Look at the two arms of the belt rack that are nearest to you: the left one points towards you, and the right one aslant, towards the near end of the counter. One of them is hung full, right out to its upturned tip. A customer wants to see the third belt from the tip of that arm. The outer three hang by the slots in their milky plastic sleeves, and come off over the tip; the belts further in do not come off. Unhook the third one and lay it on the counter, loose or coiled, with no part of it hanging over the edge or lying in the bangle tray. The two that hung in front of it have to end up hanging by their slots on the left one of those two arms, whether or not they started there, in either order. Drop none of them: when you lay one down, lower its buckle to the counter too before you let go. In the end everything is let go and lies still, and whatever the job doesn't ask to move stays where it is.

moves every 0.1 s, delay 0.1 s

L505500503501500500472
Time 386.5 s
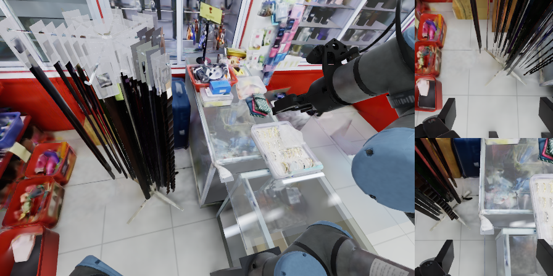C551 R565585346486586548597502524087 L387590301488589545597500526087

L511499506502500501472
L515499508503500501473
L515498507503499501490
L514499507503499501500
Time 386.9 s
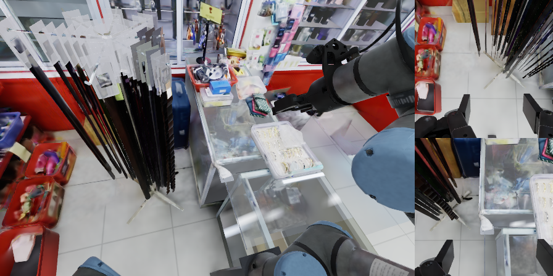C551 R565585346486586548597502524087 L391589303487587547597500526059

L515498508503499501500
L514499508503500501500
L514499507503500501500
L513499507503500501500
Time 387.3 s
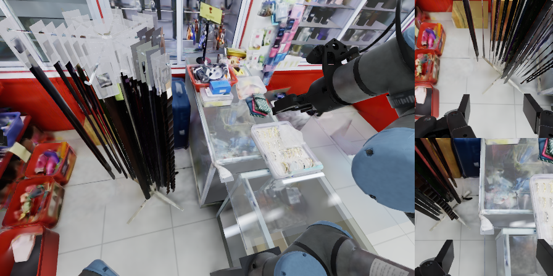C551 R565585346486586548597502524087 L396589306486585550596500527059

L514499507503500501500
L514499508503500501500
L515499508503499501500
L515498508503499501500
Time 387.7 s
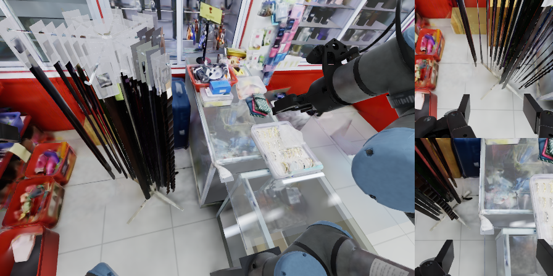C551 R565585346486586548597502524087 L401588308485583554596500527059

L515498507503499501500
L514499507503500501500
L514499507
L514499507503500501500
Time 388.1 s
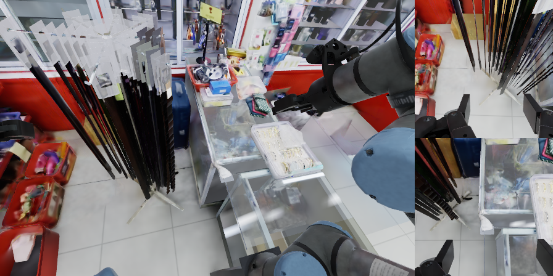C551 R565585346486586548597502524087 L407588311484581556596500528059

L514499508
L514499508503499501500
L514499508503500501500
L514499508504500501500
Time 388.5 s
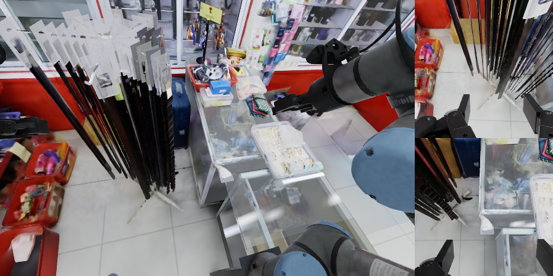C551 R565585346486586548597502524087 L411587314483579558596500528059

L514499508503500500500
L515499508503499500500
L513500507
L514500507503500501500
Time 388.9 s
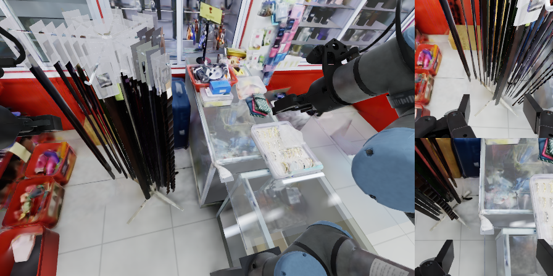C551 R565585346486586548597502524087 L417587317482576562596500528059

L513499508503500501500
L515499509503500501500
L514500508502499501500
L514500508503499501500
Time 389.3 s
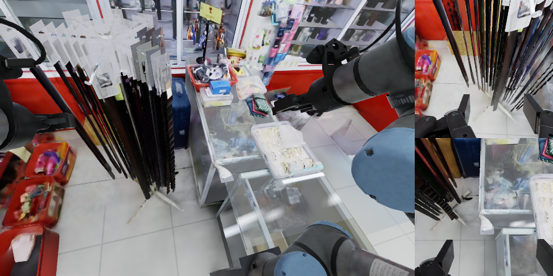C551 R565585346486586548597502524087 L422586320481574565596500529059

L514500508503499501500
L514500508503500501500
L514500508
L513500508503500501500
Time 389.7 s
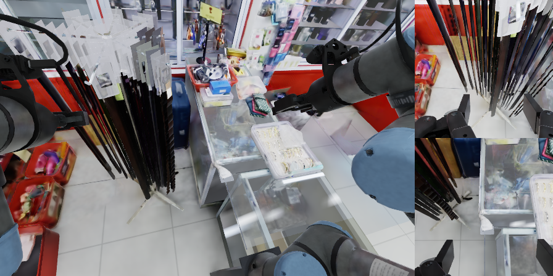C551 R565585346486586548597502524087 L427586322479571567596500529059

L514500509503499501500
L514500508504499501500
L514500509
L514500508503500501500
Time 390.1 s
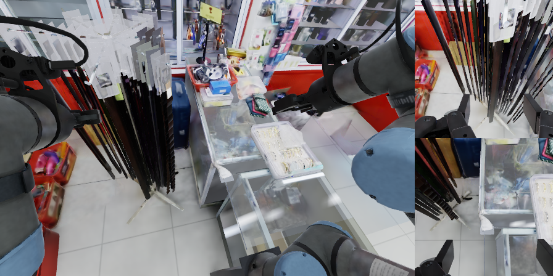C551 R565585346486586548597502524087 L432586325478568570595500530059

L514500509
L514500508503500501500
L513500508503499500500
L513499508503499501500
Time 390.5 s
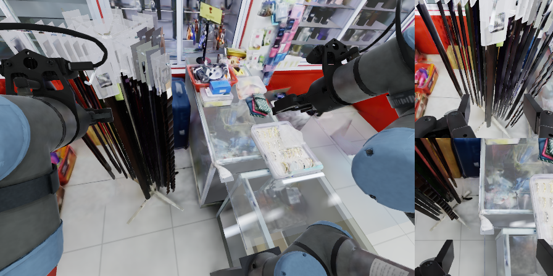C551 R565585346486586548597502524087 L437586328477565572595500530059

L513501509502498501500
L514501510502498501500
L514500510503498501500
L514500509502498501500
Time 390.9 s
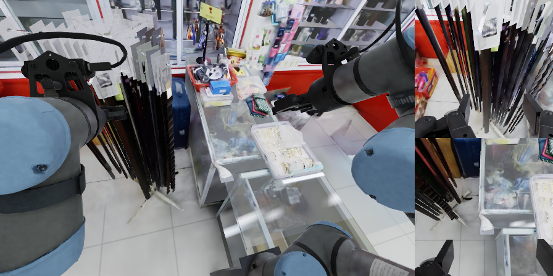C551 R565585346486586548597502524087 L442586331475563573595500532059

L514500509502498501500
L514499509502498500500
L513499508502498501500
L513499509502498501500
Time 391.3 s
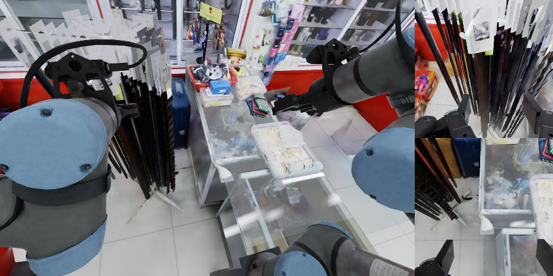C551 R565585346486586548597502524087 L447586334472561575594500534059

L513501509502497501500
L513501510502497500500
L513501509502496501500
L514500510502496501500
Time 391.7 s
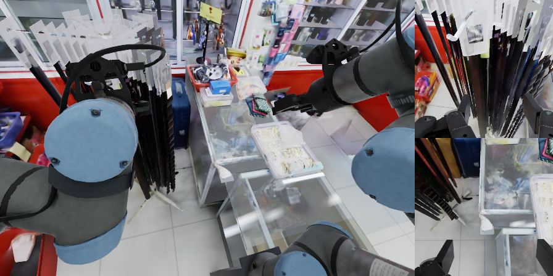C551 R565585346486586548597502524087 L452586337469559575593500538059

L514500509502496501500
L514500510501497500500
L512501509501497501500
L512501509501497501500
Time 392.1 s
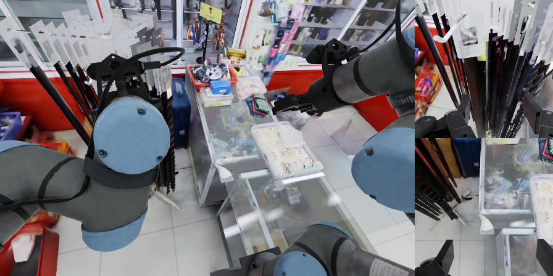C551 R565585346486586548597502524087 L456587340465557575591501542059

L513502509502497501500
L514501510502497500500
L514502510502497501500
L513501510501496501500
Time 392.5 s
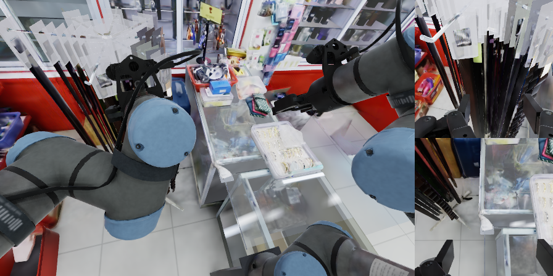C551 R565585346486586548597502524087 L462587344462555574589501545059

L513502510501496501500
L513501510501496501500
L512502509502497501500
L513502509501497501500
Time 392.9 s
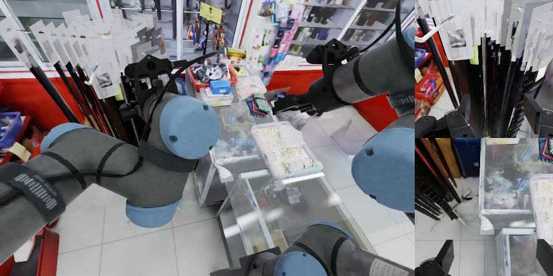C551 R565585346486586548597502524087 L466588348457553573587501550059

L513502510502497500500
L514502510501497501500
L513502510502497501500
L513502510501497501500
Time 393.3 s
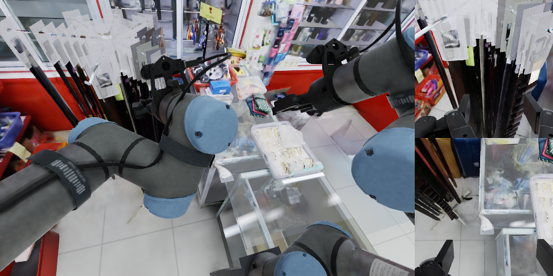C551 R565585346486586548597502524087 L471589351454552572585501553059

L513502510501496501500
L513502510501496501500
L513502509502497501500
L512502510502497501500
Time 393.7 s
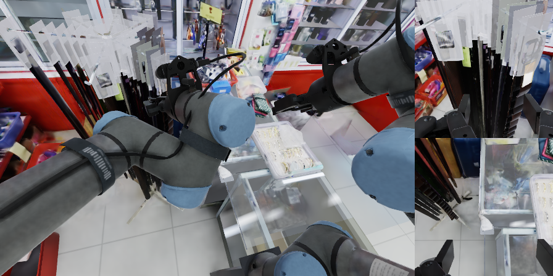C551 R565585346486586548597502524087 L475589354450550571582501557059

L513502510502497501500
L513502511501496501500
L513503510501496500500
L512503511501496500500
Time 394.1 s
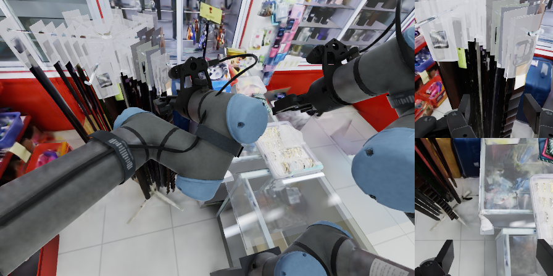C551 R565585346486586548597502524087 L479590357447548570580501560059

L512503511502497501500
L511502509501497501500
L508502510501497501500
L506502512501496501500
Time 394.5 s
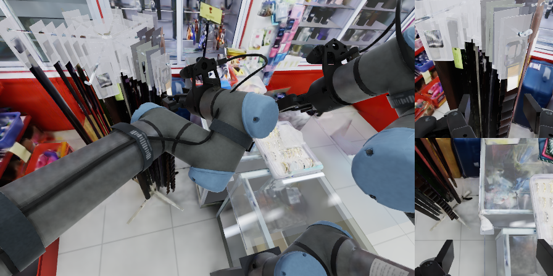C551 R565585346486586548597502524087 L484591361444546568577500564059

L504503513501496501500
L504503512501496501500
L503503511501496501500
L503503510501497501500
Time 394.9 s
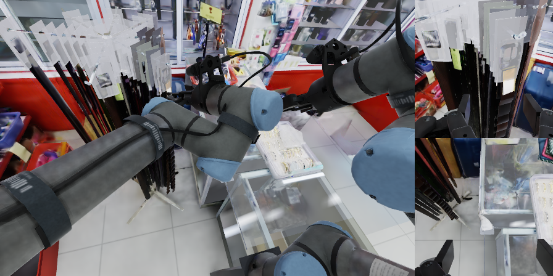C551 R565585346486586548597502524087 L485591366440545566574500567059

L502502506
L501501505500498500500
L500501506
L500502508500497500500
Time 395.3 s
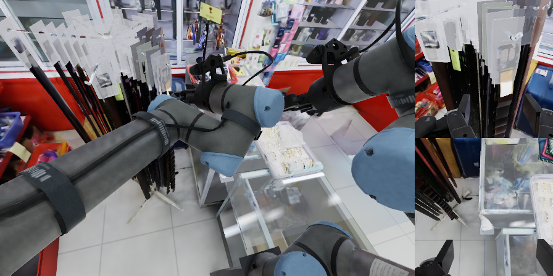C551 R565585346486586548597502524087 L486592368438544565572500569059

L499502507
L500501506500498501500
L500501506
L500502505500498501500
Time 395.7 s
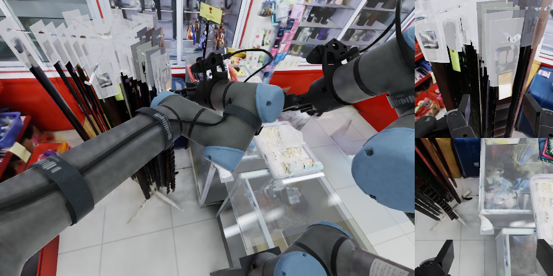C551 R565585346486586548597502524087 L486592370436544563570500571059

L500502505
L499501504
L499501504501499500500
L500501504
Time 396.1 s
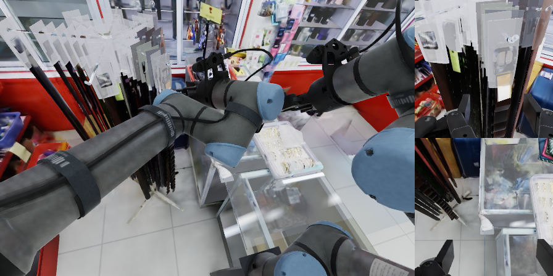C551 R565585346486586548597502524087 L486593372435543562569500572059

L500501504
L500501504500499500500
L499501503
L500501503
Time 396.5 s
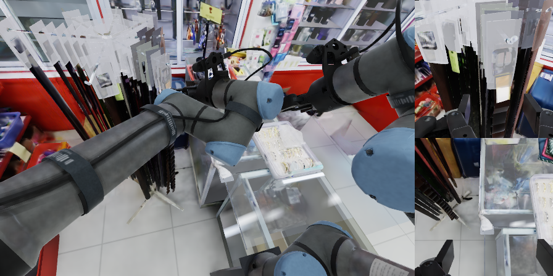C551 R565585346486586548597502524087 L486593373434543562568500573059

L500501503500499500500
L500501504
L499501504500498501500
L499501503
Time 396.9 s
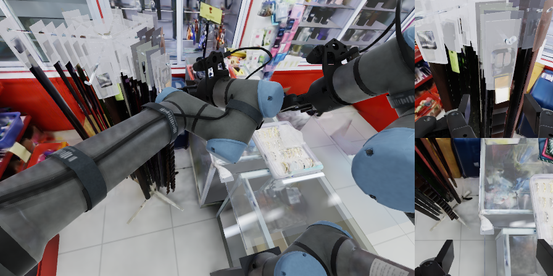C551 R565585346486586548597502524087 L486593374433543561568500574059

L500501503
L500501502
L500501502
hold
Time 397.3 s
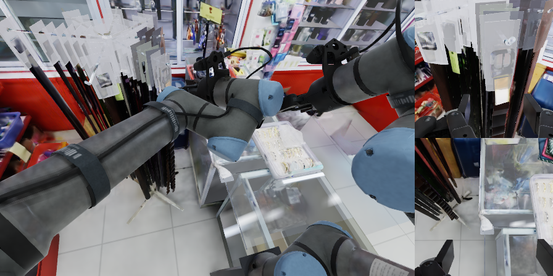C551 R565585346486586548597502524087 L486593375433542560567500574059

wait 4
L497502505504500503506
L494503510507500507506
L492505512508500509506
L492505512507500510500
L492506512508500510500
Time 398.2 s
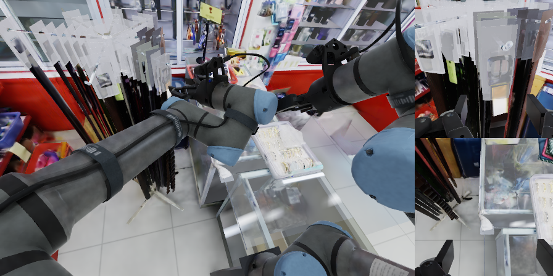C551 R565585346486586548597502524087 L484594378430534563567499574065

L492506511508499510500
L492506511508499509500
L492504511507500508500
L493504511507500508500
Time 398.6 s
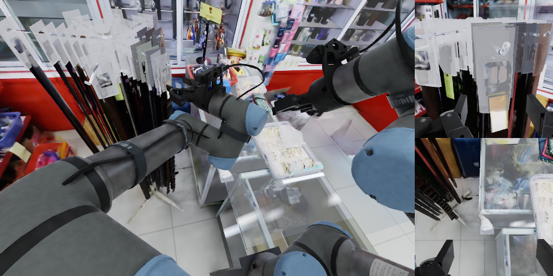C551 R565585346486586548597502524087 L481596382427518565566500575065

L495503508505500506500
L495503507503500504500
L494501506501500502500
L494501507501500502500
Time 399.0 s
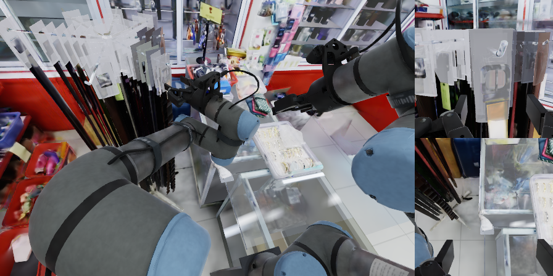C551 R565585346486586548597502524087 L479597386426507567567500575065

L494501506
L495502505501500502500
L495501505
L496501505501500501500
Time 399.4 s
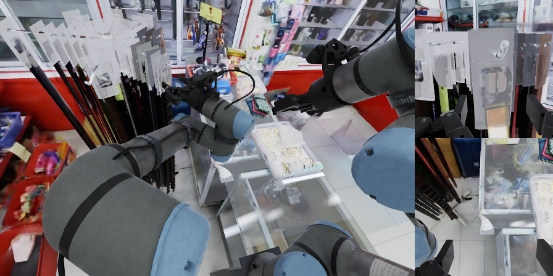C551 R565585346486586548597502524087 L476597388425505566567500575065

L496500504
L497501503501500501500
L497501503
L497501503
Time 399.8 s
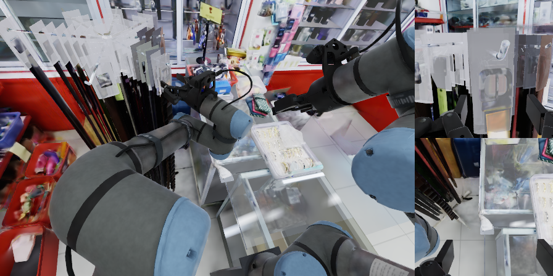C551 R565585346486586548597502524087 L475597389425504566567500575065

L497500503501500501500
L498500503
L498501503
L498501502
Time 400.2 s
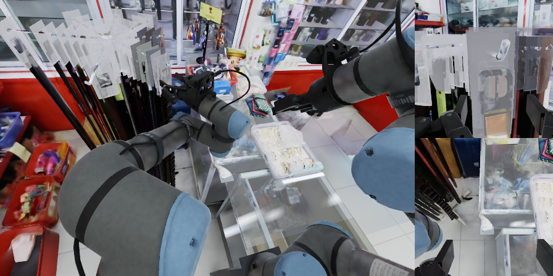C551 R565585346486586548597502524087 L474597390425502567567500575065

L498501502
L499501502
L499501502501500501500
L498500502
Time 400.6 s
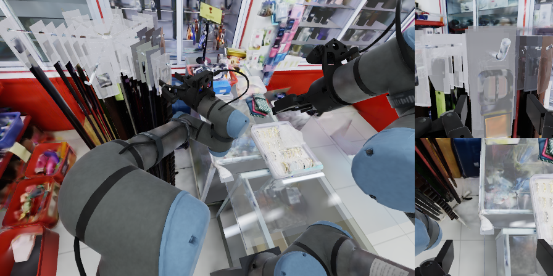C551 R565585346486586548597502524087 L473597391425502567567500575065

L498500502
L498500502
L498500502
L498501502
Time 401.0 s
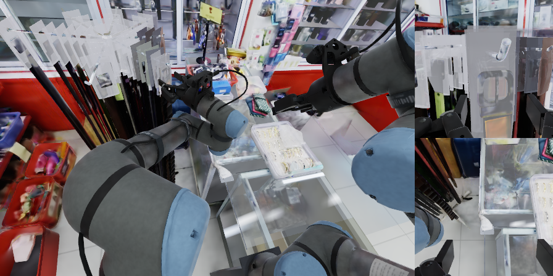C551 R565585346486586548597502524087 L473597391425501566566500575065

hold
hold
hold
hold
L500500500500500501460
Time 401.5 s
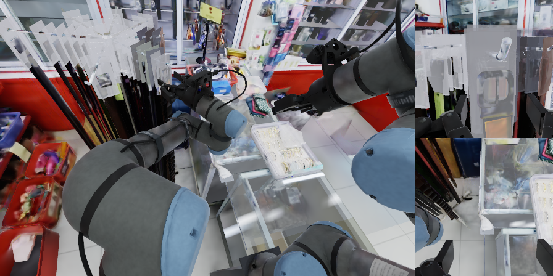C551 R565585346486586548597502524087 L472598392425501567566500575065

L500500500500500501460
L500500500500500501460
L500500500500500500460
L500500500500500500466
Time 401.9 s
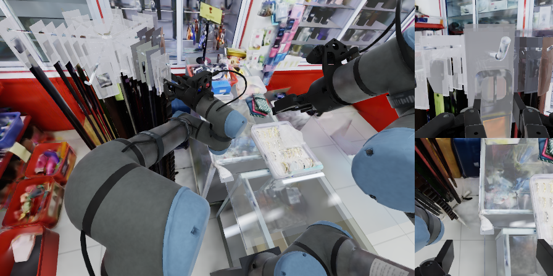C551 R565585346486586548597502524087 L472598392425500567567500575034

L500500500500500500466
L500500500500500500466
hold
hold
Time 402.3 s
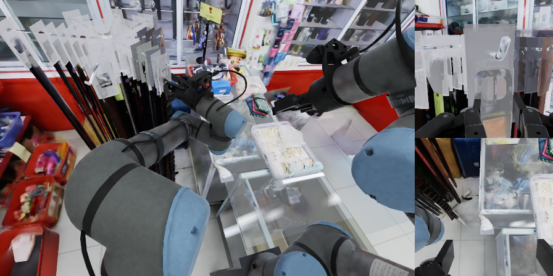C551 R565585346486586548597502524087 L472598392425500567567500575034

hold
hold
hold
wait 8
L503498497495500495490
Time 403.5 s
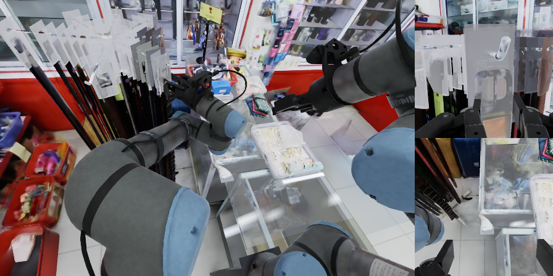C551 R565585346486586548597502524087 L472598392425500567567500575034

L506496495489500489490
L508495492485500484490
L509493492486500483490
L509492490486500483490
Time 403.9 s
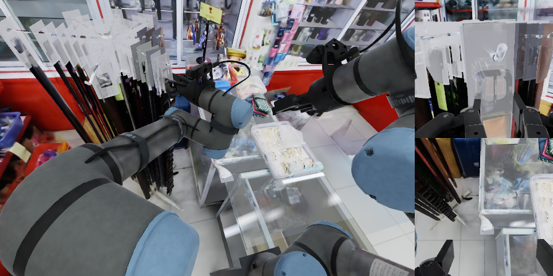C551 R565585346486586548597502524087 L474597391427519565567501575034

L510492490487500484490
L511491491488500485490
L511489492489500485490
L511488492491500489490
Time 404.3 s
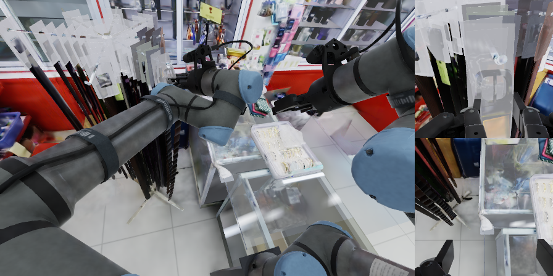C551 R565585346486586548597502524087 L478596387433544559566501575034

L511487493493500492490
L512487493495500494490
L512487493496500494490
L512487493498501496490
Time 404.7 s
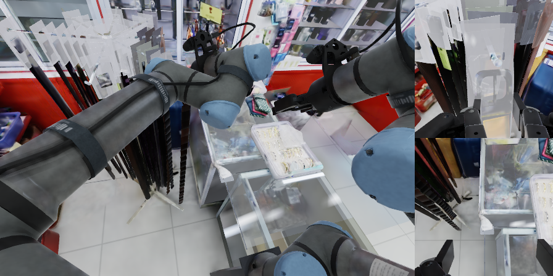C551 R565585346486586548597502524087 L482593385438557554566501575034

L512487493
L513487493
L510488490
L507489488
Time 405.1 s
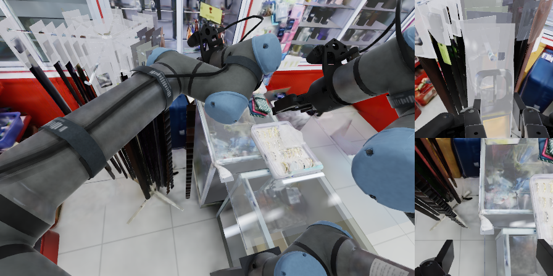C551 R565585346486586548597502524087 L486590382440559553566500575034

L504491487
L502493486
L500493485
L498493483
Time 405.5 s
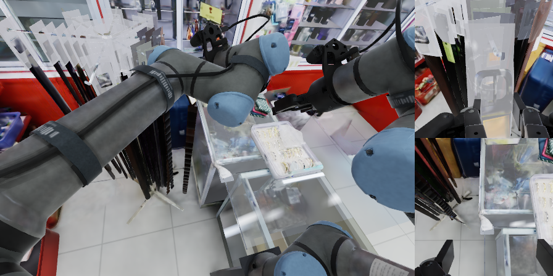C551 R565585346486586548597502524087 L488587378440559554566500575034

L498494487500501500490
L494495489500503500490
L491496491500505500490
L487496490501506500490
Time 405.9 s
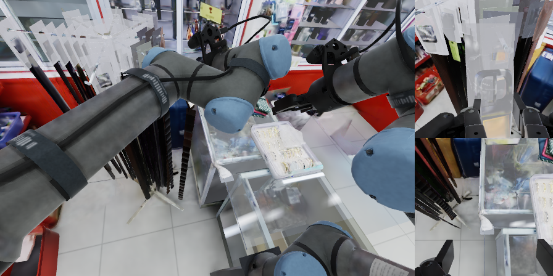C551 R565585346486586548597502524087 L486586373441559554568500573034

L487496491501506500490
L487496491501506500490
L488496491500507500490
L487496490500507500490
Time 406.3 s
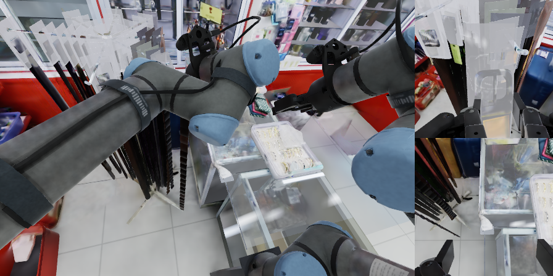C551 R565585346486586548597502524087 L482586370444559558572500569034

L489496491500506500490
L488496492501505500490
L488497492501505500490
L487497491501505500490
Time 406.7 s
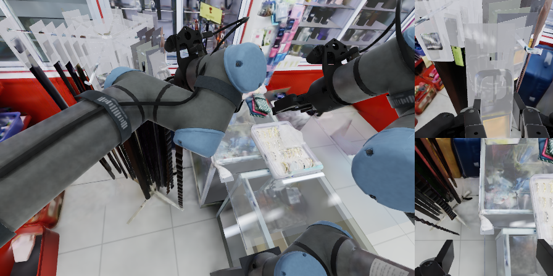C551 R565585346486586548597502524087 L477586366449559563578500563034

L487496491500506500490
L487496491500506500490
L486496491500506500490
L487497491501506500490
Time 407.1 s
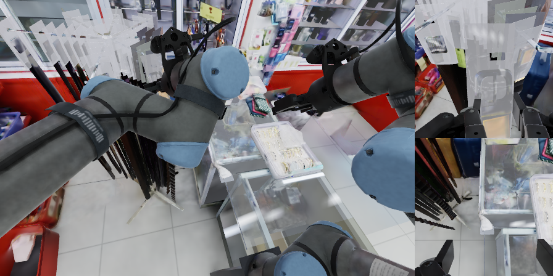C551 R565585346486586548597502524087 L473585363453559565581500558034

L487496492501506500490
L488496492501506500490
L487496492501505500490
L487497491501505500490
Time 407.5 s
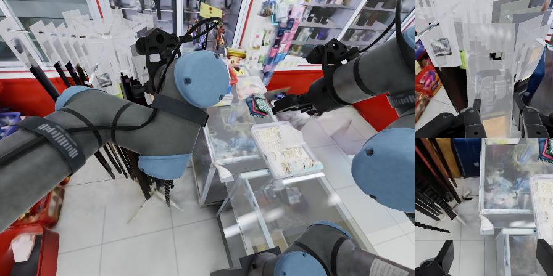C551 R565585346486586548597502524087 L468585360458559569586500552034

L487497491500506500490
L487496491500506500490
L487496491501506501490
L487496491501506501490
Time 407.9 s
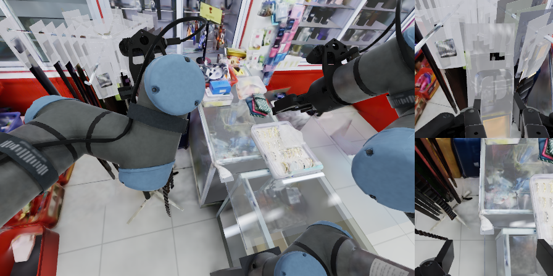C551 R565585346486586548597502524087 L463585357463560571589500546034

L488497491501506500490
L487496492500506500490
L487497491501505500490
L487496491501506501490
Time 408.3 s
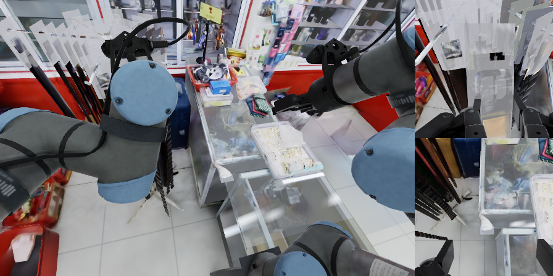C551 R565585346486586548597502524087 L458585353468560574592500539034

L487497491501506500490
L487496491501506500490
L487496491501505500490
L487496491501506501490
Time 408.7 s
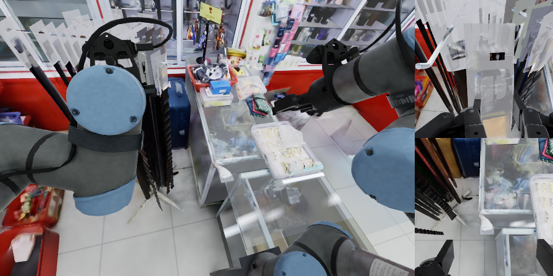C551 R565585346486586548597502524087 L453584350474559576594500533034

L487496492500506501490
L487497492500506500490
L487497492501505500490
L486498492501506500490
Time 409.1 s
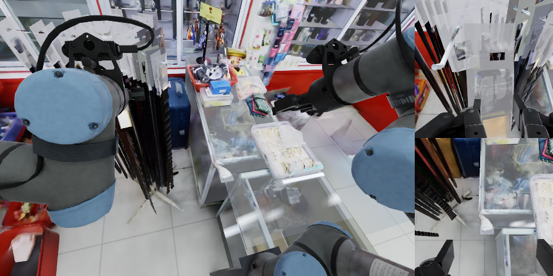C551 R565585346486586548597502524087 L449584347479560577596500527034

L486497492501506501490
L486497492501506501490
L487498492501506501490
L488498493501505500490
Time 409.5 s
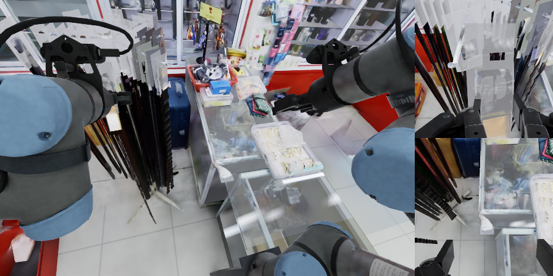C551 R565585346486586548597502524087 L444584344484559579598500520034

L489499496500504500490
L489500499500503500490
L490501500500503501490
L491501500
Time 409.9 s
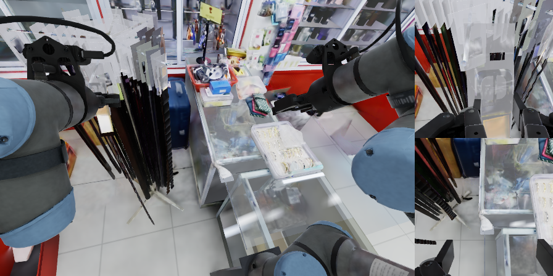C551 R565585346486586548597502524087 L439585343488560579599499515034

L492500500501502501490
L492500500
L493499500501502501490
L494500500
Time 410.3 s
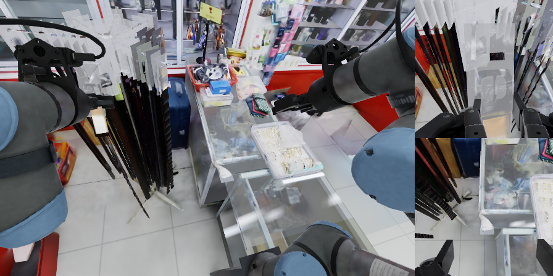C551 R565585346486586548597502524087 L436586343490559580599499513034

L494499501501502501490
L495500500
L496498500501502500490
L497499500
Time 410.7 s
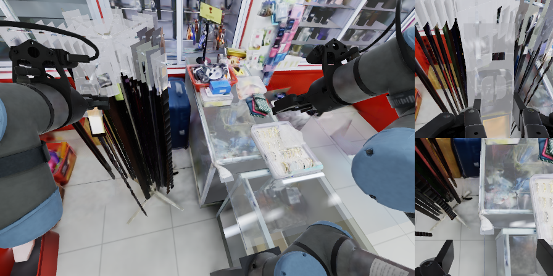C551 R565585346486586548597502524087 L434586343491559580599500512034

L497499500
L497499500
L497498500
L497498501501501501490
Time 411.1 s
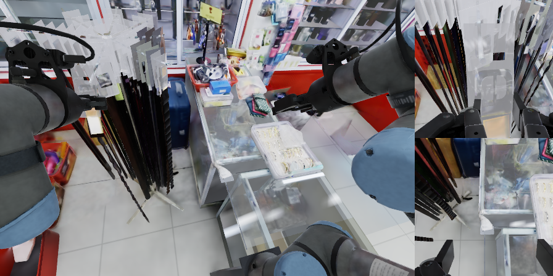C551 R565585346486586548597502524087 L433587343492559580599499511034

L497499501
L497499501
L498499500500501501490
L498499500
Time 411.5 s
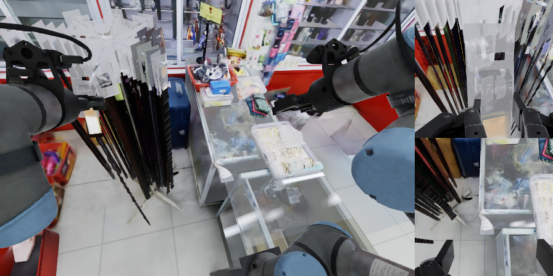C551 R565585346486586548597502524087 L432587343492559580599499511034

L498499501
L497497501
L497498501501502501490
L497498501
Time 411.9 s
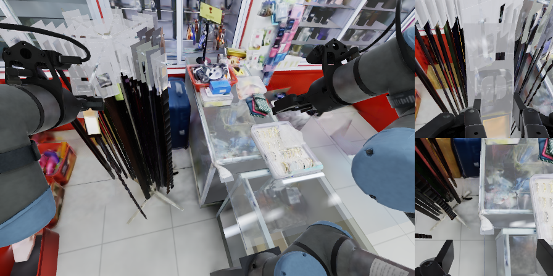C551 R565585346486586548597502524087 L431587343492560580599499510034

L498499501
L499498500
L500498500
L500498500
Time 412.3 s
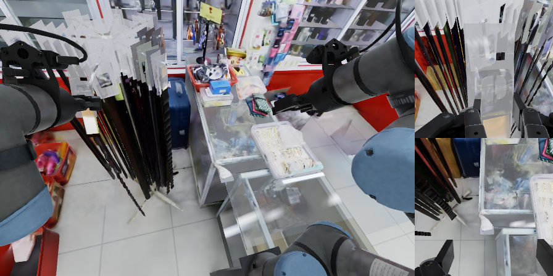C551 R565585346486586548597502524087 L430587343493559580600500509034

L501498500
L500498500
hold
hold
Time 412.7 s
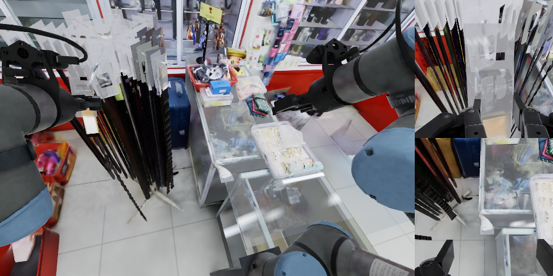C551 R565585346486586548597502524087 L431587343493559580600500508034

hold
hold
hold
hold
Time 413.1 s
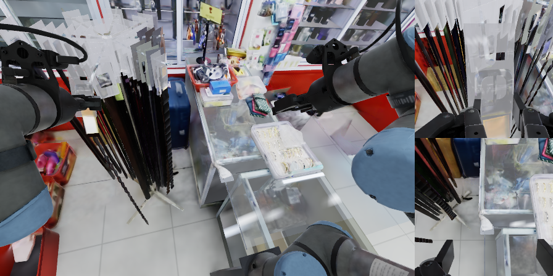C551 R565585346486586548597502524087 L431587343493559580600500508034

hold
hold
hold
hold
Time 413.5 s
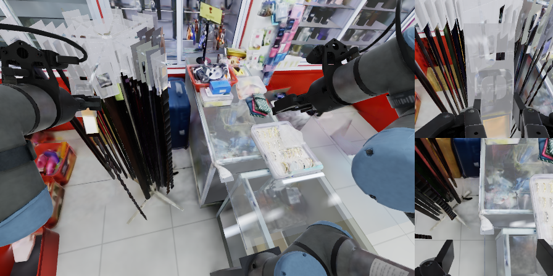C551 R565585346486586548597502524087 L431587343493559580600500508034

hold
hold
hold
hold
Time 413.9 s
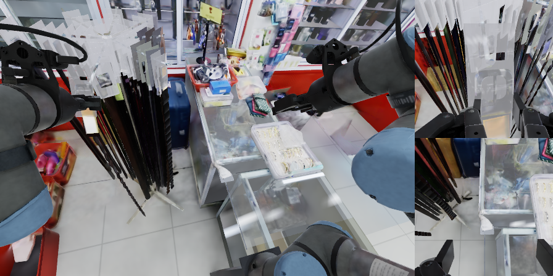C551 R565585346486586548597502524087 L431587343493559581600500508034

hold
hold
hold
hold
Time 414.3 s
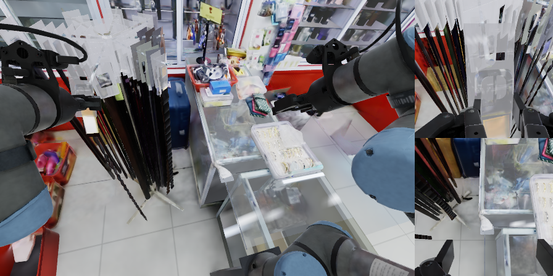C551 R565585346486586548597502524087 L431587343493559581600500508034

hold
hold
hold
hold
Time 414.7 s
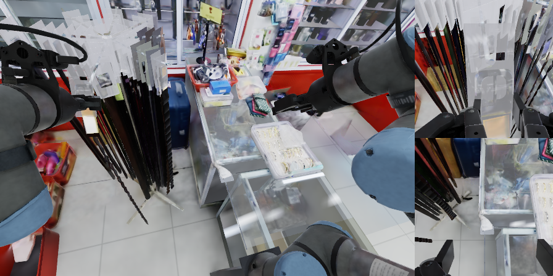C551 R565585346486586548597502524087 L431587343493559581600500508034

hold
hold
hold
hold
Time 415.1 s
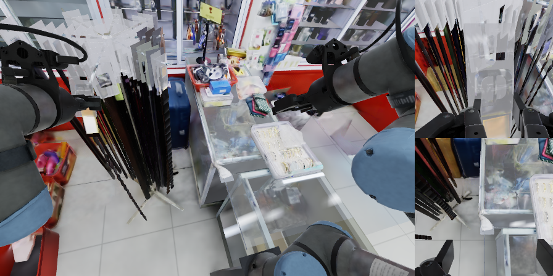C551 R565585346486586548597502524087 L431587343493559581600500508034

hold
hold
hold
hold
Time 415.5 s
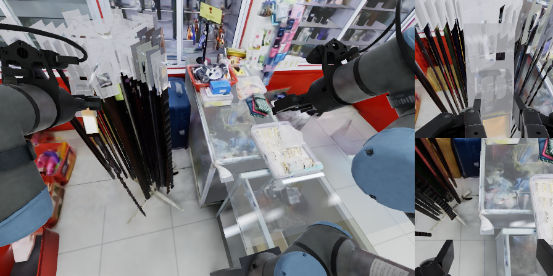C551 R565585346486586548597502524087 L431587343493559581600500508034

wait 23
L498504504
L495508507
L495512511
L497512512501500500490
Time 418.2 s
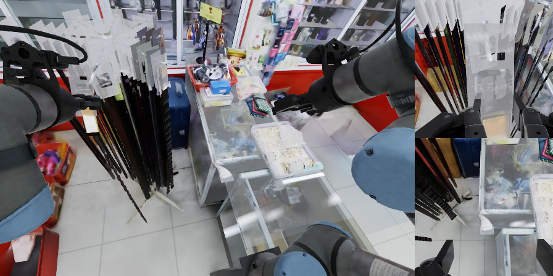C551 R565585346486586548597502524087 L430588345493559581600500508034

L498512513502500500490
L498512513
L498512512502500500490
L499511513508500500490
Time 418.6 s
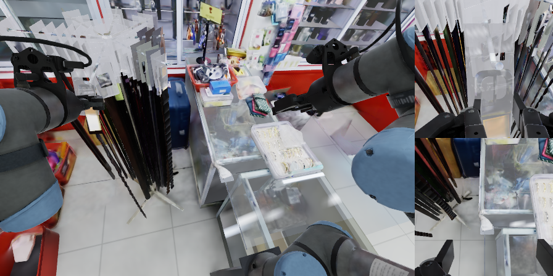C551 R565585346486586548597502524087 L429592349493557582600500509034

L499510513514500501490
L499510514518500501490
L498509513517500501490
L498508514517500501490
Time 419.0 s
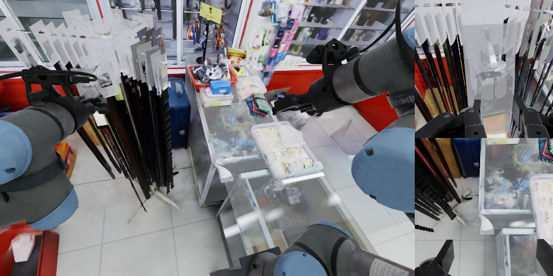C551 R565585346486586548597502524087 L428595354492542591600500509034

L498506514516500501490
L499505510511500501490
L499503509509500501490
L499502509509500501490
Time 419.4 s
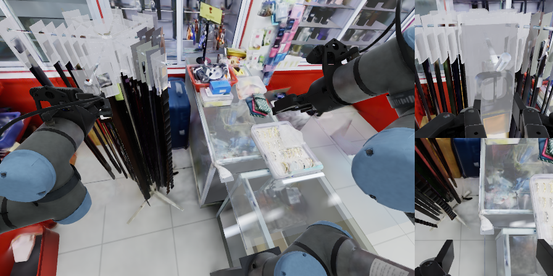C551 R565585346486586548597502524087 L427596358492524597600500509034

L499503511510500500490
L500503509508500500490
L500503509506500500490
L500501508504500501490
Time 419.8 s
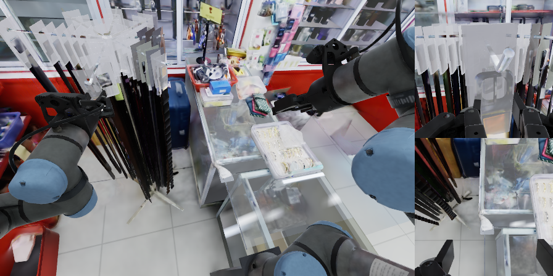C551 R565585346486586548597502524087 L427597361491514599600500509034

L499501508504500500490
L499501507503500500490
L499502507503500500490
L500501506503500500490
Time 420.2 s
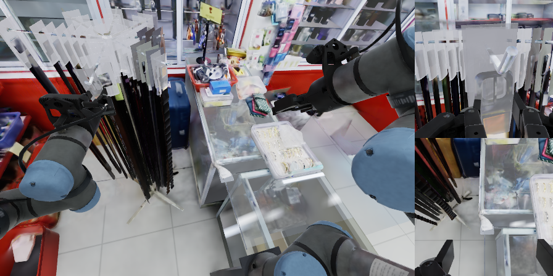C551 R565585346486586548597502524087 L426597365491508599600500509034

L500501505503500500490
L500501504
L500501504502500501490
L500501504
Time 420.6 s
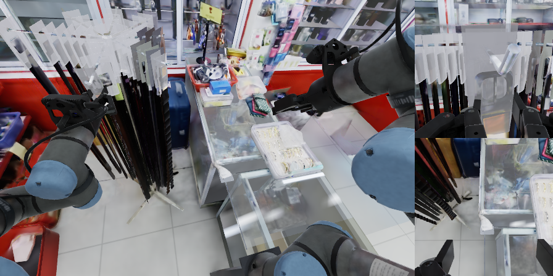C551 R565585346486586548597502524087 L426597366491505599600500509034

L500501504502500500490
L500501503
L500501503502500500490
L499501503
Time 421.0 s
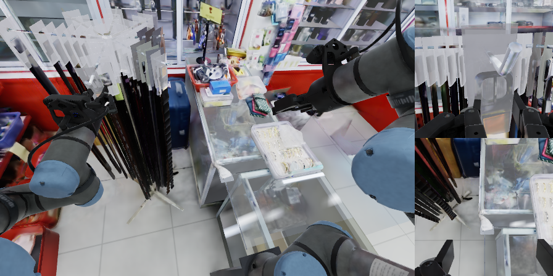C551 R565585346486586548597502524087 L426597367491502600600500509034

L499501503502500500490
L500501503
L500501503
L500502502
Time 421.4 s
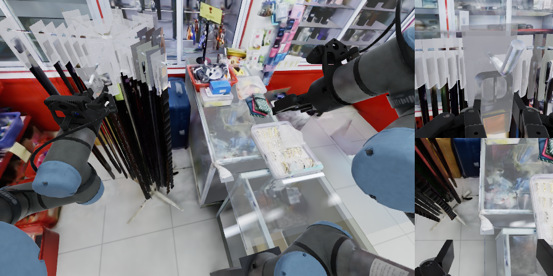C551 R565585346486586548597502524087 L426597368491500600600500509034

L500503502
L500504502
L500504502
L500503501
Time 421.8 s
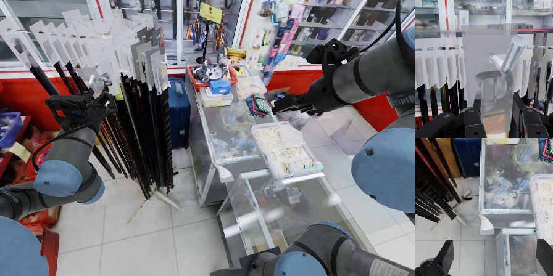C551 R565585346486586548597502524087 L426597369491500600600500509034

L500502501
hold
hold
hold
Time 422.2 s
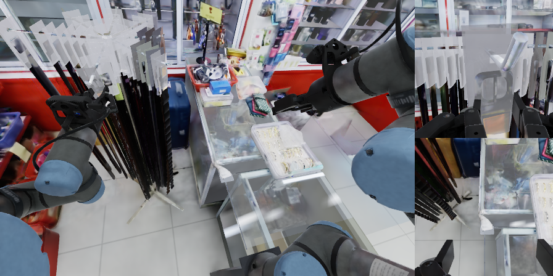C551 R565585346486586548597502524087 L426598369491500600600500509034

hold
hold
hold
hold
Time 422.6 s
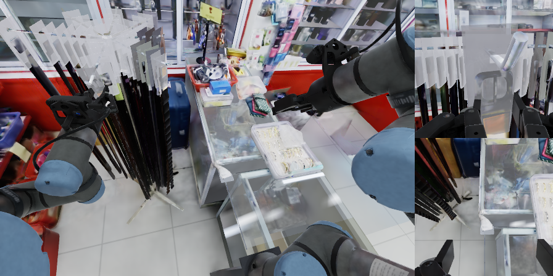C551 R565585346486586548597502524087 L426598369491500600600500509034

hold
hold
hold
hold
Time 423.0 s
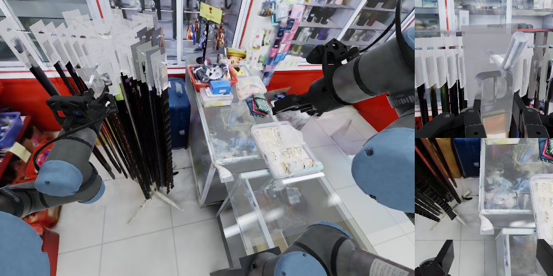C551 R565585346486586548597502524087 L426598369491500600600500509034

hold
hold
hold
hold
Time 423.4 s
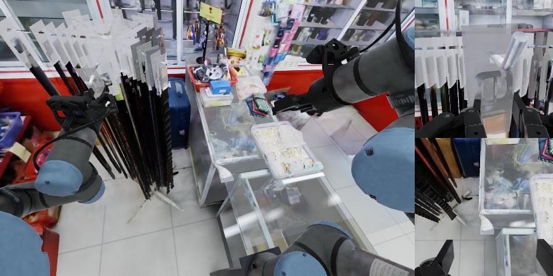C551 R565585346486586548597502524087 L426598369491500600600500509034

hold
hold
hold
hold
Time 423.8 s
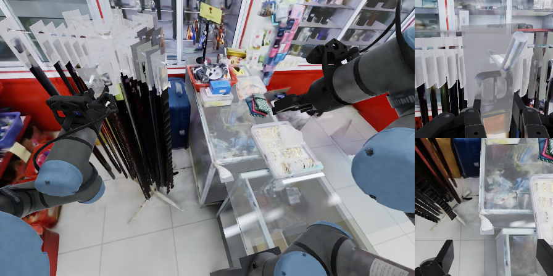C551 R565585346486586548597502524087 L426598369491500600600500509034

hold
hold
hold
hold
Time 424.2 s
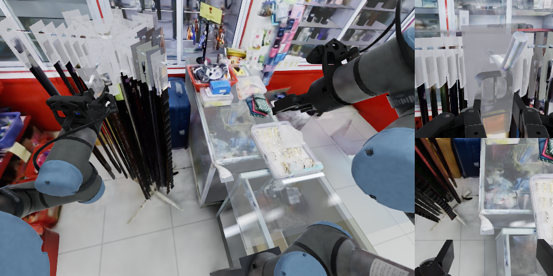C551 R565585346486586548597502524087 L426598369491500600600500509034

hold
hold
hold
hold
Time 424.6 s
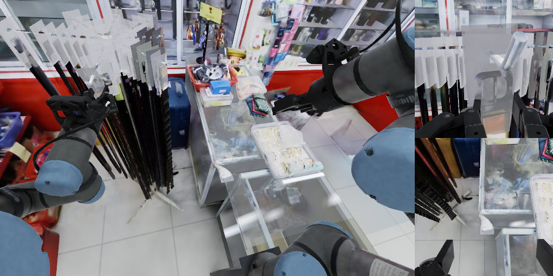C551 R565585346486586548597502524087 L426598369491500600600500509034

hold
hold
hold
hold
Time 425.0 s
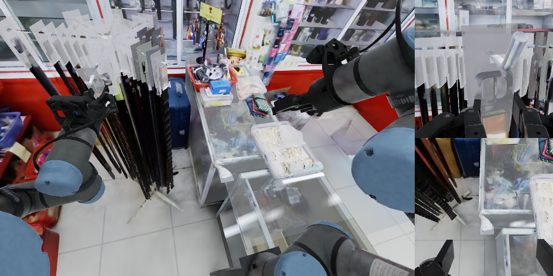C551 R565585346486586548597502524087 L426598369491500600600500509034

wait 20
L500501500500501500528
L500501500500501500528
L500501500500500500528
L500500499500499500520
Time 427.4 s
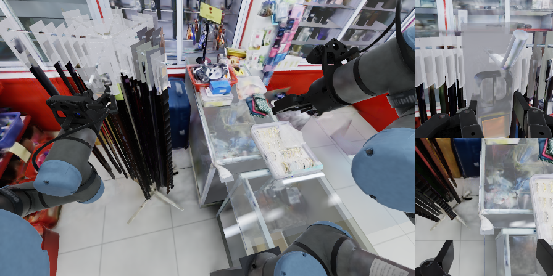C551 R565585346486586548597502524087 L426598369492500600600500508048

L500500499500500500507
hold
hold
hold
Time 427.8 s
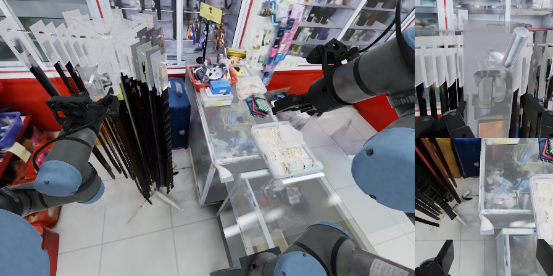C551 R565585346486586548597502524087 L426598369492501600600500508062

hold
hold
hold
hold
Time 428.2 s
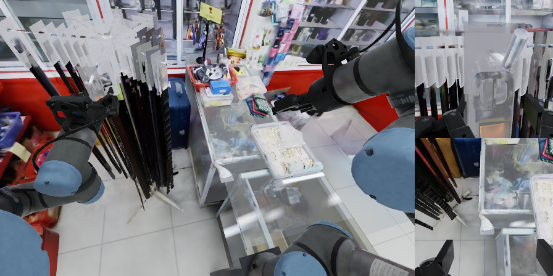C551 R565585346486586548597502524087 L426598369492501600600500508062

L501499494
L502499488
L502500484
L501500484
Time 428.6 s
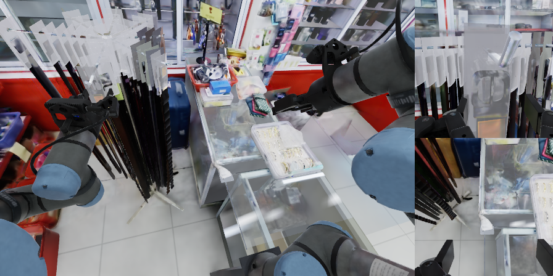C551 R565585346486586548597502524087 L426598366492500600600500508062

L501500484
L501499484
L502500484
L501500487
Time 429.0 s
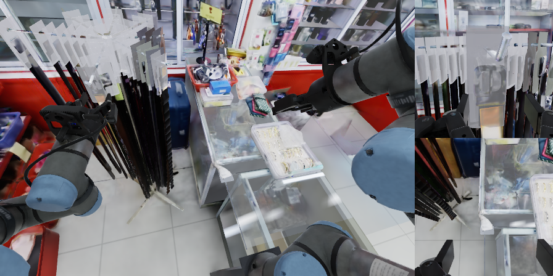C551 R565585346486586548597502524087 L427598361492500600600500508062

L505500489500498500500
L509500491500497500500
L509500493
L510500498500496500500
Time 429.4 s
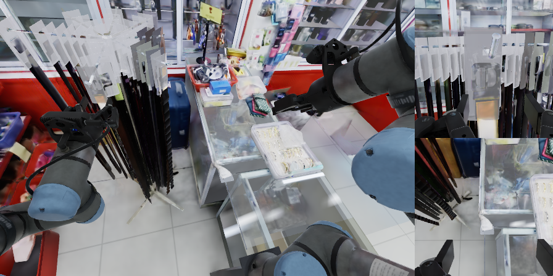C551 R565585346486586548597502524087 L429598356490500599599500510062

L511500503500495500500
L516500505500493500500
L509501504500495500500
L510501505500496500500
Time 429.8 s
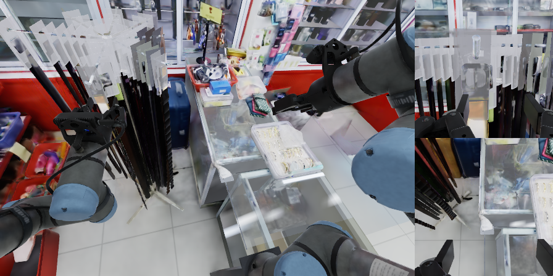C551 R565585346486586548597502524087 L433597357484500599599500516062

L510502507500496500500
L515501509500495500500
L514502508500494500500
L514501508499494500500
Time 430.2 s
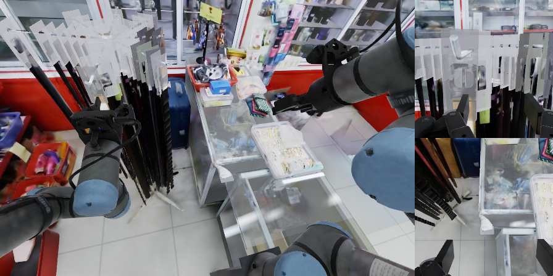C551 R565585346486586548597502524087 L438597359477500597597500523062

L514501508499494500500
L514501509499494500500
L513502508500495500500
L513502508500495500500
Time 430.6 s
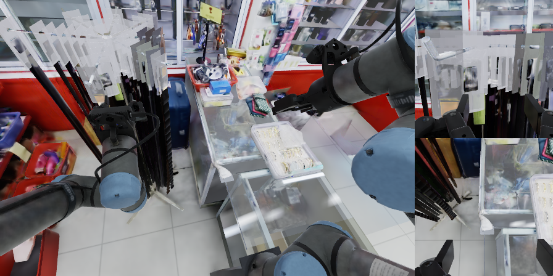C551 R565585346486586548597502524087 L443597361470500595595500530062

L513502508500495500500
L515501509500494500500
L514501508499494500500
L515501508499494500500
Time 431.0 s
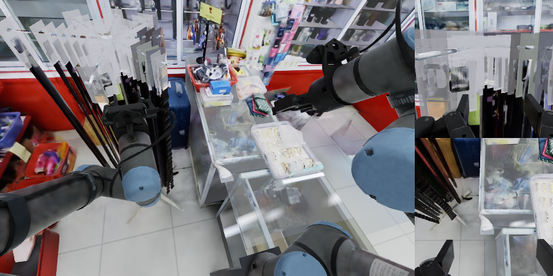C551 R565585346486586548597502524087 L448597364464500593593500536062

L514502508499495500500
L515502509500495500500
L513502508500495500500
L513502508500494500500
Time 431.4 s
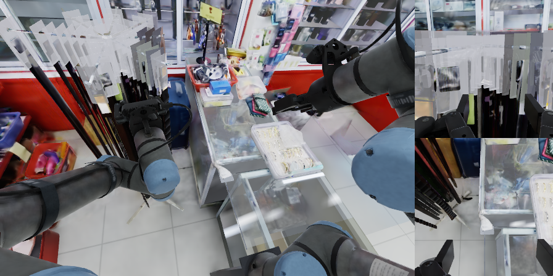C551 R565585346486586548597502524087 L453597367458500591591500542062

L513502507500494500500
L515502508500494500500
L515502508499495500500
L515502509499495501500
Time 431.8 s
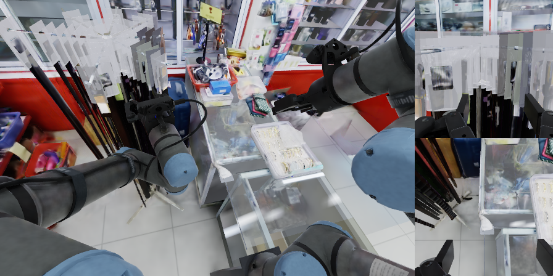C551 R565585346486586548597502524087 L458597369451500587587499549062

L514501508499495501500
L515502508500494500500
L513502507500494500500
L513502509500494500500
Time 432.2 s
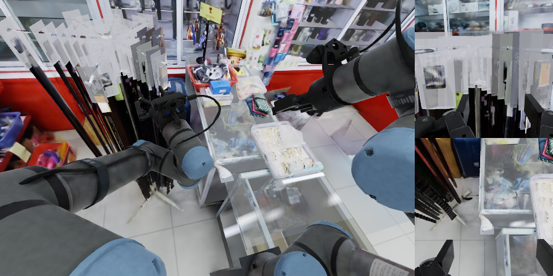C551 R565585346486586548597502524087 L463597372445500584584500555062

L512502510499495501500
L513502511499495500500
L513502511500494500500
L513502511500494500500
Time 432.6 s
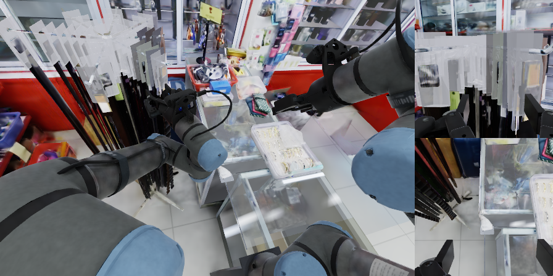C551 R565585346486586548597502524087 L467597375440500580580500560062

L513502511500494500500
L512502511499494500500
L511502510499495500500
L510502511499495500500
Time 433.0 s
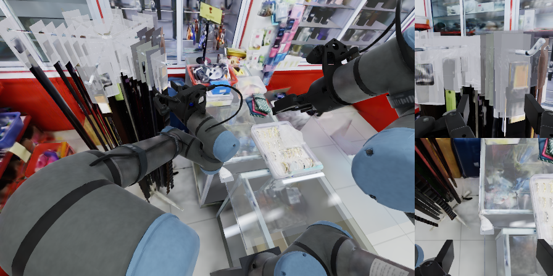C551 R565585346486586548597502524087 L472597379434500575575500566062

L509502512500495500500
L510502514500494500500
L509502514500494501500
L509502512499494501500
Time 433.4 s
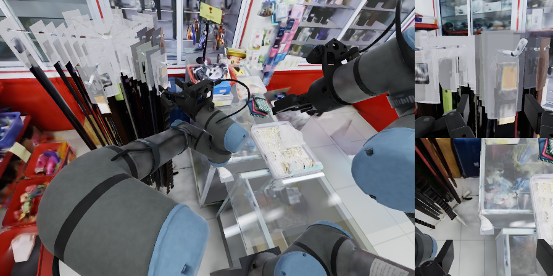C551 R565585346486586548597502524087 L475597383429500570570499571062

L502502512499496500500
L498503511
L494502511
L496501508
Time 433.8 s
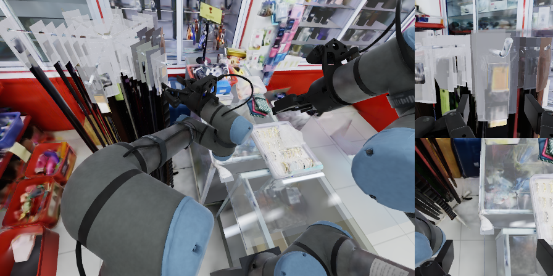C551 R565585346486586548597502524087 L476597387426501567567500574062

L495502507
L495503507
L494503507
L494502506
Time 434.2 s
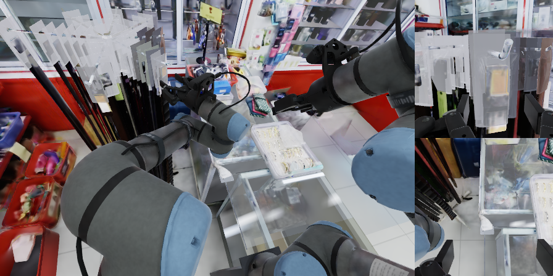C551 R565585346486586548597502524087 L474597389426501567567500574062

L494502506
L495502506
L496502505
L496502504
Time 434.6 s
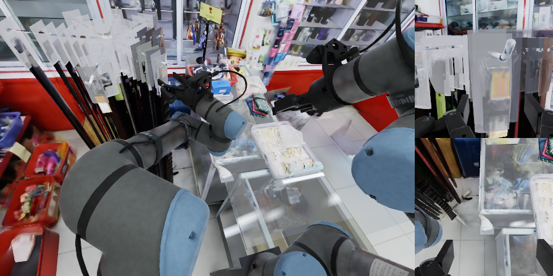C551 R565585346486586548597502524087 L472597391426501567567500574062

L496502504
L497502504
L497502504
L497502504
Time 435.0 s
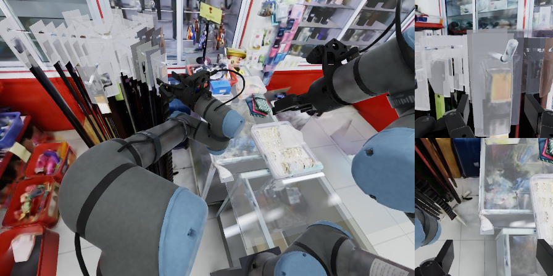C551 R565585346486586548597502524087 L471597392426501567567500574062

L497502503
L498502503
L498502503
L498502503
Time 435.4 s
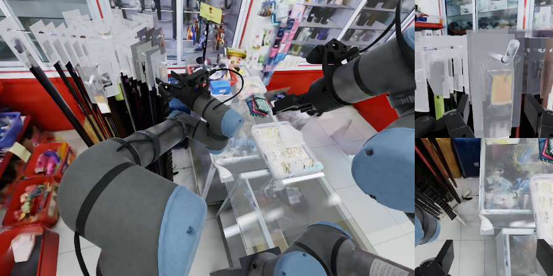C551 R565585346486586548597502524087 L470597393426501567567500574062

L498503503
L498503503
L498502504
L498502503
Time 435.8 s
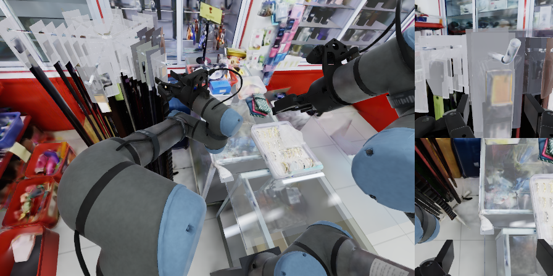C551 R565585346486586548597502524087 L469597393426501567567500574062

L498502503
L497503503
L498502503
L499502502
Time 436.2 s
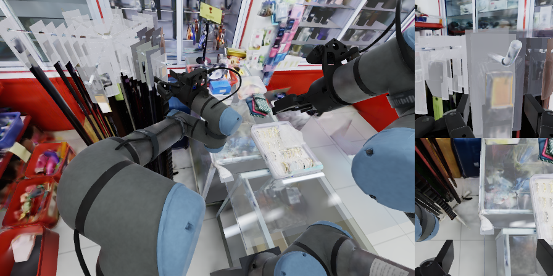C551 R565585346486586548597502524087 L469597394426501567567500574062

L500502501
L500503501
L500503501
L500502501
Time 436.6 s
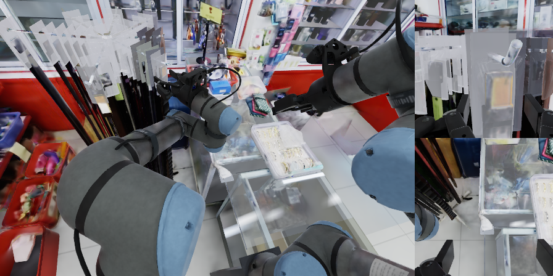C551 R565585346486586548597502524087 L469597394426501567567500574062

hold
hold
hold
hold
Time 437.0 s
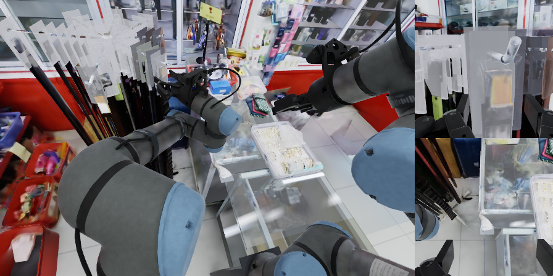C551 R565585346486586548597502524087 L469598394426501567567500574062

hold
hold
hold
hold
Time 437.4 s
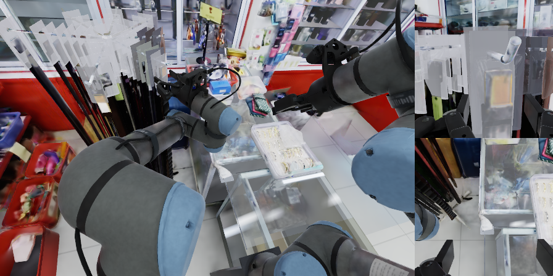C551 R565585346486586548597502524087 L469598394426501567567500574062

hold
hold
hold
hold
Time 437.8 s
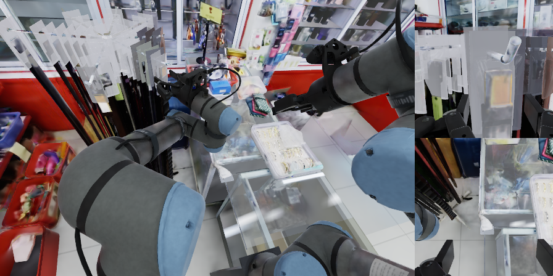C551 R565585346486586548597502524087 L469598394426501567567500574062

hold
hold
hold
hold
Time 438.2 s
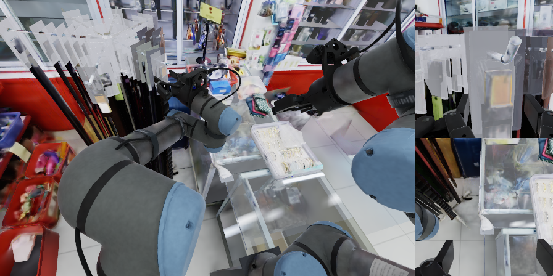C551 R565585346486586548597502524087 L469598394426501567567500574062

hold
hold
hold
hold
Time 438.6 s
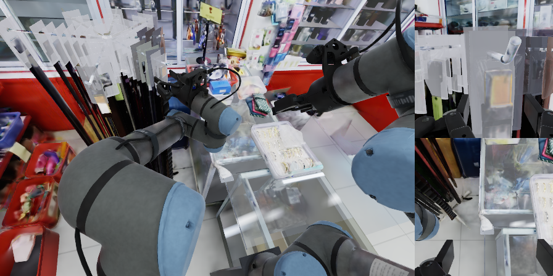C551 R565585346486586548597502524087 L469598394426501567567500574062

hold
hold
hold
hold
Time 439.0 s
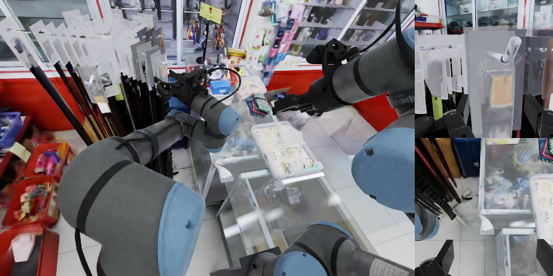C551 R565585346486586548597502524087 L469598394426501567567500574062

hold
hold
hold
hold
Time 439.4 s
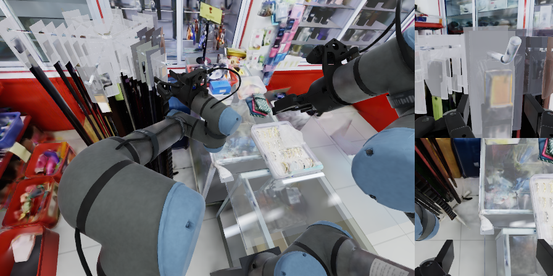C551 R565585346486586548597502524087 L469598394426501567567500574062

hold
hold
hold
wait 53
R500500500500500500472 L500500500500499500460
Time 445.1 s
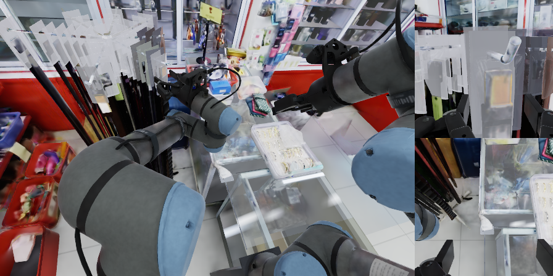C551 R565585346486586548597502524087 L469598394426501567567500574062

R500500500500500500472 L500500500500499500460
R500500500500500500474 L500500500500500500460
R500500500500500500489 L501500500500501500460
L500500499500500500465
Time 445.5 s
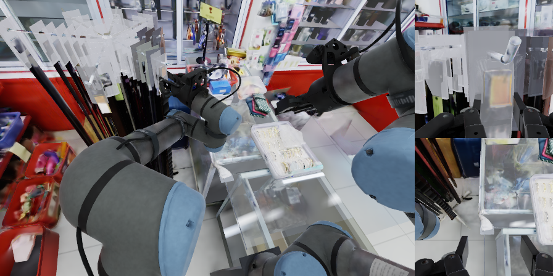C551 R565585346486586548597502524059 L469598395425501567567500575034

L500500499500500500465
L500500499500499500465
hold
hold
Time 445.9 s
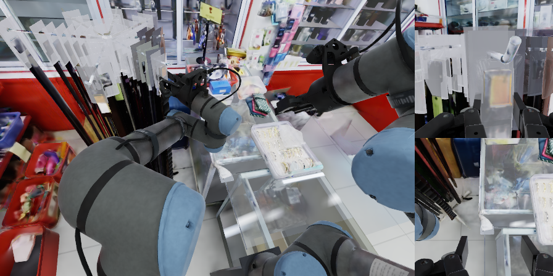C551 R565585346486586548597502524060 L469598394426501567567500574034

hold
hold
L503497498498500498490
L506495496495500495490
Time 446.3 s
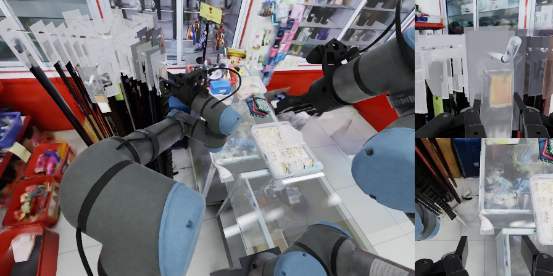C551 R565585346486586548597502524060 L469598394425501566566500575034

L510495493492501491490
L511495491491500488490
L512495490490500486490
L512495489489500487490
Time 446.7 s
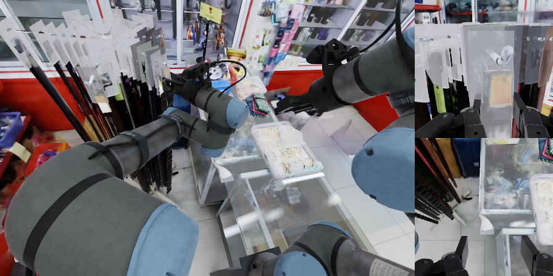C551 R565585346486586548597502524060 L472597392426516566567501575034

L512494489489500487490
L513494490489500487490
L512491491489500486490
L511489491489500486490
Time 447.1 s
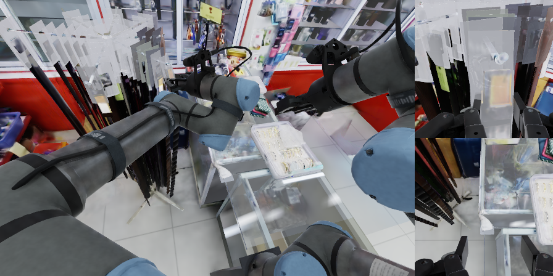C551 R565585346486586548597502524060 L477597389431538561567501575034

L510487491491500489490
L510487492493499491490
L511488492494500493490
L511488492495500493490
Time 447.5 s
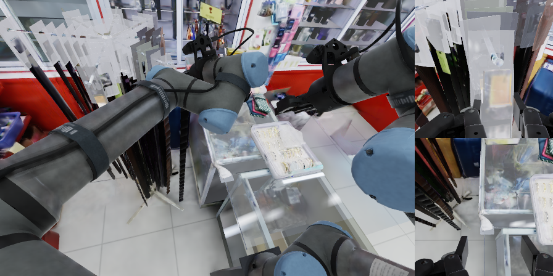C551 R565585346486586548597502524060 L481594386437554556566501575034

L511487492497500496490
L511486493
L512486492
L511489493
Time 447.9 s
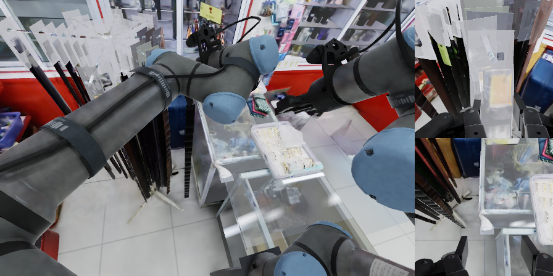C551 R565585346486586548597502524060 L485590383439559553566501575034

L507491490
L503492487
L500493483
L501492483
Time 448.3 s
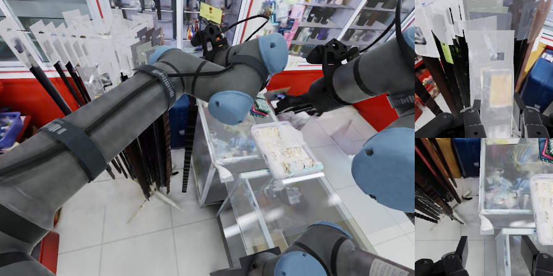C551 R565585346486586548597502524060 L488588379439559553566501575034

L500493485
L496494487501502500490
L492495488501504500490
L489495487500505499490
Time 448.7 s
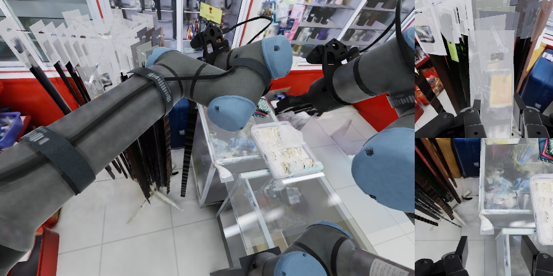C551 R565585346486586548597502524060 L487587374440559554567501574034

L491496490500504499490
L489496491500504500490
L488496492501504500490
L485496490500505500490
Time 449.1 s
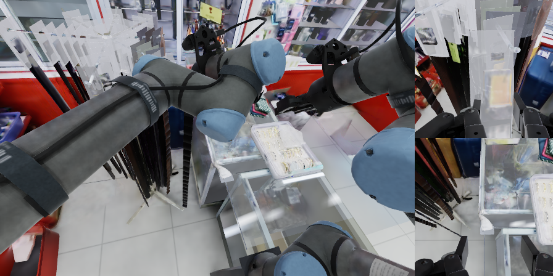C551 R565585346486586548597502524060 L485586371443559557571500570034

L486497490501505499490
L486497490500505500490
L486497491501505500490
L486496491500505500490
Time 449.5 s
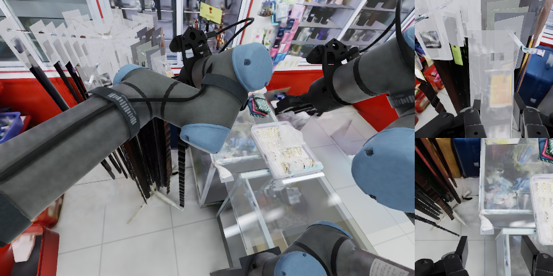C551 R565585346486586548597502524060 L479586367447559561576500565034

L487496491501505500490
R495501503502498501500 L487496491500505500490
R489502506504496502500 L486497491500505500490
R485503508505495503500 L485497491500505499490
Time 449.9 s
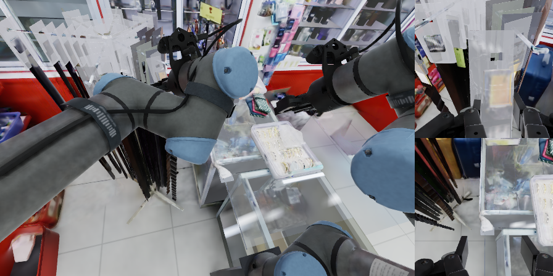C551 R564585347485586549597502525060 L475586364451559564580501560034

R485503508505495504500 L486497490501505499490
R486503507505495504500 L487496491501505500490
R486504507505495503500 L487497491501505500490
R486503507505495503500 L486497491500505500490
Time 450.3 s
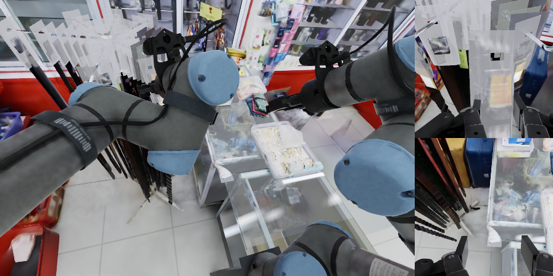C551 R559586350478582554595505532060 L470585361456559567584500555034

R485503508505495503500 L486497490500505500490
R485504508505495504500 L486496490500505500490
R486504508505495503500 L486497491501505500490
R486504508505495503500 L486497491501505500490
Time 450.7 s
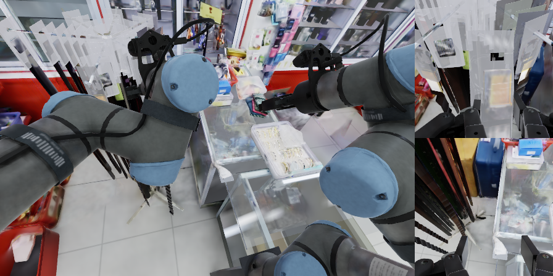C551 R554587352471577557592506538060 L465585358460559570587500549034

R486504508505495503500 L486497491501505500490
R485504508505495504500 L487497491500505500490
R485504508505495503500 L486497491500505500490
R486503508505496503500 L487497491500505500490
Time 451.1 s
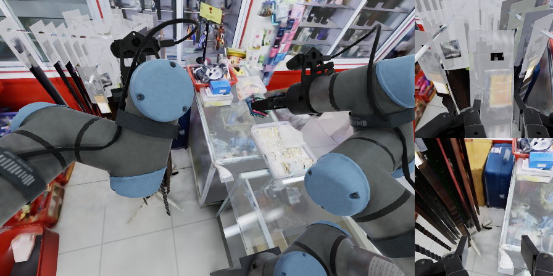C551 R548588355464572560589508544060 L460585355465559573590500544034

R486504507505495503500 L486497490501505500490
R486504507505495504500 L487497490501505500490
R486504508505495503500 L486497490501505500490
R486504508505495503500 L486497491500505500490
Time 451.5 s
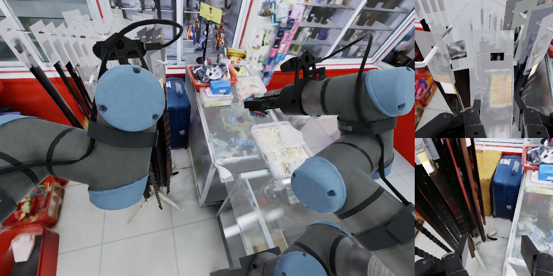C551 R543589358458566562586508550060 L456585352469559575593500538034

R486504508505495503500 L487497491500505500490
R486504507505495503500 L487497491500505500490
R486503508505496503500 L487497490501505500490
R486503508505495503500 L486497490501505500490
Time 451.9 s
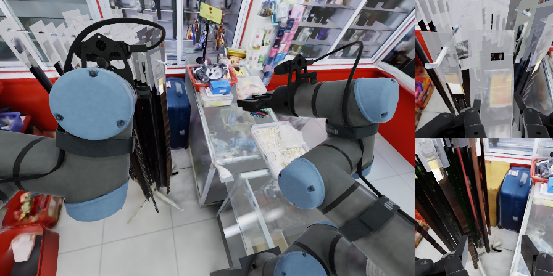C551 R538590361451560564583508556060 L451584348474559576595500532034

R485504508505495503500 L486497491501505500490
R486504507505495503500 L487497491500505500490
R486504507505495503500 L487498492500505500490
R486504507505495504500 L487499493500504500490
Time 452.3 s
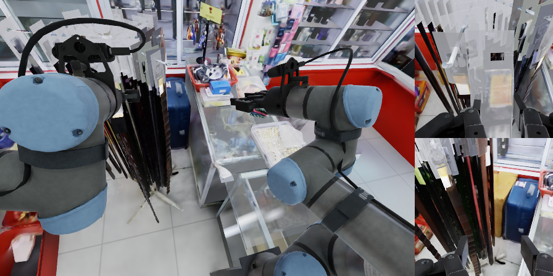C551 R534591363446554564579507560060 L447584346479559578597500526034

R486504508505495503500 L486500494500504500490
R486504508505495503500 L486499494500505500490
R486504508505495503500 L486500493500505500490
R486504507505495504500 L486501496501504500490
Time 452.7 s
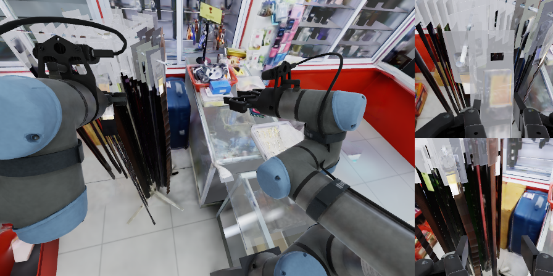C551 R528592366439547564574506567060 L441584343484559579598500520034

R486504507505495503500 L486503498501503500490
R486503508505495503500 L485503500
R486504508505495503500 L485503500500503500490
R487504507505496503500 L485503500
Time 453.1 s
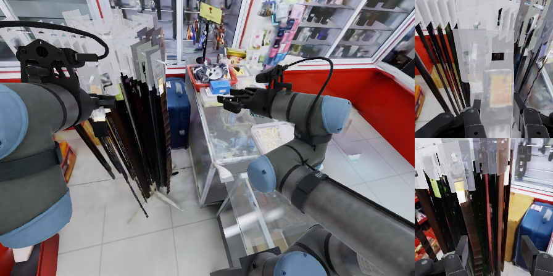C551 R522593369433540563570505572060 L436586343487559580599500516034

R487504507505496503500 L485503501500503500490
R486503507505495503500 L486504501500503500490
R485503507505495503500 L491502501
R485502507505495503500 L496501500
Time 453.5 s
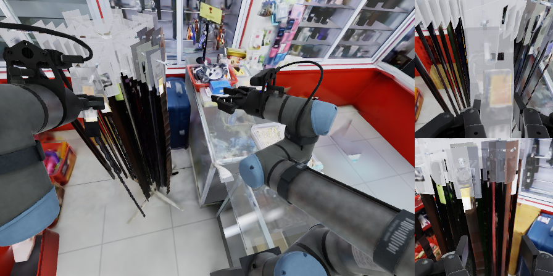C551 R517594372428533561565503576060 L431587343490559580599500512034

R485502507505496504500
R485502507504495504500
R486502507504496504500
R486501507504496503500
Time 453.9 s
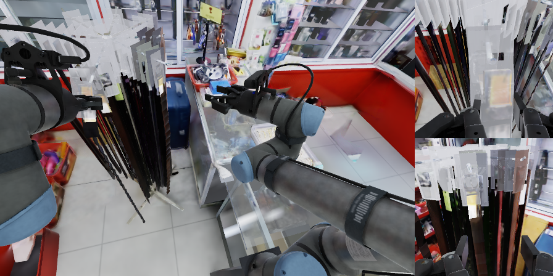C551 R512595374423526558561502580060 L430588343491559580599500512034

R486501507504497503500
R485501507503497503500
R484501506503498503500
R484501506503498503500
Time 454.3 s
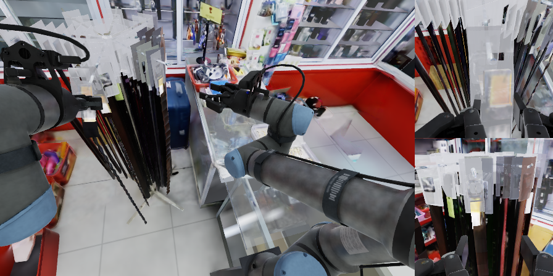C551 R507596377420521556557500582060 L430587343491559580599500512034

R484501506503499503500
R485502507502498503500
R484501506502498503500
R485501506502498502500
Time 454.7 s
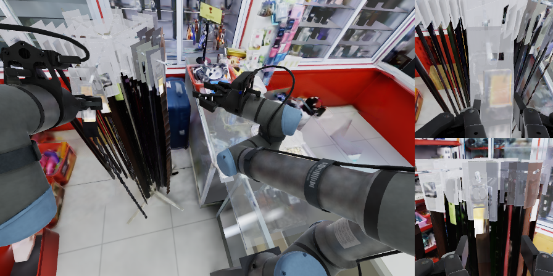C551 R501596379418516555556500583060 L430587343491559580599500512034

R485501506502499503500
R485501506502499503500
R485501506502498503500
R484501506503498503500
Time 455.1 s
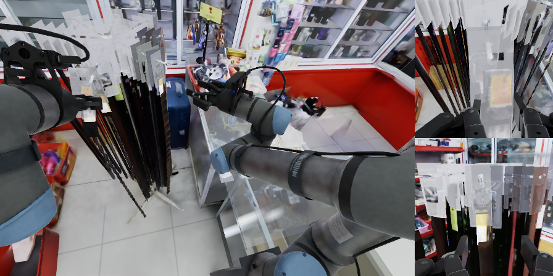C551 R496597381417512554554499584060 L430587343491559580599500512034

R484501506503498503500
R484501506502498503500
R485501506502498503500
R485501505502498503500
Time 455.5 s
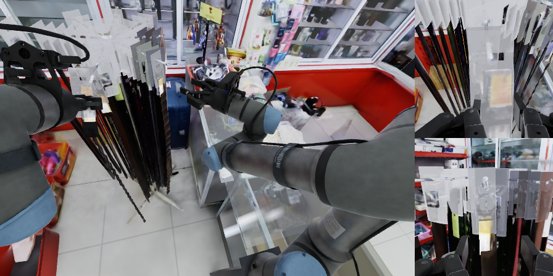C551 R490597383415507552552499585060 L430587343491559580599500512034

R485501505502499502500
R485500506
R485500508501499501500
R484501508
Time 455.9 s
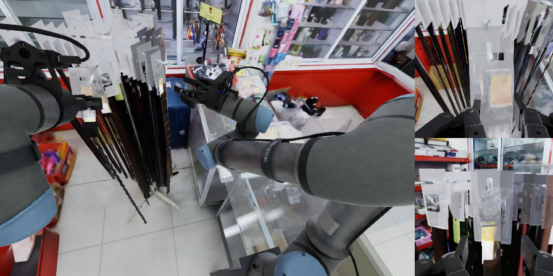C551 R485597385414504551551498586060 L430587343491559580599500512034

R484501507502499502500
R484501506
R485501507501499502500
R486500507
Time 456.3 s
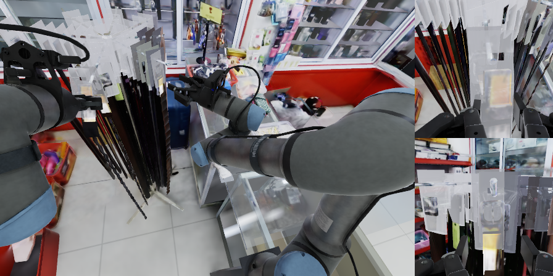C551 R479597388414501550550497586060 L430587343491559580599500512034

R487500507
R488500506
R488501507
R489501506
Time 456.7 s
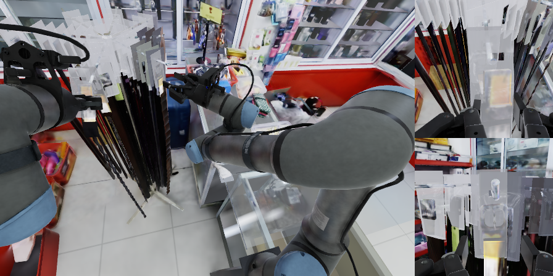C551 R475597390413501550550498587060 L430587343491559580599500512034

R490501506
R492501505
R492500505
R493500504
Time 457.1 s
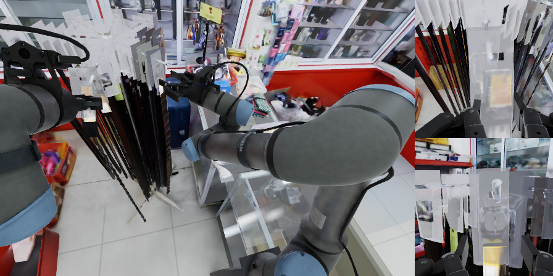C551 R472598392413501550550498587060 L430587343491559580599500512034

R493500504
R494501503
R494501503
R495501503
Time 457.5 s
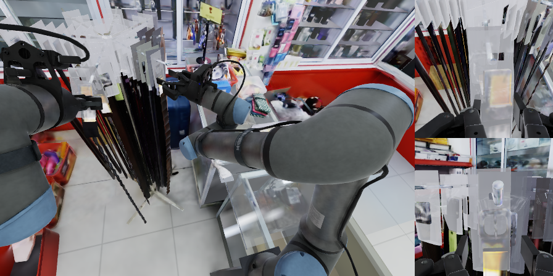C551 R469597393413501550550498587060 L430587343491559580599500512034

R496501503
R496500502
R496500502
R496500502
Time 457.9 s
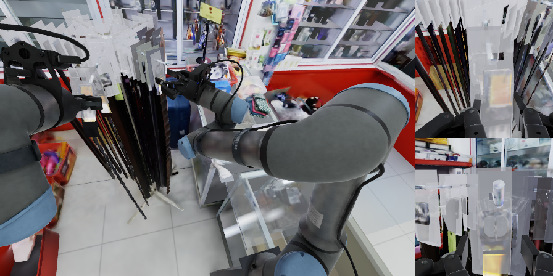C551 R468597394413501550550498587060 L430587343491559580599500512034

R497501502
R497501501
R497501501
R497501502
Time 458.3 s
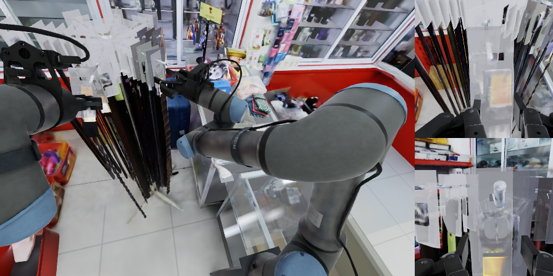C551 R467597395413501550550498587060 L430587343491559580599500512034

R497501502
R497500502
R497500501
R497500502
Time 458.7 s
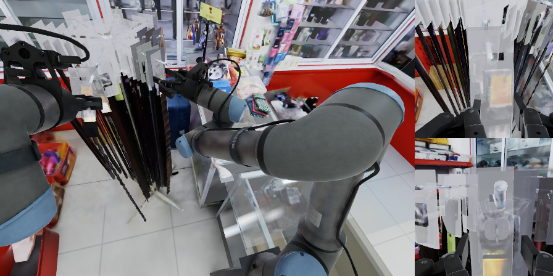C551 R466597395413501550550498587060 L430587343491559580599500512034

R497501502
R497501502
R498501501
hold
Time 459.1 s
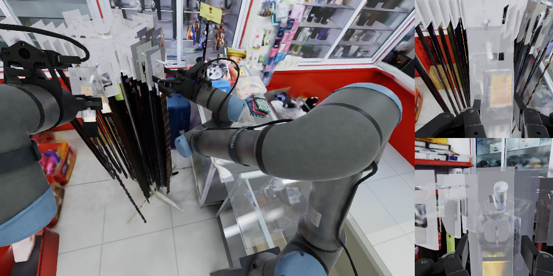C551 R465597396413501550550498587060 L430587343491559580599500512034

hold
hold
hold
hold
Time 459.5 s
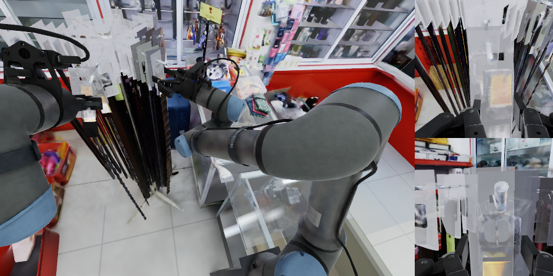C551 R465597396413501550550498587060 L430587343491559580599500512034

hold
hold
hold
hold
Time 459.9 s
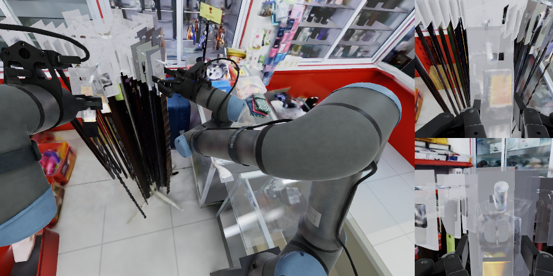C551 R465597396413501550550498587060 L430587343491559580599500512034

hold
hold
hold
hold
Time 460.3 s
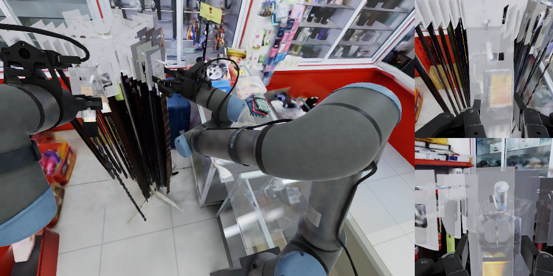C551 R465597396413501550550498587060 L430587343491559580599500512034

hold
hold
hold
hold
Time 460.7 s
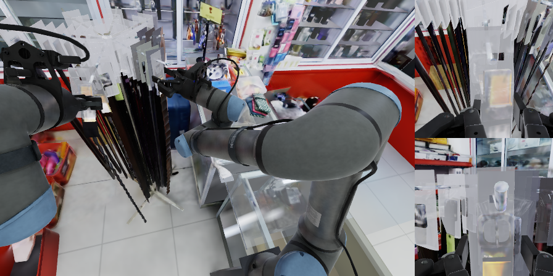C551 R465597396413501550550498587060 L430587343491559580599500512034

hold
hold
hold
hold
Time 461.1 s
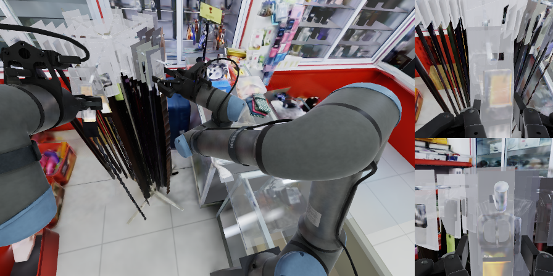C551 R465597396413501550550498587060 L430587343491559580599500512034

hold
hold
hold
hold
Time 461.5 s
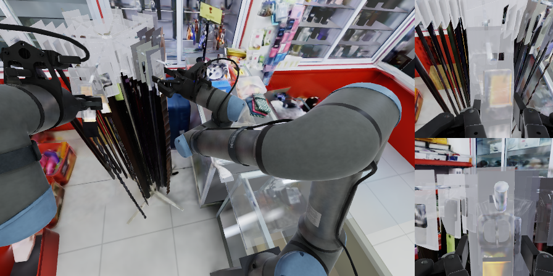C551 R465597396413501550550498587060 L430587343491559580599500512034

hold
hold
hold
hold
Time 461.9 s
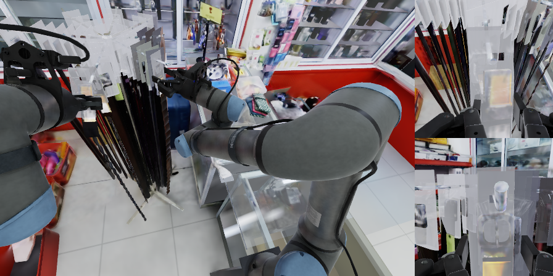C551 R465597396413501550550498587060 L430587343491559580599500512034

hold
hold
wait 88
R499501500501500500460
R499501500501500500460
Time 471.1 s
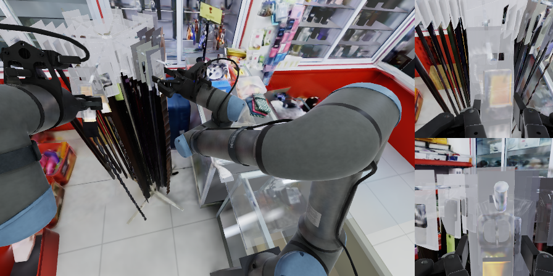C551 R465597396413501550550498587060 L430587343491559580599500512034

R499501500500500500460
R498500495500499500460
R498499496500499500466
R500500500500500500466
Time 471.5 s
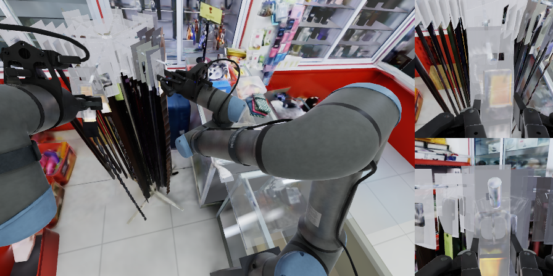C551 R467598396414500550550498586034 L430587343491559580599500512034

R500500500500500500466
hold
hold
hold
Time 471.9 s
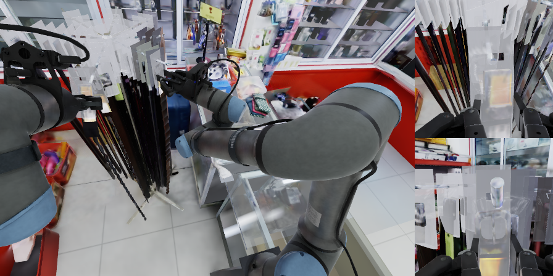C551 R466598396414500550550498586034 L430587343491559580599500512034

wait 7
R503497497 L499504504
R507494493500499500490 L498508508
R511494491499499498490 L497511512
R513496490498499496490 L498512512
R513498491497500494490 L498511512
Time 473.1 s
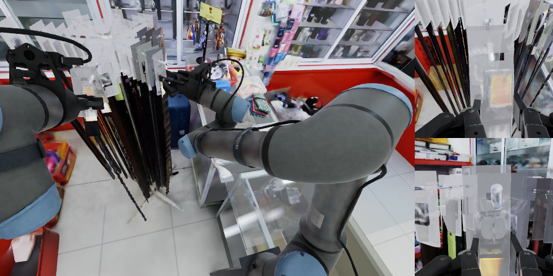C551 R469597394413501550550498587034 L430589345491559580599500512034

R514498491495500491490 L499511512501500500490
R514498491493500487490 L498511512503500500490
R514497491492499485490 L499511513509500501490
R514496491492499485490 L498510513514500502490
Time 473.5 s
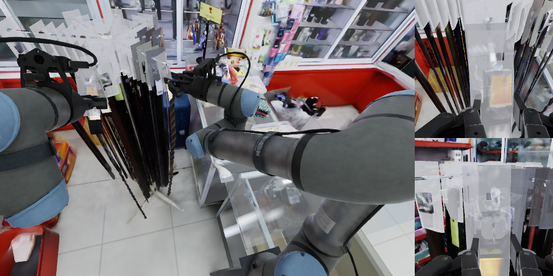C551 R474597391414517549549497587034 L429593350490556582599500512034

R513495492491500485490 L498509513517500502490
R513493492491500485490 L498509513517500502490
R512491493492500485490 L498507514517500502490
R511490493492500486490 L499506515517500502490
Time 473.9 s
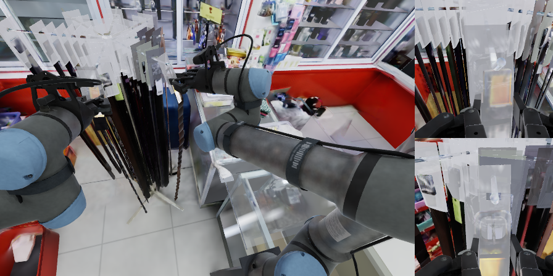C551 R479596388420539545549498587034 L428596355489538592599500512034

R508491495495500490490 L499503510512500501490
R506492495495500492490 L499503509511500501490
R506493495496500491490 L499502509511500501490
R507491495495500491490 L499504510512500501490
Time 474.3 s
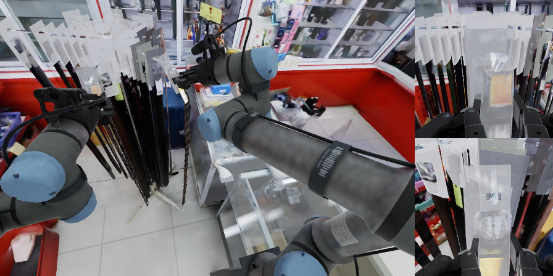C551 R482594387425551542548498588034 L428596359488523597599500512034

R506492495497500495490 L500504508511500501490
R506493496 L500503507511500501490
R506493496 L500504507510500501490
R506494496 L499503506509500501490
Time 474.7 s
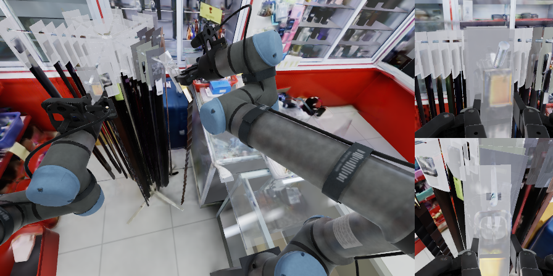C551 R485592385430559540549499587034 L427597362488506599599500512034

R505495496 L500502503505500501490
R504495497
R504496497
R504496497
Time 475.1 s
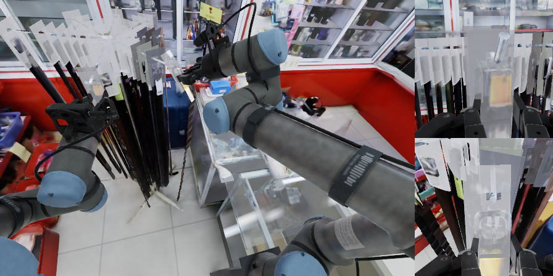C551 R486590384430559540549499587034 L427598363488500599599500512034

R504496497
R503496498
R503497498
R502497498
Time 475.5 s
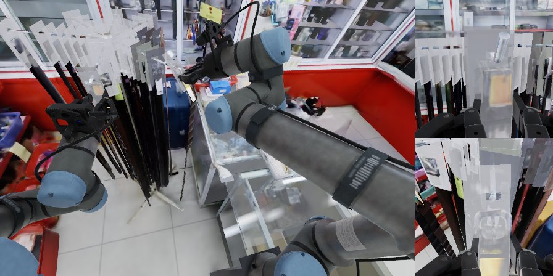C551 R488589383430559540549499587034 L427598363488500599599500512034

R502496498
R502497498
R502497498
R502497498
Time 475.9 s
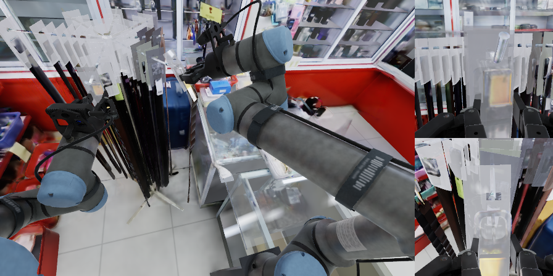C551 R488589383430559540549499587034 L427598363488500599599500512034

R502497498
R502497498
R502498498
R502498498
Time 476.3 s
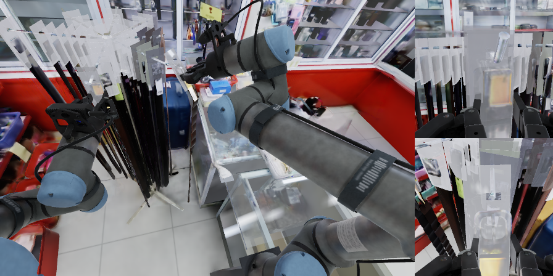C551 R489588383430559540549499587034 L427598363488500599599500512034

R503498498
R502497498
R502498498
R501498498
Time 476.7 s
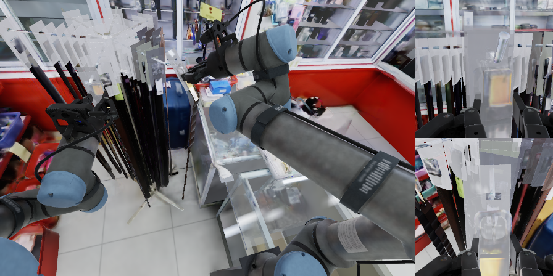C551 R490587382430559540549499587034 L427598363488500599599500512034

hold
hold
hold
hold
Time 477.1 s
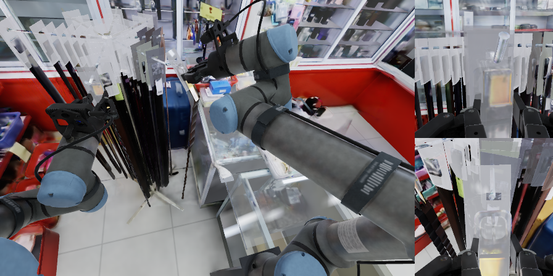C551 R490587382430559540549499587034 L427598363488500599599500512034

hold
hold
hold
hold
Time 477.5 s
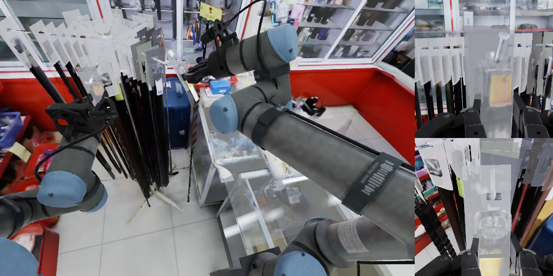C551 R490587382430559540548499587034 L427598363488500599599500512034

hold
hold
hold
hold
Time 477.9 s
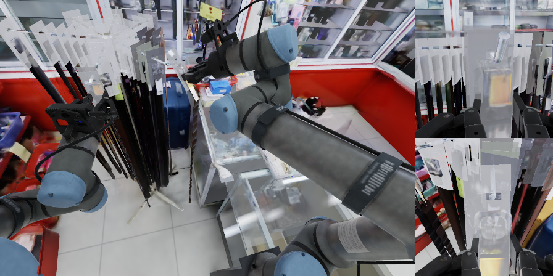C551 R490587382430559540548499587034 L427598363488500599599500512034

hold
hold
hold
hold
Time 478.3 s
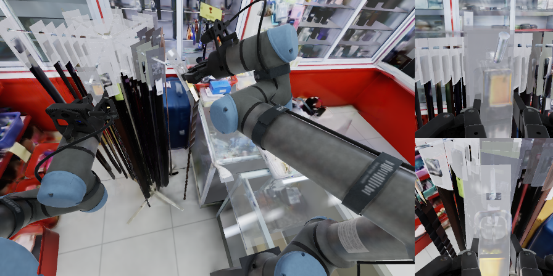C551 R490587382430559540548499587034 L427598363488500599599500512034

hold
hold
hold
hold
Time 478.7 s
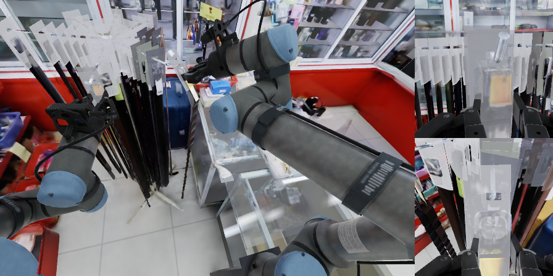C551 R490587382430559540548499587034 L427598363488500599599500512034

hold
hold
hold
hold
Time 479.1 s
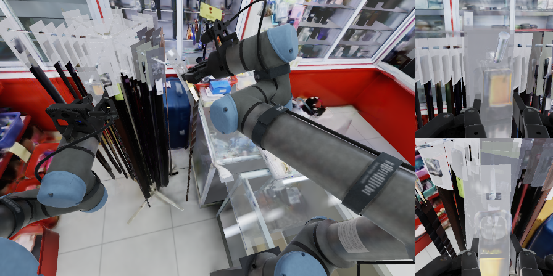C551 R490587382430559540548499587034 L427598363488500599599500512034

hold
hold
hold
hold
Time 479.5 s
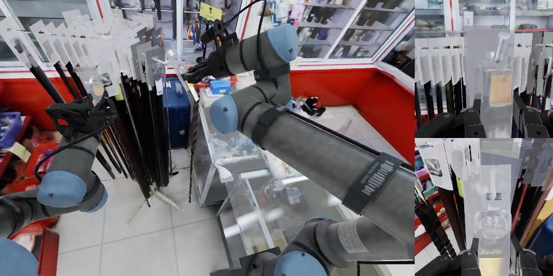C551 R490587382430559540548499587034 L427598363488500599599500512034

hold
hold
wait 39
L500500500500500500525
L500500500500500500525
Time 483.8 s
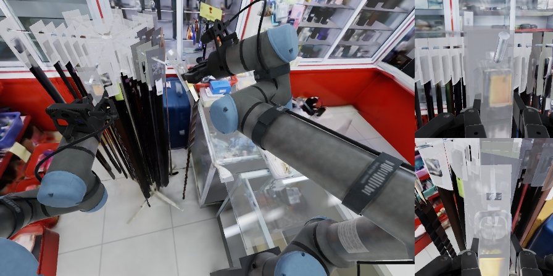C551 R490587382430559540548499587034 L427598363488500599599500512034

L500500500500500500525
L500500500500500500518
L500500500500500500505
hold
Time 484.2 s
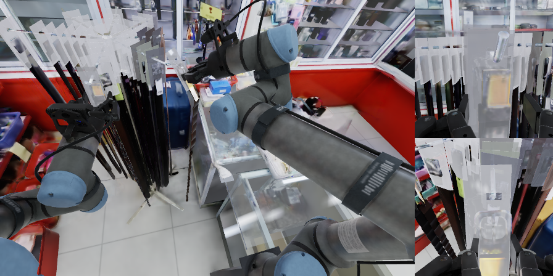C551 R490587382430559540548499587034 L427598363488500599599500512059

hold
hold
hold
hold
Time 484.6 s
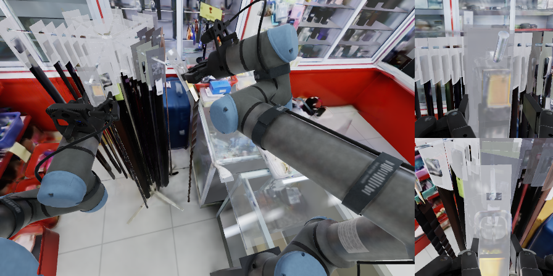C551 R490587382430559540548499587034 L427598363488500599599500512059

hold
hold
R501494500501501501490 L500499495
R503489499502502502490 L501499489
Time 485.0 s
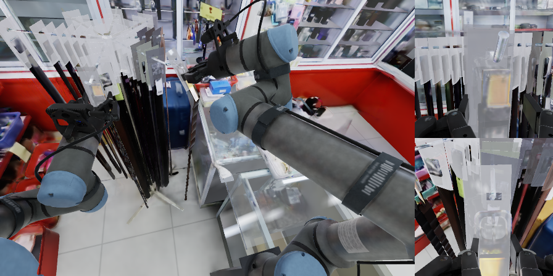C551 R490587382430559540548499587034 L427598363488500599599500512059

R504484498503503503490 L501498485
R505485497503503504490 L502499484
R504485497503503504490 L501498485
R505485498503503504490 L502498484
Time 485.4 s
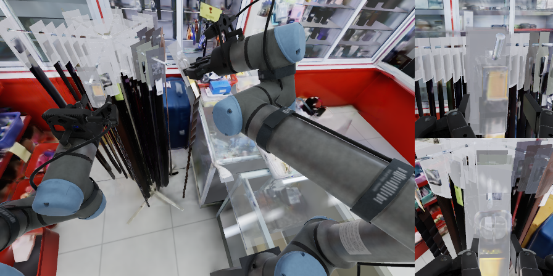C551 R492581381429554544552498586034 L428598358488500599599500512059

R505485498502504503490 L501498485
R505486498502504503490 L501499485
R504486497502503503490 L501496487
R504486498503503504490 L501492487
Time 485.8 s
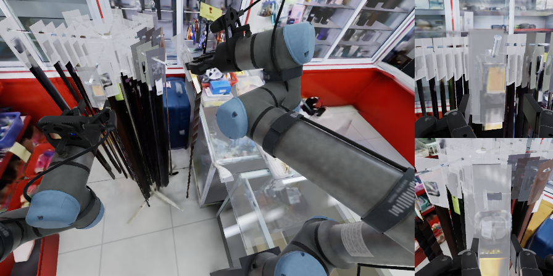C551 R493576380429550549556497583034 L428597353488500599599500512059

R504485498503503504490 L501491487
R504485498503504504490 L501491487
R505485498502503503490 L501491487
R505485498502503503490 L501491487
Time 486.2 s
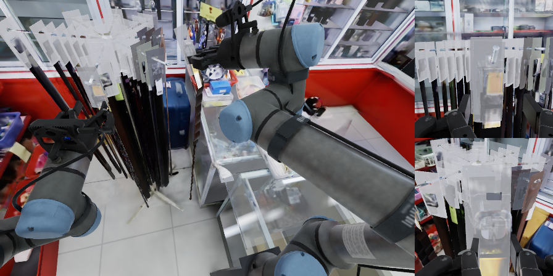C551 R495570380429544554559497581034 L429594348488500599599500512059

R505485498502503504490 L501492487
R504485498503504504490 L501492488
R504486498503503504490 L501491488
R504486499503503503490 L501491488
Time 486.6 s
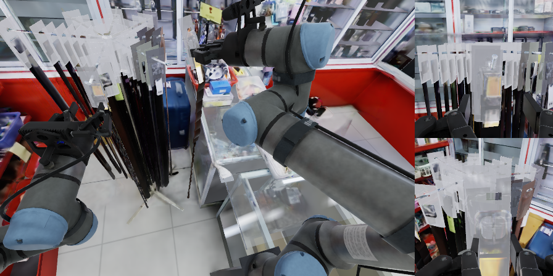C551 R497564379429539558563497578034 L429591344488500599599500512059

R505485500502503503490 L501494492
R505485500502503502490 L500498497
R504484500502503502490
R504484500502502501490
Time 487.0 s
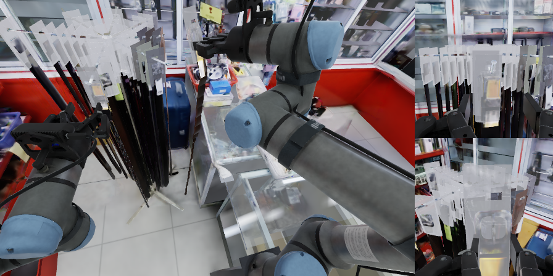C551 R498559379430535562565497576034 L430589341488500599599500512059

R504484501501502502490
R504484501501502501490
R505484501502503502490
R504485500502503501490
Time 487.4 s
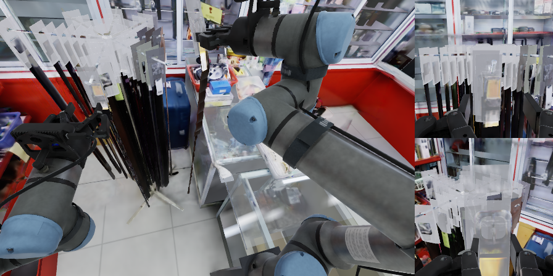C551 R500553379431533565568497574034 L430589341488500599599500512059

R504485501502502502490
R503485502501502501490
R504484503502502501490
R504484503502503501490
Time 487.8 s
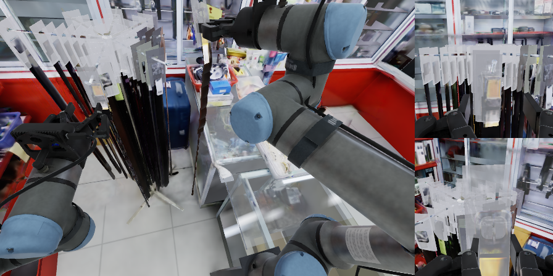C551 R501547380432530567570497572034 L430589341488500599599500512059

R504484502502502501490
R504484502501502501490
R505484502501502501490
R505485502502502501490
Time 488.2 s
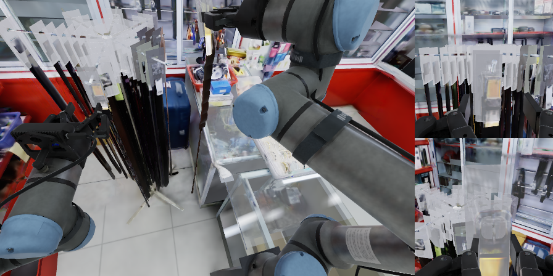C551 R503541380434528570572496570034 L430589341488500599599500512059

R505485502502502501490
R504485502502502501490
R504484503501503501490
R504484502501503501490
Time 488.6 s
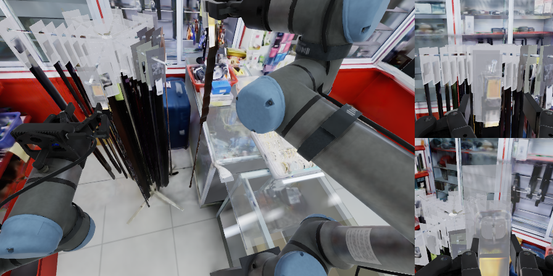C551 R504537381435525572573495568034 L430589341488500599599500512059

R504484502501502501490
R504484502502502501490
R504484503502502501490
R504486503502502501490
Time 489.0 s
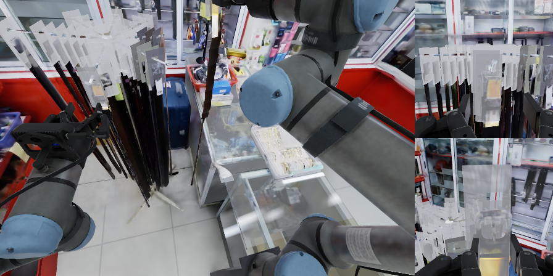C551 R506531382437523574575495565034 L430589341488500599599500512059

R504486502501502501490
R504486503501502501490
R504485503501503501490
R503485503502502501490
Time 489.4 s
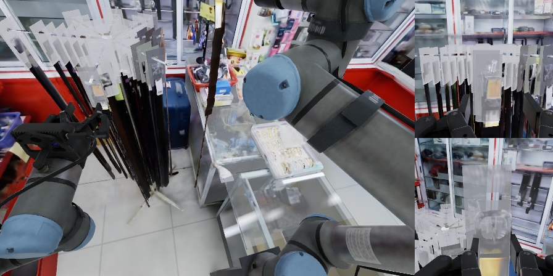C551 R508524383439520577578495563034 L430589341488500599599500512059

R503486503502503501490
R504485503
R504485503501502501490
R504485503501502501490
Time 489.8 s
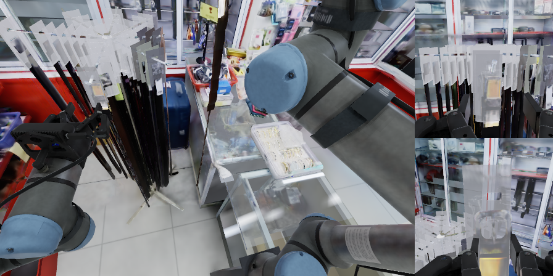C551 R509519383441518579579495561034 L430589341488500599599500512059

R503486503502502501490
R503486503502502501490
R503486503501502501490
R504485503501503501490
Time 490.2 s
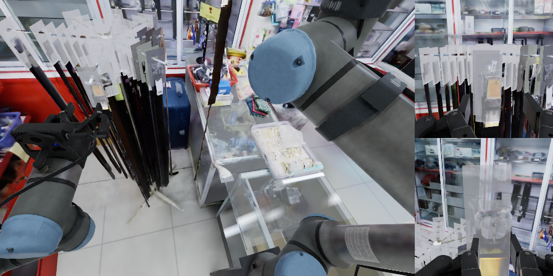C551 R511513384443515581581494558034 L430589341488500599599500512059

R504485503501503501490
R503485503502502501490
R503485503502502501490
R503486503
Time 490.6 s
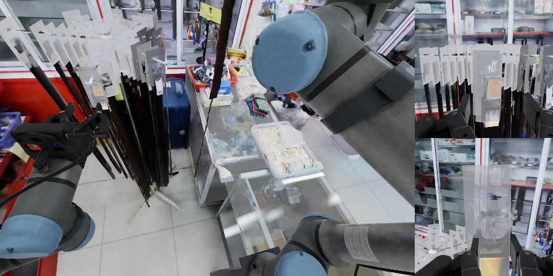C551 R512508385445513583583495556034 L430589341488500599599500512059

R504486503501503501490
R504486503
R504486503502503501490
R503485503
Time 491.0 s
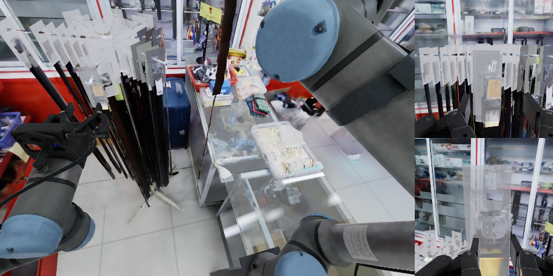C551 R514501386448511584585495553034 L430589341488500599599500512059

R503485503502502501490
R503485503501502501490
R504486504502503501490
R503486503
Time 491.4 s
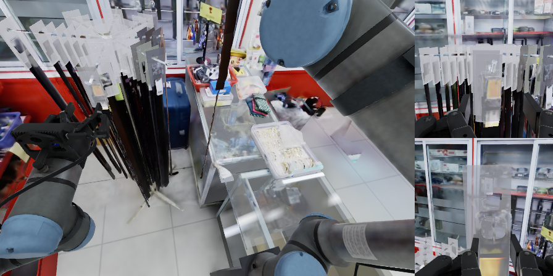C551 R515496387449508586586495551034 L430589341488500599599500512059

R503486503501502501490
R503486503501502501490
R504486504501503501490
R503486503502502501490
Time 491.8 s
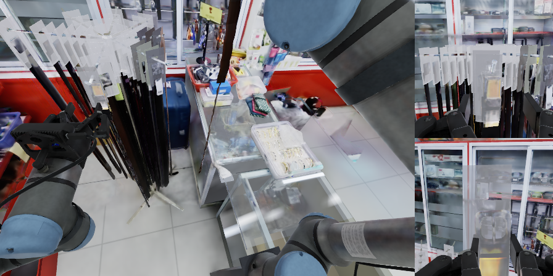C551 R517490388452506588588495548034 L430589341488500599599500512059

R503485503502502501490
R503485503502502501490
R504484503
R503486503501502500490
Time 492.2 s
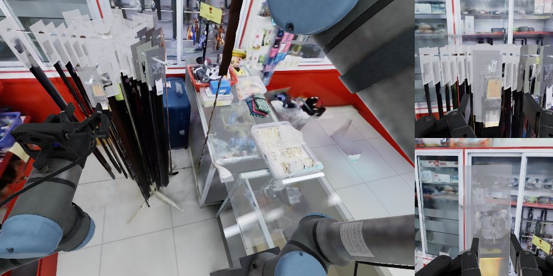C551 R519484388454503589589495546034 L430589341488500599599500512059

R503486503501502501490
R504486503502503501490
R503486503501503501490
R503486503502503500490
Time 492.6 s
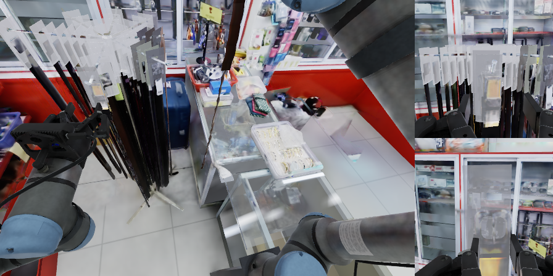C551 R520479389456501590590496544034 L430589341488500599599500512059

R503486504
R503486503502502501490
R504485503
R503486503501502501490
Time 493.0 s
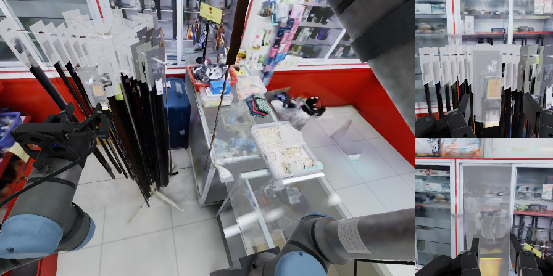C551 R522473390460498591591495540034 L430589341488500599599500512059

R504486504501502501490
R504486504502503501490
R504486504502503501490
R504485504502502501490
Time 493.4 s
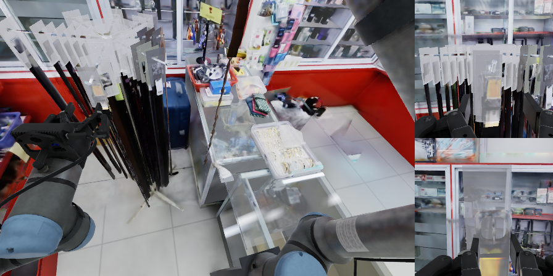C551 R523468391462496592592496538034 L430589341488500599599500512059

R505486504501502501490
R505486504501502501490
R504489503
R505491505501502501490
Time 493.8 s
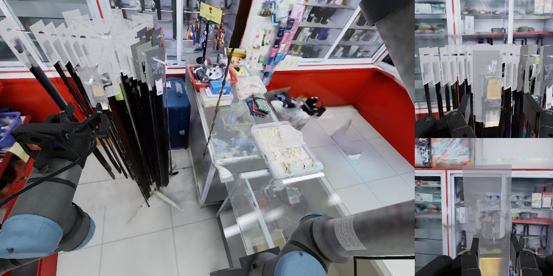C551 R525462392465494593594497535034 L430589341488500599599500512059

R508492506501503501490
R510490507502503501490
R511490506502503501490
R511490507
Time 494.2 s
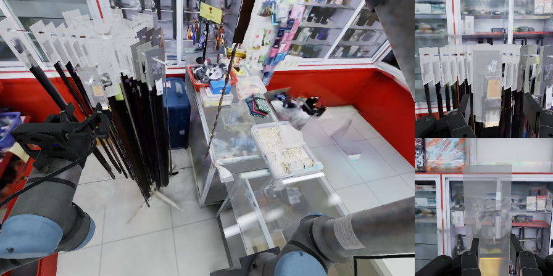C551 R528458393468491594595497532034 L430589341488500599599500512059

R508492506501502500490
R509495507
R510498507500502500490
R514498508
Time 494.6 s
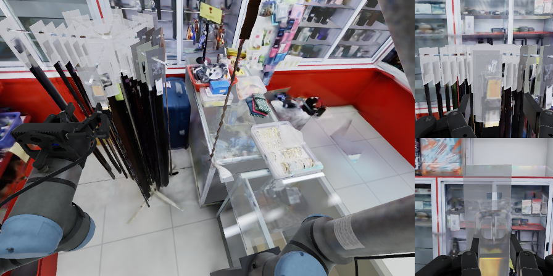C551 R532455395470490595595497530034 L430589341488500599599500512059

R513498508
R514498509500501500490
R512498508
R513499509500502500490
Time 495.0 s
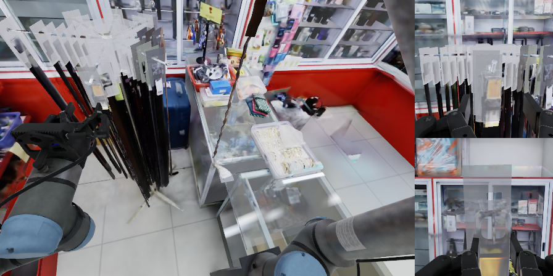C551 R537454397471490595596498529034 L430589341488500599599500512059

R513501508
R514502509
R514502509500501500490
R514503510
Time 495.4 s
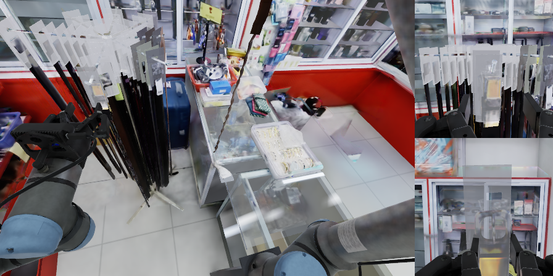C551 R543453400473489596596498527034 L430589341488500599599500512059

R514502509500502500490
R514502508
R513502508
R514502508
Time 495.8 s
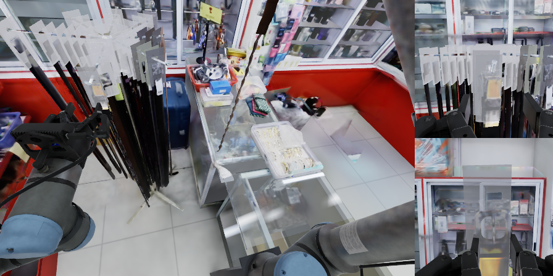C551 R548454403475489596597498525034 L430589341488500599599500512059

R514502509500501500490
R514502509
R514502509499502500490
R514502508
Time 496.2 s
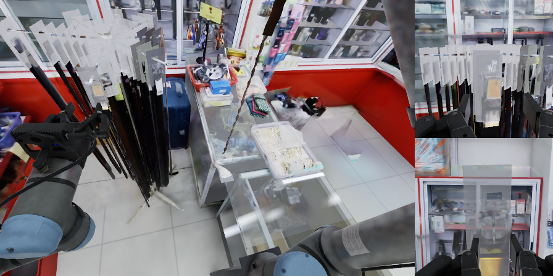C551 R553454406476489596597498524034 L430589341488500599599500512059

R514502509
R514503509500501500490
R514502509
R513502508
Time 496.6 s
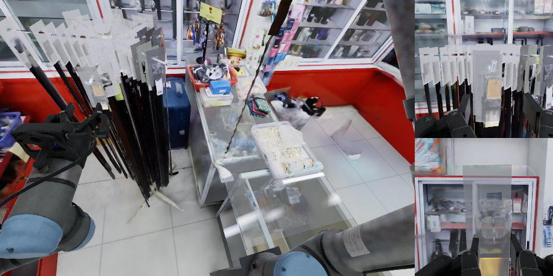C551 R558454408477490597597498523034 L430589341488500599599500512059

R512503508500501500490
R511502507
R510502507
R509502507500501499490
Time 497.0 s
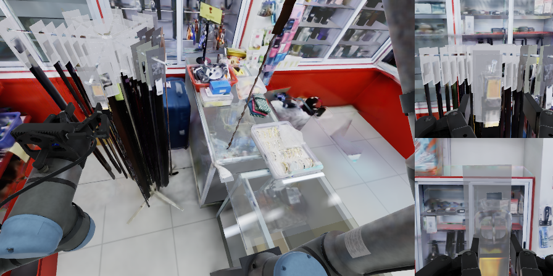C551 R563455410478489597598498522034 L430589341488500599599500512059

R508502506
R507502505
R507502505
R506501504
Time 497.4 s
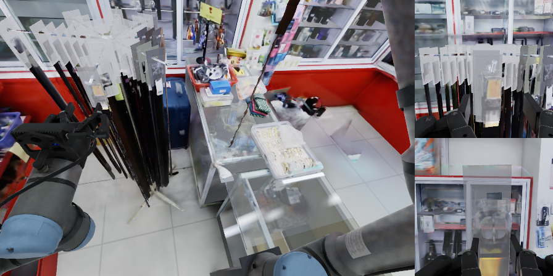C551 R566455412479489597598497521034 L430589341488500599599500512059

R506501505499501500490
R505501504
R504502504
R504502504
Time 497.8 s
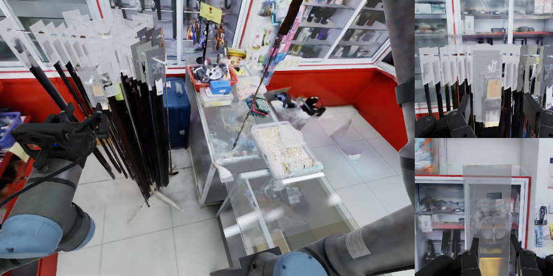C551 R568455413480490597598497520034 L430589341488500599599500512059

R503502504
R504501503
R503502503
R503502503
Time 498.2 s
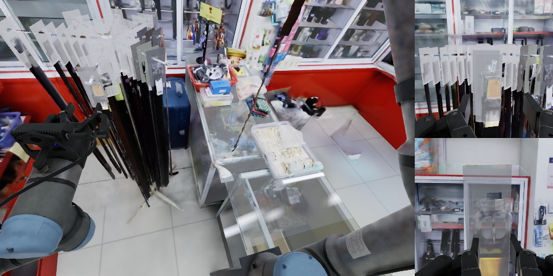C551 R569455414480490597598497520034 L430589341488500599599500512059

R502502503
R502501503
R502501503
R502501503500501500490
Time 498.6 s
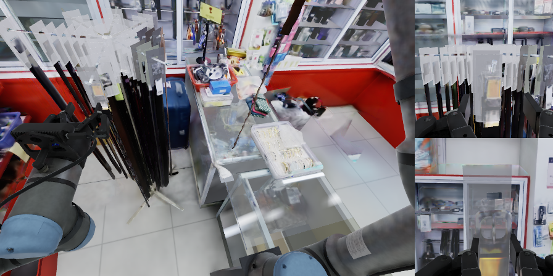C551 R570455414480490597598497520034 L430589341488500599599500512059

R502502503
R502501503
R502502503
R503502503
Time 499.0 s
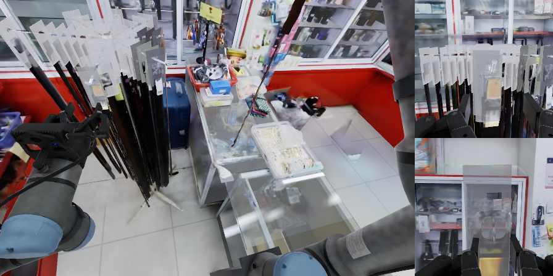C551 R571455415481490598598497519034 L430589341488500599599500512059

R503502502
R501502502
R500501502
R500501502
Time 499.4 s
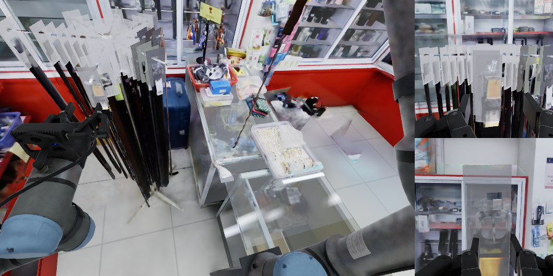C551 R572455415481490598598497519034 L430589341488500599599500512059

R500501502
hold
hold
hold
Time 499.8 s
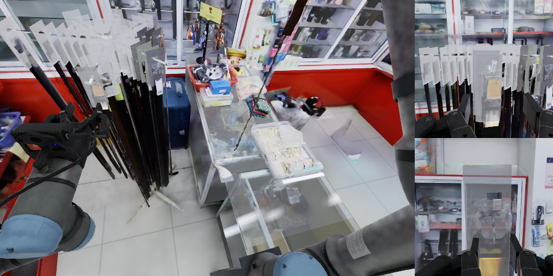C551 R572455415481490598598497519034 L430589341488500599599500512059

hold
hold
hold
hold
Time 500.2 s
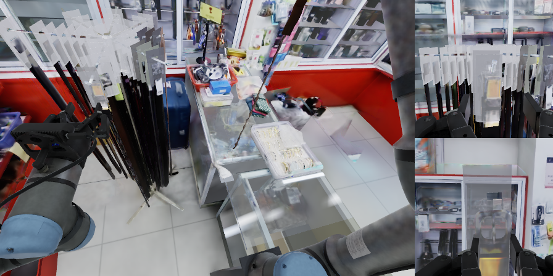C551 R572456415481490598598497519034 L430589341488500599599500512059

hold
hold
hold
hold
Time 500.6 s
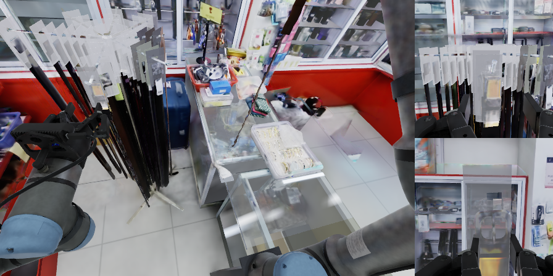C551 R572456416481490598598497519034 L430589341488500599599500512059

hold
hold
hold
hold
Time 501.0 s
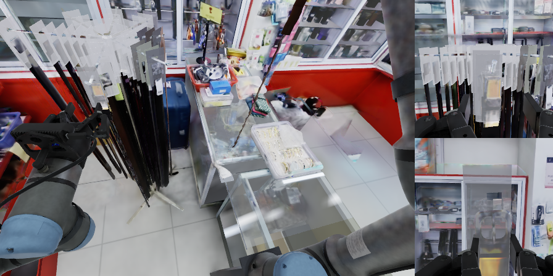C551 R572456416481490598598497519034 L430589341488500599599500512059

hold
hold
hold
hold
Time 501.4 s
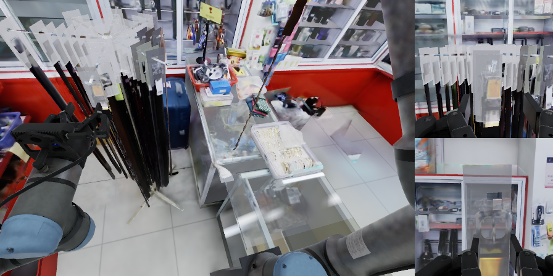C551 R572456416481490598598497519034 L430589341488500599599500512059

hold
hold
hold
hold
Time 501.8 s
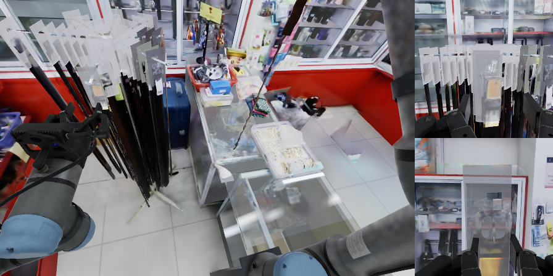C551 R572456416481490598598497519034 L430589341488500599599500512059

hold
hold
hold
hold
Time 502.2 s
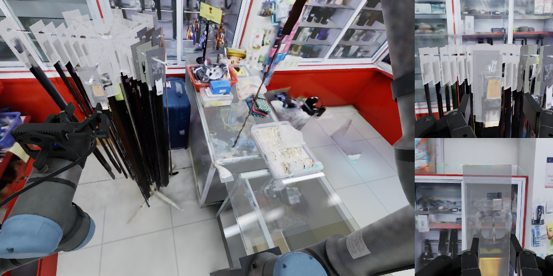C551 R572456416481490598598497519034 L430589341488500599599500512059

hold
hold
hold
hold
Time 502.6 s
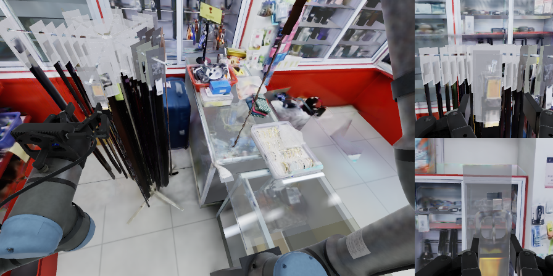C551 R572456416481490598598497519034 L430589341488500599599500512059

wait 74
R500506501
R499512502
R499516503
R500515502
R500515502499500500490
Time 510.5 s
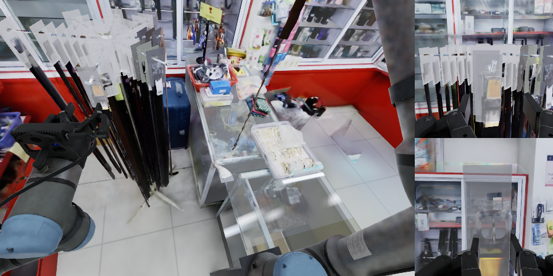C551 R572460417481490598598497519034 L430589341488500599599500512059

R500515502
R499515502
R499514502
R499514503
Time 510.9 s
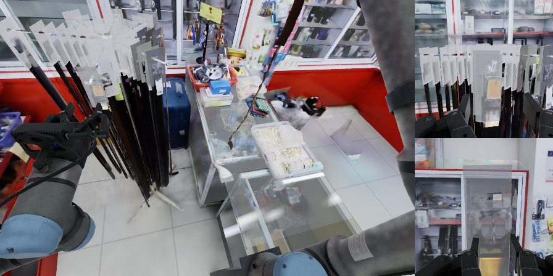C551 R571466418481491598598497519034 L430589341488500599599500512059

R499513504499500500490
R499514505
R499514505
R499515505
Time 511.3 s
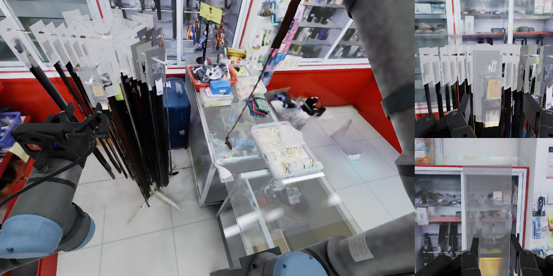C551 R571471420481492598598497519034 L430589341488500599599500512059

R500514505499500500490
R500510504
R500508506
R498510509
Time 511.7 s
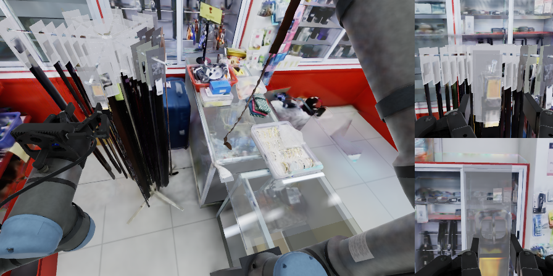C551 R571475422481493598598497519034 L430589341488500599599500512059

R498512512
R497512513
R498512513
R498512513
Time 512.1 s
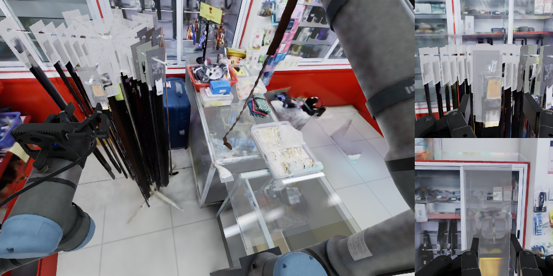C551 R570479426481493598598497519034 L430589341488500599599500512059

R499508509
R498507510
R498506511
R497506514
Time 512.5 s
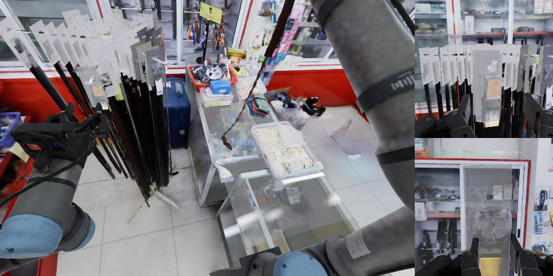C551 R570483430481493598598497519034 L430589341488500599599500512059

R498506515
R498506515
R498507515
R497506514
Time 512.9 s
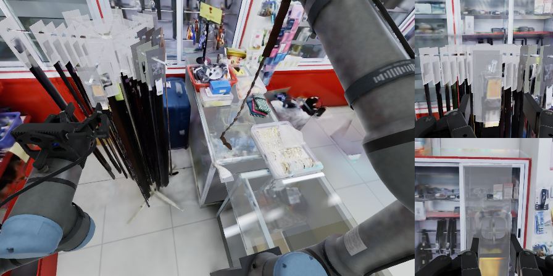C551 R569485435481493598598497519034 L430589341488500599599500512059

R498506513
R498505513
R498506514
R497506515
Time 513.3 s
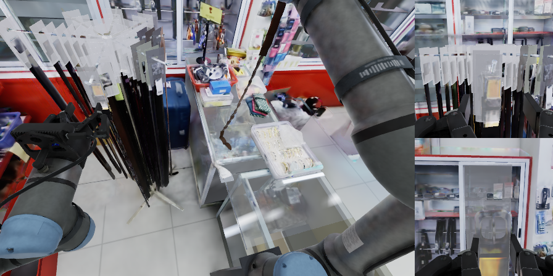C551 R568487440481493598598497519034 L430589341488500599599500512059

R498506515
R498506515
R498506515
R497506515
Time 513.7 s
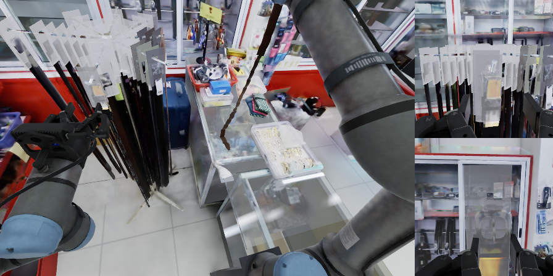C551 R567489445481493598598497519034 L430589341488500599599500512059

R498505514
R498506513
R498507513
R497508514
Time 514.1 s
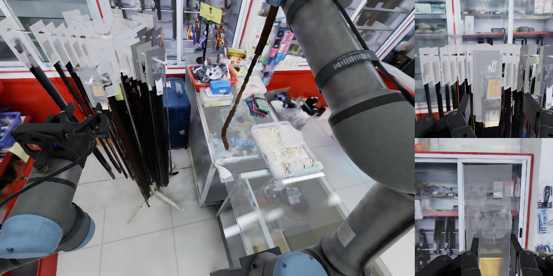C551 R566492451481493598598497519034 L430589341488500599599500512059

R497507515
R498507515
R498507514
R498508514
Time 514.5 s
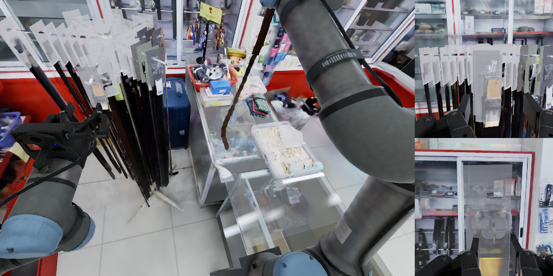C551 R566495456481493598598497519034 L430589341488500599599500512059

R497507513
R498507513
R498508512
R498509513
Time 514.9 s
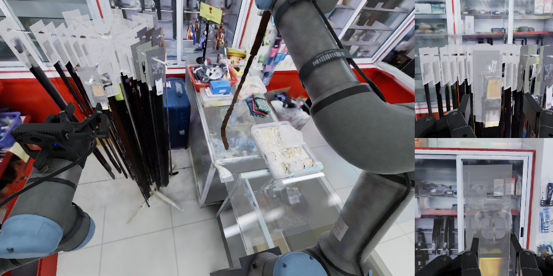C551 R565497460481493598598497519034 L430589341488500599599500512059

R498509513
R498509514
R498510513
R498509513
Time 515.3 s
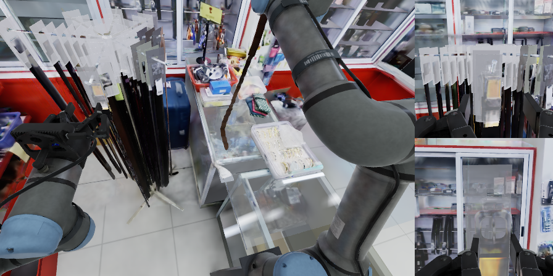C551 R564501466481493598598497519034 L430589341488500599599500512059

R498508512
R498509512
R498510512
R498511512
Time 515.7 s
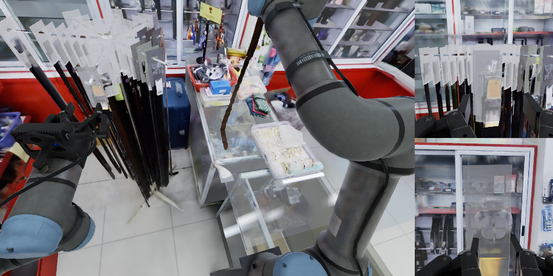C551 R563505470481493598598497519034 L430589341488500599599500512059

R498510512
R498511512
R498511512
R498511512
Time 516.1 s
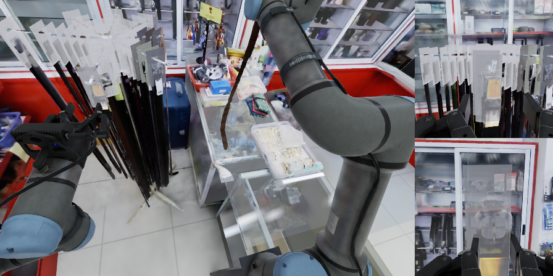C551 R563508474481493598598497519034 L430589341488500599599500512059

R498510511
R498510510
R498512510
R498513510
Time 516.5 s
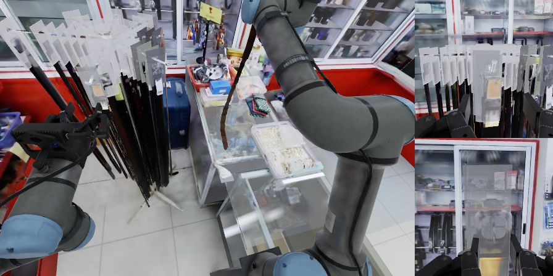C551 R562512478481493598598497519034 L430589341488500599599500512059

R499513510499500500490
R499513510
R499513510
R498514510
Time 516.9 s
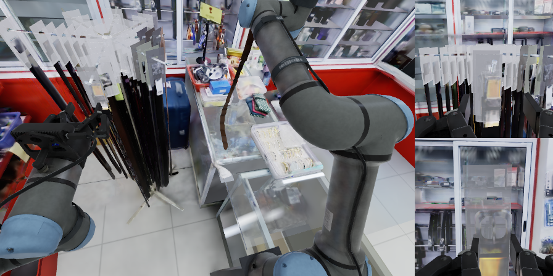C551 R562517482481494598598497519034 L430589341488500599599500512059

R498511508499500500490
R498512508
R499512508
R499515509499500500490
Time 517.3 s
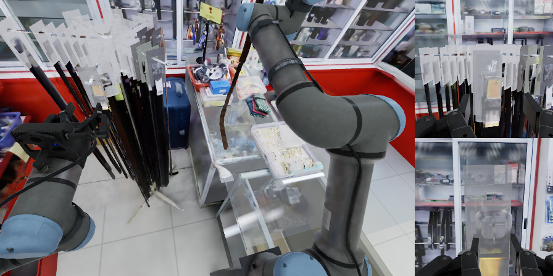C551 R561522485481495598598498519034 L430589341488500599599500512059

R499514508
R498515508499500500490
R498515508
R498516508498500499490
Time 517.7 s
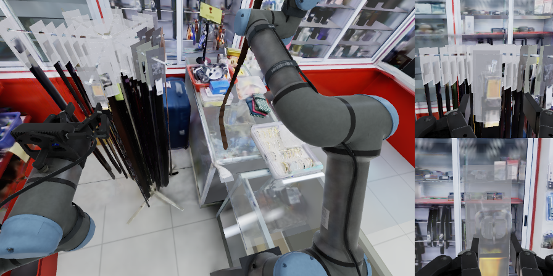C551 R561527488481496598598498519034 L430589341488500599599500512059

R499514507
R499514507
R499512507
R499511506
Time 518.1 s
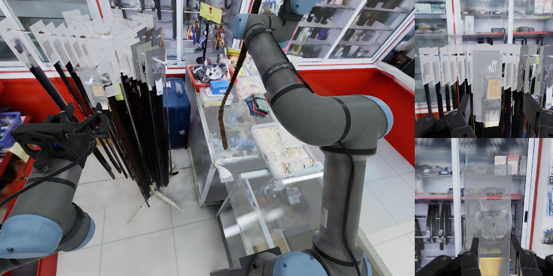C551 R560532490481498598598497519034 L430589341488500599599500512059

R499510505
R499510505499500500490
R499511505
R499509505
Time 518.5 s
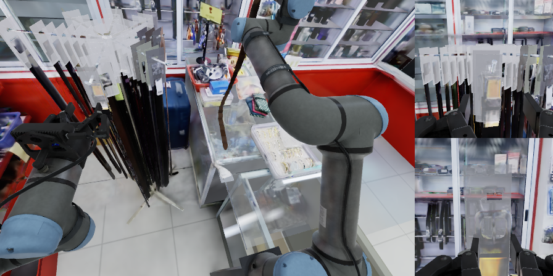C551 R560535492481498598598497519034 L430589341488500599599500512059

R499507504
R499507504
R500506503
R500505503499500500490
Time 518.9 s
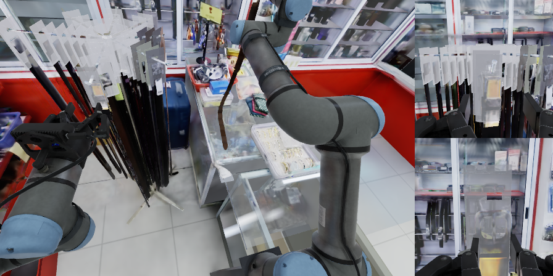C551 R560538494481499598598497519034 L430589341488500599599500512059

R500505502
R499504502
R499505502
R499504502
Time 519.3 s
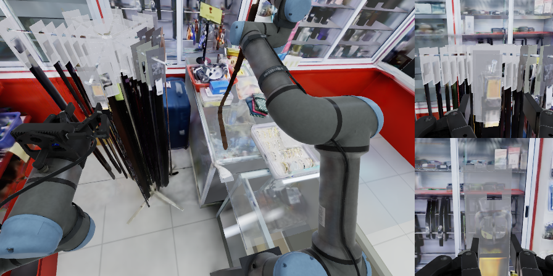C551 R560539494481499598598497519034 L430589341488500599599500512059

R499503502
R499503502
R499503502
R500503501
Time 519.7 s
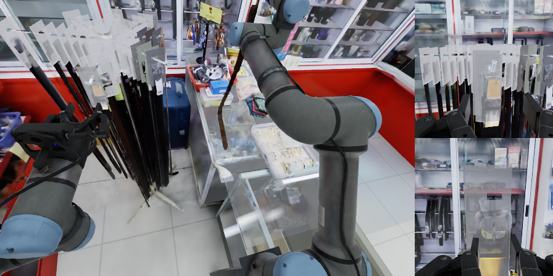C551 R559541495481499598598497519034 L430589341488500599599500512059

R500503501
R500503501
R499504502
R499504502
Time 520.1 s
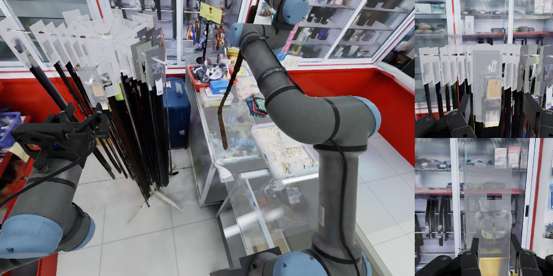C551 R559541495481499598598497519034 L430589341488500599599500512059

R499504502
R499502501
R499502501499500500490
hold
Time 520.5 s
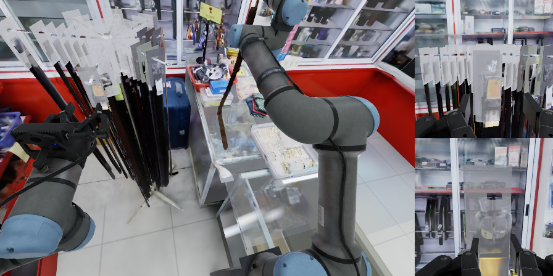C551 R559542496481500598598497519034 L430589341488500599599500512059

hold
hold
hold
R500505498
R501511495
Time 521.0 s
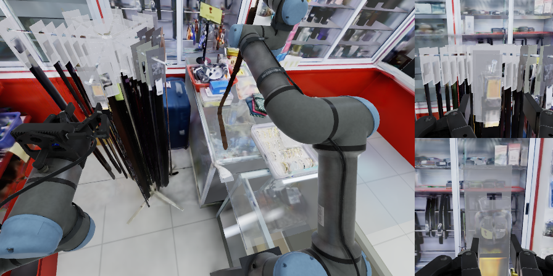C551 R559543496481500598598498519034 L430589341488500599599500512059

R501515493
R501513493
R501513493
R501514493
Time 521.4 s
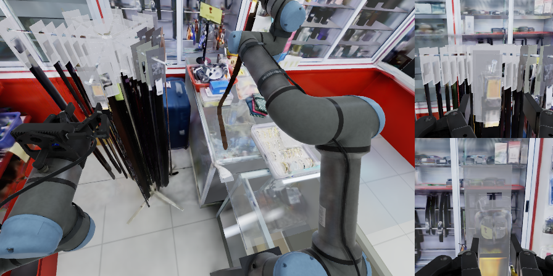C551 R560548494481500598598498519034 L430589341488500599599500512059

R501514493
R500513494
R501512493
R501512492
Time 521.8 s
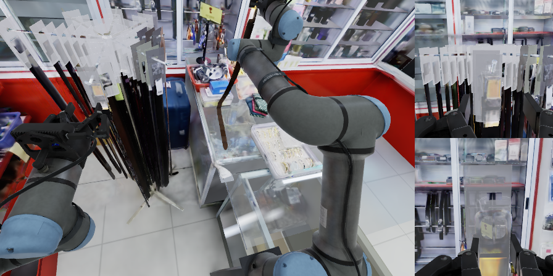C551 R560554492481500598598498519034 L430589341488500599599500512059

R501513491
R501514492
R501513492
R501513492
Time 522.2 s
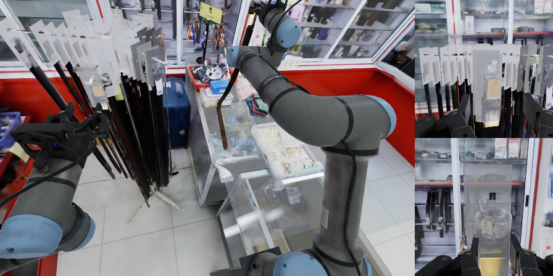C551 R560559489481500598598498519034 L430589341488500599599500512059

R501513491
R501512492
R501511492
R501511491
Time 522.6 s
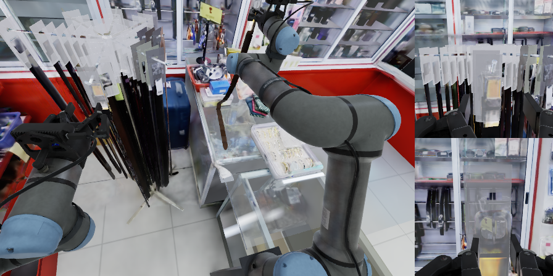C551 R561563487481500598598498519034 L430589341488500599599500512059

R502512489
R502512489
R502511489
R501511489
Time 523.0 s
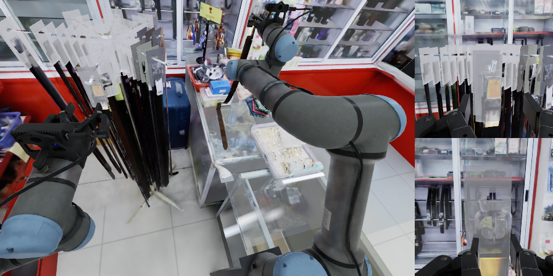C551 R561568484481500598598498519034 L430589341488500599599500512059

R501512489
R501510490
R502510490
R502509489
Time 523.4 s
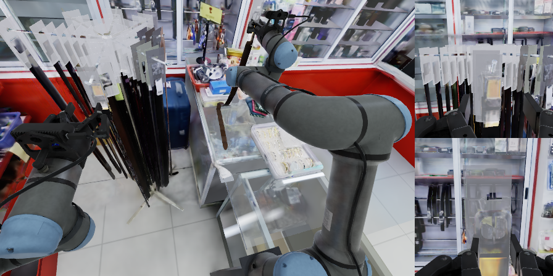C551 R562573480481500598598498519034 L430589341488500599599500512059

R502510488
R502510487
R501510487
R501510487
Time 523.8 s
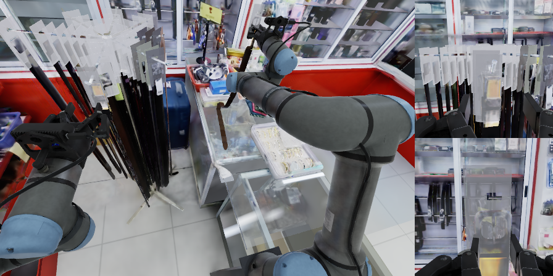C551 R563577475481500598598498519034 L430589341488500599599500512059

R502510487
R502509488
R502509488
R502510488
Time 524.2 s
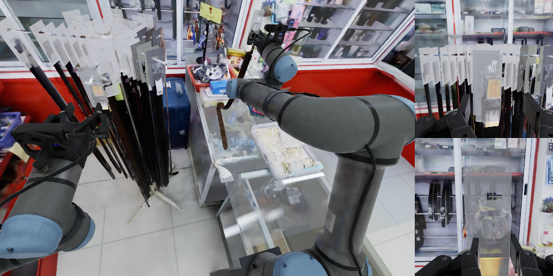C551 R563581471481500598598498519034 L430589341488500599599500512059

R502511488
R502510488
R501510488
R501510487
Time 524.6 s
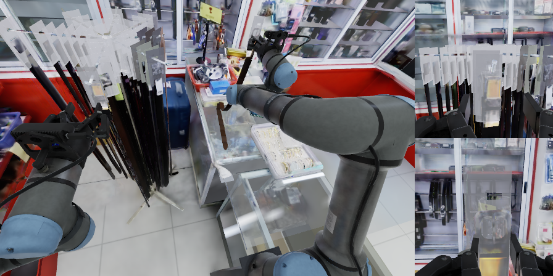C551 R564585467481500598598498519034 L430589341488500599599500512059

R501510487
R502509488
R502509488
R502510488
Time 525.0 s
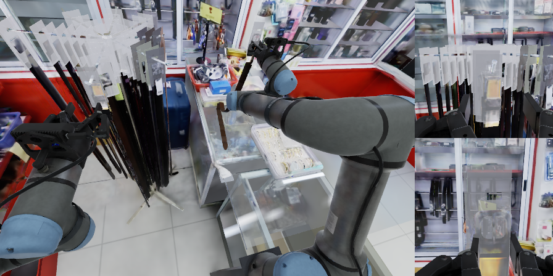C551 R564589463481500598598498519034 L430589341488500599599500512059

R502510487
R502511487
R502510487
R502511488
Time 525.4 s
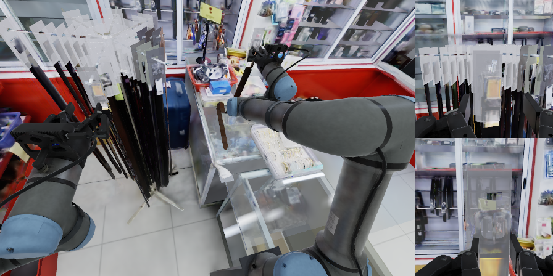C551 R565592459481500598598498519034 L430589341488500599599500512059

R501510488
R501510488
R501509488
R502510488
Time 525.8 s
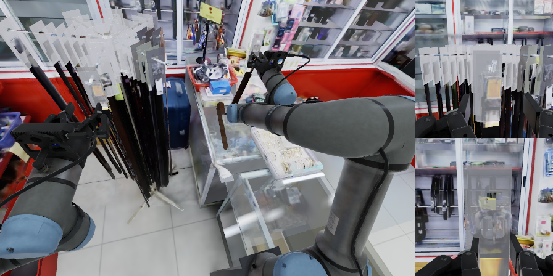C551 R566597454481500598598498519034 L430589341488500599599500512059

R502510488
R502511487
R502510487
R502510487
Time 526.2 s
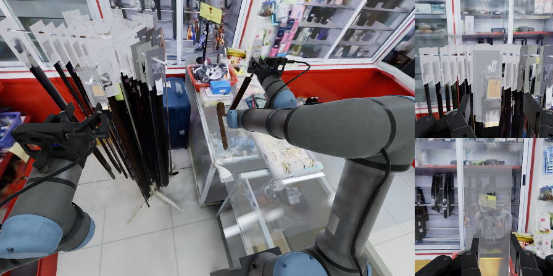C551 R566600451481500598598498519034 L430589341488500599599500512059

R502510488
R501510488
R501510488
R502511488
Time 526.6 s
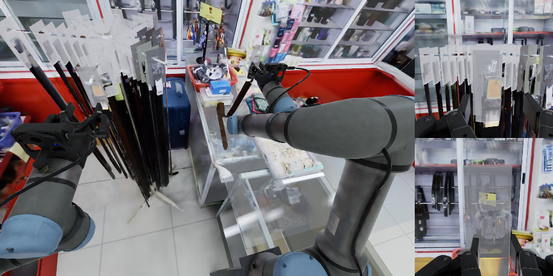C551 R567604446481500598598498519034 L430589341488500599599500512059

R502511488
R502511488
R502512488
R502512488
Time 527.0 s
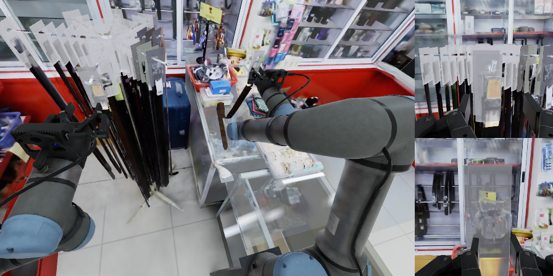C551 R568608442481500598598498519034 L430589341488500599599500512059

R502513488
R501512489
R501512489
R501512488
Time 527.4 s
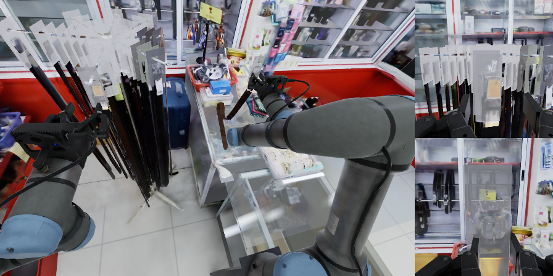C551 R568612437481500598598498519034 L430589341488500599599500512059

R502513488
R502514488
R502514488
R502514488
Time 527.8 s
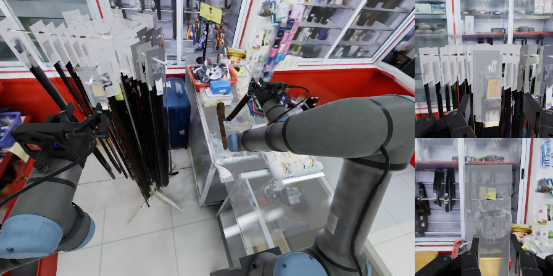C551 R569616433481500598598498519034 L430589341488500599599500512059

R501513488
R501512489
R501513489
R502514490
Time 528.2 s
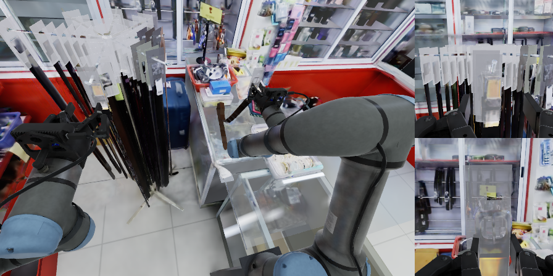C551 R570620429481500598598498519034 L430589341488500599599500512059

R501515490
R501515491
R501515491499500499490
R502515490
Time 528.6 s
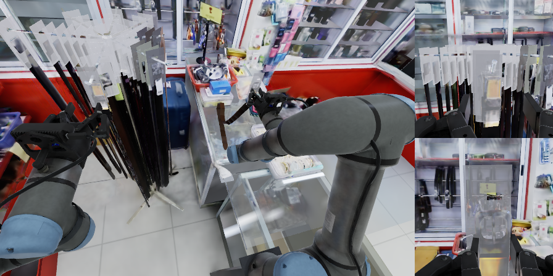C551 R570624426481500598598498519034 L430589341488500599599500512059

R502515490
R501513491
R501514493498500500490
R501515494
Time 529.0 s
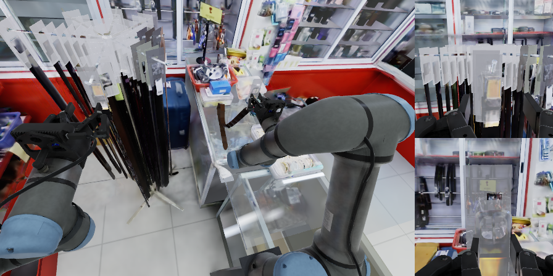C551 R571629422481501598598497519034 L430589341488500599599500512059

R501517494497500500490
R501517494
R501517493497500499490
R501516494
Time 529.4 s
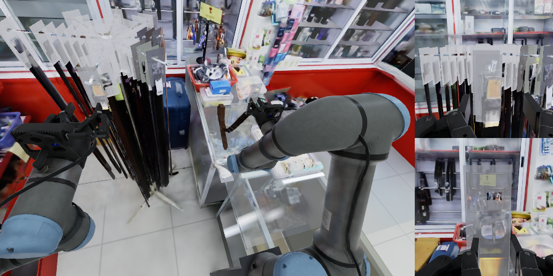C551 R571635420481503598598498519034 L430589341488500599599500512059

R501515494497500499490
R500514495
R500511496
R500510497
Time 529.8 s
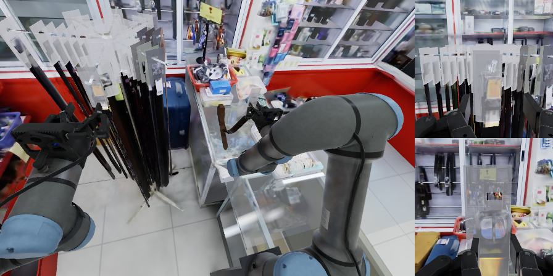C551 R571639418481506598598497519034 L430589341488500599599500512059

R501509497498500500490
R501510497
R501509497
R500508497
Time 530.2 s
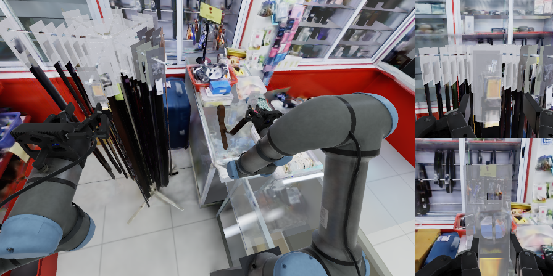C551 R571642417481507598598498519034 L430589341488500599599500512059

R500508497
R500507498499500500490
R501506498
R501506498498500499490
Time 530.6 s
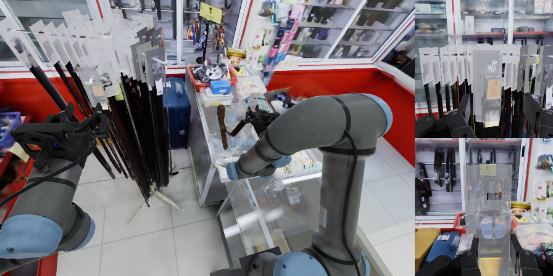C551 R572644417481508598598498519034 L430589341488500599599500512059

R501506498
R500505498
R500503499
R500504499
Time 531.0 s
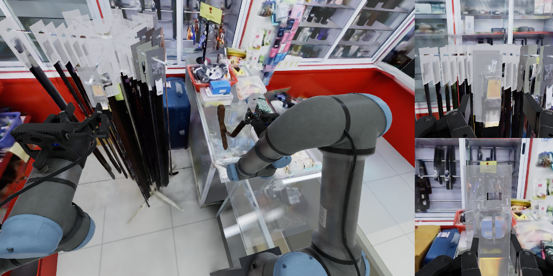C551 R572646416481509598598497519034 L430589341488500599599500512059

R500505499
R501504499
R500504498
R500504498
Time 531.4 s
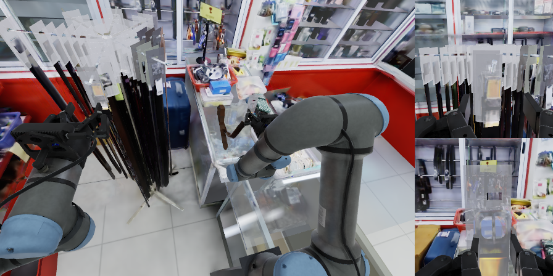C551 R572647416481509598598497519034 L430589341488500599599500512059

R500504498499500500490
R501504499
R501504499
R500503499
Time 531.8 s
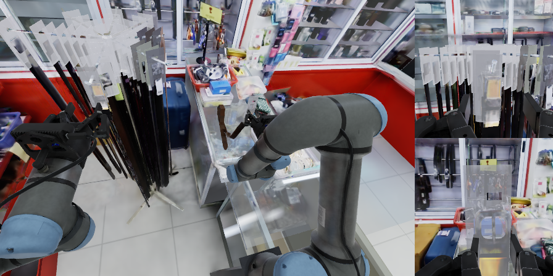C551 R572648416481510598598497519034 L430589341488500599599500512059

R500504499
R500503499
R500502499
hold
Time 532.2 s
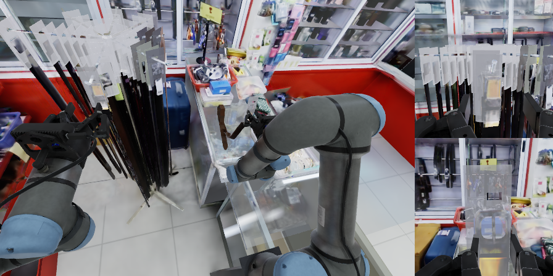C551 R572649416481510598598497519034 L430589341488500599599500512059

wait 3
R500504505498500500490
R499507510496500499490
R498509514495500499490
R498508514496500499490
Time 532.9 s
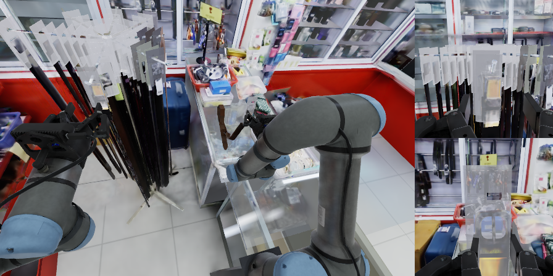C551 R571651417481513597598497519034 L430589341488500599599500512059

R498508514496500500490
R499509514496500499490
R499510513496500499490
R499509513496500499490
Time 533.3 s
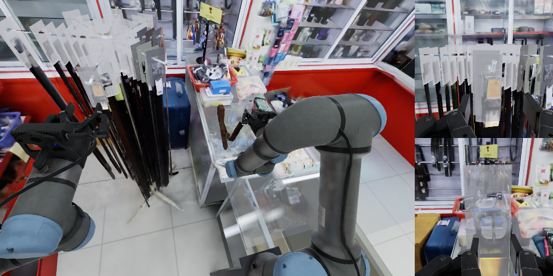C551 R571653422481518597598498519034 L430589341488500599599500512059

R498509513496500500490
R499509513496500499490
R499509514496500499490
R499510514496500499490
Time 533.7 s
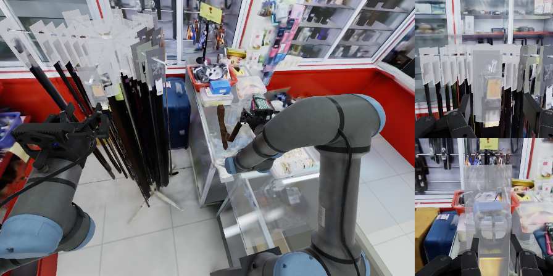C551 R570657427482523595598498519034 L430589341488500599599500512059

R499510514496500500490
R499511513496500499490
R499511514495500499490
R499510513496500499490
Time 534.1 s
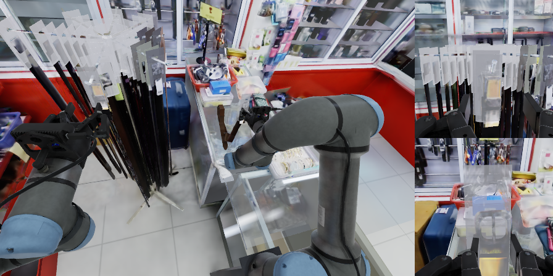C551 R569661432482528594598498520034 L430589341488500599599500512059

R500509513496500500490
R500510512496500499490
R500510513495501499490
R500511514495501499490
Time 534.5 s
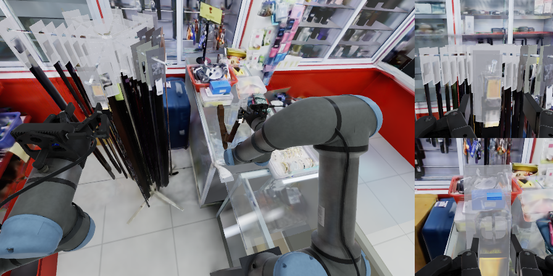C551 R569664436482534592598498520034 L430589341488500599599500512059

R500510514495501500490
R500511514495500499490
R501511513495501499490
R501510512496501499490
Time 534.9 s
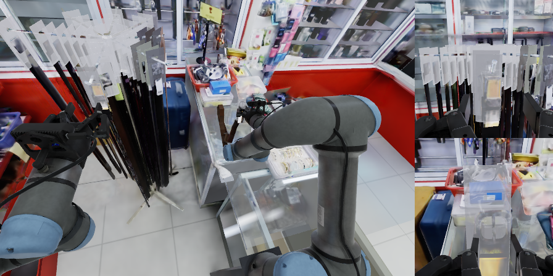C551 R569668441483540590598498519034 L430589341488500599599500512059

R501510512496501500490
R501510512496501500490
R502511513495501499490
R502511513495501499490
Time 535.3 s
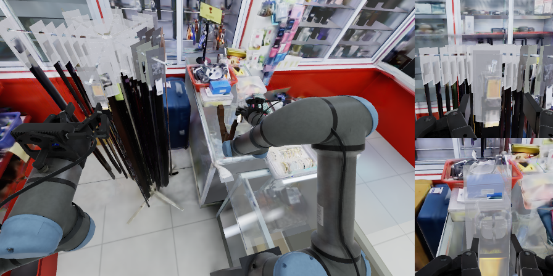C551 R569671446485544588598499518034 L430589341488500599599500512059

R502511514495501499490
R502511513495501500490
R502511513495501499490
R502511512495501499490
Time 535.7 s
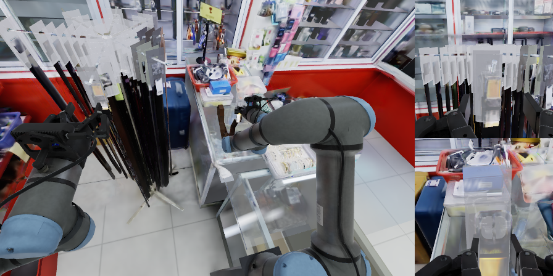C551 R569675450486550586599499517034 L430589341488500599599500512059

R502511512495501499490
R502511512495501500490
R503511513495501500490
R502512513495501499490
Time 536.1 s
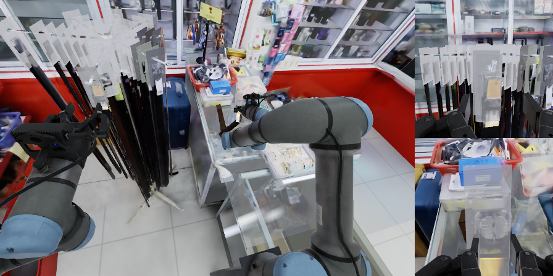C551 R570679455487555582599499516034 L430589341488500599599500512059

R503512513495501499490
R503512512495502499490
R502512513495501499490
R502511512495501499490
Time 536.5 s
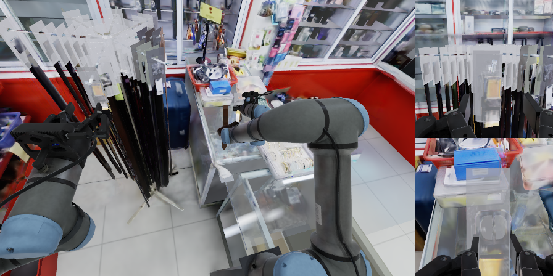C551 R570682459489560580599499515034 L430589341488500599599500512059

R502511512496501499490
R504512511496502500490
R504513512495502500490
R504514511494501499490
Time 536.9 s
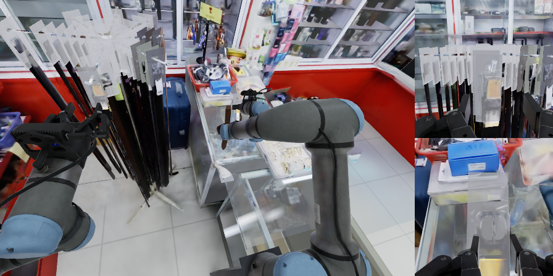C551 R571686464491564576599499513034 L430589341488500599599500512059

R504514511495501499490
R504514511495501499490
R505515511495501499490
R505513510495501499490
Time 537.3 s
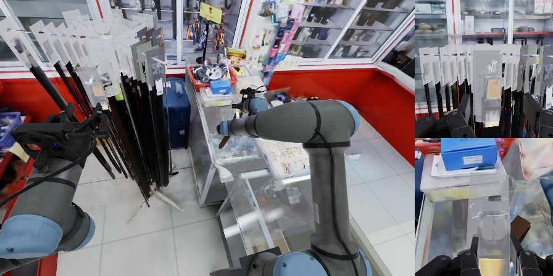C551 R571690468492568573599499512035 L430589341488500599599500512059

R505514510496501500490
R505514510496502500490
R506515510496502500490
R506515510496502499490
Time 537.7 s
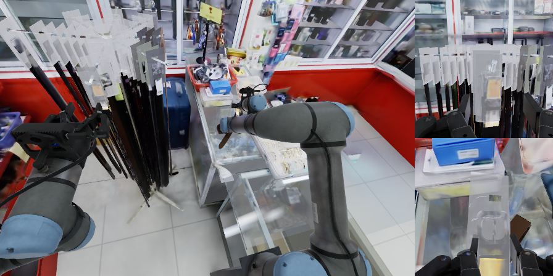C551 R572693472493572570599500511035 L430589341488500599599500512059

R506514510496502499490
R506514510496502500490
R507514510496502500490
R506513510496501500490
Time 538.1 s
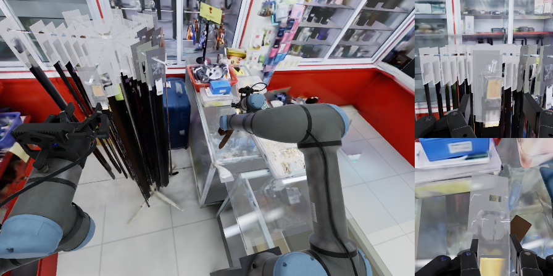C551 R574698475495575566600499508035 L430589341488500599599500512059

R505512510497501500490
R505512510497501500490
R505513510497502500490
R505512510496502500490
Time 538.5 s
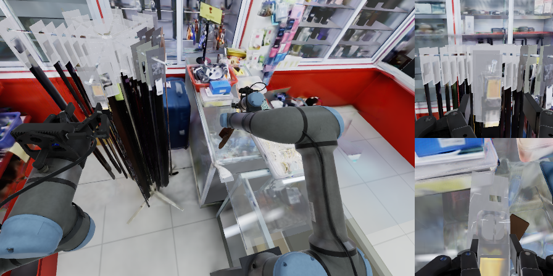C551 R576703479496578563600500506035 L430589341488500599599500512059

R506513510496502500490
R507513511496501500490
R506513511497501500490
R506511510497501500490
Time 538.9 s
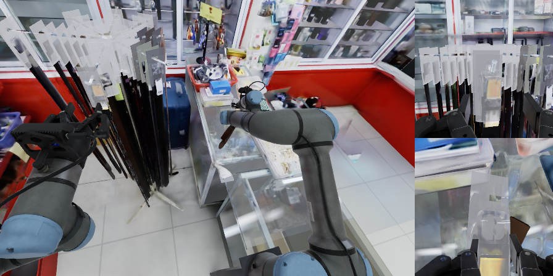C551 R578707483497581559600500504035 L430589341488500599599500512059

R505512509497502500490
R506512509496502500490
R506514510496502500490
R506513510496502500490
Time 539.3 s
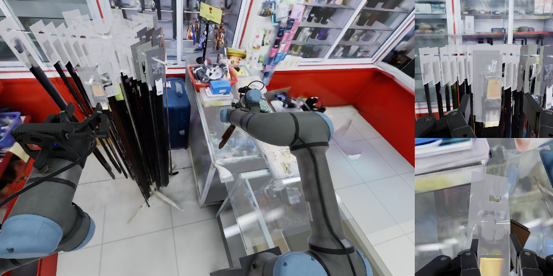C551 R579711487499583556600500502035 L430589341488500599599500512059

R505513510497502500490
R505513510497502500490
R506513510497501499490
R506512509496501499490
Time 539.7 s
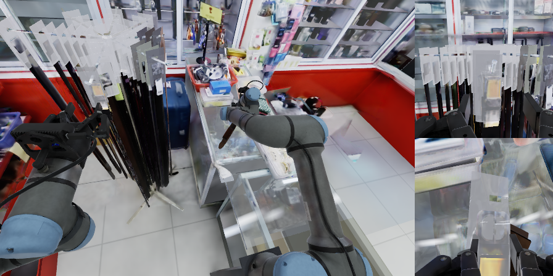C551 R581716490500585552600500500035 L430589341488500599599500512059

R506513507496501500490
R505517505496502500490
R505521502496502500490
R505526500495502500490
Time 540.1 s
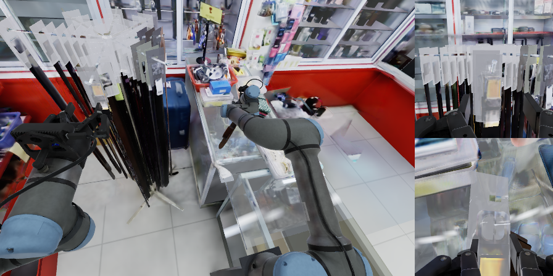C551 R582717495501586551600500499035 L430589341488500599599500512059

R505530497494501500490
R505533496493501500490
R505536494494501500490
R505538493494501500490
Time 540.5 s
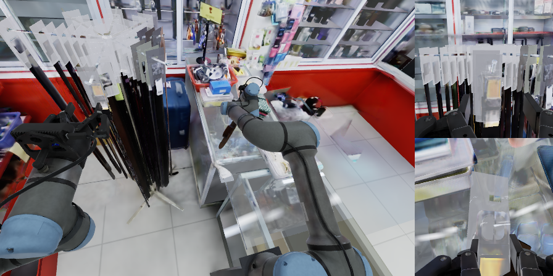C551 R583718498502588548600500497035 L430589341488500599599500512059

R504540491495501500490
R500500500500500500490
R500500500
R499508497
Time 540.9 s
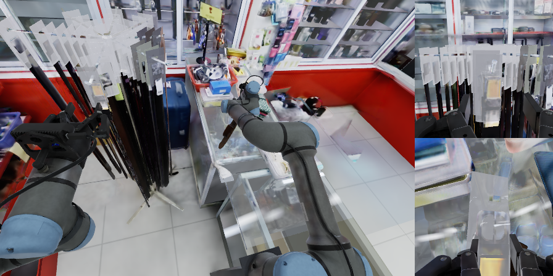C551 R584717499502588548600500497035 L430589341488500599599500512059

R500502499
R501499498
hold
hold
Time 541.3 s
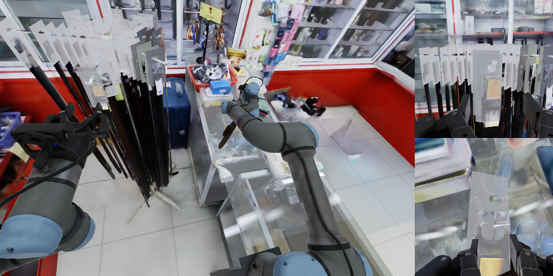C551 R584718499502588548600500497035 L430589341488500599599500512059

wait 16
R498494498502500500490
R497489495503499500490
R495484494504499500490
R494483495503498500490
R494483495503498500490
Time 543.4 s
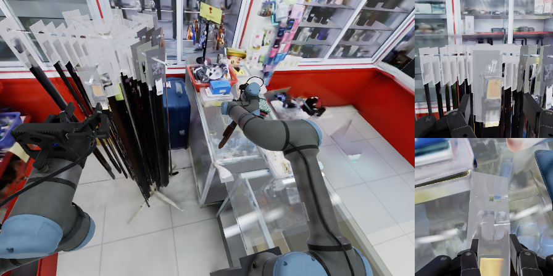C551 R583716497501587550600500497034 L430589341488500599599500512059

R496485496503498500490
R493489494503498500490
R489491493502497500490
R486492491501497500490
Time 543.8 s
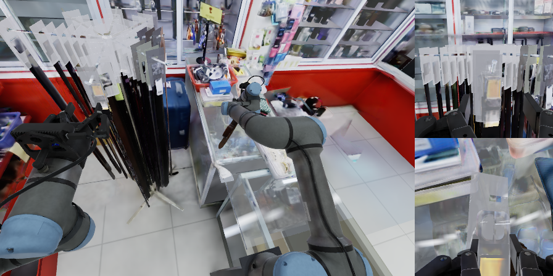C551 R582711496500585553600500500034 L430589341488500599599500512059

R489493494
R489495493501497500490
R487497492501497500490
R485497491501496500490
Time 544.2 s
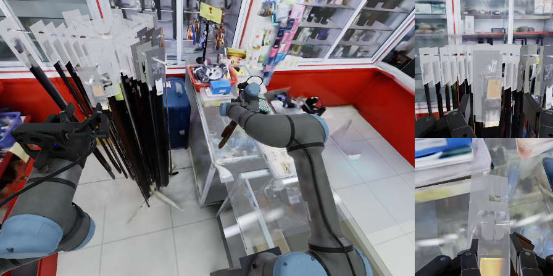C551 R577709492498584554600500503034 L430589341488500599599500512059

R485497492501497500490
R485496491501496500490
R484497491501496500490
R485497491501496500490
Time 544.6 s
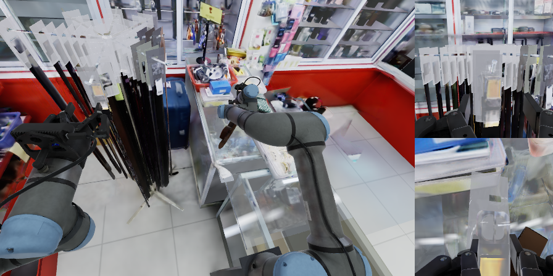C551 R572709489496584554600500508034 L430589341488500599599500512059

R486497492501497500490
R486498492501497500490
R485499493501497500490
R484500494501496500490
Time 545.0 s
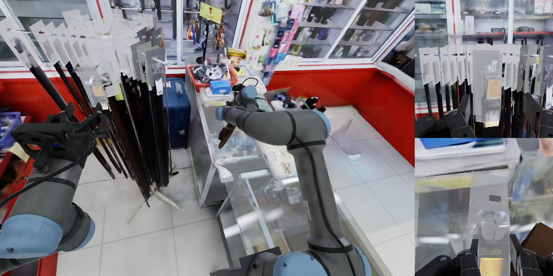C551 R568708486494583555599500512034 L430589341488500599599500512059

R483500494500496501490
R483500494500496501490
R487500495
R488502497500497499490
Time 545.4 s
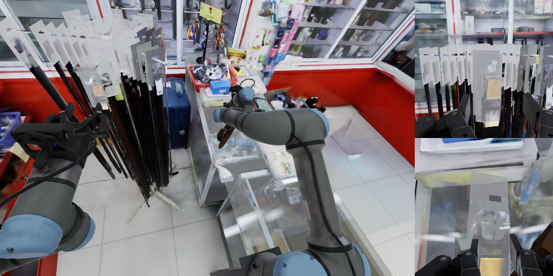C551 R562709484491583554599500517034 L430589341488500599599500512059

R488504499499497499490
R487506499499497499490
R488507499498498500490
R489507499498498500490
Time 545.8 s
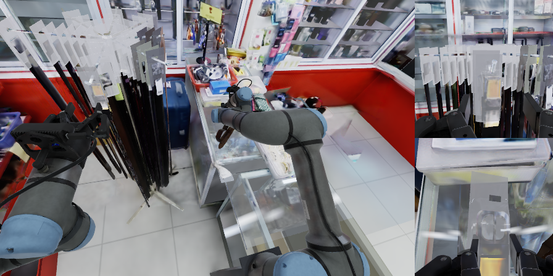C551 R558710483489584553598500520034 L430589341488500599599500512059

R490507499498498500490
R491507499499498500490
R492506499499498500490
R492505500
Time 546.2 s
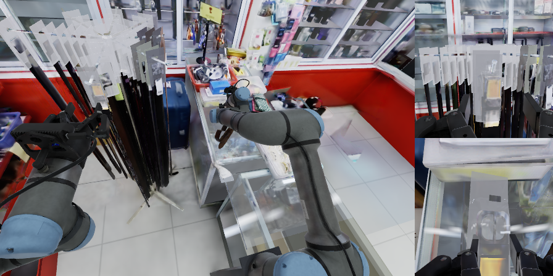C551 R555712483488585552598500522034 L430589341488500599599500512059

R493505499499498499490
R494505499
R495505499
R495504500499499500490
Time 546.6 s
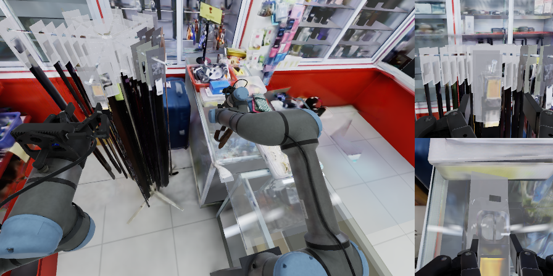C551 R553713483488585551597500524034 L430589341488500599599500512059

R495504499
R495503499
R496504499
R496504499
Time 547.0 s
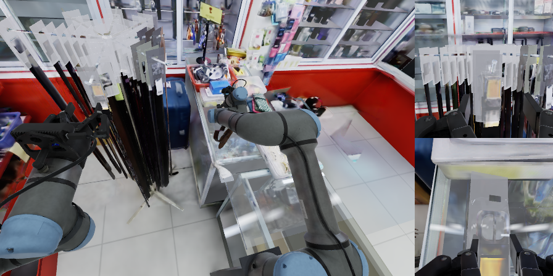C551 R551714483487586550597500525034 L430589341488500599599500512059

R497504500499499500490
R497503500
R497503500
R498503499
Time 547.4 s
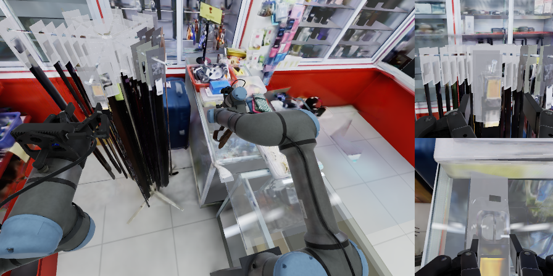C551 R550715483487586549597500526034 L430589341488500599599500512059

R497503499
R496504499500499500490
R496504500
R497504500
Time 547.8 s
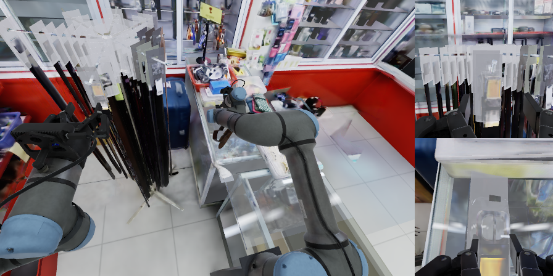C551 R550715483487586549597500526034 L430589341488500599599500512059

R497502500499499500490
R497503499
R497502499
R499502499
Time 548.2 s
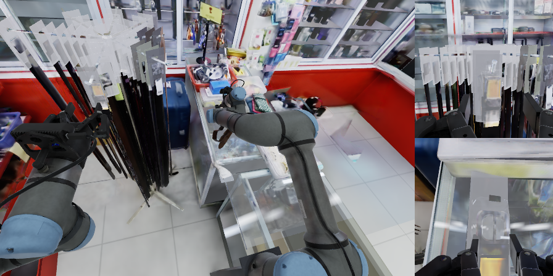C551 R549716483486586548596500527034 L430589341488500599599500512059

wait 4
R504500504500503500490
R509499508500507500490
R512498512500509499490
R514498512500509499490
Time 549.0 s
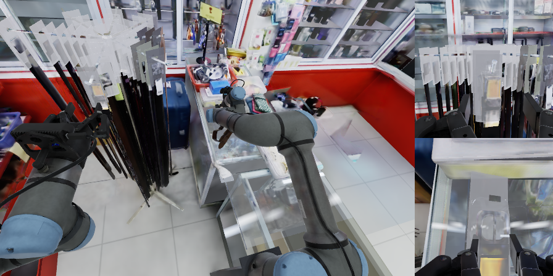C551 R550716485488586549597500522034 L430589341488500599599500512059

R512498511500508500490
R512499510500509500490
R513499511500510500490
R514500512500511500490
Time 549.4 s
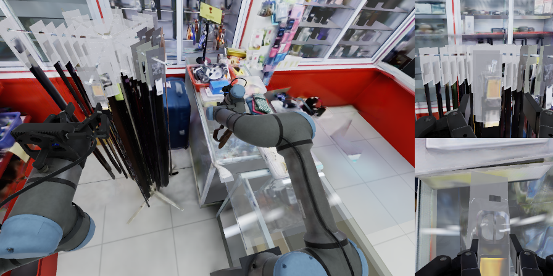C551 R554715489494586550599500512034 L430589341488500599599500512059

R509500508500508500490
R507505506500505500490
R505509504
R503508504
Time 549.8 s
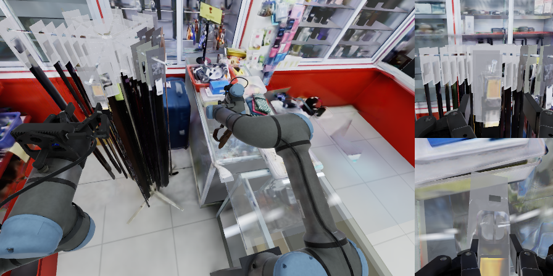C551 R557716491499586550600500503034 L430589341488500599599500512059

R502507501499500500490
R500507500
R499510499
R499510500499499500490
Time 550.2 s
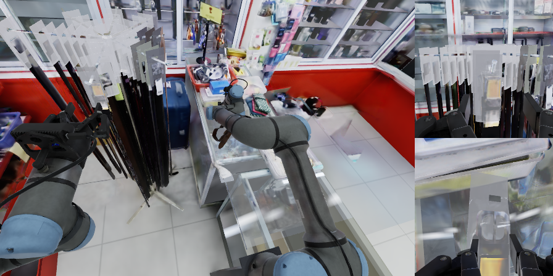C551 R558719492499587549600500502034 L430589341488500599599500512059

R499508500
R499507500
R500507499
R500507500
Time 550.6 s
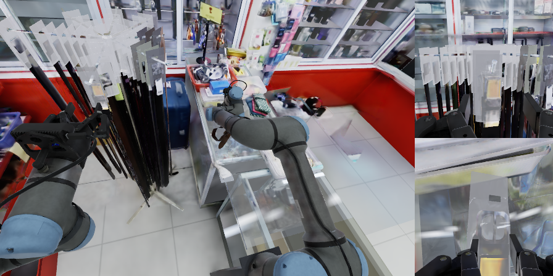C551 R557723492499587549600500503034 L430589341488500599599500512059

R499505500
R499504500499499500490
R499504500
R500505500
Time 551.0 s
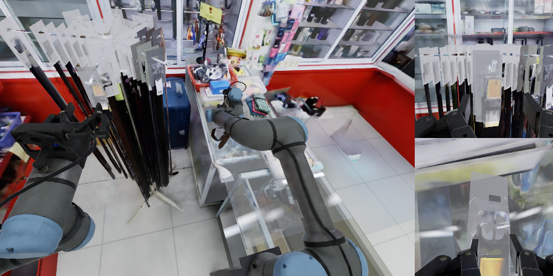C551 R557725491498588548600500504034 L430589341488500599599500512059

R501504500
R501502501
R501502501
R500502501
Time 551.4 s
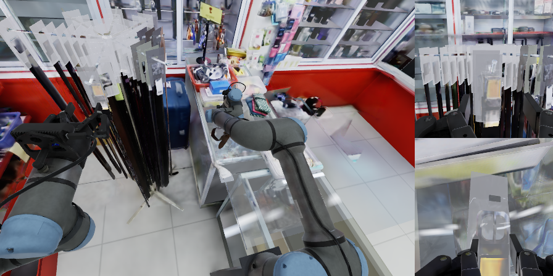C551 R557726491498588548600500504034 L430589341488500599599500512059

R500502500
R500502500
R500502500
R500503500
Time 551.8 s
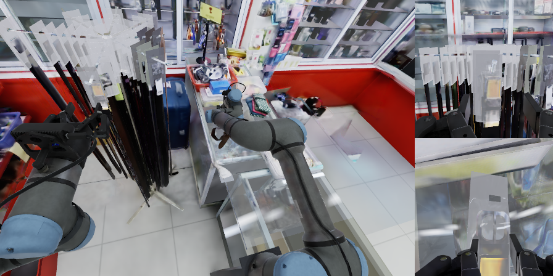C551 R557727491498588548600500504034 L430589341488500599599500512059

R500503500
R500503500
R500502500
R499502500499499500490
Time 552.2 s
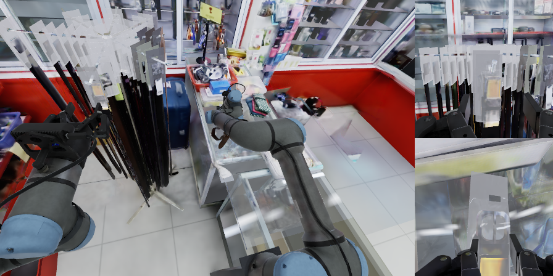C551 R557728491498588548600500504034 L430589341488500599599500512059

R499502500
hold
hold
hold
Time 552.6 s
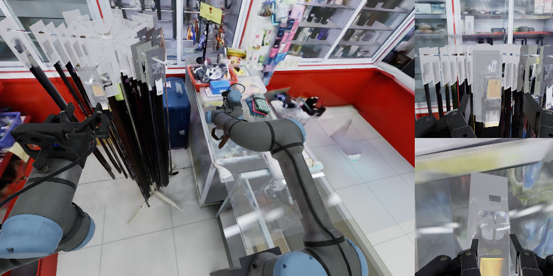C551 R557729491498588547600500505034 L430589341488500599599500512059

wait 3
R501503501
R501506501
R501508501
R501507500
R501505501
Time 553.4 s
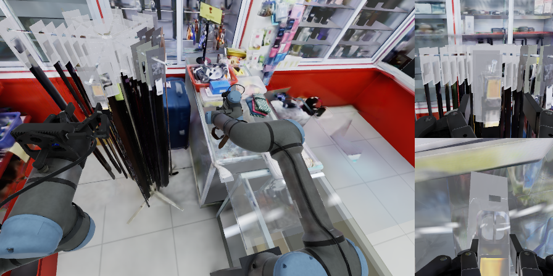C551 R557730491498588547600500505034 L430589341488500599599500512059

R500505500
R500504501
R500504500
R500504500
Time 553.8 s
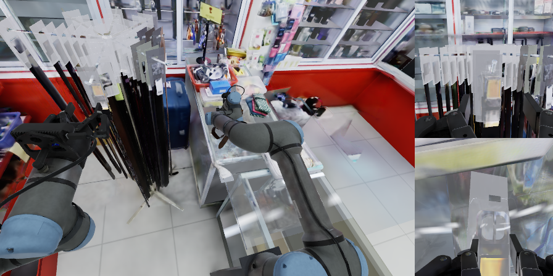C551 R557733491498588547600500505034 L430589341488500599599500512059

R500504500
R500504500
R500502501
R500502501
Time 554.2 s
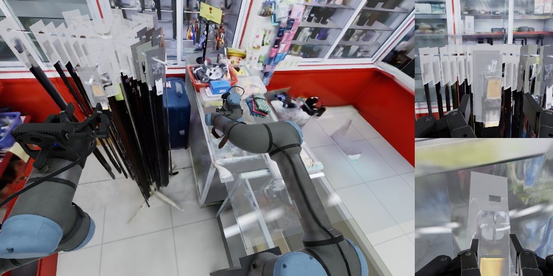C551 R557734491498588547600500505034 L430589341488500599599500512059

R500502501
R501503500
R501502500
R500502500
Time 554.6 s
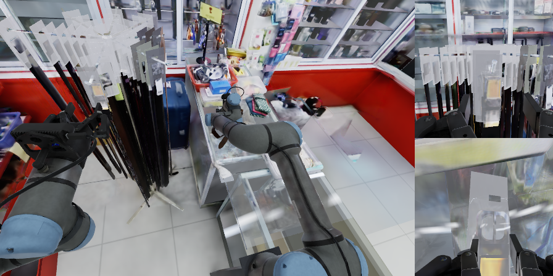C551 R557735491498588547600500505034 L430589341488500599599500512059

R500503500
R500503501
R500502501
R500502501
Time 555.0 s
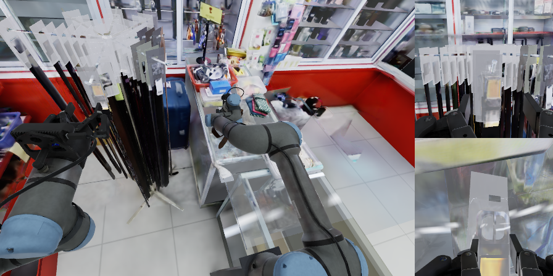C551 R557736491498588547600500505034 L430589341488500599599500512059

hold
hold
hold
hold
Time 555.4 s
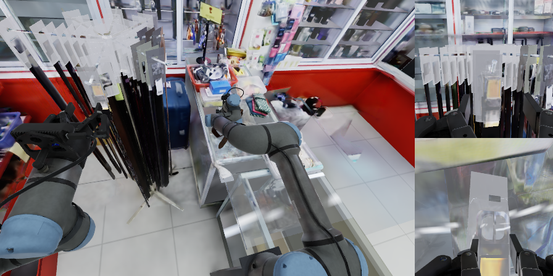C551 R557737491498588547600500505034 L430589341488500599599500512059

R500499500501500500522
R500499500501500500522
R500500500500500500522
R500498501500500500516
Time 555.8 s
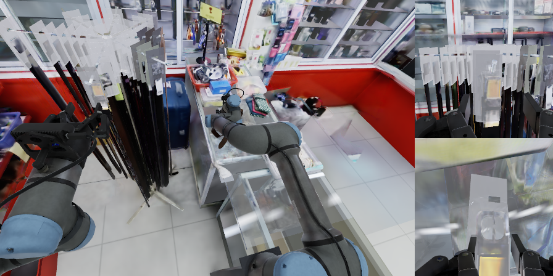C551 R557737491498588547600500505045 L430589341488500599599500512059

hold
hold
hold
hold
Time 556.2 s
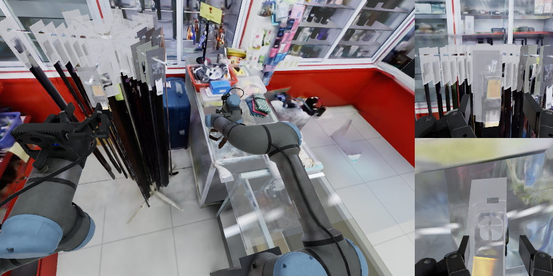C551 R557737491498588547600500505056 L430589341488500599599500512059

hold
hold
hold
hold
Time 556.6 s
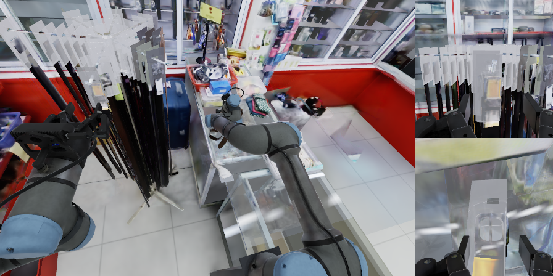C551 R557737491498588547600500505056 L430589341488500599599500512059

R500494499
R500488498
R500483498
R500483498
R499484498
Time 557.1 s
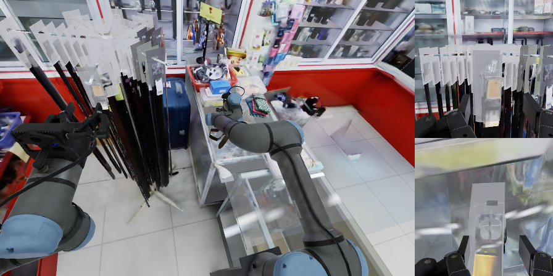C551 R557732491498588547600500505056 L430589341488500599599500512059

R499485497
R499485497
R499485497
R501485497
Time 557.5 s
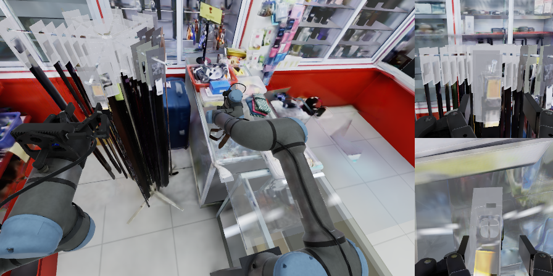C551 R557727490498588547600500505056 L430589341488500599599500512059

R502485497
R503485496
R504485496
R504485496
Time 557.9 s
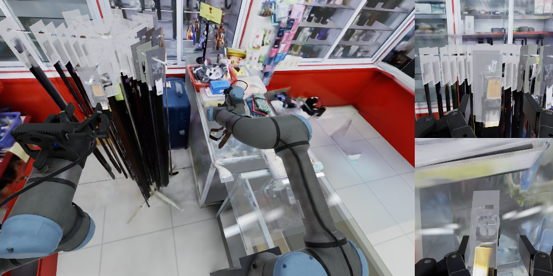C551 R558721489498588548600500505056 L430589341488500599599500512059

R503488497
R505490496
R508490496499499500500
R511489495
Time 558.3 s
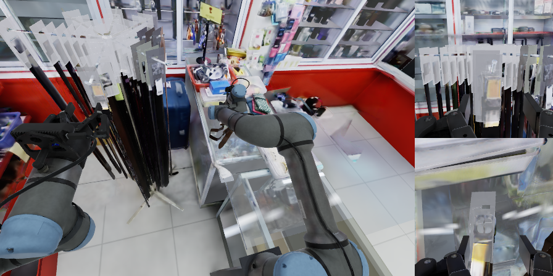C551 R559717488498588547600500505056 L430589341488500599599500512059

R511489495
R510490494500499500500
R510488495
R510488495500498500500
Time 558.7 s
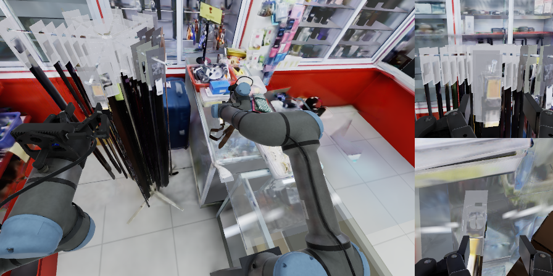C551 R564712486497588547600500506056 L430589341488500599599500512059

R509490495
R510491495
R510491495
R511489495499499500500
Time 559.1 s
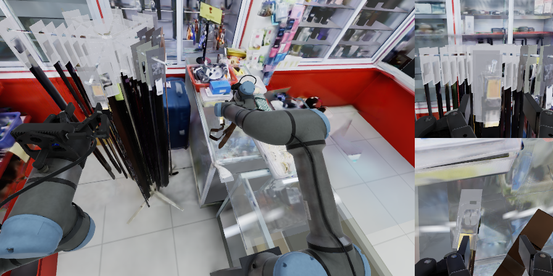C551 R567709484497588547600500508056 L430589341488500599599500512059

R511489495
R511490494
R511491494500499500500
R511490494
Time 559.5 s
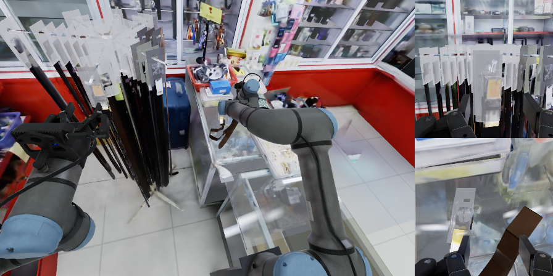C551 R572704482496589546600500509056 L430589341488500599599500512059

R511490495500498500500
R511490495
R511490495
R511490495499499500500
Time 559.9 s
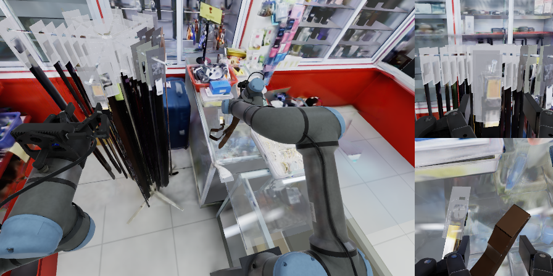C551 R576701480495589546599500510056 L430589341488500599599500512059

R511490495
R511491494
R511490494499499500500
R511490494
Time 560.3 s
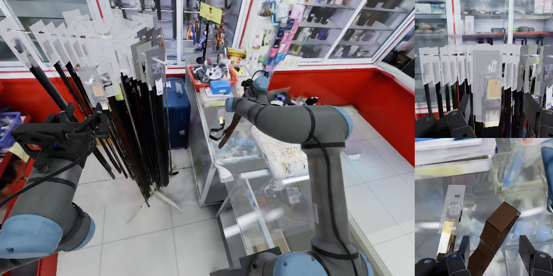C551 R580697479495589545599500511056 L430589341488500599599500512059

R511490495
R511491495500499500500
R511491494
R511490494500498500500
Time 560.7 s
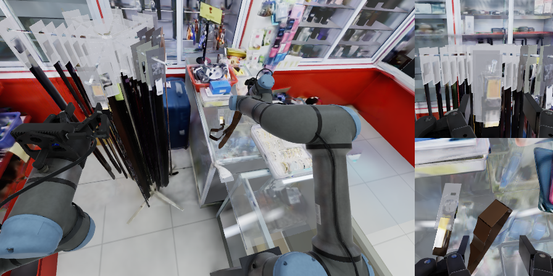C551 R583694477495589545599500512056 L430589341488500599599500512059

R511490494
R511490495
R511490494499499500500
R511490494
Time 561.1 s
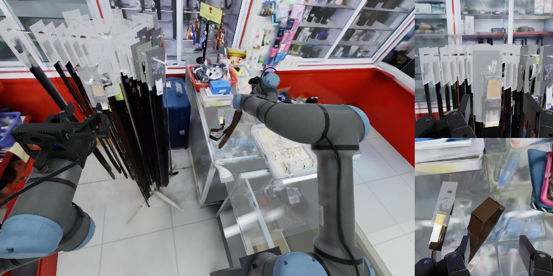C551 R588689475494589545599500514056 L430589341488500599599500512059

R511491494
R510491495499499500500
R511490495
R511490495
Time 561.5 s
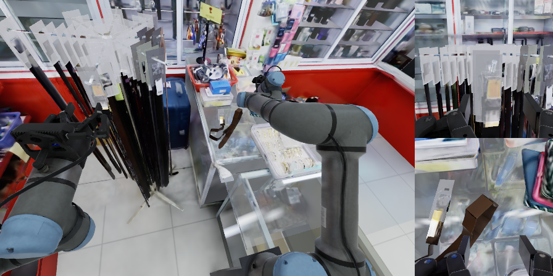C551 R592686473493590544599500515056 L430589341488500599599500512059

R511489495500499500500
R506495496
R503498498
hold
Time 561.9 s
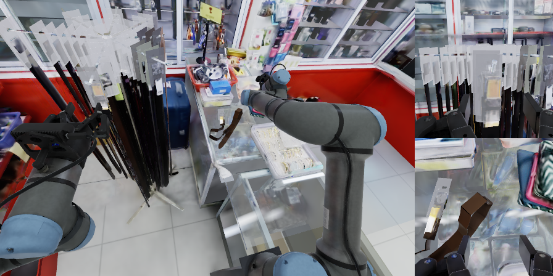C551 R596682471493590544599500517056 L430589341488500599599500512059

hold
hold
hold
hold
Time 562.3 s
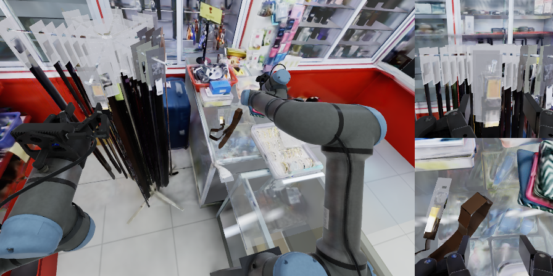C551 R596682471493590544599500517056 L430589341488500599599500512059

hold
hold
hold
hold
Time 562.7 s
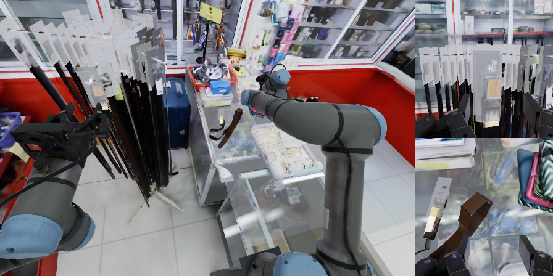C551 R596682471493590544599500517056 L430589341488500599599500512059

hold
hold
hold
hold
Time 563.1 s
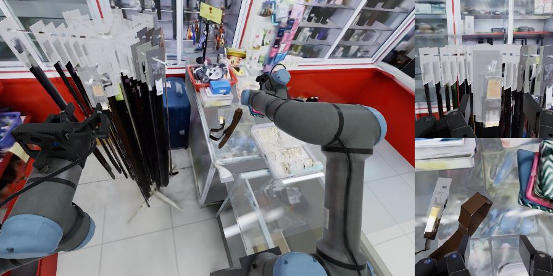C551 R596682471493590544599500517056 L430589341488500599599500512059

done
